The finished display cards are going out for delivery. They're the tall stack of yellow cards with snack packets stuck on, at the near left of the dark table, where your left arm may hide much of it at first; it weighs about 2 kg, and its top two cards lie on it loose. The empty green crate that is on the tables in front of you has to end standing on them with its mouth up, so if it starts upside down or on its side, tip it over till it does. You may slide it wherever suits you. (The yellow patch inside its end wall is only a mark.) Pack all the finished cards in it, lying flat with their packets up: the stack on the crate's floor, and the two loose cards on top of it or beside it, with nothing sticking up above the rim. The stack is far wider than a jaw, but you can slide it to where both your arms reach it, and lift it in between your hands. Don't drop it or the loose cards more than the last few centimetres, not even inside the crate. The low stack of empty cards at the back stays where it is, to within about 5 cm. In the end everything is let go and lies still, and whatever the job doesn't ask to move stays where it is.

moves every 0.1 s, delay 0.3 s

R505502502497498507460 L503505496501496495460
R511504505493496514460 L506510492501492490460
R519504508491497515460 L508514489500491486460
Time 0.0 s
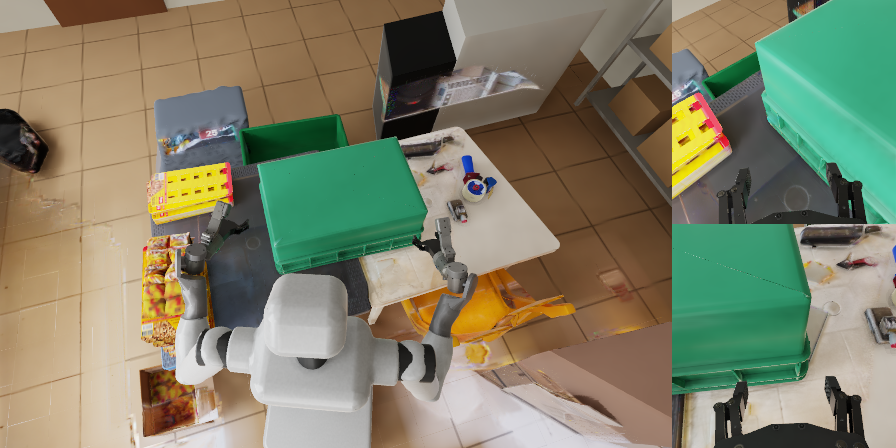C563 R583800392487559580598499517072e570793269 L417790404527552581593507464073e400792280

R518504509491497515460 L507513490499491486460
R516505509491499516469 L506514490498492487469
R515506510491500516485 L507514490498493486484
R513507511491501516500 L506514489497494486500
R513507511490501516500 L505514490496494486500e519501489
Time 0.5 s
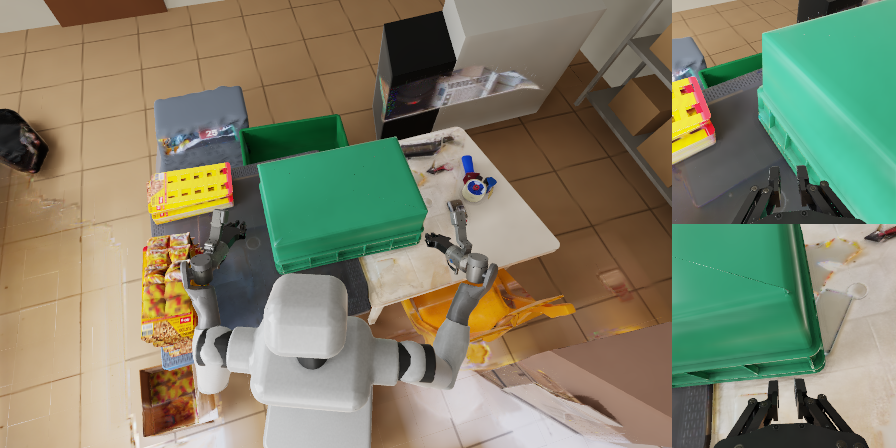C563 R588804394465563569593529521000e581787279 L421796400525547585597487478000e415797273

R511507511490502516500e522479520 L504514490495494487500e515500491
R511507512491504515500e520479519 L504516489494495487500
R512511511490505514500 L505516489494495487500
R510511512490506514500 L504516490493495487500
R510510512491507513500 L505516490493496486500e509499495
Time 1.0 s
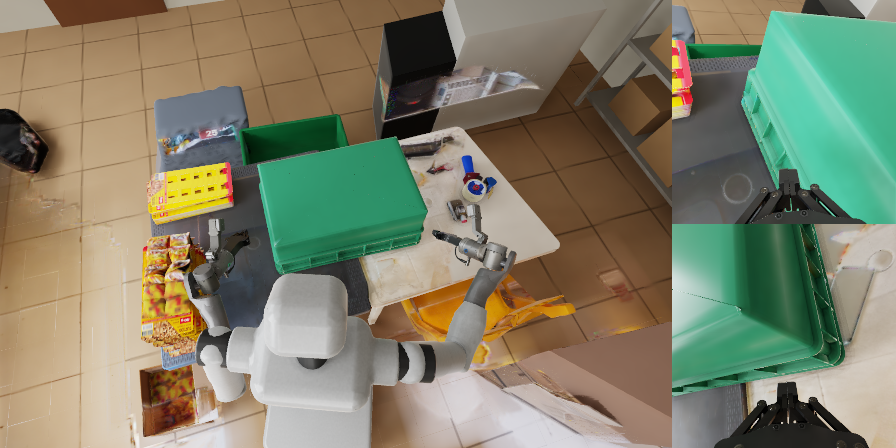C563 R593808399448561561581557512000e591778289 L424802395529546584592463489000e426798269

R512514510490507513500 L505514491493496486500e505499496
R509514511491508513500 L503518489492496488500
R507511513493510512500 L505516490492496488500
R506512512494510511500 L505514491492495487500
R505512512494510511500 L505513491492495487500
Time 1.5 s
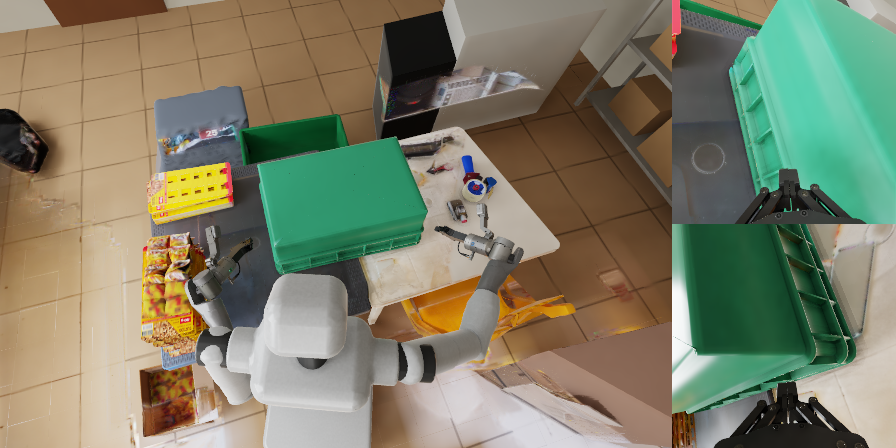C563 R597813406440554559563577493000e598769296 L427810390534549581581441501000e433798267

R501511514496512511500 L505517489491496489500
R500512514497512510500 L505517488492497489500
R497512511498512510500 L506515489493497490500
R497509510499511508500 L504514491493496492500
R497507508500508506500e494509495 L504510493495497493500
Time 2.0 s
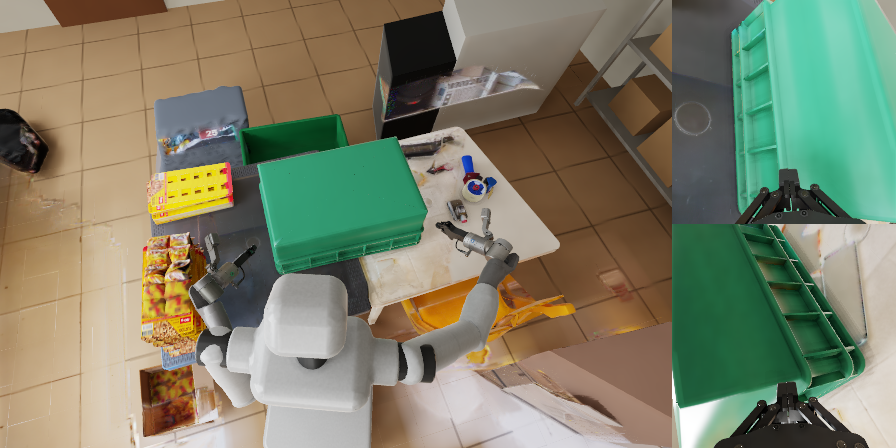C563 R599818412443548567544587476000e597768301 L431816386540550577565425515000e435798266

R498503505501505504500e501501496 L502506495497499496500e492498492
R500507501500504502500 L501506495498499497500e488498490
R500506502500505502500 L502507495497498497500
R497505504501505503500 L504508495497498496500
R496504505501505503500 L503505496498498496500e489497491
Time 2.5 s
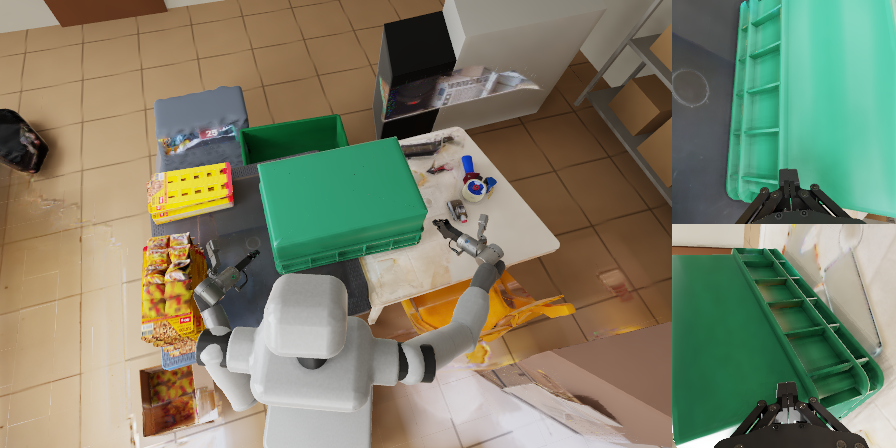C563 R598821416448542574531590471000e593773301 L433819383542551575556420523000e435797263

R497505505501506503500e500504493 L502505496498498496500e482496488
R498503504501505502500e502501493 L502508494497500498500
R499507498 L502505497
R500502498 L501502499e494499497
Le494499497
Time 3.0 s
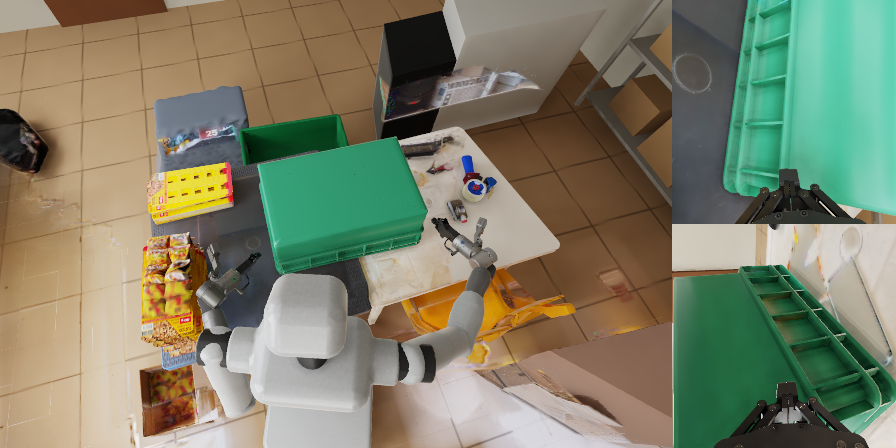C563 R597822419454538580524592470000e591775298 L434822381543551574550418528000e432796259

L500502498
hold
hold
hold
hold
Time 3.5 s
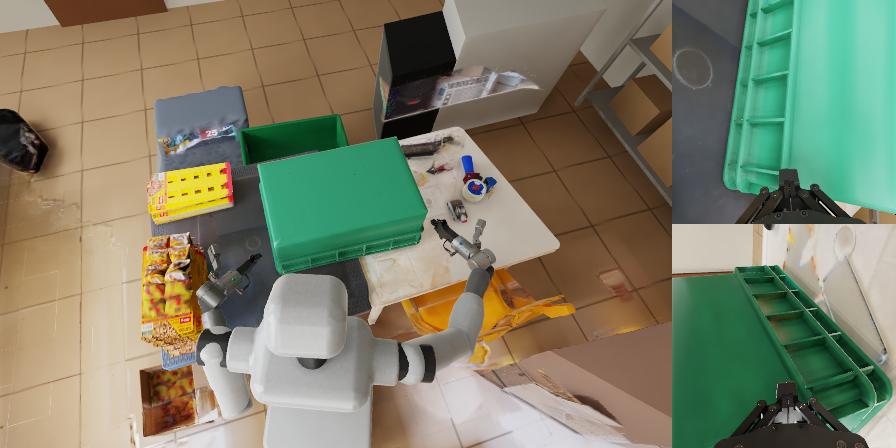C563 R597823419454539580524592469000e592776297 L434822381544552574550418528000e431795259

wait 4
R493501503500499500500 L507500503500499500500
R488501504 L512501504
R487501504 L511500503e488497495
R488501501500498501500 L509498503e479496493
R490502499e504497499 L509500499500501500500
R489502499e505497498 L510499499500502499500
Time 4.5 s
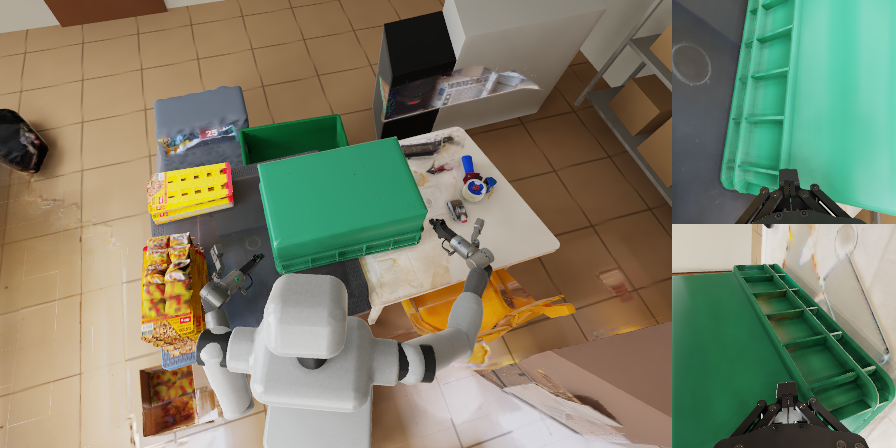C563 R595823419453539579525592470000e591776297 L437822382543551575549417529000e430795258

R490502498499498500500 L508499500e481496496
R490503498 L506498501500501499500e474494495
R488503498500497501500 L506501498
R487503497500497501500 L507500498500502499500
R485504497499496502500 L509498498500502498500e490497498
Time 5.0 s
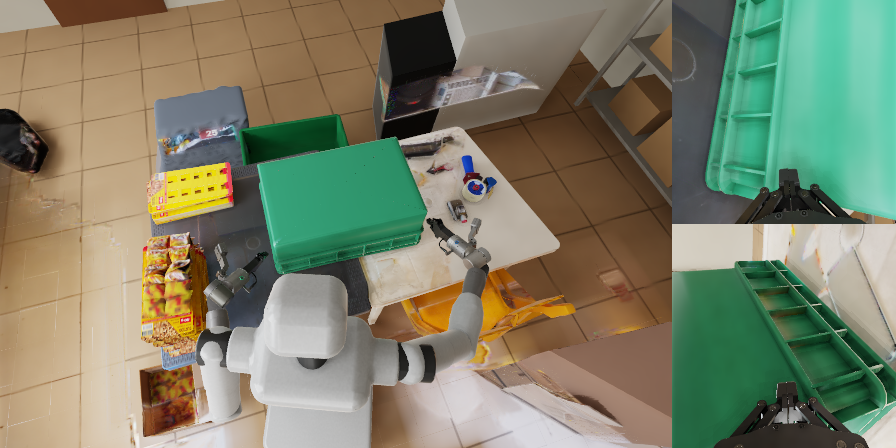C563 R593823419453539579524592469000e592775296 L441821382544551574548417528000e423794256

R485504497499496502500e503497501 L508498498e490497499
R486503497499496501500e503497500 L508499498
R486504497499497501500 L509498499
R486503498499497501500 L509498499
R486503498499497501500 L509498499
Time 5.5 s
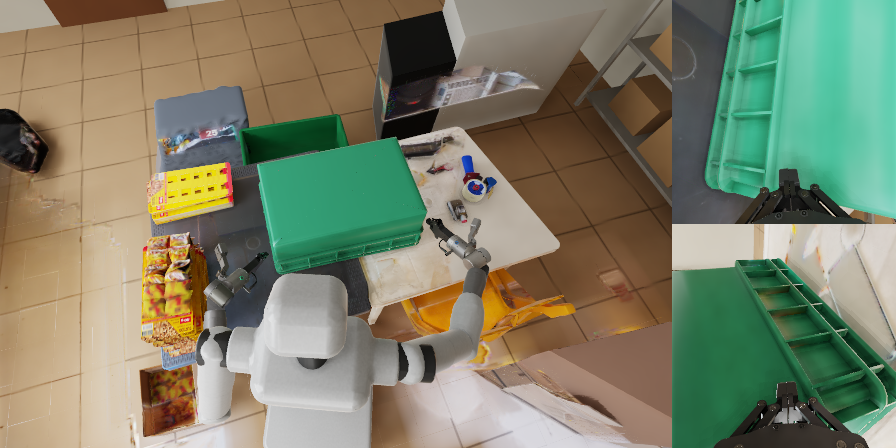C563 R593823419452538579524592470000e593775296 L440822382544551574548417528000e418792255

R486503498499497501500 L509498499
R486503498500497502500 L509498498
R486503498500497502500 L509498499
R486503498499497502500 L509498499
R486503498499497502500 L509498499
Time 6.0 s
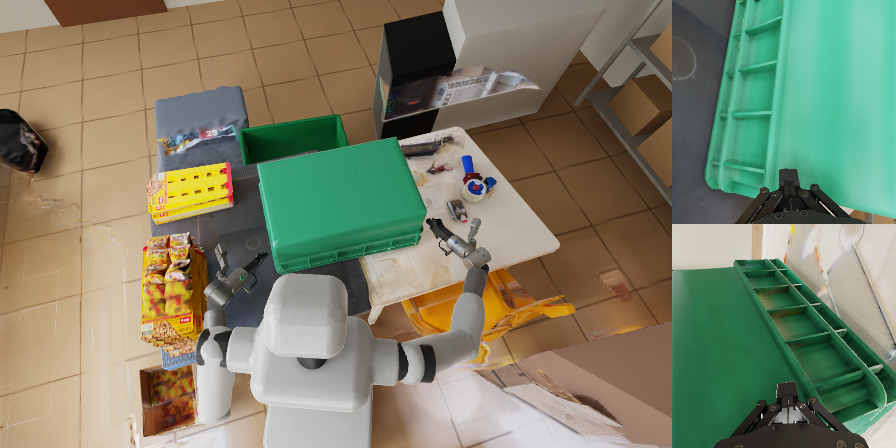C563 R593823419453539579525592470000e593774296 L440822382544551574548417528000e418792255

R486503498499497501500 L509498499
R485504496499497501500 L512497498500503499500
R484504494499497501500 L516495497500503499500
R484504489499496502500 L515496495500504498500
R484505486498496502500 L515496494499504497500
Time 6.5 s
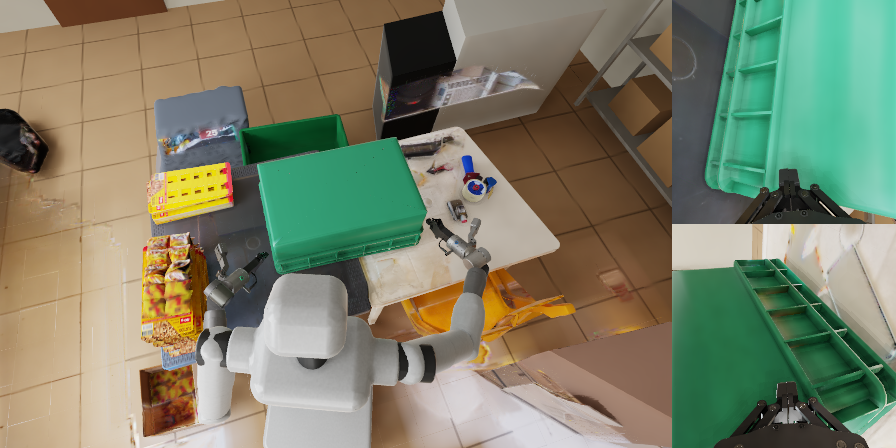C563 R593823419453539579525592469000e594775295 L440822382544551574548417529000e418792255

R483505482498497501500 L513496492499505496500
R481505479498497501500e507499478 L511495491499506497500e488496499
R479505475497496502500e509497476 L509495491498506497500e485496499
R479505474497495501500 L508495491498506497500
R478504474497496501500 L508495490498506497500
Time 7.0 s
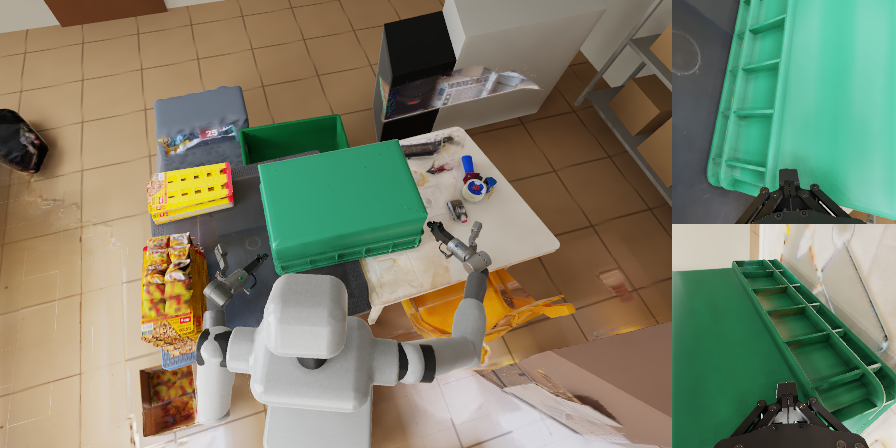C563 R593823414455540580524592468000e595775289 L440822380545553572549418530000e416792255

R479504474497497502500 L508495490498506496500
R479504473497496502500 L508495490498506496500
R479503473498496502500 L508496490498506497500e483493499
R479503474498496502500 L508495490498506497500e480491498
R479502474498497502500 L508496490498505497500
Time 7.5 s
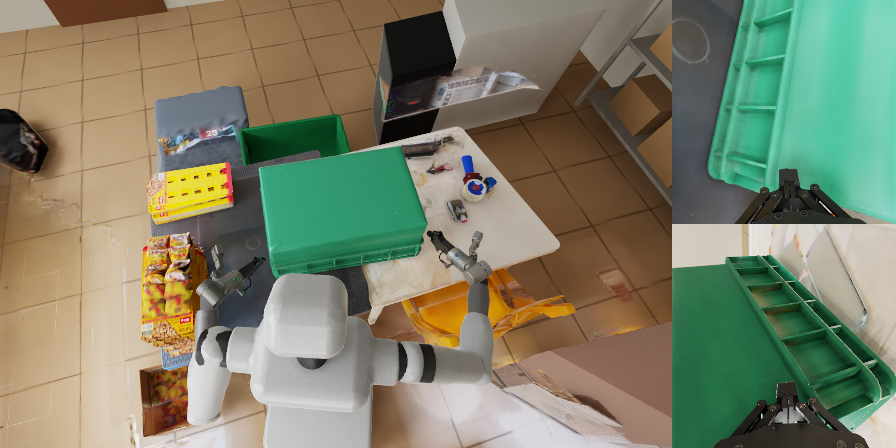C563 R592824404456544579524590464000e599773277 L438822376549556566549419532000e410789254

R479502474497497502500 L508496490498505496500
R479502474497497502500 L508495490498506496500
R479501474498496502500 L508495490498506497500e481490500
R479501474498496503500 L508495490498506497500e479488500
R480501474498497503500 L509496489497506497500
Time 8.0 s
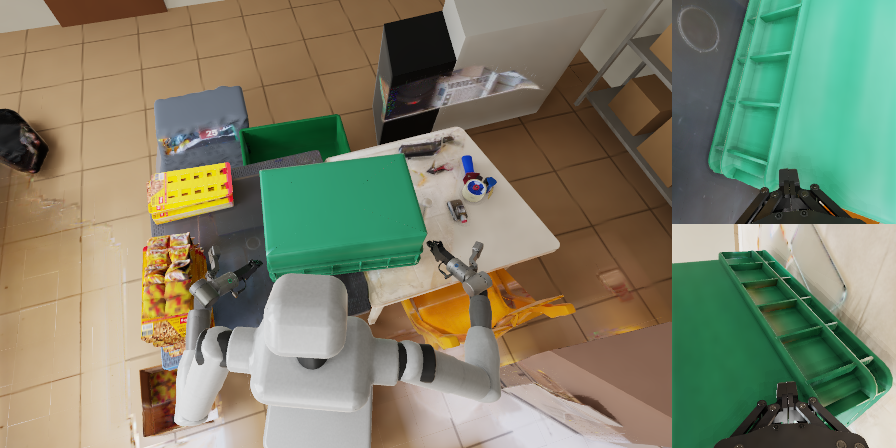C563 R591824394458547578524588460000e601770266 L435822373553559561549420534000e403786254

R480500474498497502500e494501478 L509496489497506497500
R479500474498497503500e492502478 L508495489498506497500
R478500475498497504500 L508495490498505497500
R479500475498497503500 L508496490498505497500e483487500
R479500475498497503500 L508495489498506496500e480485501
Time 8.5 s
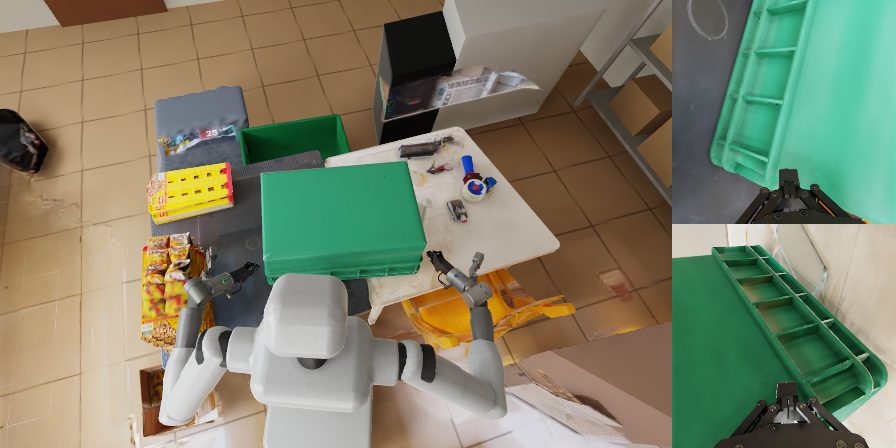C563 R590824384459549577524587457000e601768258 L434822369556562556550422536000e396782254

R479499475498497503500 L509496488497506496500
R479499475498497503500e488502479 L509496489497505497500
R479499475498497503500e486504479 L508496489497505497500
R479498475499497504500 L508496489497506497500e485486502
R479498475499497503500 L508495489498506497500e483484502
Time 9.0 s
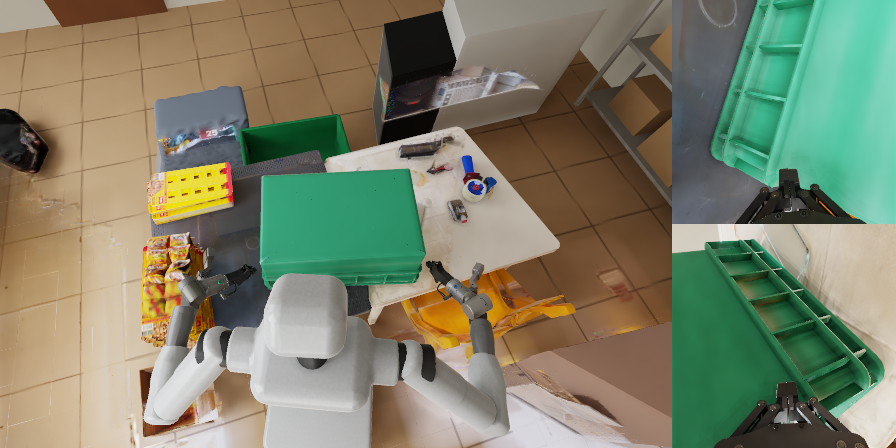C563 R588824373460552576523585453000e598765247 L431822366559564550551423539000e388776255

R479498476498497503500 L508496489498505497500
R479498477498497503500 L508496488497505496500
R479498477499497504500 L508495488497505496500
R479498477499498504500e485499481 L508495488497505497500e485484504
R480497476498498503500e484500481 L508495489497506497500e483481505
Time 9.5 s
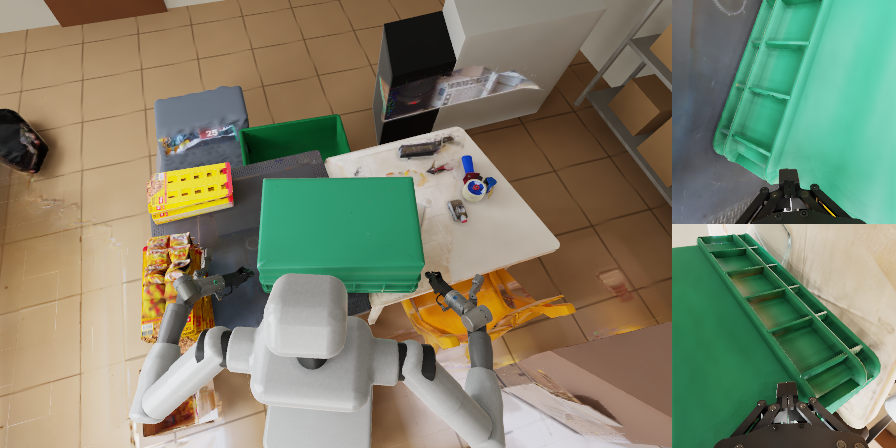C563 R586824363461554575521584450000e593764238 L429822362561566544552425540000e382770256

R479497477498497503500 L508496489497506497500
R480497479499497503500 L509496489498505497500
R481497485500497503500 L510496491498504497500
R481496488500496503500 L510496492498504497500e488484504
R481496488500496503500 L510495492499504497500e487482505
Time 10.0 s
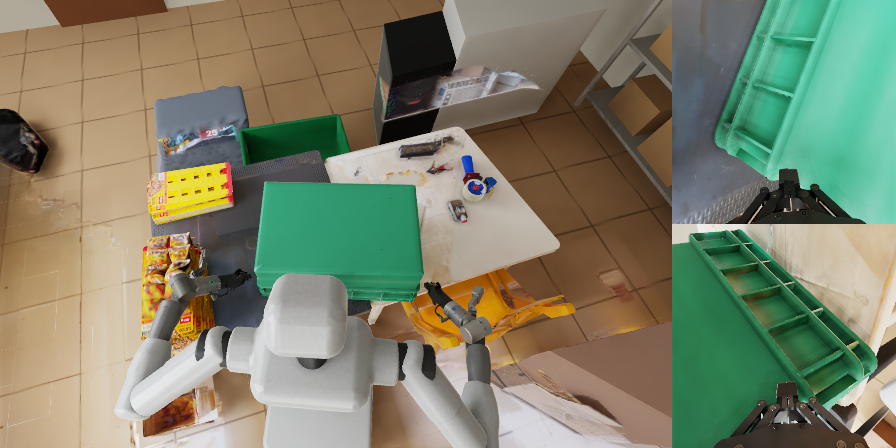C563 R584824354463556574519583447000e589762231 L428822359563568538554427542000e376765258

R482496489500497503500 L510496491499504497500
R482497491500497503500 L511496492499503497500
R483496492500496503500 L511495492498503497500
R483496492500496503500 L511495492498503497500e492488504
R482497492501496504500e491503495 L510496493499504497500e492487505
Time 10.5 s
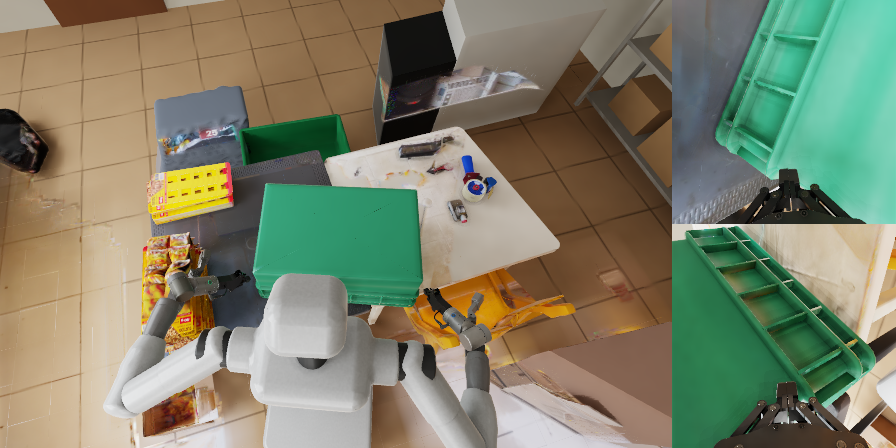C563 R583824348463557573518582446000e586760226 L427823358564569535555428542000e372759260

R482497494501497504500e491505496 L511496493500503496500
R483496496501497503500 L511495494500503496500
R484495497501496502500 L511495494499503497500e495492503
R484496497501496503500 L511495494499503497500e495492503
R484496498501496503500 L511495495500502497500
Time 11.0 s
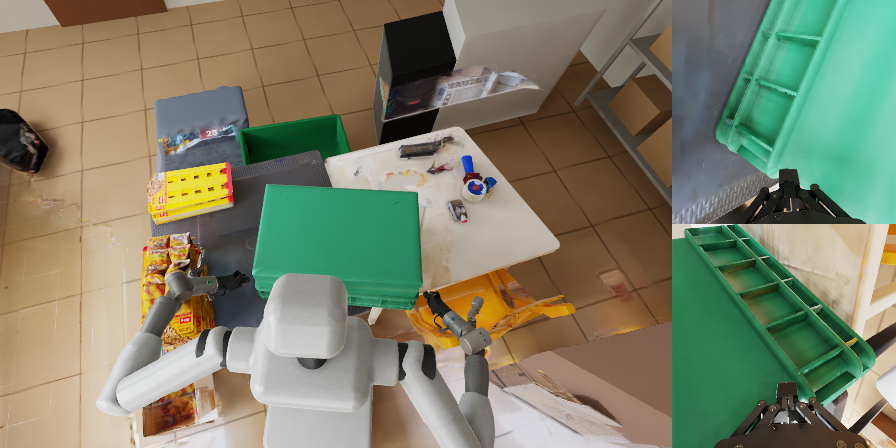C563 R583824346463557573517582445000e583760225 L426823357564569533555428543000e370756261

R484496499501496503500 L511495495500502497500
R484496499501497503500 L511495495500502497500
R484496499501497503500 L512495495500503497500
R484496499501496503500 L512495495500503497500
R484496499501496503500 L512495495500503497500
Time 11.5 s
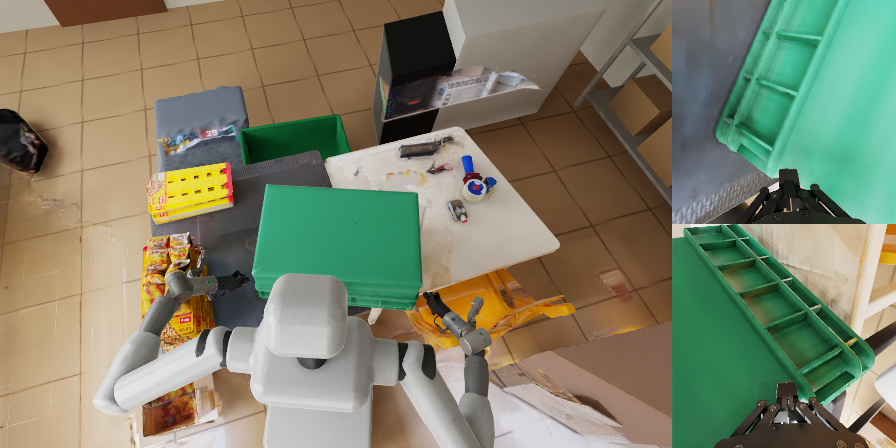C563 R582824346463557573518582445000e583760224 L426823357564569533555429543000e369754261

R484496499501496503500 L512495495500502497500
R484496499501496503500 L512495495500502497500
R483494501502496503500 L513492496501502496500
R482492502503496504500 L515490497501502496500
R481488504504496504500 L516486499502503495500
R480484506505496504500 L517481501503503495500
R481478508507495503500 L517476503505502494500e497493500
R482474510508495503500 L517474504505502494500e497492499
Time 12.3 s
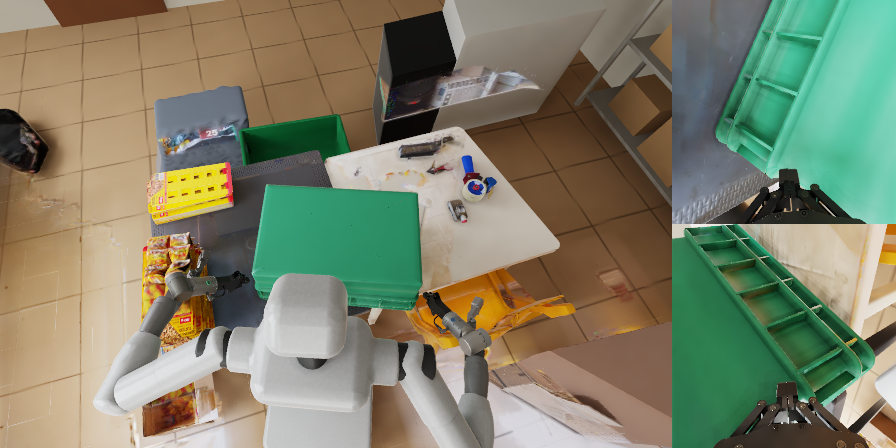C563 R582824346463557574517582445000e583760224 L426822357564569533555429544000e369754261

R482472511509495503500 L517472504506503494500
R482470513510496503500 L517469506506503493500
R482468514510496503500 L517467507507502493500
R482467515510496503500 L517467508507502493500
R483467517510495502500 L517467509507503493500e496494503
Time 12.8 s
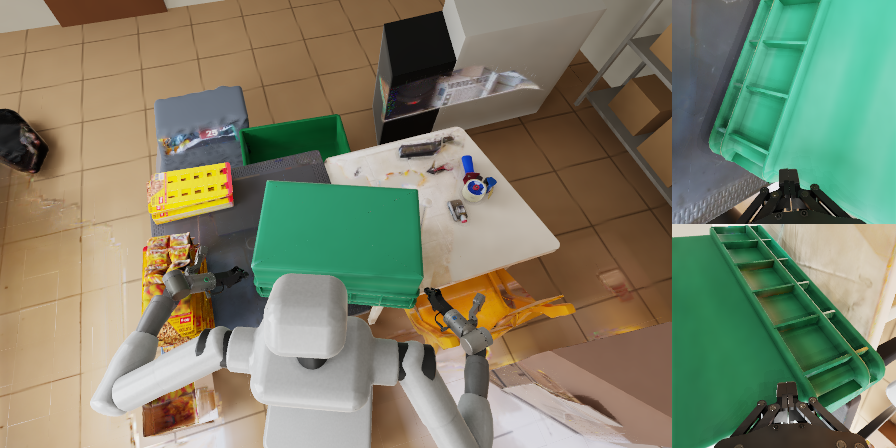C563 R582817349463550578518586453000e582761224 L426814361566565539552424539000e369752261

R483467517510495502500 L517467510508503493500e495492506
R483467517511495502500e497511507 L517468510507503493500
R483468517511495502500e497512507 L517470509507503494500
R482469518510495502500 L516469512507503494500
R482470518510495502500 L516469513507503494500
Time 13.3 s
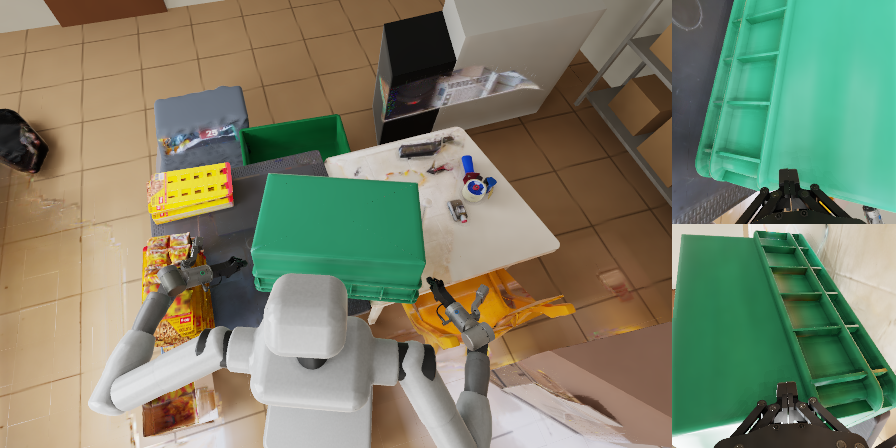C563 R583807355463542583519591463000e581763225 L427804367568557546547418532000e368751261

R482469518510495502500 L516469513508503494500
R482471518510495502500 L516470513508503494500
R482472519510495502500 L515472513507504494500e494493513
R482474519510495501500 L515473513506504494500e493491515
R483475519509495501500 L515475512506504495500
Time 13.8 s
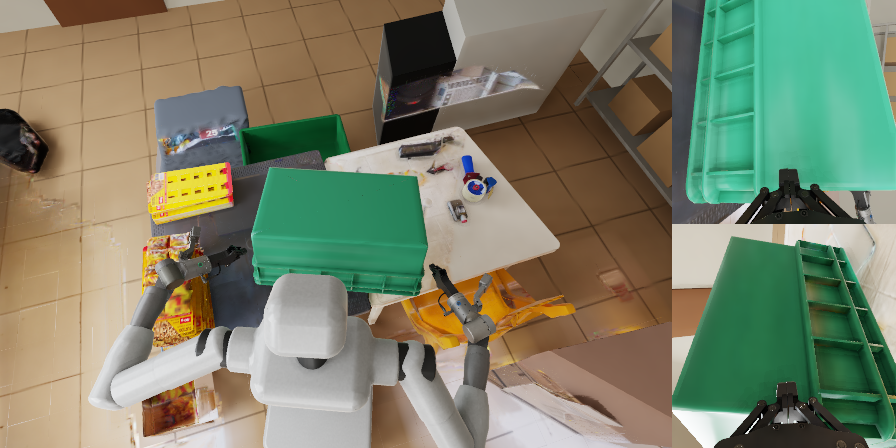C563 R584795365464529589520595477000e582768230 L428793376570548553543412523000e367751265

R483476519509495502500 L515475513506504495500
R483477519509495501500 L515476514507504495500
R483478520509495501500 L515477514507504495500
R483478520508494501500 L515479514506504495500
R483479520508494501500 L515479514506504496500
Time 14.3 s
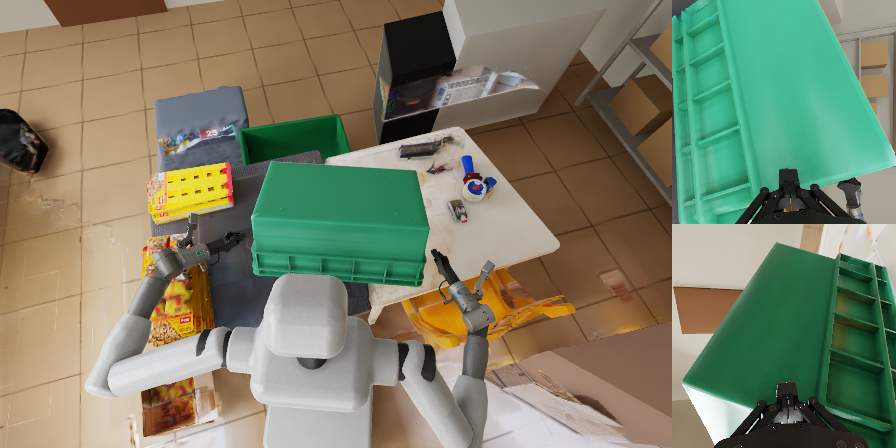C563 R584785374465517592521597490000e583772236 L428784386573538557538408514000e365748271

R483480520505495501500 L514480514506503497500
R483481520501495501500 L514481514506502498500
R483482520500495501500 L514483515506501499500
R484484521500495501500 L515483514506502499500e498495516
R484486520499495501500 L515485512506502499500e499496515
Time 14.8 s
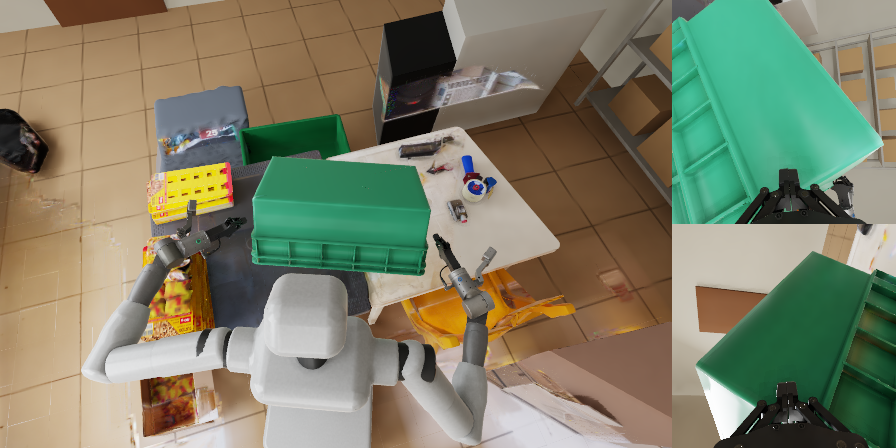C563 R585777385464510593521598497000e587775245 L429776397573529562534406505000e363745280

R483488517499495500500 L514487511505502499500
R483491510500495500500e501506515 L514491505504503499500
R483493508500495501500e498507513 L514493502503503499500e501503507
R482493507501495501500 L513494501502503499500e503513505
R482494506501495501500 L514494500502503499500
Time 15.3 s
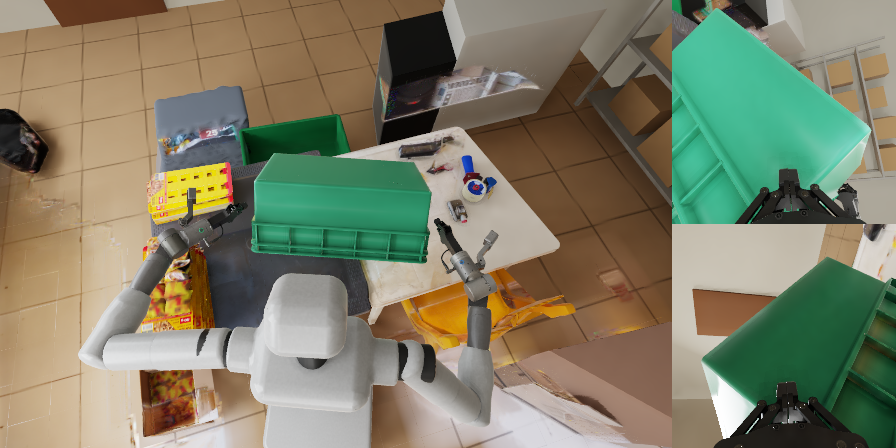C563 R586771394465512593521598495000e593775254 L430770406571523567534406497000e362741286

R483496504500495500500 L515495497501504499500
R483497503500495501500 L514496497501504499500e505518502
R483496504500495501500e497506509 L514496497501504499500e506524501
R484497504500495501500e495507510 L515495497502504498500
R483497502501495501500 L514497495501504498500
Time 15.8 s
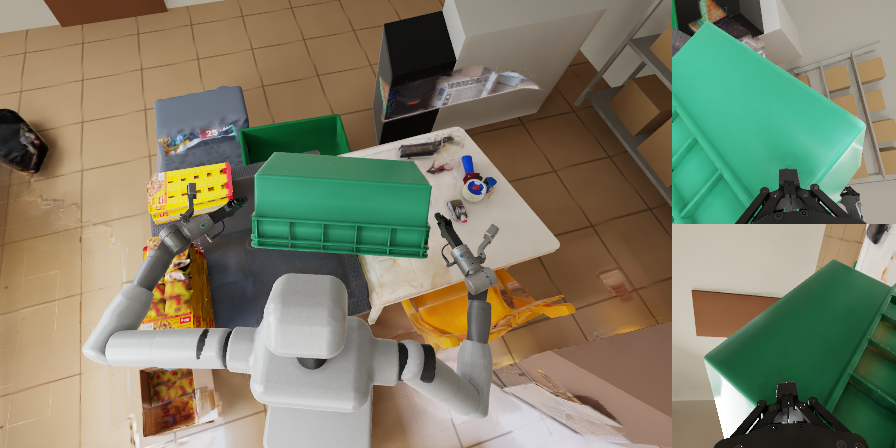C563 R586769398465512593521598495000e593777259 L430768410569522569535406494000e363744289

R482498500501495501500 L514497494500504498500
R482498500500495500500 L514497494500504499500e507519501
R483498500500495500500 L514498493500504499500e506518500
R483499499500495501500e496504503 L514498492501504498500
R483499498501495501500e496504502 L514498491500505499500
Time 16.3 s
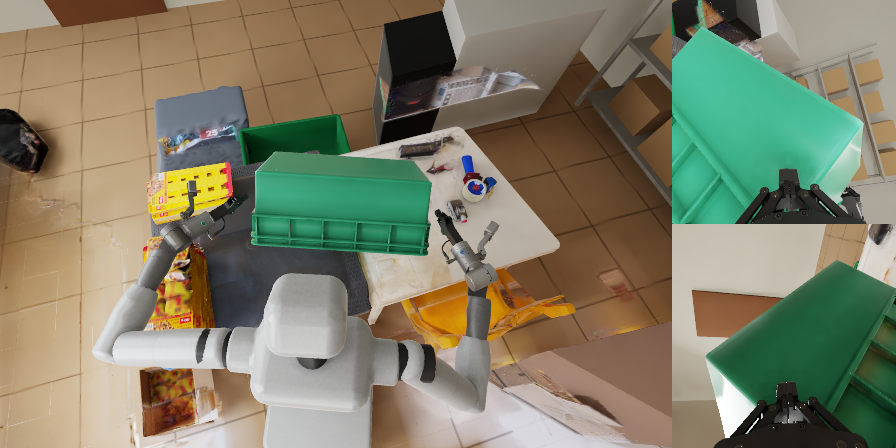C563 R586768400465513593520598494000e592778261 L430767412569520570534406493000e364750289

R482499497501495501500 L514498491500505499500
R482500497501495501500 L514498491500504499500
R482500497501495501500 L514498491500504499500
R483500497500495501500 L514498491500504499500
R483500497500495500500 L514498492500504499500
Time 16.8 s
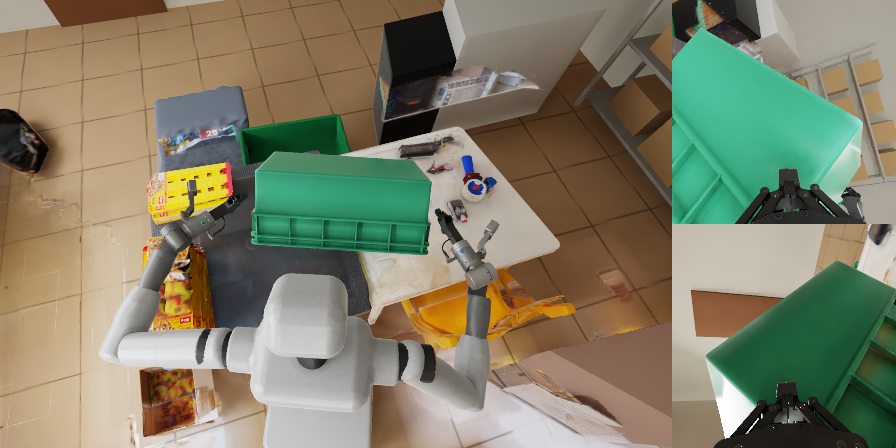C563 R586768401465513593520598494000e592778262 L430767413569520570534406493000e365753289

R483500497500495500500 L514498492500504499500
R483500497501495500500 L514498492500504499500
R483500497501495500500 L514498491500504499500
R483499499500495501500 L514498493500504499500
R483498500500495501500 L514497494500504499500
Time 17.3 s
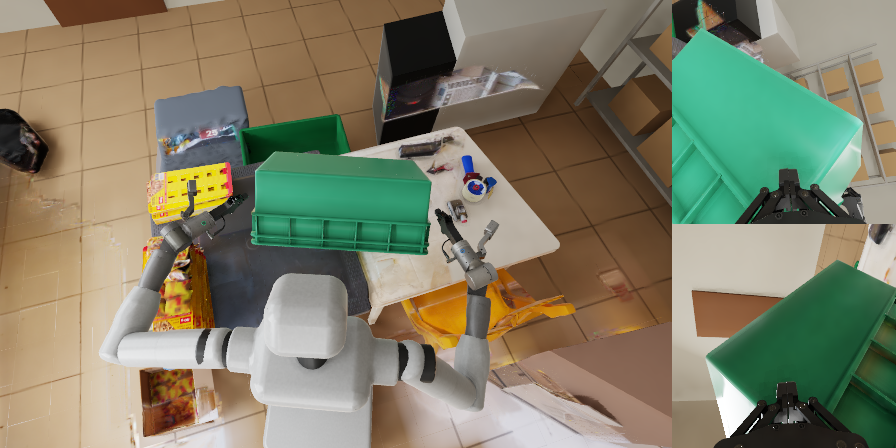C563 R586768400465513593520598494000e592778262 L430767413569520570534406493000e365753289

R483497503500495500500 L515496497501504498500
R483496506501496500500 L515495499502504498500e509520505
R483495510500496501500e496506515 L515494503503503498500e512525508
R483495512500495501500e496506519 L516493505504503498500
R483493515500495501500 L516493510505503499500
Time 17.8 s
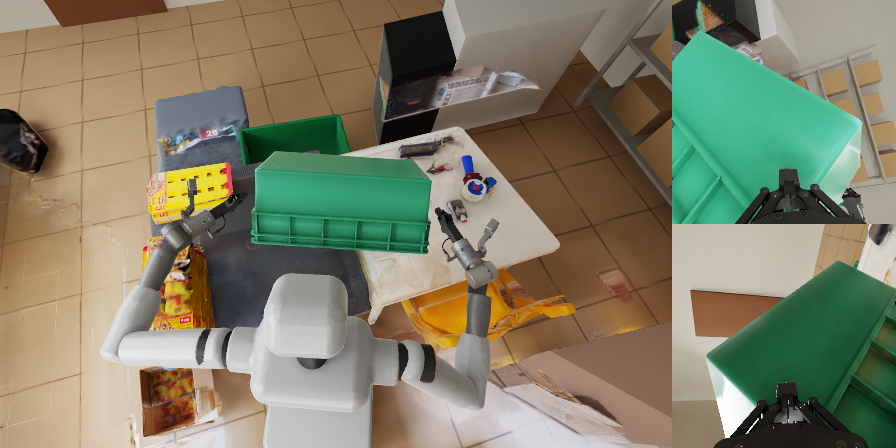C563 R586767402465513593521598494000e593778265 L430767415569519570534406492000e367756291

R483493518499495501500 L516493513505503498500
R483493521499495501500 L517493515505502498500e516521518
R484493522499495500500e497503529 L518494516505502498500e518522519
R484495522499496500500e494504530 L519494516506503498500
R483494523500496501500 L518495517506503498500
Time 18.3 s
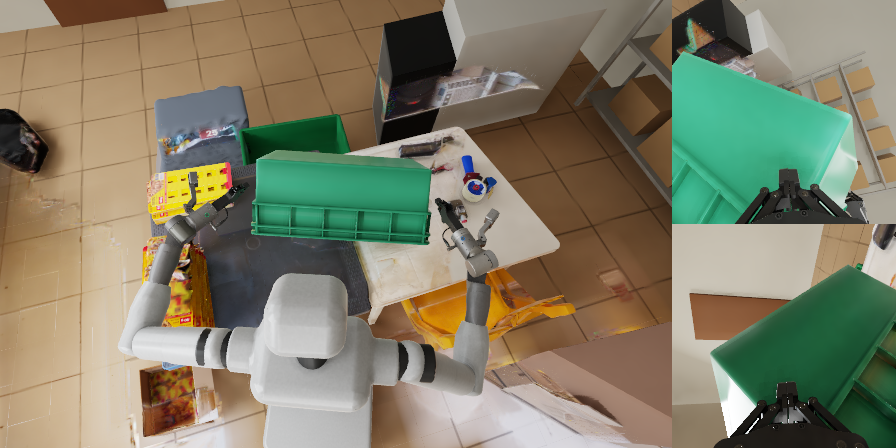C563 R587764411465514593520598492000e593779274 L431763424566512574534407485000e372764297

R483495524500495501500 L519496517505503498500
R483496524499495501500 L520497517505502498500
R483497524499496500500e490501531 L520498518503502498500
R482497524499497500500e487502531 L520499518501502498500
R481497525499497501500 L520501518499502498500
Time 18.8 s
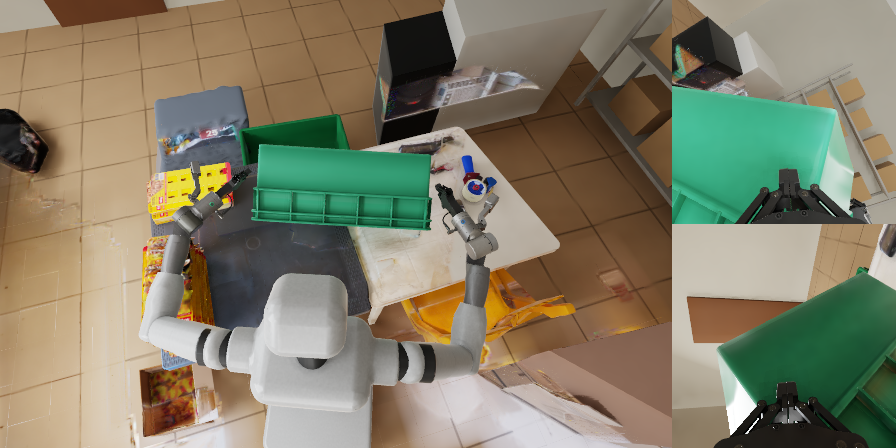C563 R588762423465516592519598490000e592778288 L432760436564502577533409476000e379770307

R481498525498498501500 L521501518497502497500
R481500525498498501500 L522502519496502497500
R481500525498498501500 L522502519496503497500
R481501526498498500500 L523503518496503497500
R481501526498498500500e486495527 L523503518496503498500
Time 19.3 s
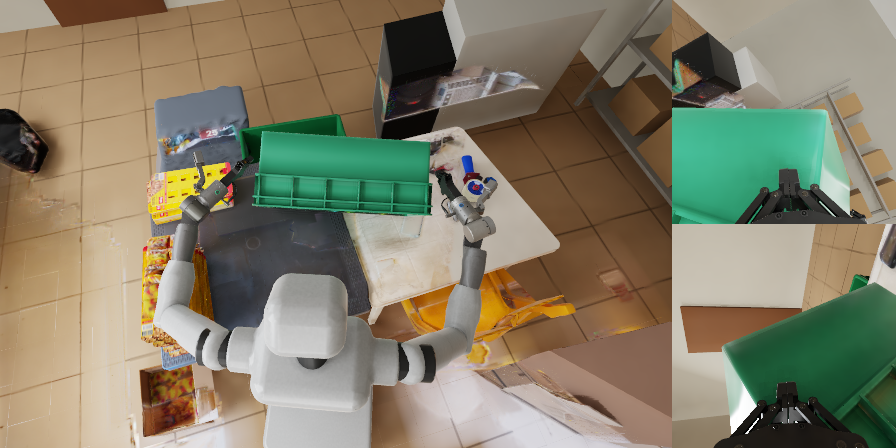C563 R589760435469520593519597486000e589776301 L432759448560501580530407479000e386771317

R481502526498498501500e485494527 L523504519497502498500
R480502526498498501500 L522505519497502498500
R481503526498498500500 L522505519496502498500
R481503527498499500500 L521506520496502498500
R481504527498499500500 L521506520496502498500e523495522
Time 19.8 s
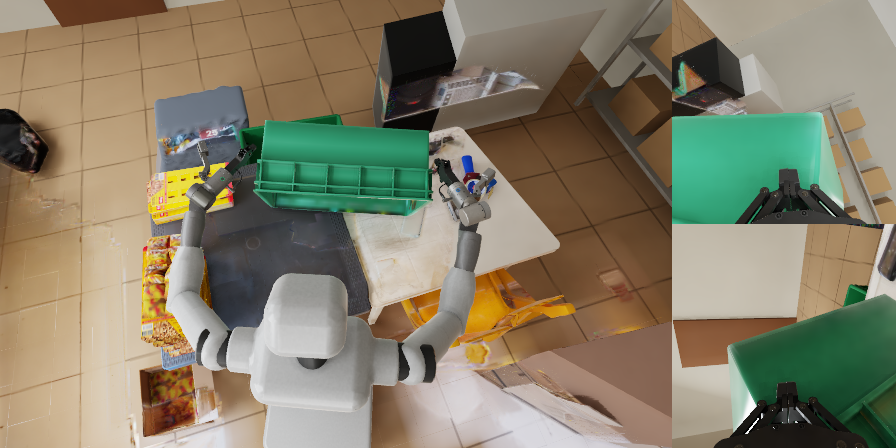C563 R590761448474524594518596480000e586772312 L433760461556502583526405485000e393769327

R481504526498499501500 L521507520496501498500e524494521
R483505525498499501500 L520506519497501497500
R484505524498499500500 L519507518497501497500
R484504522 L517507516497501498500
R485504519499499500500 L516506514498501499500
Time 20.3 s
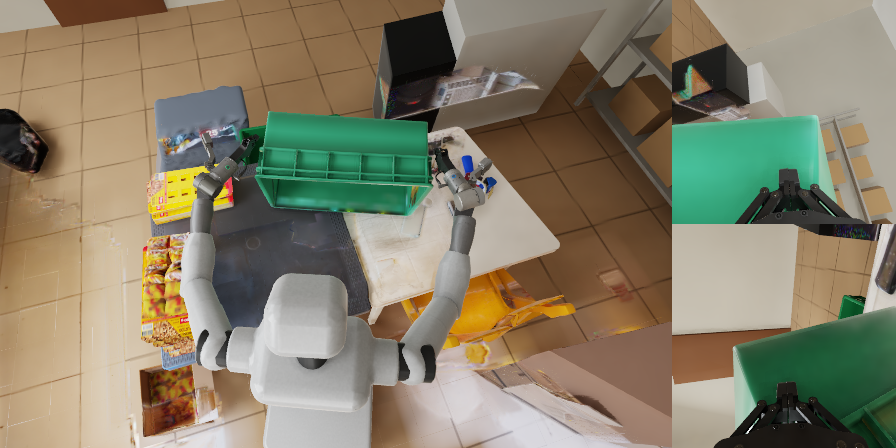C563 R591763460479528594517596475000e582765322 L434762473552505586523403492000e402766337

R485503515 L515505510498502499500
R486502512499498500500 L514504508
R486501509 L514502504499502500500
R486500506 L513502502
R489500504500498500500 L510501500
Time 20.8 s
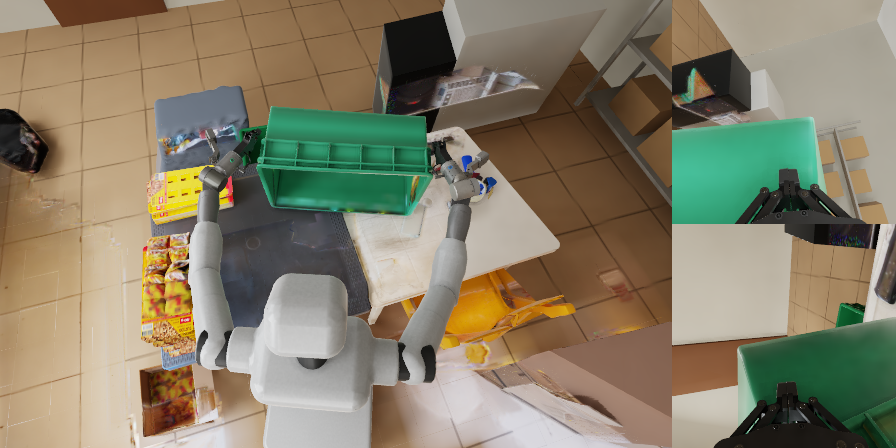C563 R591765468483530594516595473000e580759328 L435765480549506587520402496000e407760343

R491500502 L507501500499502500500
R496500501500499500500 L503500500499501500500
R501500501500500500500 L498498500
R507505491503497494500 L492503491503500506500
R511509481506493489500 L483511482506499512500
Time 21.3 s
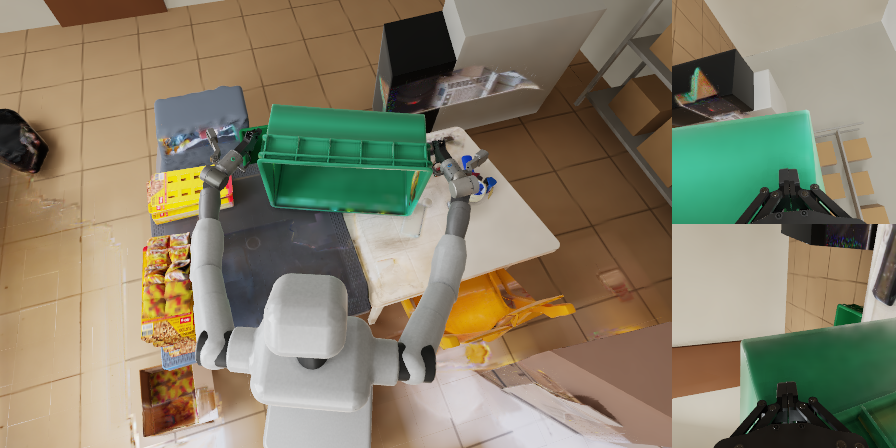C563 R591766469483531593517594472000e580758329 L435766482548508587520402498000e407760343

R511519475506492486500 L485519476507501514500
R507521475506493486500 L490520475506501514500
R503521475506494486500 L493519476506501514500
R502521475505495486500 L495519475506502513500
R500521476505496486500e508517473 L494519476506501512500
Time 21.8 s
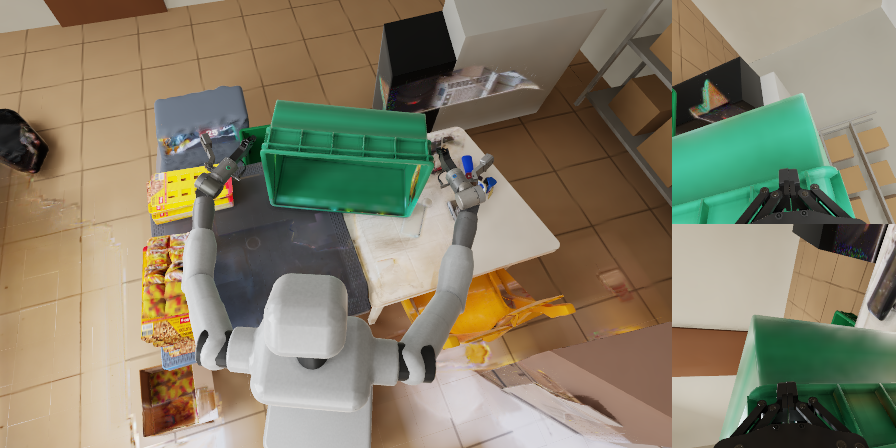C563 R595769462480526594532593482000e585762322 L429770475547508588534407490000e401764337

R499521476506496487500e507516473 L494519476506501512500
R498521476506497488500 L496520476506501512500
R500522477505498487500 L497520477505501512500e490511477
R496522478505498487500 L499520477505501512500e492510478
R495522479505499487500 L497517479506501510500
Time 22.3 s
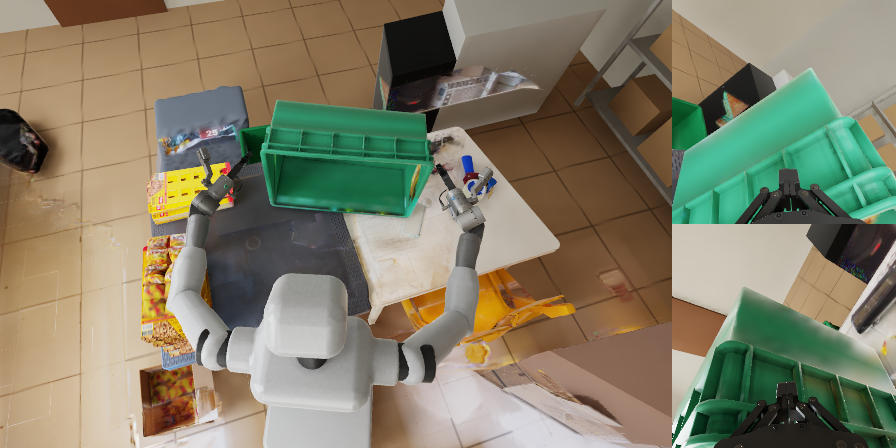C563 R597778449478519596557582496000e591770307 L425779462546508588555420478000e391771324

R493523480505499486500 L498518480506500511500
R492522481505499486500 L500520481506500511500
R492522482504500486514 L504520481506500511514
R491522483504501486512 L503520482505500512512
R490521485504502486525 L505519484505499512525
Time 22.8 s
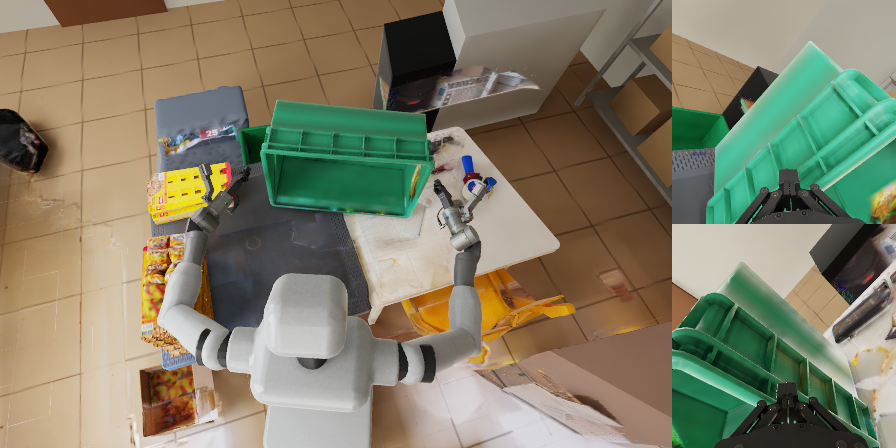C563 R595787439482514597575566505000e594774295 L424788452545507589570435470000e386774314

R489521487504502486517 L505519486506499512517
R488521490504502486526e491511490 L509519487506499513526
R486521492504503486518e488512492 L509518488505498513518
R486520495504504486526 L512517490506497513526
R485519496504504485517 L513517492506497514518
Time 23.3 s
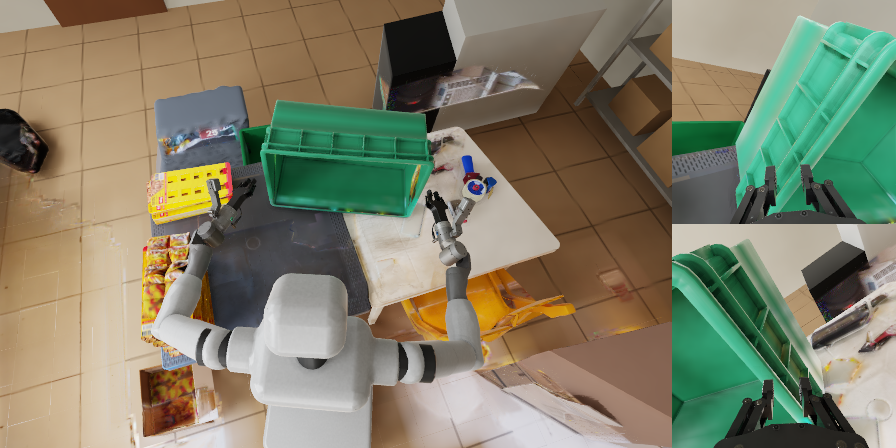C563 R592796433489509599590543506031e593777288 L425797445541507591583456465031e384776307

R486518499503504486525 L515516495505497513526
R487517501502504488517 L514513497505497512518
R489512502502503490511 L512510498504497509511
R491508504502502492500 L511507499503497507500
R493506504501502493500 L509505500502498506500
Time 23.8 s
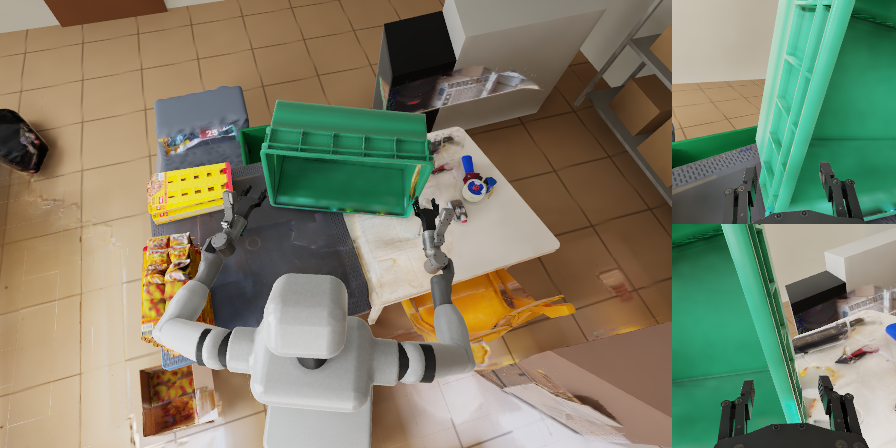C563 R587804431499504600598518500069e589781287 L430805442534506594593482468069e385778305

R493505504501502495500 L509504501502499505500
R493504504501502496500 L507501502502498505500e507506501
R494504504501501495500 L506502502502498505500
R494503503501501495500 L505503501502498504500
R495503503501502496500 L504504501501499504500
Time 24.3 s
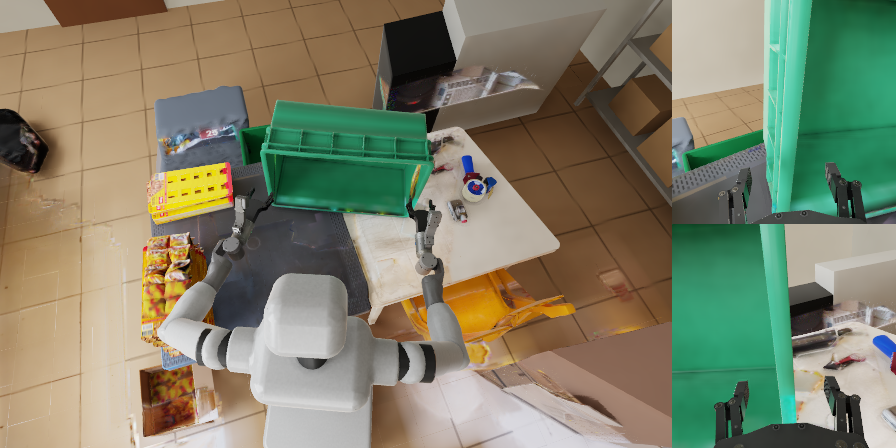C563 R584807432504502600600506496071e586783289 L434808442529506595596494471071e388780305

R495502502 L504502501
R497501502 L501499502
R498500501
R498500501
R497500501
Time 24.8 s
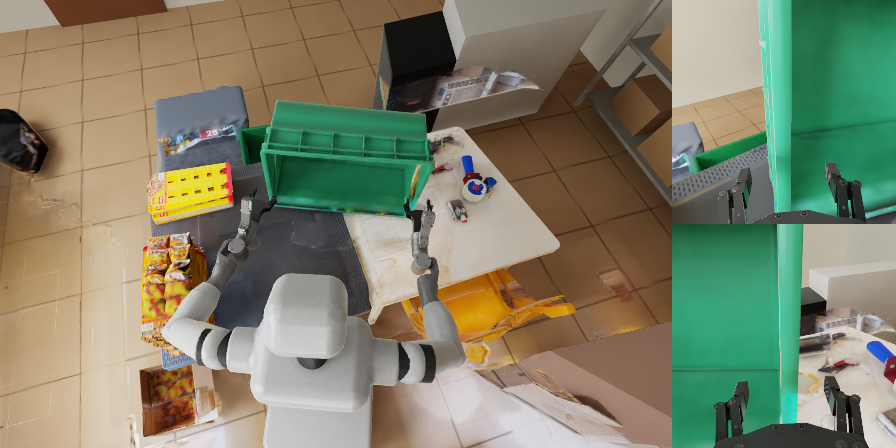C563 R583808433506500600600500494071e584784290 L435809442527506596596499473071e390782306

R497500501
R498500501
hold
hold
R501500512500500500487 L501500512500498500487
R502500523500500500487 L502500525500497500487
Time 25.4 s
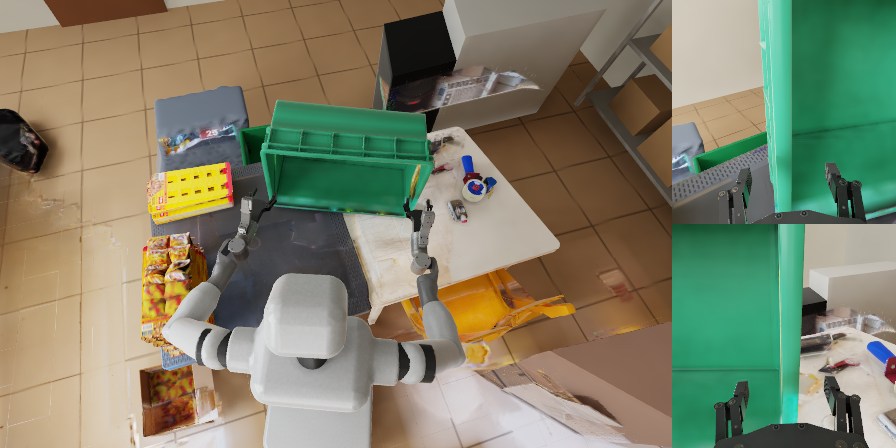C563 R582808433506500600600500494071e583784292 L435809442527506596596499473071e391782307

R502498527500500500491 L503498529501497500490
R503498523 L502498525501497500500
R502498518 L502498520
R501498511 L501498512
R500499509 L501498509500498500500
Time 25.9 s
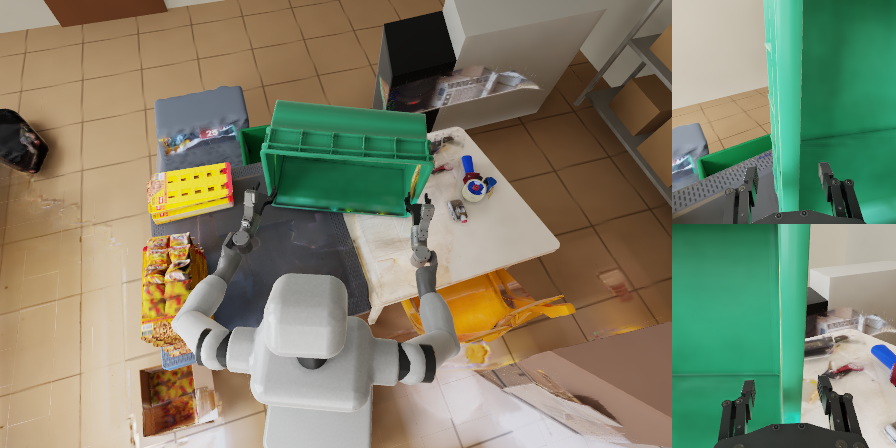C563 R583808442506500600600500494059e580783299 L436809452523506597597500477059e396783313

R501500509 L501500509
R501500509 L502499510
R501499507 L500499508
R500499506 L501498507
R500499506 L501499507501499500500
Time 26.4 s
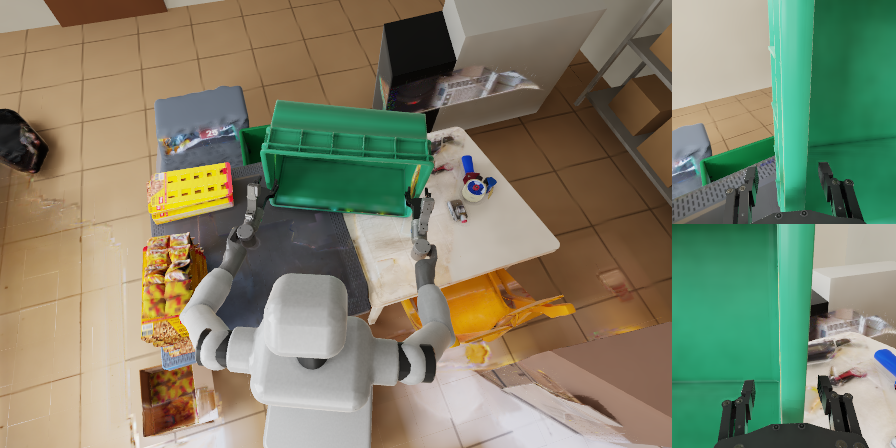C563 R584808447506500600600500494059e578782305 L437809457521506598598500479059e401783318

R500500506 L501499507
R500500506 L501500506
R500500504 L500499504
R500499502500501500460 L500499502500499500460
R500500500500501500460 L500499500500499500460
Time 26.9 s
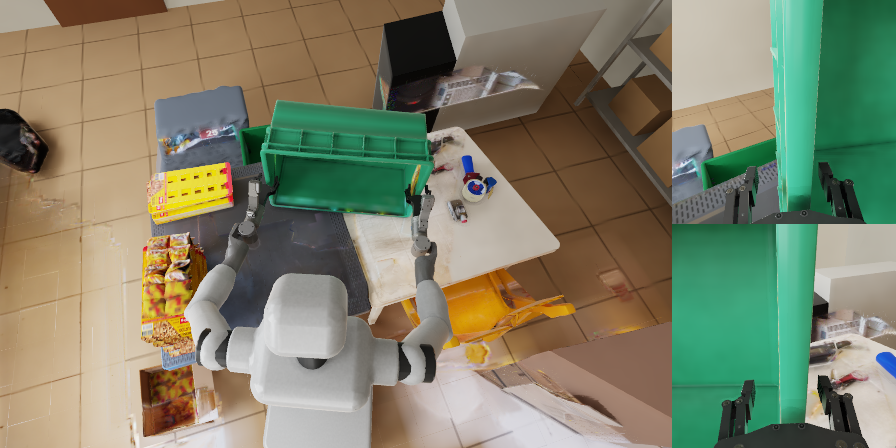C563 R584808450506500600600500494059e577781308 L437809461520506598598500480059e403782321

R499500500500500500460 L501499500500500500460
R499501500500500500471 L500499500500500500471
R496501500500499500482 L499499500500500500478
R496501500500499500482 L499499500500500500478
R496502500500499500482 L499499500500500500478
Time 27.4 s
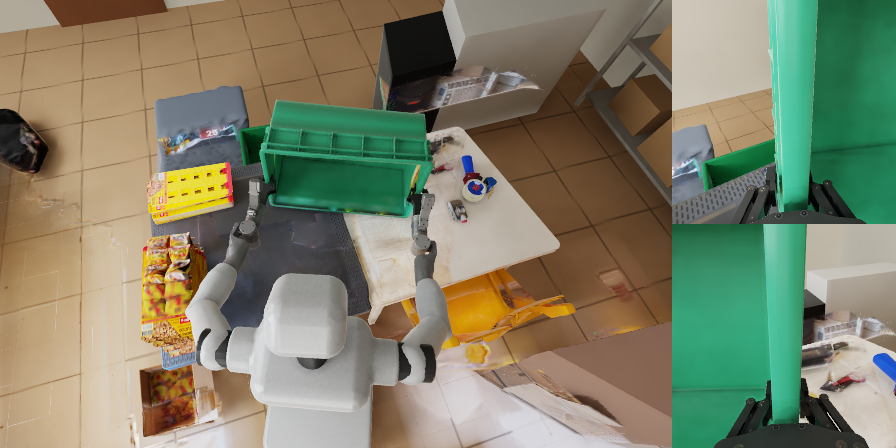C563 R585808450508500600600500492018e576781309 L437809461519506598598500481023e404782321

R497501500
R497501500
R497501500
R497501500
R498501500
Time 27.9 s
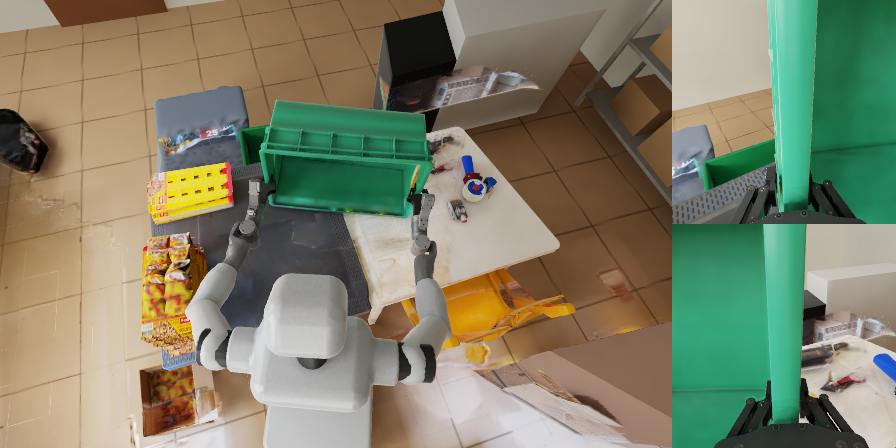C563 R585808450508500600600500492018e577781308 L437809461520506598598500480023e403782321

R498501500
R498501500
R498501500
R498494498497500500490 L501493499498500500490
R498487495494500500490 L501486498495500500490
R501476489490500501490 L503476496491500501490
R504467486488501501490 L506468494489500502490
R505463484487502501490 L508464494488501502490
R504462485487502501490 L507463494488501502490
R504463485487502501490 L507463495488500502490
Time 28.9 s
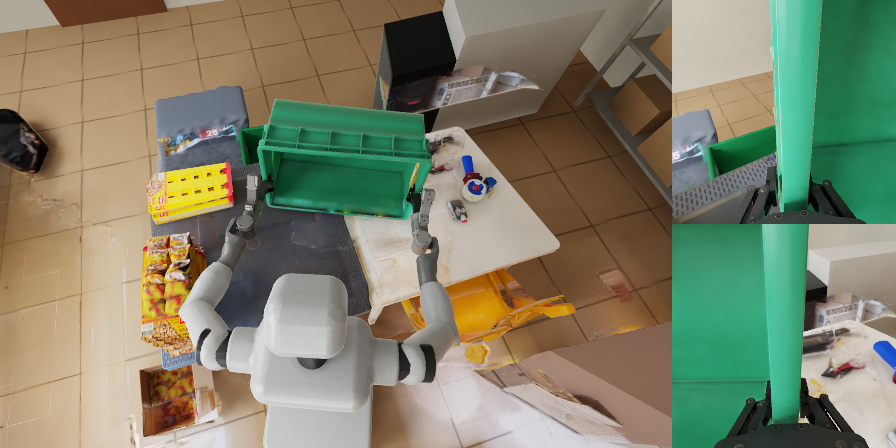C563 R583803447508517598600500492019e583780303 L436804459517521596598499483022e399779321

R504463486488502501490 L507464495488500502490
R504463488490502501490e504494505 L507467495490501502490
R504464489491502501490e500496508 L507468496491501502490
R504465489493503502490 L506468497493500501490e511494516
R504465489494503502490 L507467497494500500490e512494516
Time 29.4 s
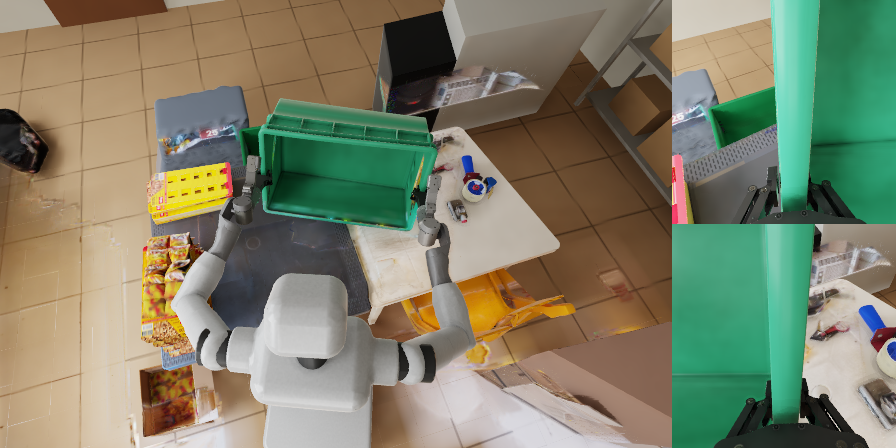C563 R584793438510545589599500489019e590776300 L437793455515546587599500483020e396774325

R504463491496503501490 L507466498496500499490
R505461492498502501490 L507463499498500499490
R504464489498503502490e503493508 L508466500498501499490
R504468486498504502490e501495507 L508468501499501500490e500483514
R502477479498506501490 L511478507498504500490e494475515
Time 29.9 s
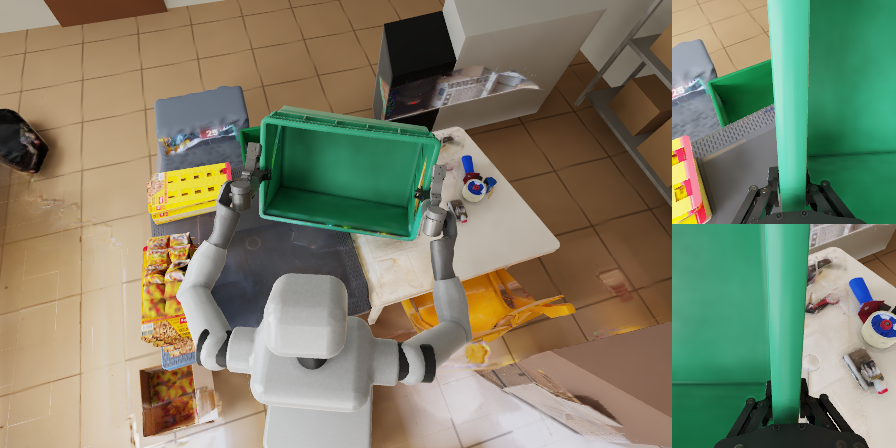C563 R584783430511559580599499487018e588775304 L437783451513560579599500484018e399769332

R500485472497508502490 L513487512498507501490
R498495467496509503490e497507491 L514493514497509501490
R499497466496509502490 L517495514497510501490
R499495478499506501490 L513493510499507500490e496474511
R500498477498505500490 L515497509499507500490e496474510
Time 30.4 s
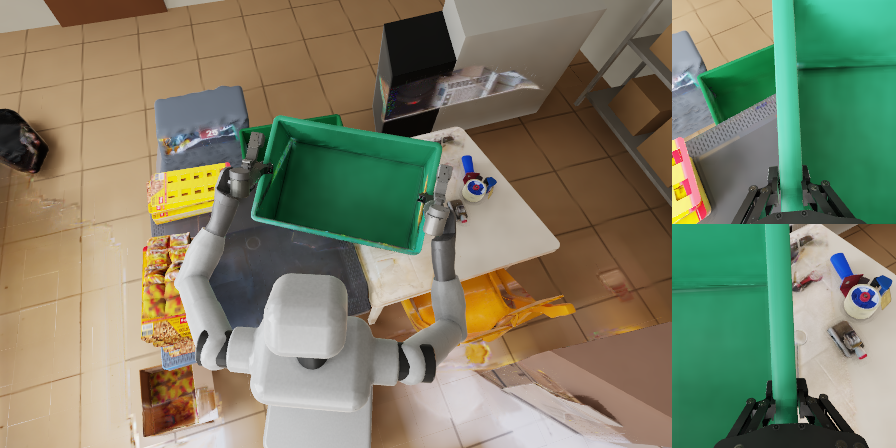C563 R585779417519568571597500474018e590773303 L441779453518566572597500476019e399761338

R498502470497507502490e557430479 L517501512499509501490
R502498478498505499490 L517498509499507500490
R501500482499505499490 L516502509500506500490
R497507477498507502490e517465491 L517507510500507500490
R500503483499504501490 L515505507500506500490
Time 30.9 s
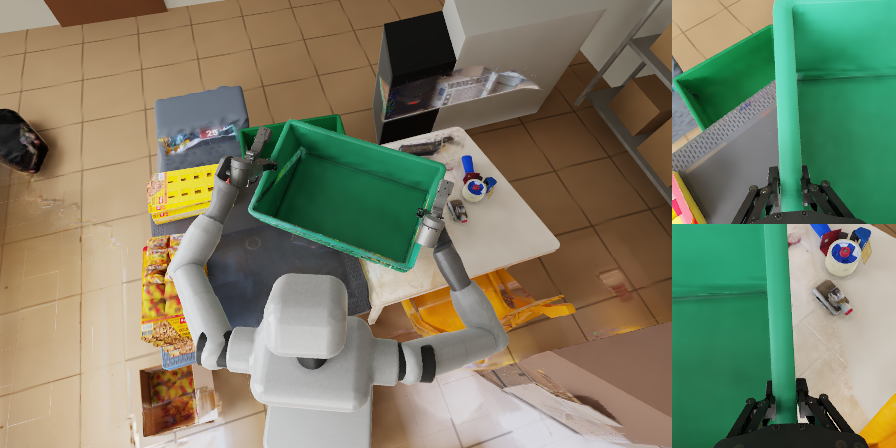C563 R585783403525573563593500463018e607757295 L446783457526571566593499464019e398751343

R500502486500504500490 L516505507501506500490e505488506
R497508481499506501490 L517508510502507500490e508488508
R497506486499504501490 L513507506501505500490
R499505488500504501490 L514506506501505500490
R498507486500505502490 L516509507501506500490
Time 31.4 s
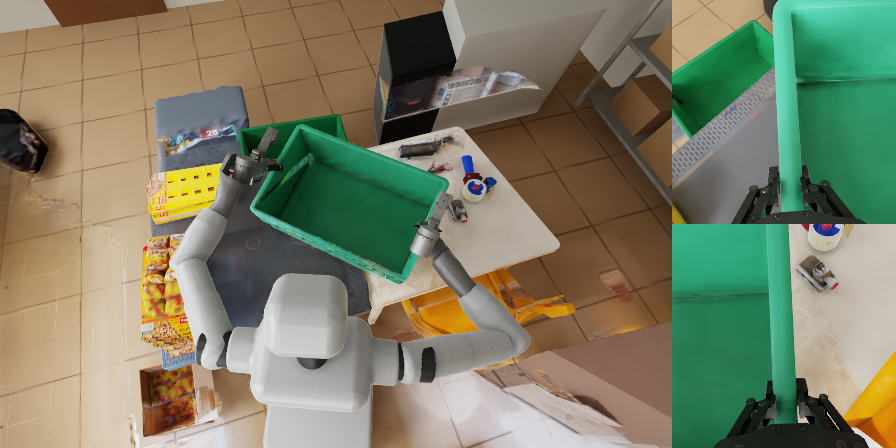C563 R584791393529577556589500454018e612745291 L451790460532572561589499455019e401747346

R498511486498504501490 L514513506500505500490
R497511490498503501490 L509514503499503500490
R497509495 L506514502
R499507498500502501490 L505513502500502500490
R499503499500501501525 L504509501499502501522
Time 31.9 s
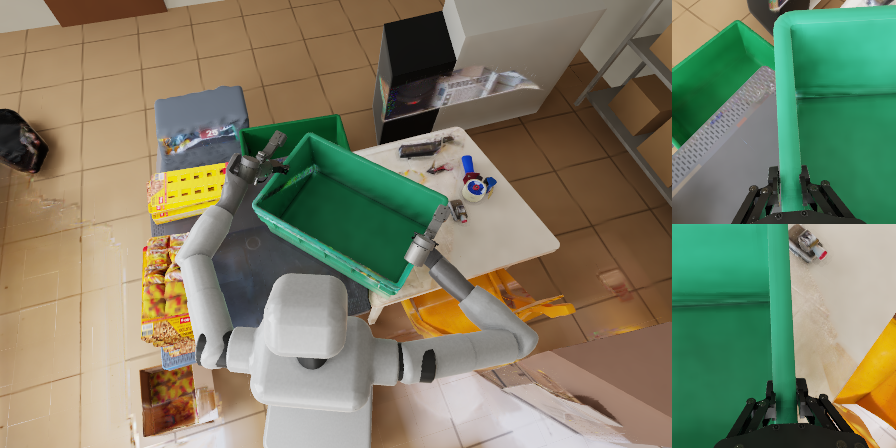C563 R582799385531581551586500449018e614741290 L455797462535573559586499449019e406745349

R499502499500501501525 L503509498499501501522
R500501499500501500521 L502507497499500501519
R504499499500501500505 L498503499500500501505
R504499499 L499502500
R505498499 L498502500
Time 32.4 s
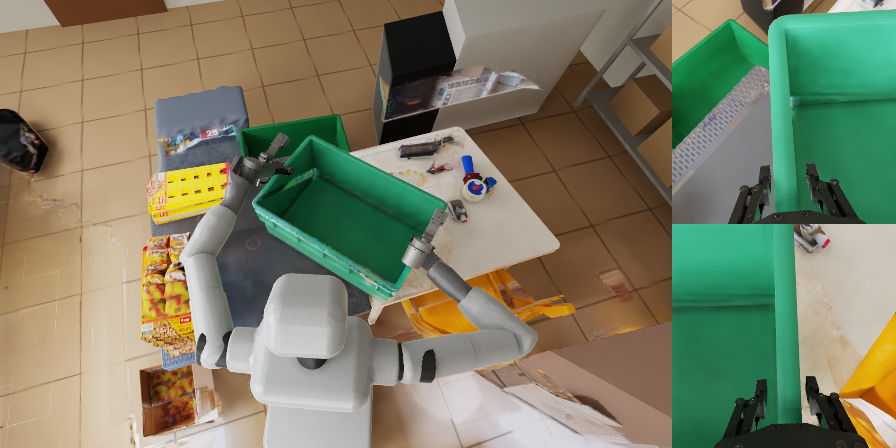C563 R581801385530581551586501448038e614741291 L457799463537573558585499447037e408746349

R504498499
R502484498 L498485499500500501533
R500469497 L497470497500500500533
R499457500e505454505 L498459497501500499523
R501454501 L498459497501500500507
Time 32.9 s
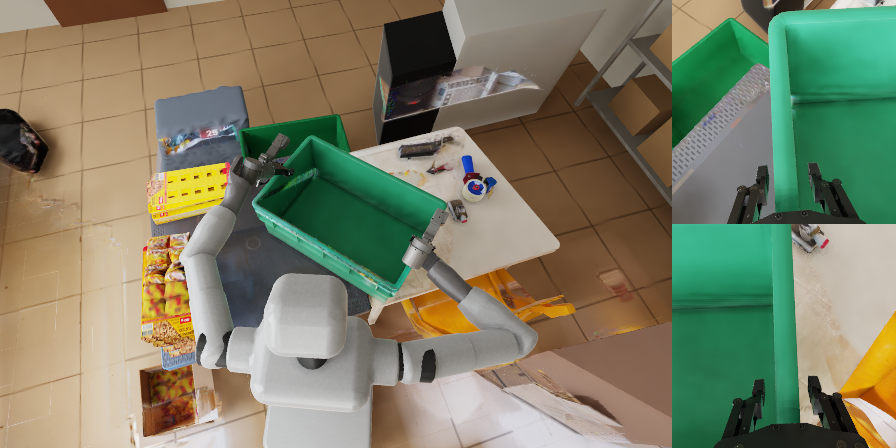C563 R581800384530582549585501447041e614738291 L456799462536574557585500447048e407745349

R501467502 L500474498
R503481504503501498500 L501488500
R501496501
R499498501
R498499501
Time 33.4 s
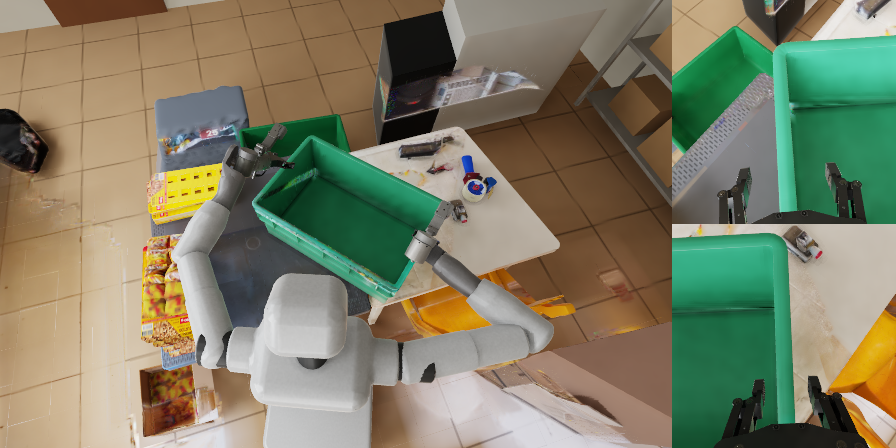C563 R581785383531581550585501447041e615725292 L456785461536573558585500447072e404741349

hold
hold
hold
hold
R492499501500496500500 L490500489499501500500
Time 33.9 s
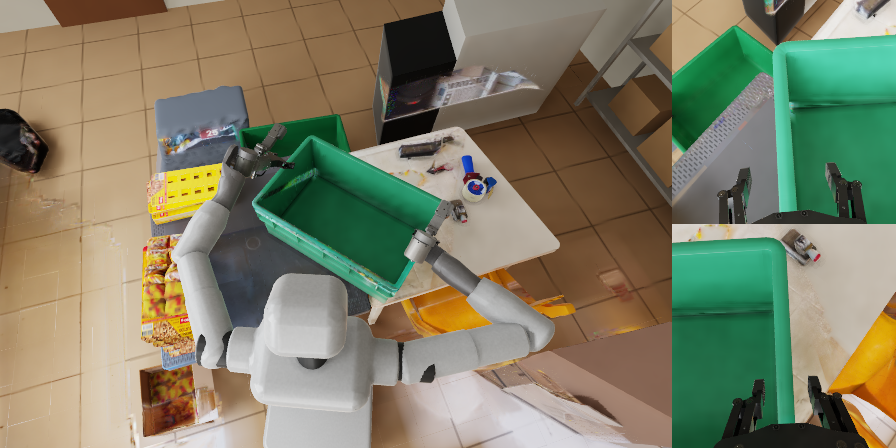C563 R581785383531580550585500447041e615724292 L456785461536573558585500447072e403741348

R485498501500492499500 L480500477499503501500
R481498502500490498500 L474503472499504502500
R487498502500493499500 L485504480499503501500
R486498502500493499500 L484504480499503501500
R483498502500492498500 L481504474499504502500
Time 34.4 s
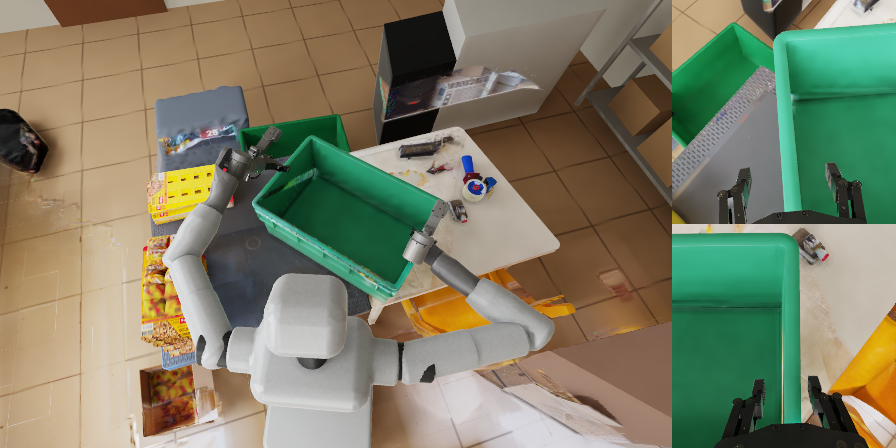C563 R576785384528580553589499454041e615724293 L449784454537574556583501444072e396741344

R480497503500490498500 L474504471499504502500
R487498502500493499500 L484504480499503501500
R487498503501493499500 L483504481499502502500
R483497503501491498500 L481504475499504502500
R480498502500490498500e497493509 L474504471499504502500e475489474
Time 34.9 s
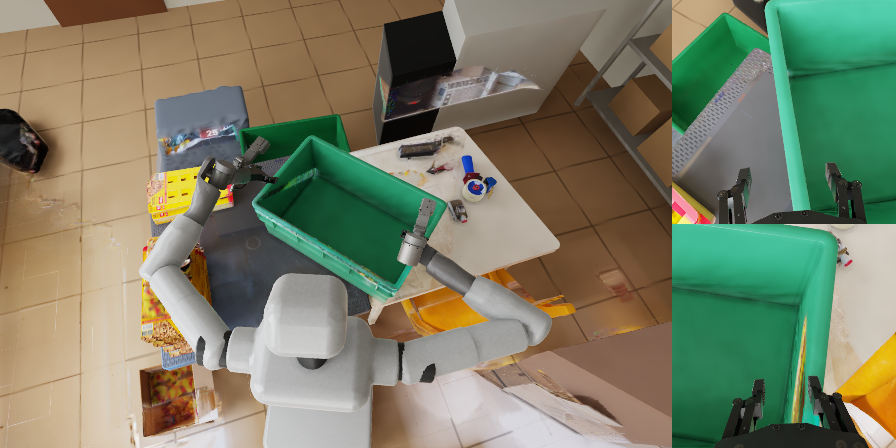C563 R569784384523580555594497465041e614723295 L441784444539575553580501440072e384740336

R486498502500494499500e498492507 L482504480500502502500e483490482
R487497502500494498500 L483502481500503502500
R483498502500492498500 L481501475499504502500
R480498502500490498500 L473501472499503502500
R487498502500493499500 L484501482500503501500
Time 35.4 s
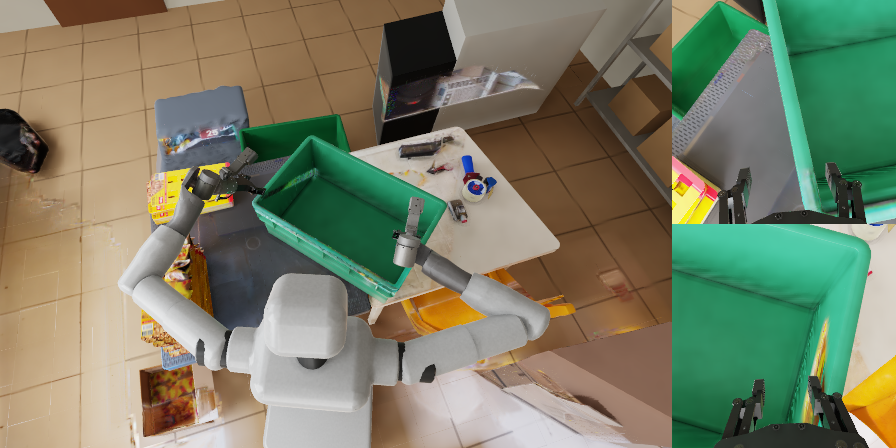C563 R561783385518579558597494478041e613721298 L432785432541576550576502435072e374737325

R487498501500493499500 L483502482500503502500
R484498502500492498500 L480502475499504502500
R481498502501490498500 L474501472499504502500
R487498502501493499500 L483501481
R487498500500494499500e497492505 L484502481500502501500
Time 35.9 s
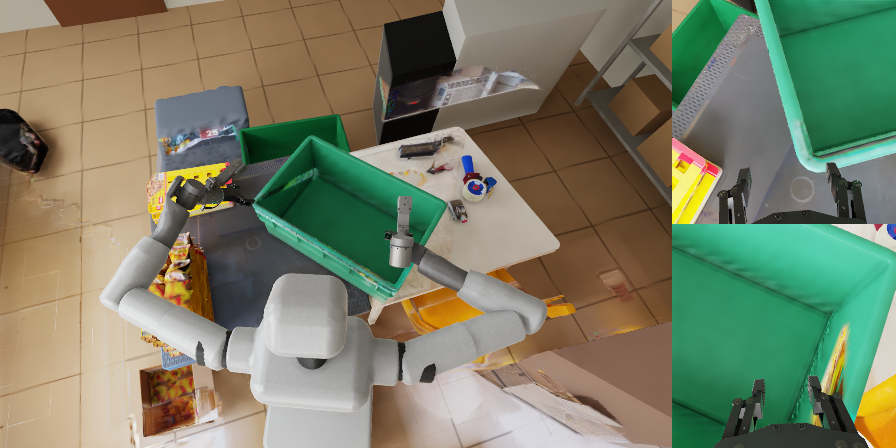C563 R553783386512579560599491492041e612720302 L421785420541578547572503431072e368733315

R484498500500492498500e496490507 L481502476500504502500
R482497500500490498500 L474504471499504502500
R488498500500493499500 L483503480
R488499500500494499500 L482504480499502502500
R484498500500492498500 L480504475499504502500
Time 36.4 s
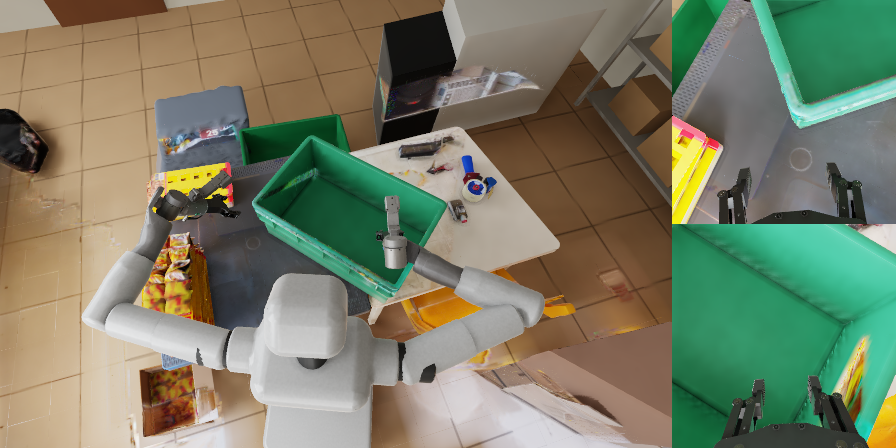C563 R545782386505579561599489506041e611718305 L411785408543579544567505426072e363730303

R481498499500491498500 L475504471498504502500
R488498500501494499500 L483504480
R488498499501493499500 L483504480499502501500
R485499498500492498500 L480504475499504502500
R482498498500491498500e495492507 L474504471499503502500
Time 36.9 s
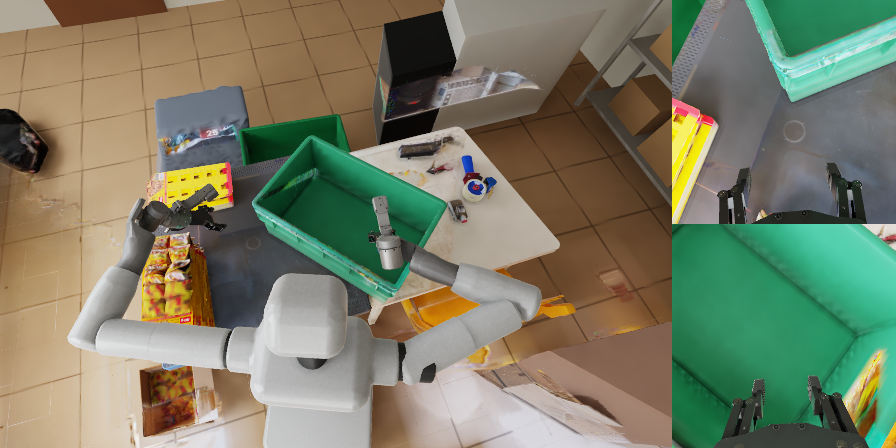C563 R539781386500579562597486517041e609717308 L401785398543581541564505423072e361727292

R488498499500494499500e496492504 L484504480
R490498498500494499500 L482505480499502502500
R486499497500492498500 L480504474499504502500
R483499496500491498500 L474504470498504502500
R488499498500494499500 L483504480498503502500e502488487
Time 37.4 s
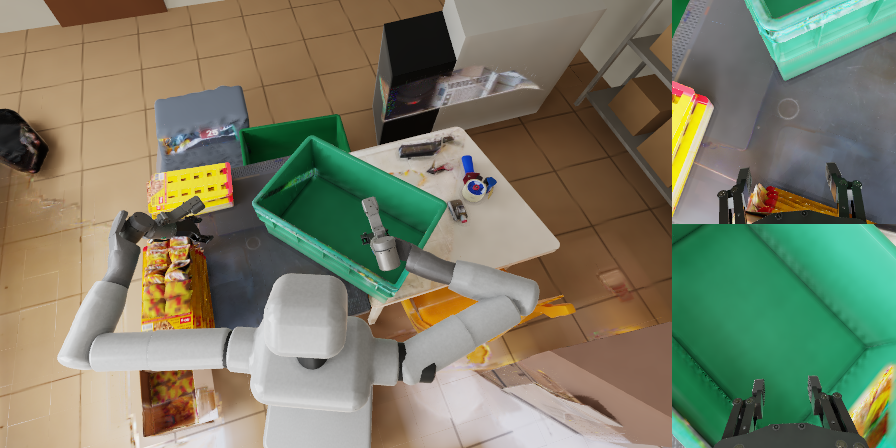C563 R533781385495579561595484528041e608715310 L393785388543582539560506420072e361725283

R489498498500494499500 L482504481499502501500e503487487
R486498496500492498500 L479504475499503502500
R484498496501491498500 L473505470498503502500
R489498497501494499500 L482504480
R489499496500494499500 L481504480499502501500
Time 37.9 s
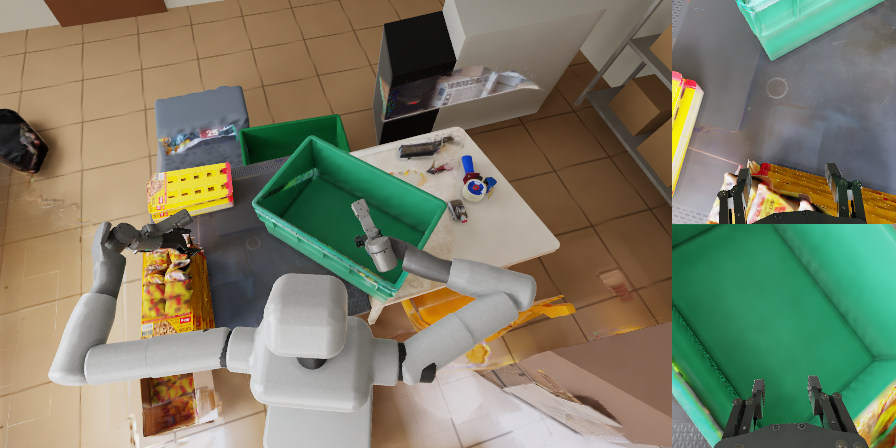C563 R525781383489580559589481541041e606714312 L383786375543583535554507416072e362720274

R486499495500492499500 L478504474499504502500
R484498494500491498500 L472505470498503503500
R490499496500494499500 L482504480e504486492
R489498496500494499500 L482504480499502501500e505485493
R487499495500492498500 L478504474499504502500
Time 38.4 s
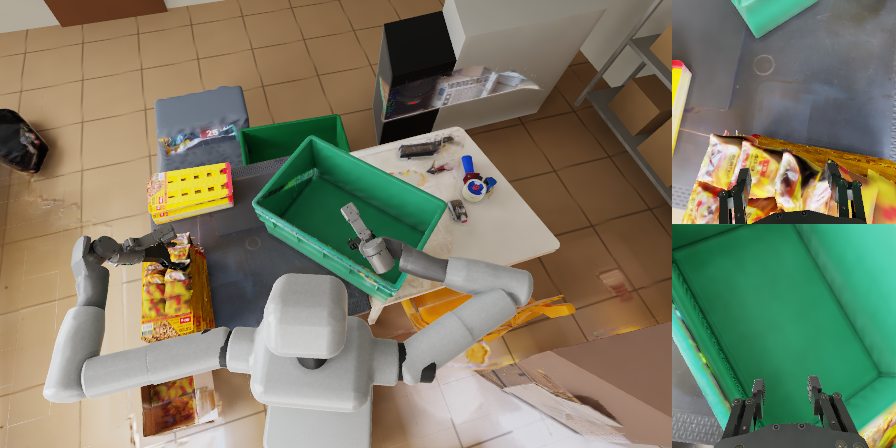C563 R519780380484580558583479552041e605713315 L372787363543585531548507412072e364716266

R484498494500491498500 L473504470498503502500
R490499496500494499500 L482504479
R490498497501494499500 L481504479499502501500
R487499495500493499500 L478504474499504502500e505485497
R484499493500491498500 L473504470498503502500e506482498
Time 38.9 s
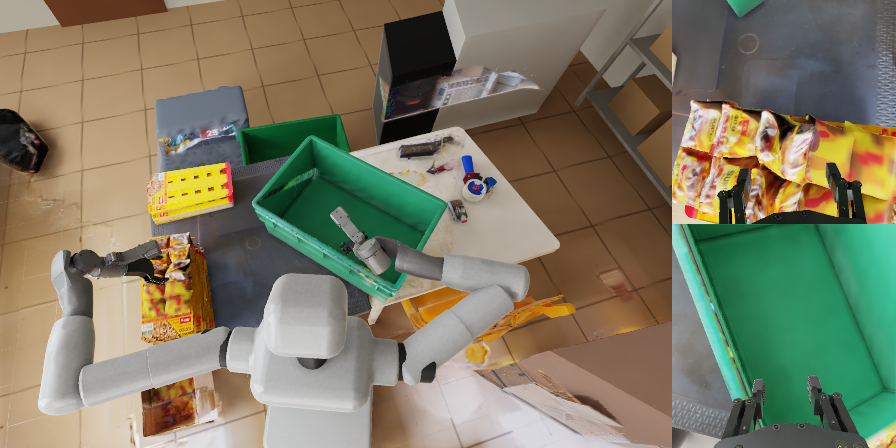C563 R513780378479581555575478562041e603712317 L363788353543586528544507410072e366711262

R490499496500494499500e497505505 L481504478498502502500
R490499497500494499500e497505505 L481504478498502502500
R488500495500493499500 L479504474499503502500
R485500494500492498500 L474504470499503502500e504487502
R490500496500494499500 L482502479e503485507
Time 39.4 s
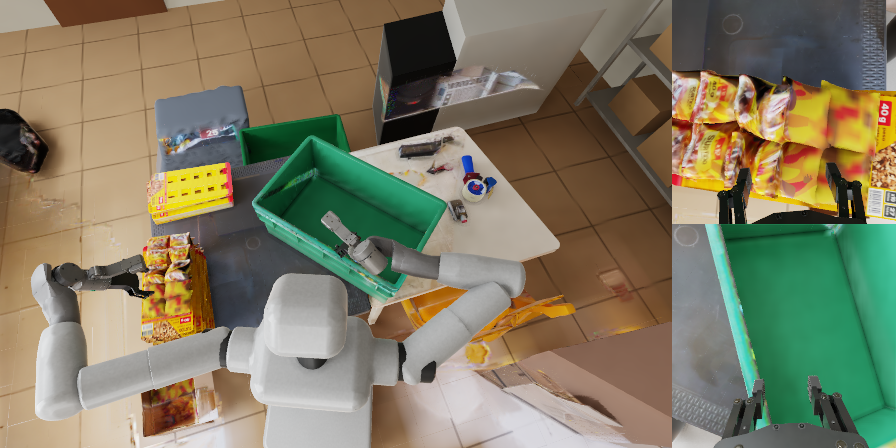C563 R507779375474581553567476570041e601712319 L354789342543587524537507408072e368706261

R489499496500494499500 L480504477497502502500
R488500495499493498500 L478504474498503502500
R485500494500491498500 L474504470498503502500
R490499498500494499500 L482503479e501488511
R487499495500493499500 L484510482499502501500e500488516
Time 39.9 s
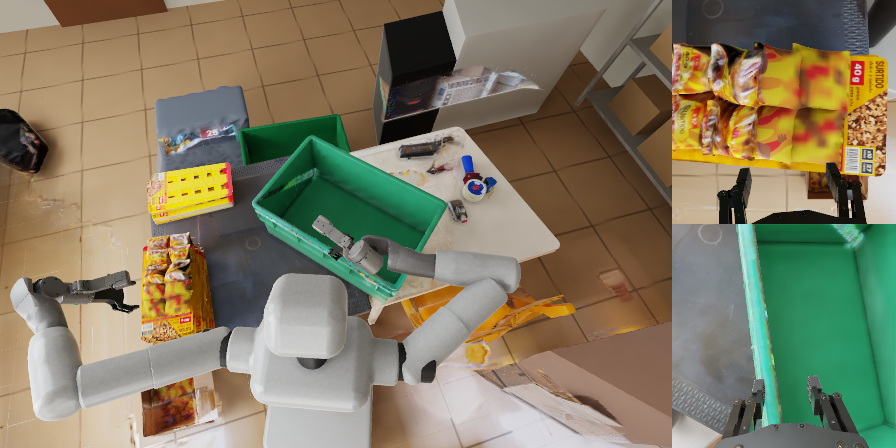C563 R501779372470582548557475578041e598712322 L344790330542588521532507406072e369702262

R481499493500490498500 L481518473497503502500
R478500491500488497500e486488511 L480520473498503501500
R479499492500488497500e485486510 L487527482e494504516
R479498492500488497500 L494534490e493505519
R479499492500488497500 L498538489497501500500
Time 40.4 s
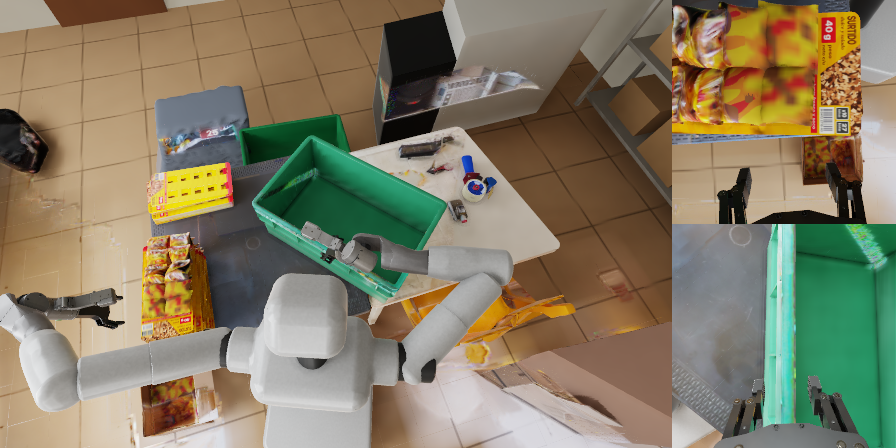C563 R492779368464583543542473587041e594711326 L334795319541589518527507404072e368701266

R479498493500488498500 L500538492
R480498493500489498500e484484507 L502538497
R482498494500490498500e483480506 L503536498
R489498497501493498500 L502525498
R492499498501495498500 L504520498
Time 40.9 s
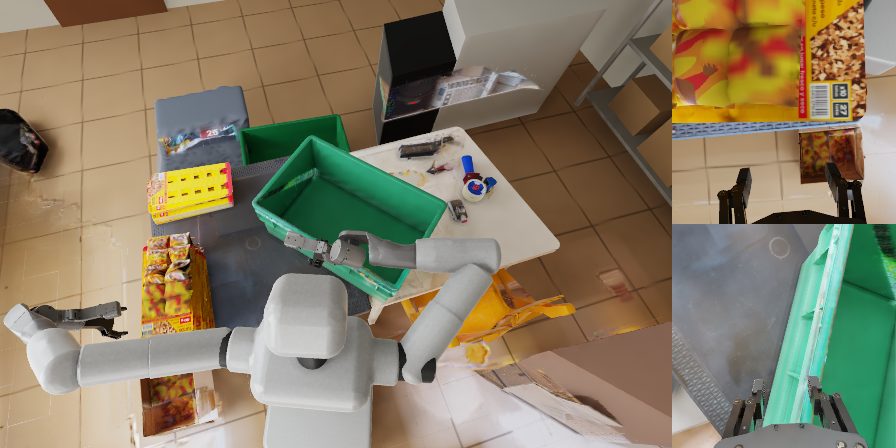C563 R481779364459585534522473594041e587706331 L333812317541590518526507404072e364706273

R492500498500495498500 L504519499
R493500498500496499500e490487500 L506519499
R495499499500497499500e492485499 L505515499
R497499500 L504512499
R497499501501498500500 L503510499
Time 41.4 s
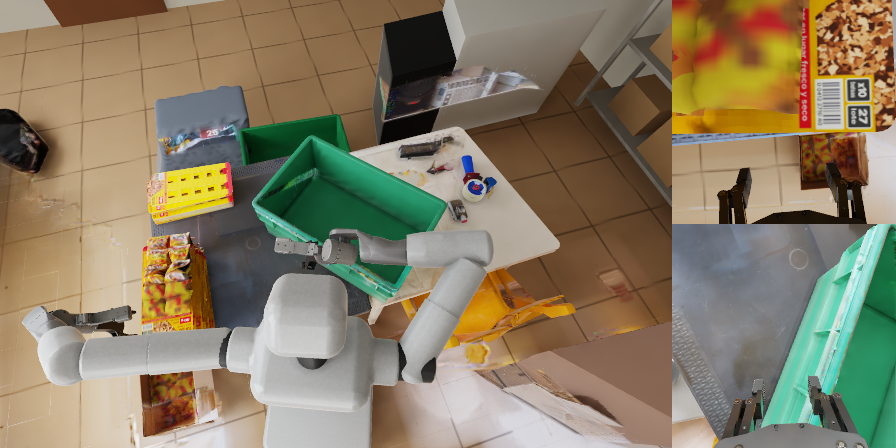C563 R476778361458586530511472595041e581701333 L335823317541590518526507404072e363712276

R497500500 L503509499
R498500499500498499500e495491499 L502508499
R497500498e494489499 L501507499
R498499500 L501507499
R498500501500499500500 L501507498
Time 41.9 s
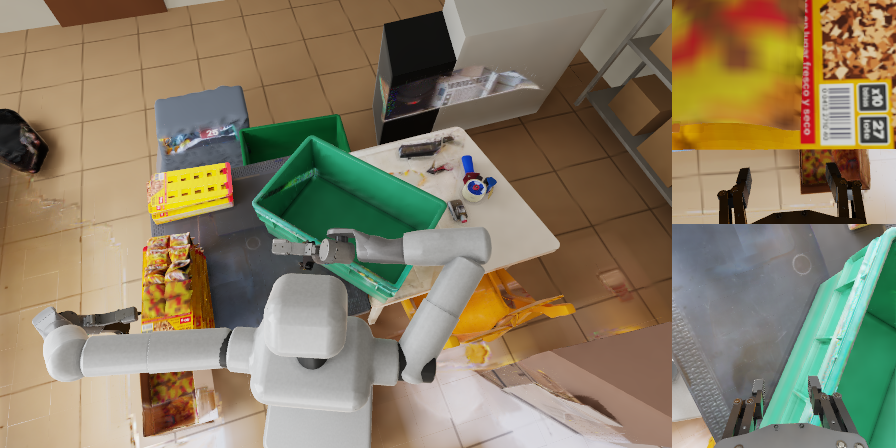C563 R474778361458586529508471595041e579698333 L336827318541590517526507404072e362714278

L501504498
L500502498
hold
hold
hold
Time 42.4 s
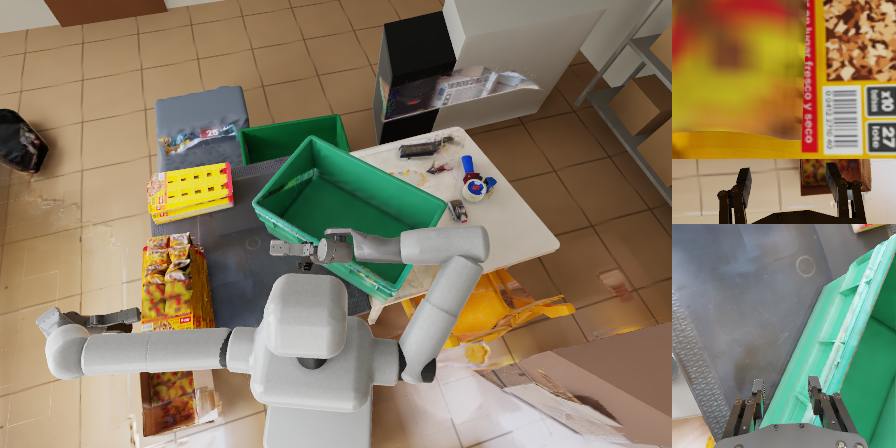C563 R473778361458586528506471596041e578695333 L337830318541590517526507404072e362714278

hold
L507501500
L514500503
L519499506
L519499506
R500506500 L521499505500498500500
R500511500e497501502 L524498504500496500500
R501515499e497503503 L526498503499496499500
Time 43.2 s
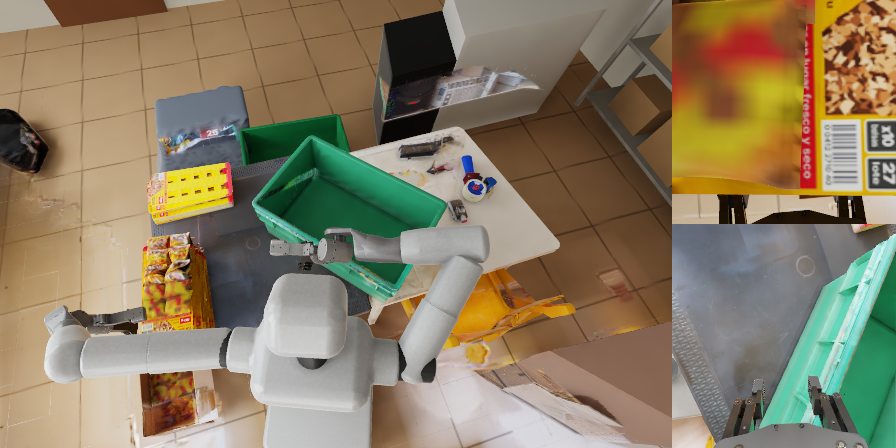C563 R473778361458586528506471596041e577696333 L343830318541590517526506404072e363712276

R501515499 L530499504499496498500
R500516498 L532499506500496498500
R500517498 L533499507500496497500
R501518498 L535499508499495496500
R501519498 L536499508498495497500e503490503
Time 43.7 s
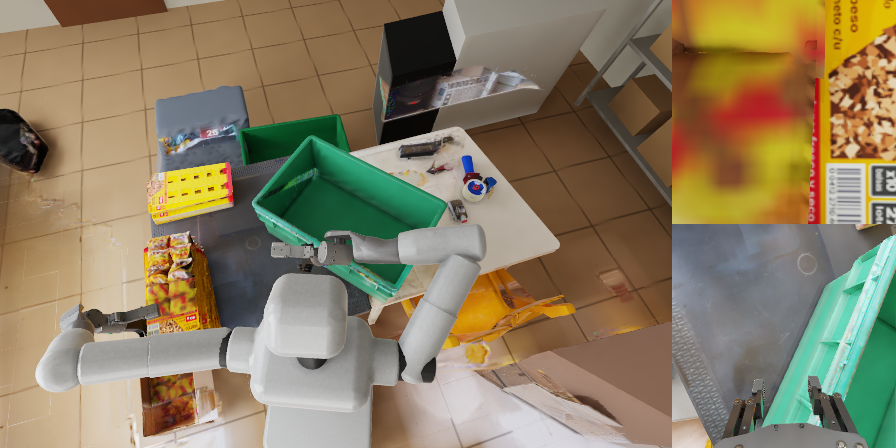C563 R473784361458586529506471596041e576698334 L353830319537591518535504406072e364706273

R500520498 L538498509498495497500e503490504
R500520499 L538498508498495496500
R501520499e500518506 L537499509498495496500
R501519499e501519506 L536499510497495496500
R501520499 L537498511498495496500
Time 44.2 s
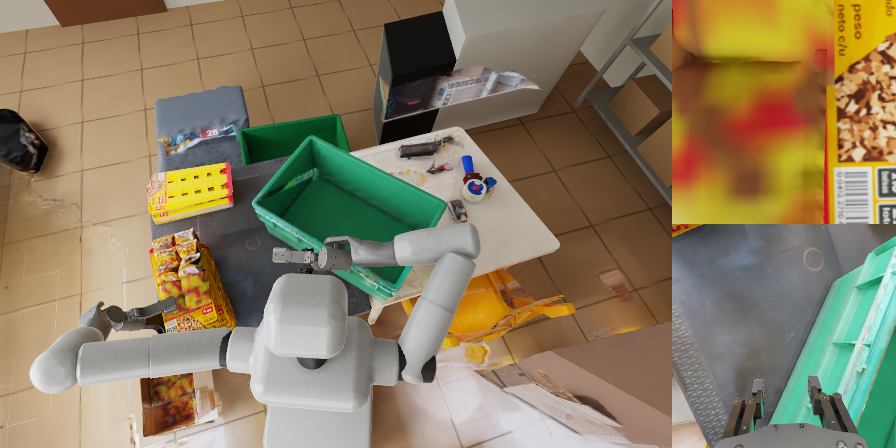C563 R473793361458586528505471596041e575702337 L367830322538591518545499411072e366702272

R501519500 L538498512498495496500
R500520499 L537498513498495496500
R500520499 L537497514498495496500
R501520499 L537497515499495495500
R501519499 L537497516499496495500
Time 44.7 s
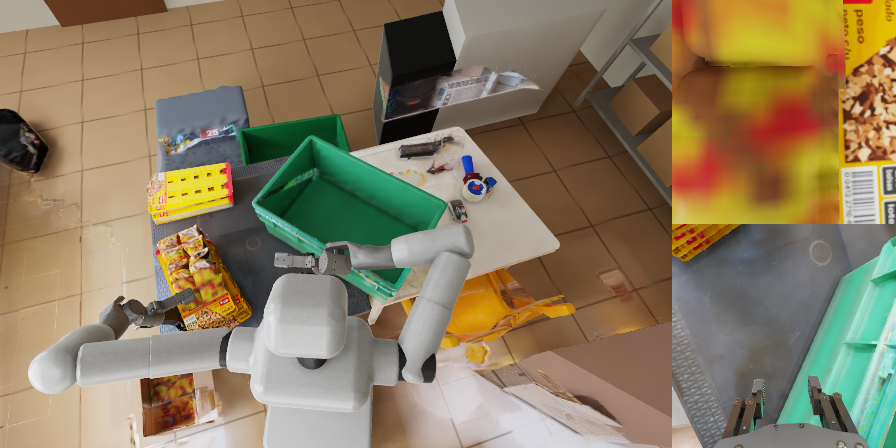C563 R473802361458586528505471596041e574709340 L380831325538591517555492417072e366702272

R500519499 L535497516499495496500
R500520499e499519503 L535497517499495496500
R501520499e500520503 L536497518499495496500
R501520499 L535497519499495496500
R501519500 L534496519499496495500
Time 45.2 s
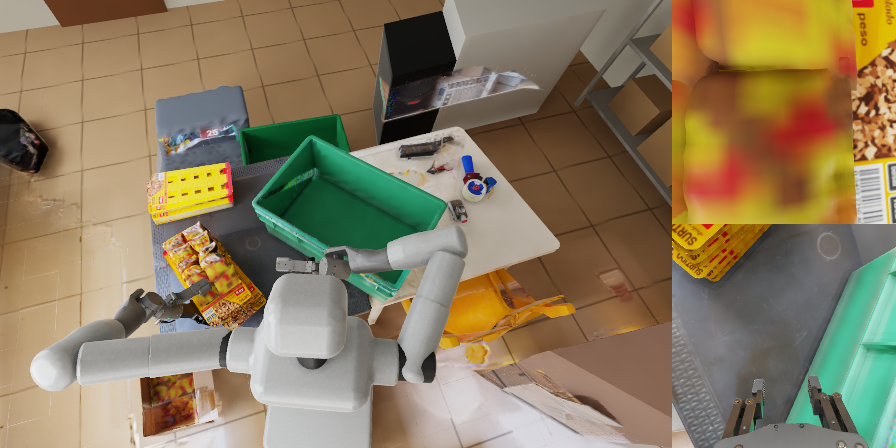C563 R473811361458586529505471595041e572715341 L394831330540590516564485425072e365705273

R500519499 L533496519500496495500
R501518499 L530496519500495496500
R501517499 L528496518500495497500
R500516499 L527496518500496497500
R500516499 L527496519500496497500
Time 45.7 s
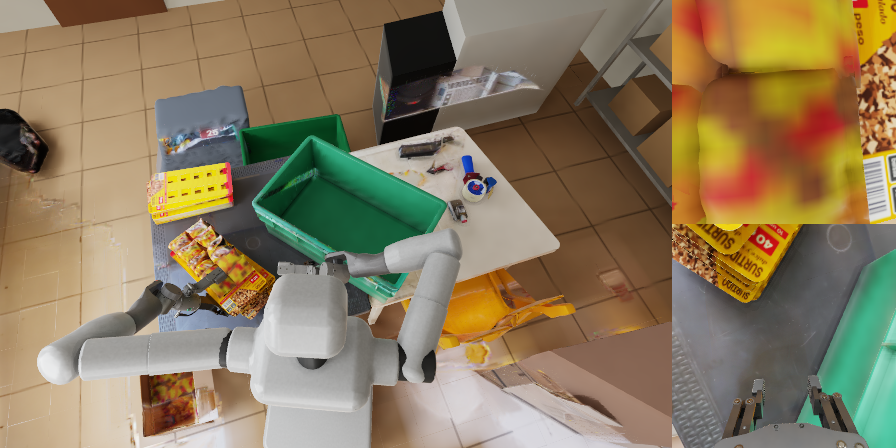C563 R473821361458586528505471596041e571722343 L408831337542589517571479433072e363710277

R500514500e500514500 L520496512501497497500
R501513500e501514499 L512496505501498497500
R500507499 L492498502504502500470
R501503499 L478499502508507503470
R500500500 L471500511511510506478e502489500
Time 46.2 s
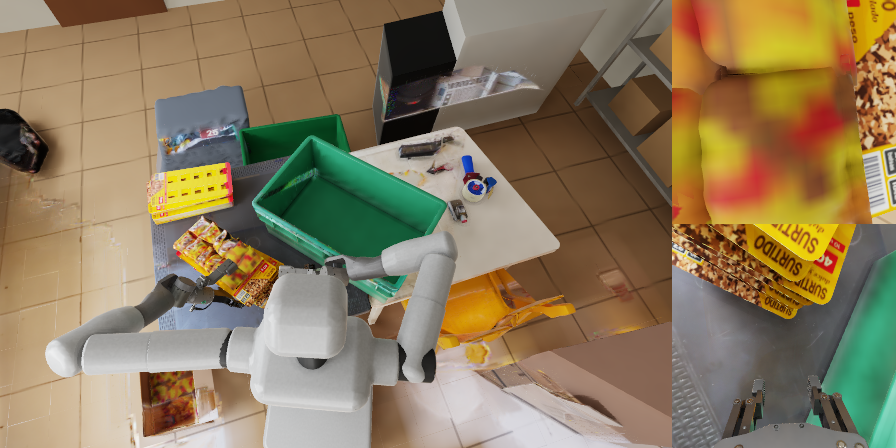C563 R473828360458586528505471596041e570726343 L416830342544588519575476439072e362714280

R499500500 L470503516511511508494e501494504
R498500500 L471503521511512508500
L472503522512512508500
R499500500 L472501526513512508500
R499500500 L473500528514512507500
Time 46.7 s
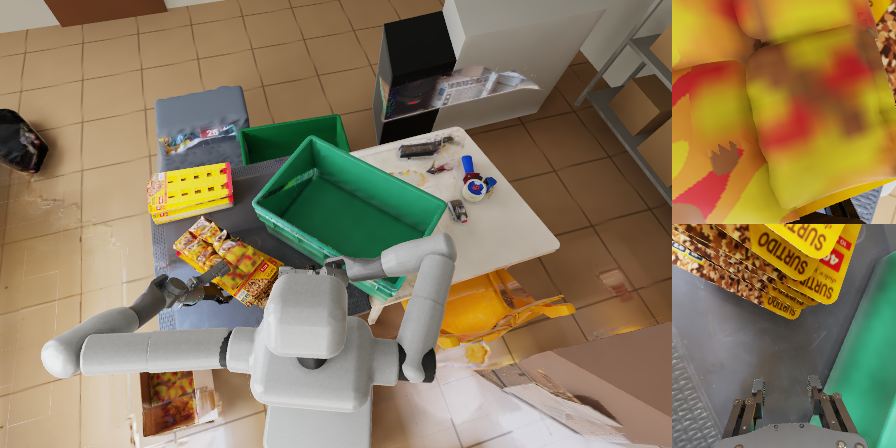C563 R473828360458586528505471596041e570728343 L403831348539588527564495423042e362712279

R498500499 L473500528513512507500
R498500499 L472500528513512508500
R498501500 L472500528513512508500
R498501500 L473500528514512507500
R498500499 L473499528511510505500
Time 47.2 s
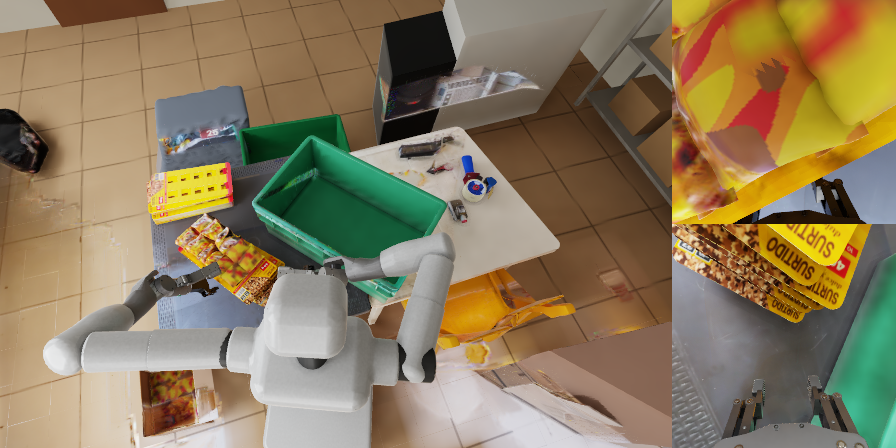C563 R472828360458586528505471596041e569728343 L389833359534587537543521412041e362714282

R498500499 L472500527508507504500
R498500499 L473499526507505504500
L484497518505503502500
R499500500 L488496516503501500500
R498500500 L488497517
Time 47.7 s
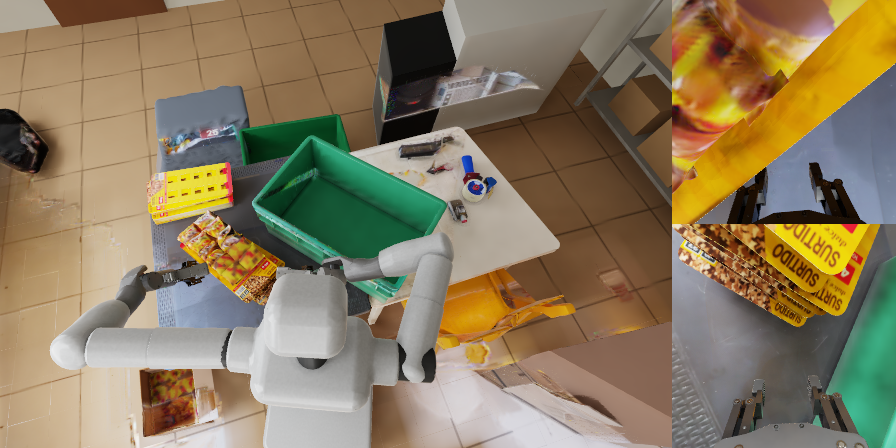C563 R471828360458586528505471596041e568729344 L375834371532583545525539411041e361719285

L486496518
L490496516
R499500500 L492496513
L495496511
L496496510
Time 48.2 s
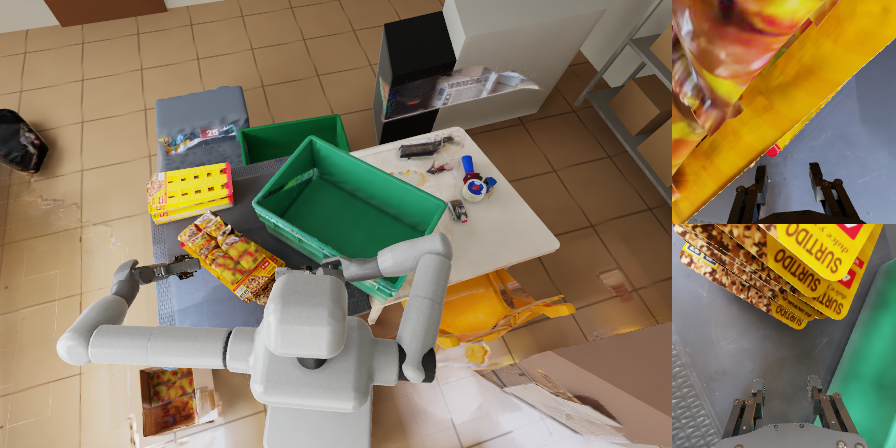C563 R470828360458586528505471596041e568729344 L368834376532583546524540411041e361723288

L497497508
R499500500 L497498507501501500500
L496499506
L495499505
L497499503
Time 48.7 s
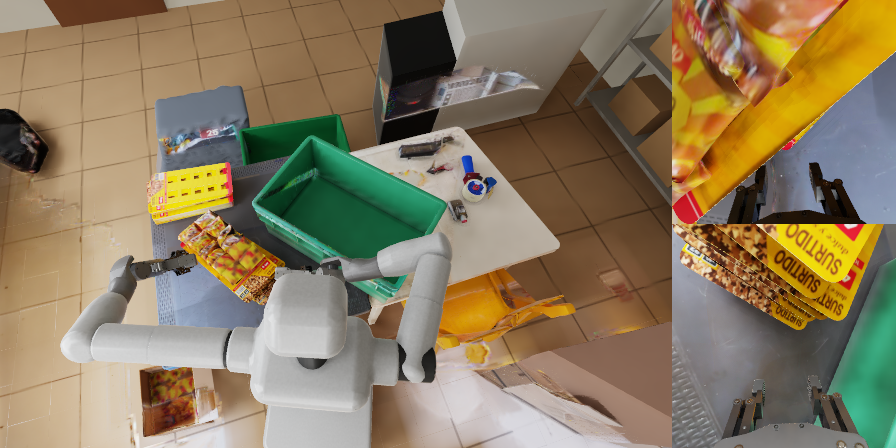C563 R470828360458586528506471596041e567729344 L366833380533582547524541412041e361726289

L499499502
L501499501
L500499501
L500499501
hold
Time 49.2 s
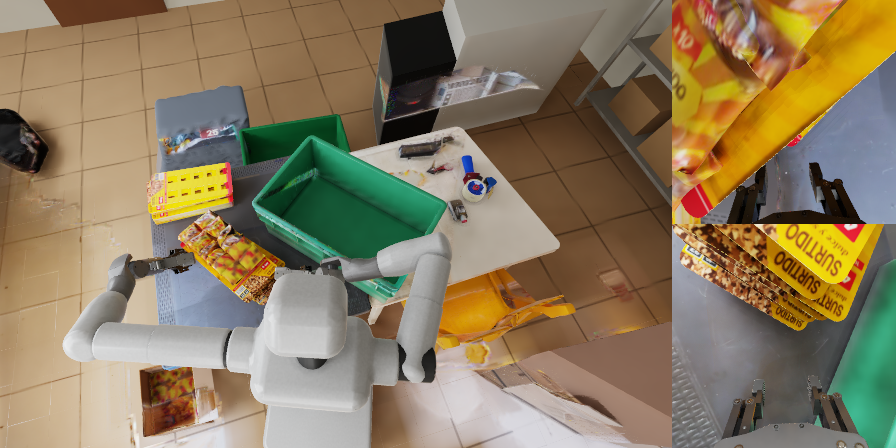C563 R470828360458586528506471596041e566729344 L365833381533582547523542412041e361726290

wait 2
R491500512500496500500 L500499502500496500500
R483500524500492500500 L499499503500492500500
R487498523501494500500 L500499502500494500500
R486499519501497500500 L502501501
R479500516 L504501502500498500500
R476499504501502500500e485516502 L509500511500501500500
R478499488500505500500e490525500 L514500519500505500500
R485501491499500501500 L511499509501501500500
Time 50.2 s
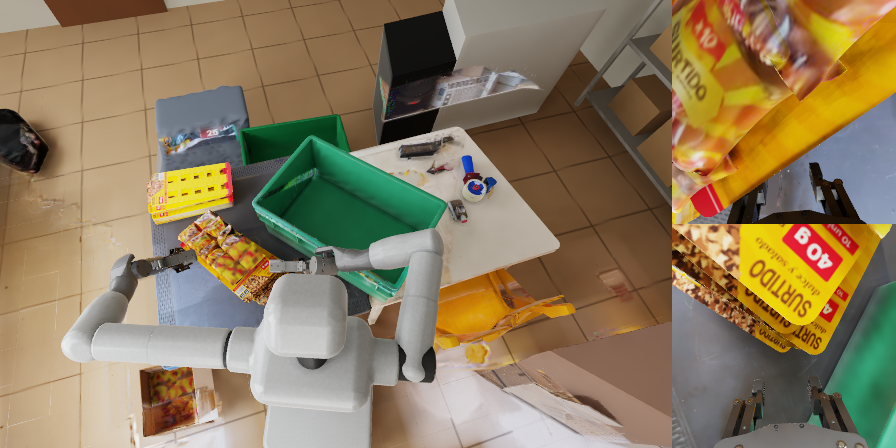C563 R463828368456586524498472596041e561728346 L364833382529582550530542414041e361726289

R490500504499494501500 L507499494501495499500
R488495505500495502500 L516500490500498497500
R485490502501497503500 L525504491498503496500
R483488500501498505500e500507499 L529505494498504495500
R480486500502498506500e501509499 L534505494498505494500
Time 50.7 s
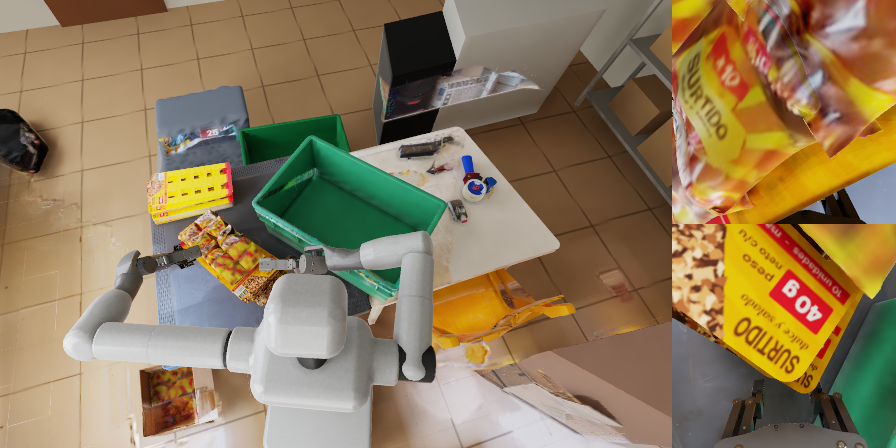C563 R456829369456586524497472596041e556732346 L368832385527581551531543415042e361727290

R480485499501499506500 L536505494499506494500
R479484500501498506500 L538505494499506494500
R477479501502498507500 L538501496499507493500
R474474503503498508500 L539496498500507493500
R474468503504498508500 L538489499500507493500
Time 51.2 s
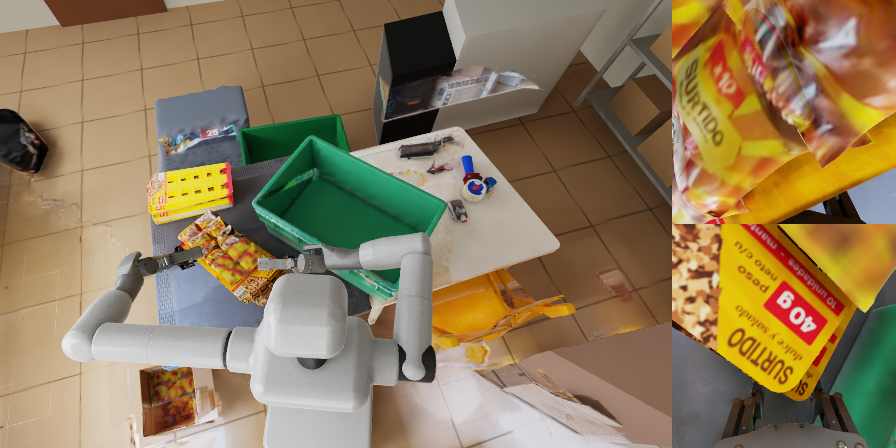C563 R455828369456586524497472596042e556734346 L368832385527581552532543415044e361726289

R475462506504498508500e503498500 L538483500501507493500
R478459509504498508500e505497500 L537479501501506493500
R481459509504499507500 L535478500501506493500
R481466507504499507500 L536486499500507493500
R480473508504499507500 L535493500500507494500
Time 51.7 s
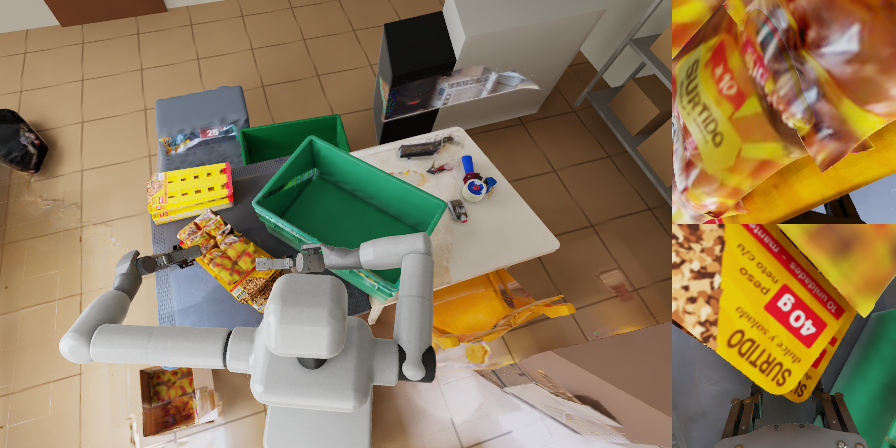C563 R454824368455586523496473596044e557733346 L368827385527581552532543416045e361724288

R481478508504499507500 L536497500500506494500
R480478508504499507500 L535498499500506494500
R480478508504499507500 L535498499501507494500
R480478508504499507500 L535498499501507494500
R481478508504499507500 L535498499501507494500
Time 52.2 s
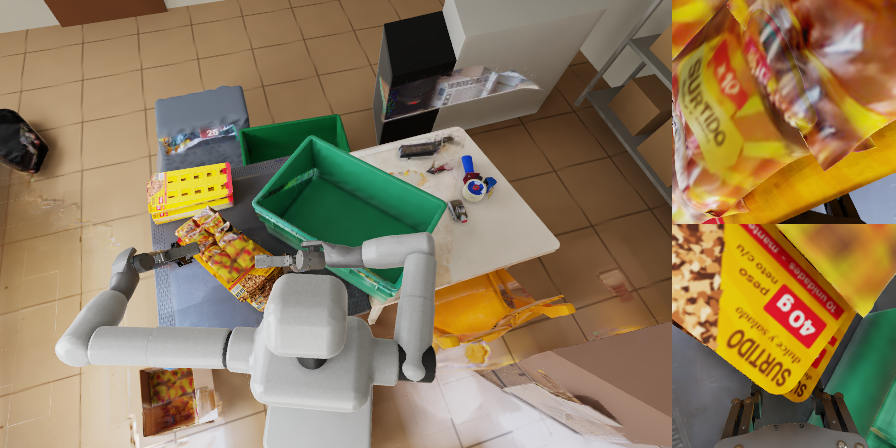C563 R454821368455586523496473596044e558732346 L368824385527582551532542415045e361722287

R481479508504499507500 L535499498500506493500
R481479508504499507500 L535499498500506493500
R486456505504498508500 L538476494501507492500
R491434503504497508500 L542453490501507491500
R494421504505496509500 L542438491503507491500
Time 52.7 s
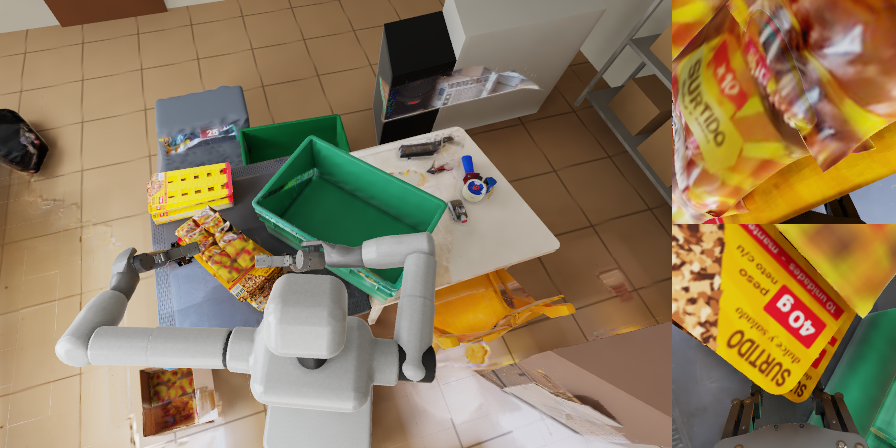C563 R454821368455586523496473596044e560731346 L368824386527581552532543416045e361720285

R496421504505496509500e526474493 L540437492503506492500
R497423502505496508500e525477491 L539439490502506492500
R497424503505496508500 L537438490503506493500
R498424502505496508500 L535438490503507493500
R500424502505497508500 L536439490503507493500
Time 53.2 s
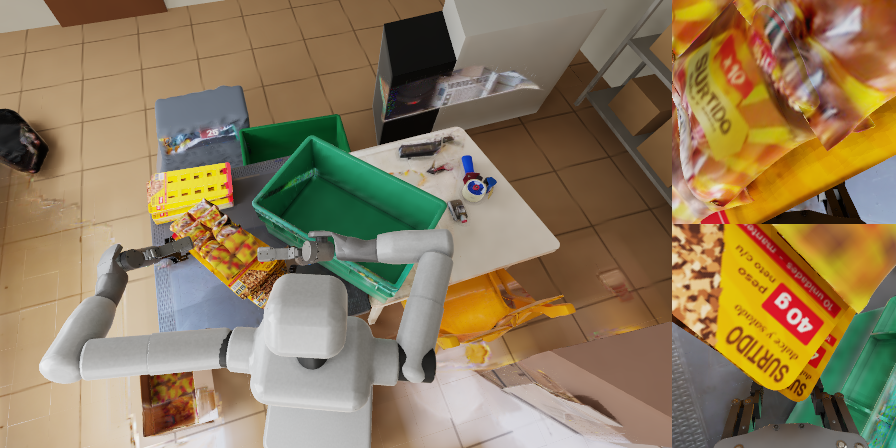C563 R459796365451585520493473596044e569720343 L373799380532579552535542416045e364710274

R500425502504497508500 L535439490503506493500
R500426502505496508500 L534438489503506494500
R507430506505497507500 L540442495503507494500
R514433510505498506500 L546445501503507494500e498516490
R519450517505499504500 L551462509502508495500e490525503
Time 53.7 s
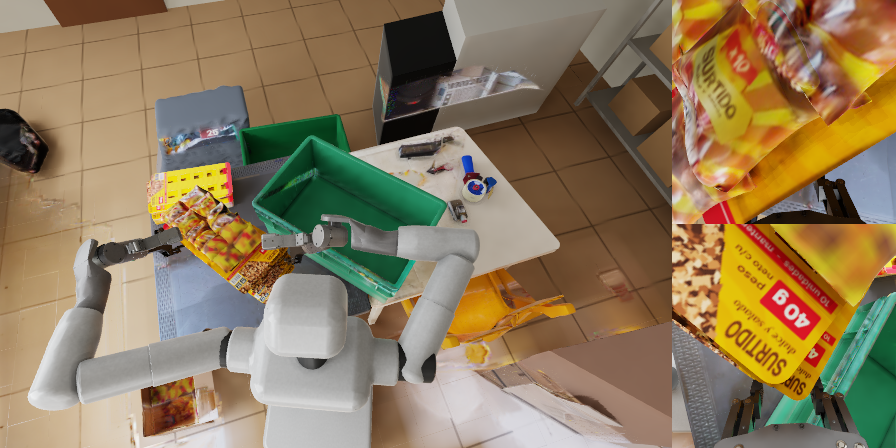C563 R464767362446582517491474596044e579708336 L378770375537575554537542417045e368703263

R520465522505500504500 L553475517503508496500
R516478520504501503500 L549487514501508496500
R516483519504501503500 L549492514501509497500
R519485521504500502500 L551496516501509497500e488521527
R517487520504500502500 L549497513501508497500e489521526
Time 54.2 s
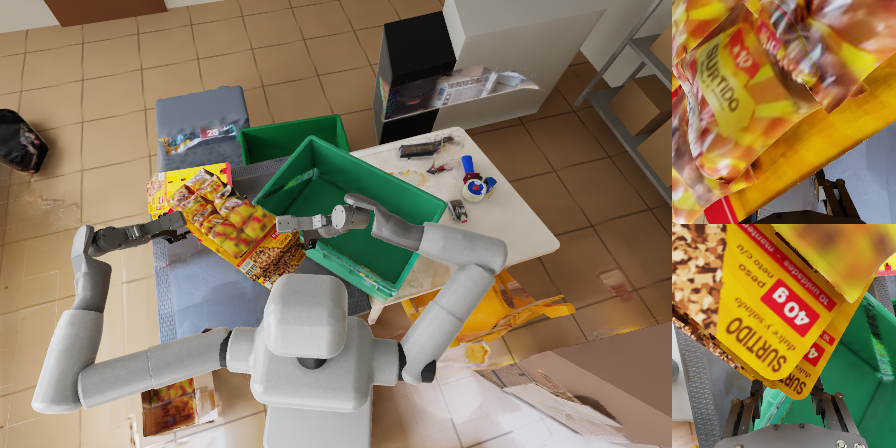C563 R476752367445582518491473596044e588700328 L390755380541573555537542417045e366708264

R517487520504500502500e510505493 L549495513501508496500
R519487520503500502500e510506493 L552494515501509497500
R515488518502501503500 L549495513500509497500
R515488518503500502500 L549495512500508496500
R518489519504500501500 L552495513500509496500
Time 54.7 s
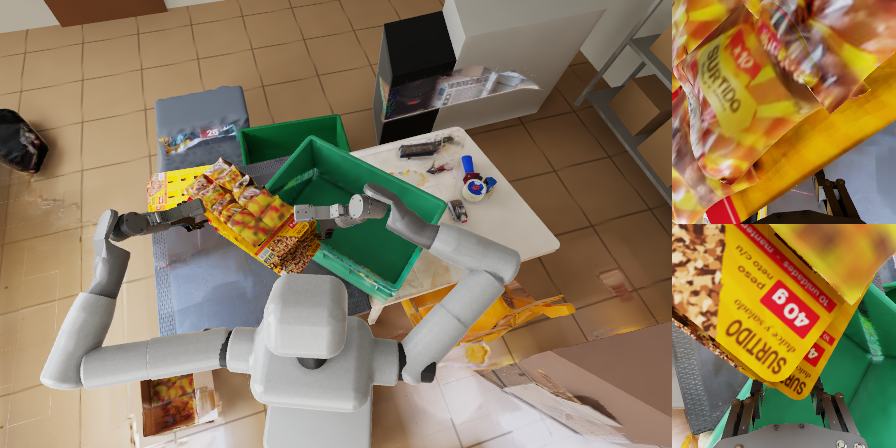C563 R489751375447583520493473596044e594701323 L403755391542573554534542416045e362716276

R516488518504500502500 L550495510501509496500
R516487518504500502500 L550494510500509496500
R517487519503500501500 L552495512500509496500
R515487518503500501500 L550492510501509496500
R515487518504499502500e504505497 L549491508501509496500
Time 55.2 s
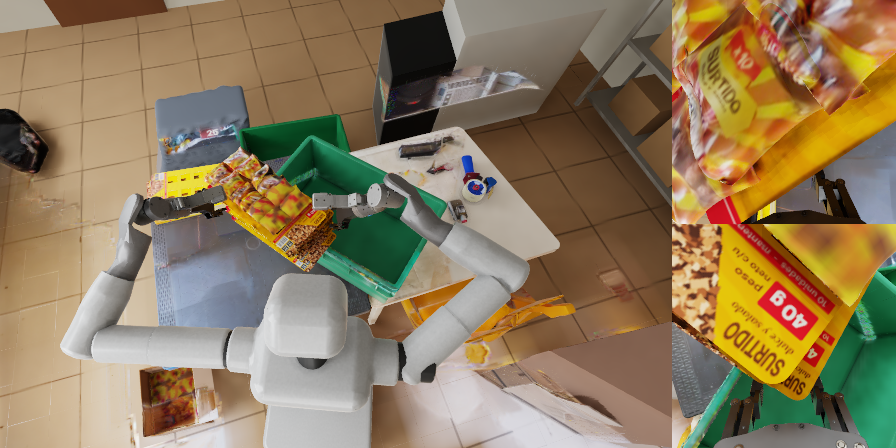C563 R500751383449583521496473596044e597703320 L415756400543573553532542415045e361727293

R517487518504499502500e505506497 L552492510500510496500
R514488516503500502500 L550494508500509496500
R513487516503500502500 L550494507500509496500
R514488517503499501500 L552494508500510497500
R513488516503499501500 L551493506499510497500
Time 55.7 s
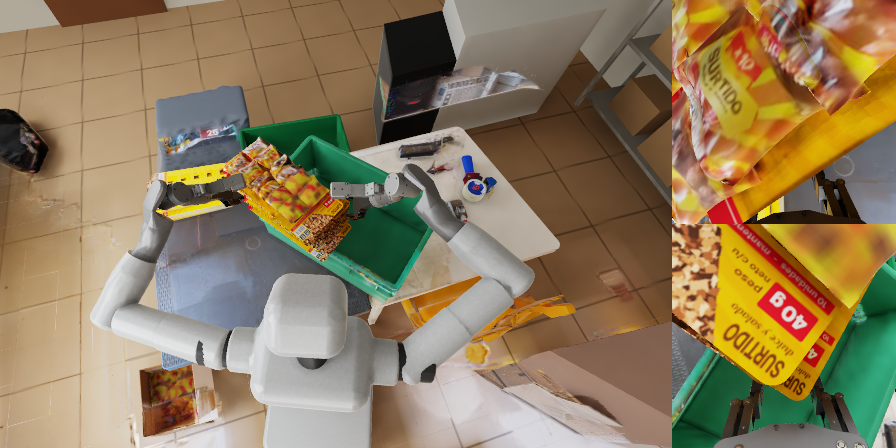C563 R513751392451584524499472596044e600704318 L428755411545572552531542415045e366736310

R512487516503499501500 L552493505499510497500
R513486518503499502500 L555493507500510497500
R511486517504499502500 L553493505500510497500e518496526
R510487517504499502500 L553492504500510496500e518493525
R512488517503499501500 L556492505500511496500
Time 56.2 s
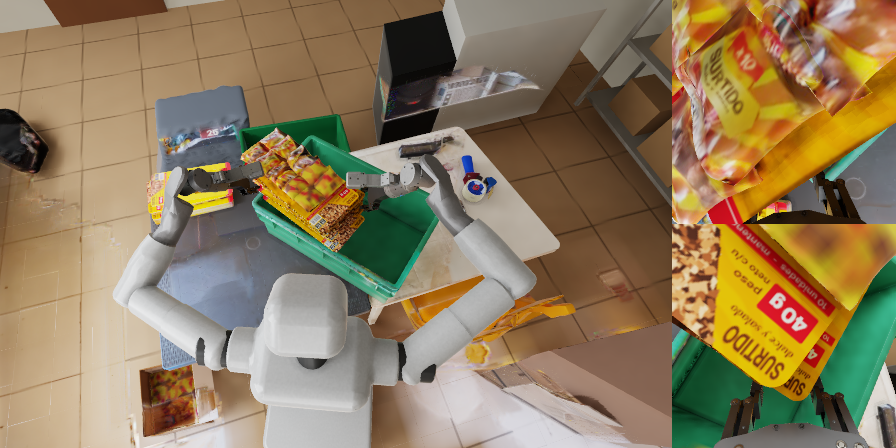C563 R525751400453585524501473596044e600704317 L441755421547572551529542414045e374739324

R510488516 L555491504500511497500
R508488517503499501500 L554491505500510497507
R508488518503498502500 L555490506500510497500
R507489517503498502500 L554490503501511497500
R506492517503499501500e492491506 L554493503501511497500
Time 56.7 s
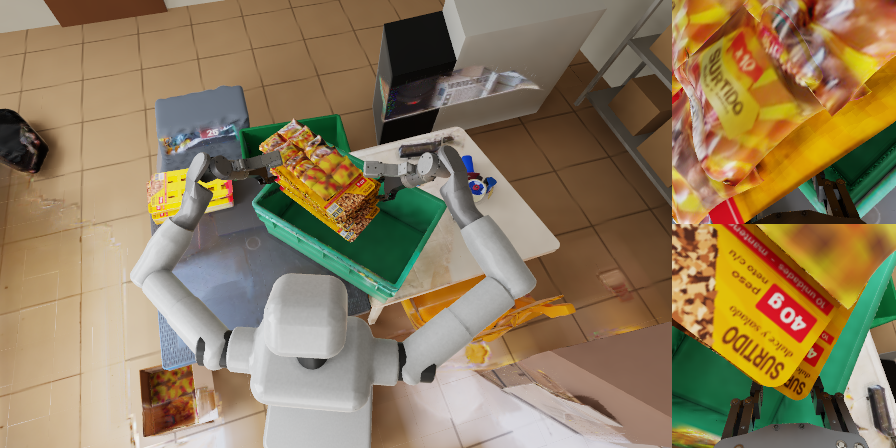C563 R537750408455585527504472596044e600704318 L453756431549572549527541413045e383738335

R506496518503498501500e490492507 L556496505501510497500e527491521
R503493517503498502500 L554497503500510498500e525490518
R497502514503498502500 L548505498500509499500
R493514511503498502500 L545516496500508499500
R490516509503497502500 L543518493499508499500
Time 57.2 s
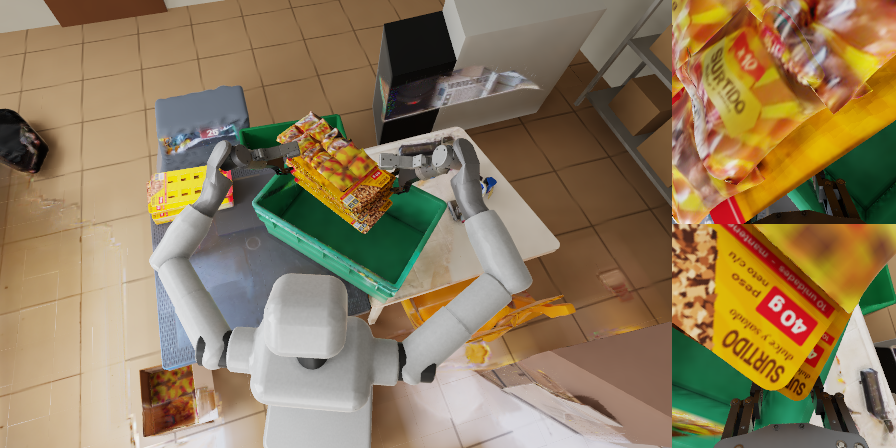C563 R550752416457586529506471596044e598704320 L466758441550572548524542412045e393737344

R486517506502497503500 L539521488499508499500
R482520505503497503500 L536524486500508499500
R481518503503497503500 L535524483499508499500
R480519502503496503500 L536524482499508500500
R480520504504496503500 L536524483500508500500
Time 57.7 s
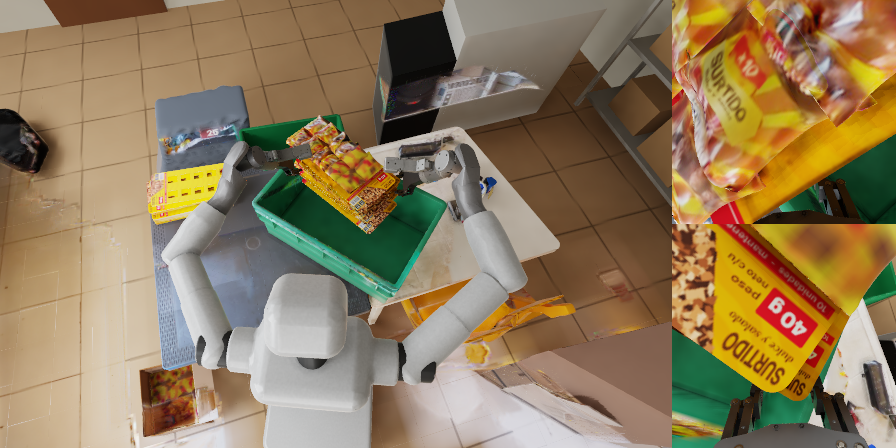C563 R553766420459586529508471595044e598708322 L470771445546574549525542413045e399739347

R479518503503496503500 L536523482499508499500
R478518502503496503500 L537524482498508499500
R477520504504496504500 L537525484499508499500
R475517503503496504500 L537524484499508498500
R475517504503496504500 L538524484498508498500
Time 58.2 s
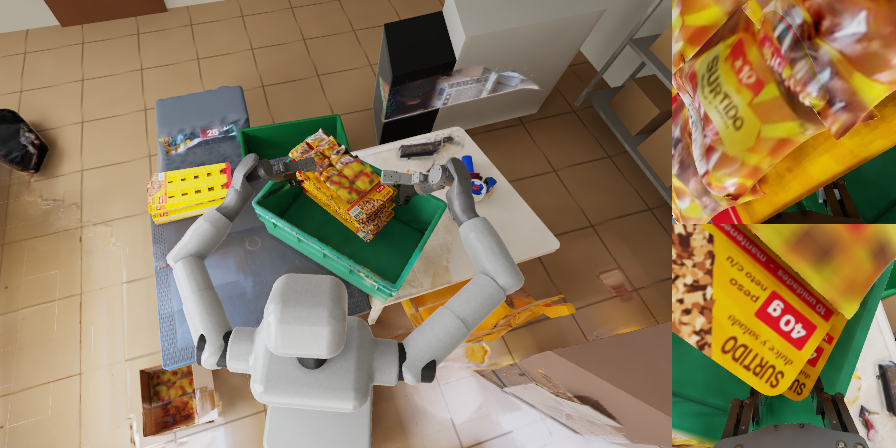C563 R554782420460587529508471595044e598714323 L470787445541577548524542413045e400745346

R473518506504495504500 L538526485499507499500
R473516505503495504500 L538523484499507498500
R472516505503496504500 L538524484498507498500
R471518507504496504500 L538526486499507498500
R472516506504495505500 L539524485499508498500
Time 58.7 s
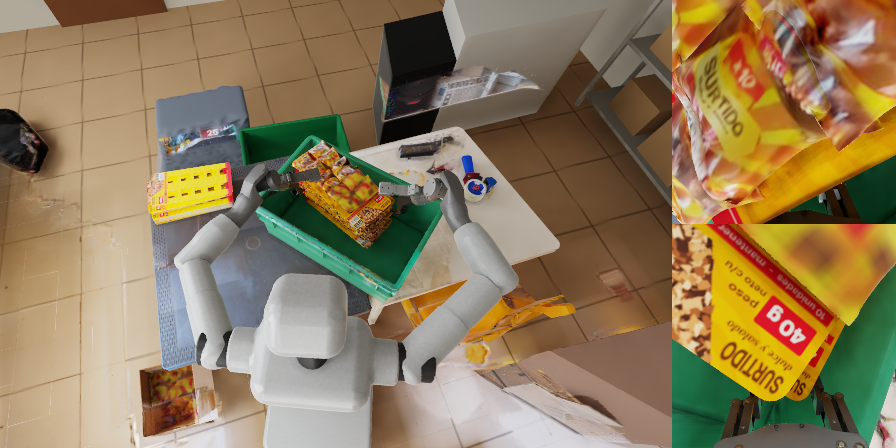C563 R554799419461587529508472596044e598720324 L471803444535580548524542412045e404751346

R472516506503495505500e492519507 L539524485498508498500
R471518508504496505500e491520508 L539525487499507497500e520517500
R469515508504496505500 L538523488499506497500e519517499
R473507506503496505500 L535516488499506496500
R477501507503496504500 L532507490500506496500
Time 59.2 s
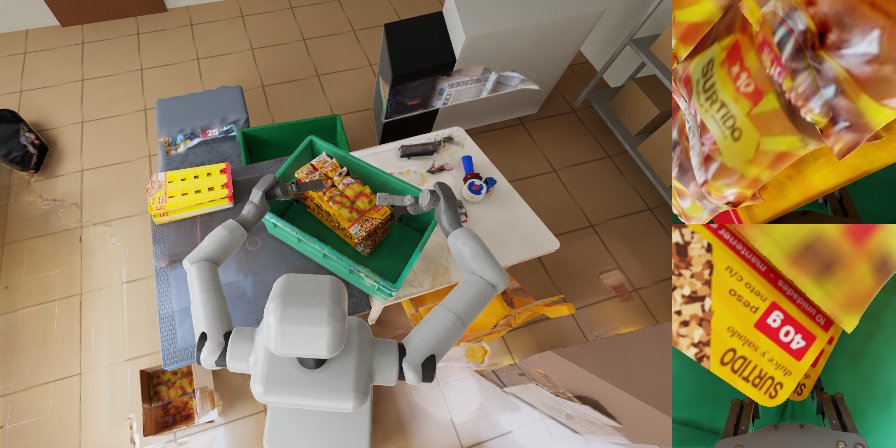C563 R554816419462588529509472596045e596727327 L471819444530583548523542412045e408756346

R481499506503497503500 L526504492500506496500
R485500504503497502500 L521505493500505497500
R490499503502498502500 L515503495500503498500
R495500501501498501500 L508502497500502499500
R499500500501499500500 L504502498500501500500
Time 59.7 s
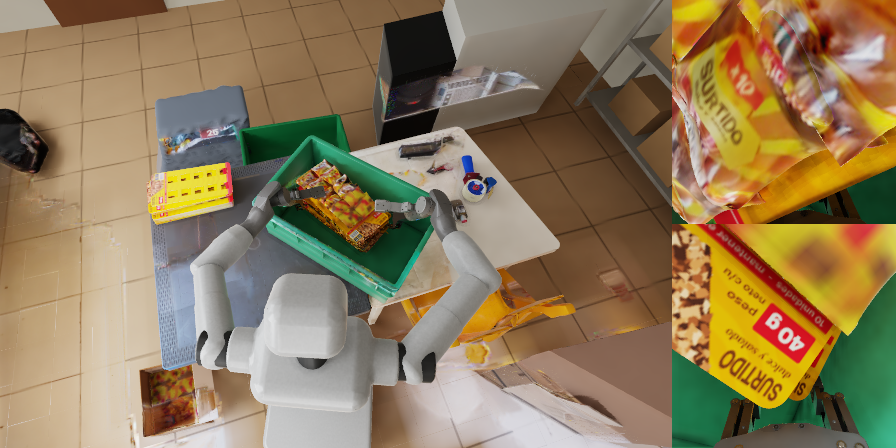C563 R555824419463588529508472596045e594732328 L471828443529584547523541412045e411760345

R502500499500499499500 L499502499
R510488499500500498500 L490491499499500502500
R517476500500500497500e509492492 L481480498499499504500
R519460502500501495500e512485490 L481463500500498506500
R516451502500502494500 L484453499499497506500
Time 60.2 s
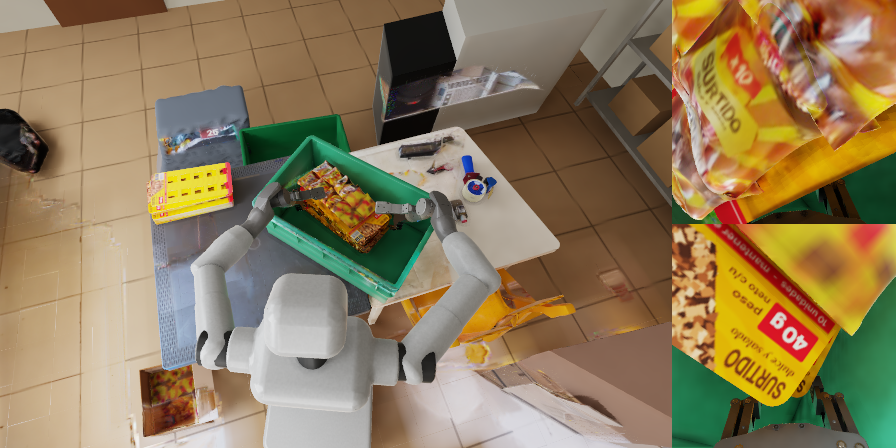C563 R557824419464589529507472596044e595731327 L470828443528584546522541411044e410758345

R510440503501501496500 L491443501500499503500
R509437502 L492439502501500501514
R507434502502499502500 L493437503502501499500
R506434502502499504500 L495436503502501497496
R506434502502499504500 L495435503502501496488
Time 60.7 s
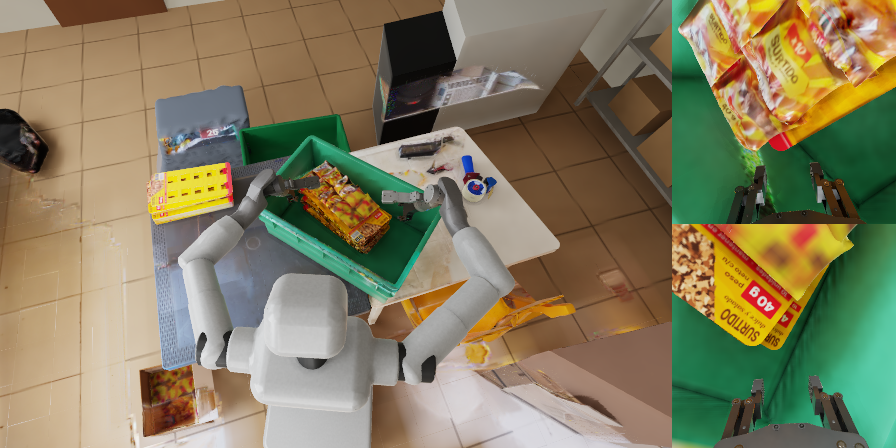C563 R563804418471591528507473596042e599723324 L463808442521587545522541411044e405750347

R506434502502499504500e502485495 L495434503502502496490
R504458502501499503500e501493497 L497460502
R503484502 L498485502
R502499499 L499502499
L499502499
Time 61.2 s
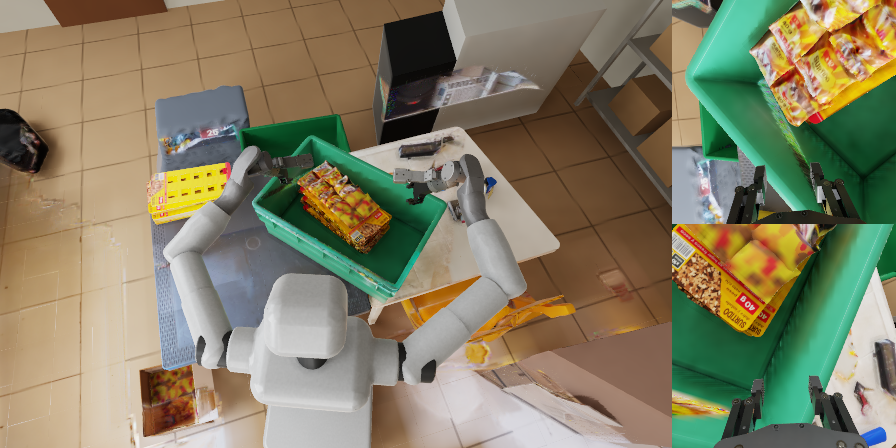C563 R565772419464589529507472596042e601715320 L461776443527584547521542412043e400737348

L500502500
L500502499
hold
hold
hold
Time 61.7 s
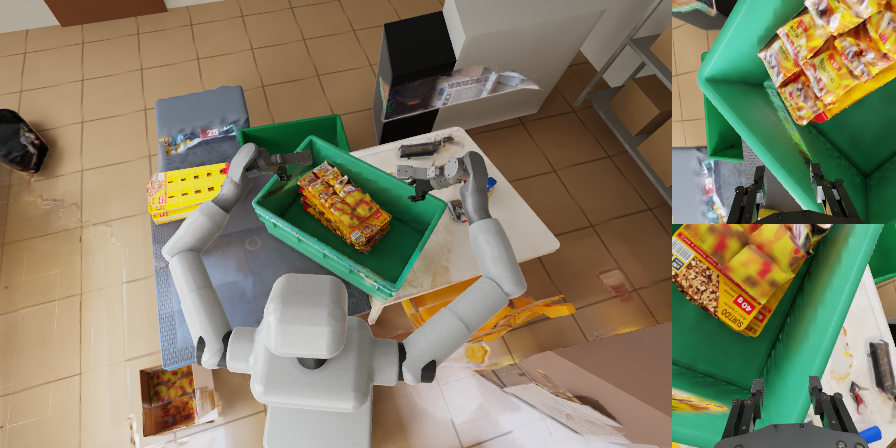C563 R566772419464589529507472596042e601714320 L461776443527584547522542412043e400736348

hold
hold
hold
hold
hold
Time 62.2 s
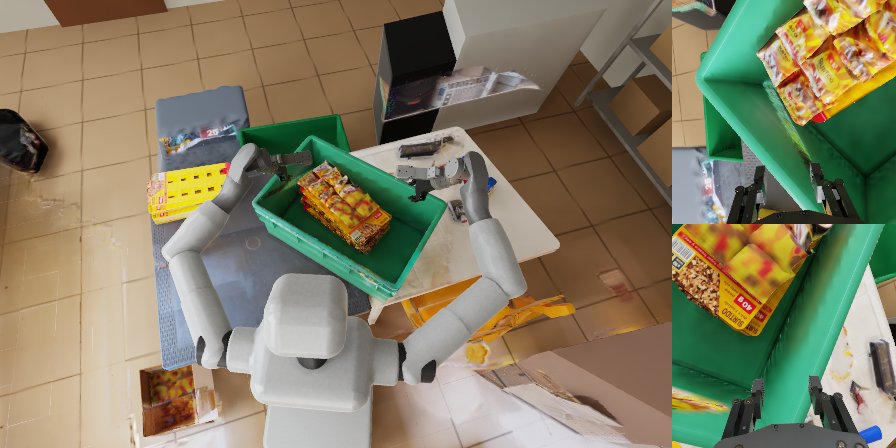C563 R566772419464589529507472596042e601714320 L461776443527584547521542412043e400736348

hold
hold
hold
hold
hold
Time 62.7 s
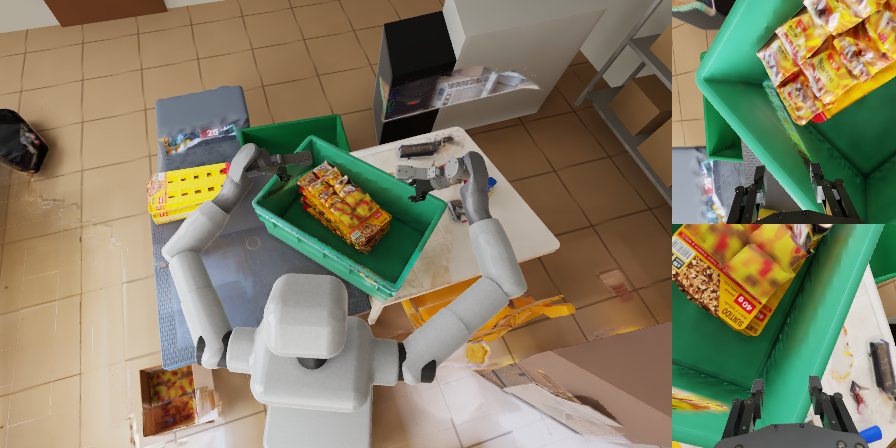C563 R566772419464589529507472596042e601714320 L461776443527584547522542412043e400736348

done
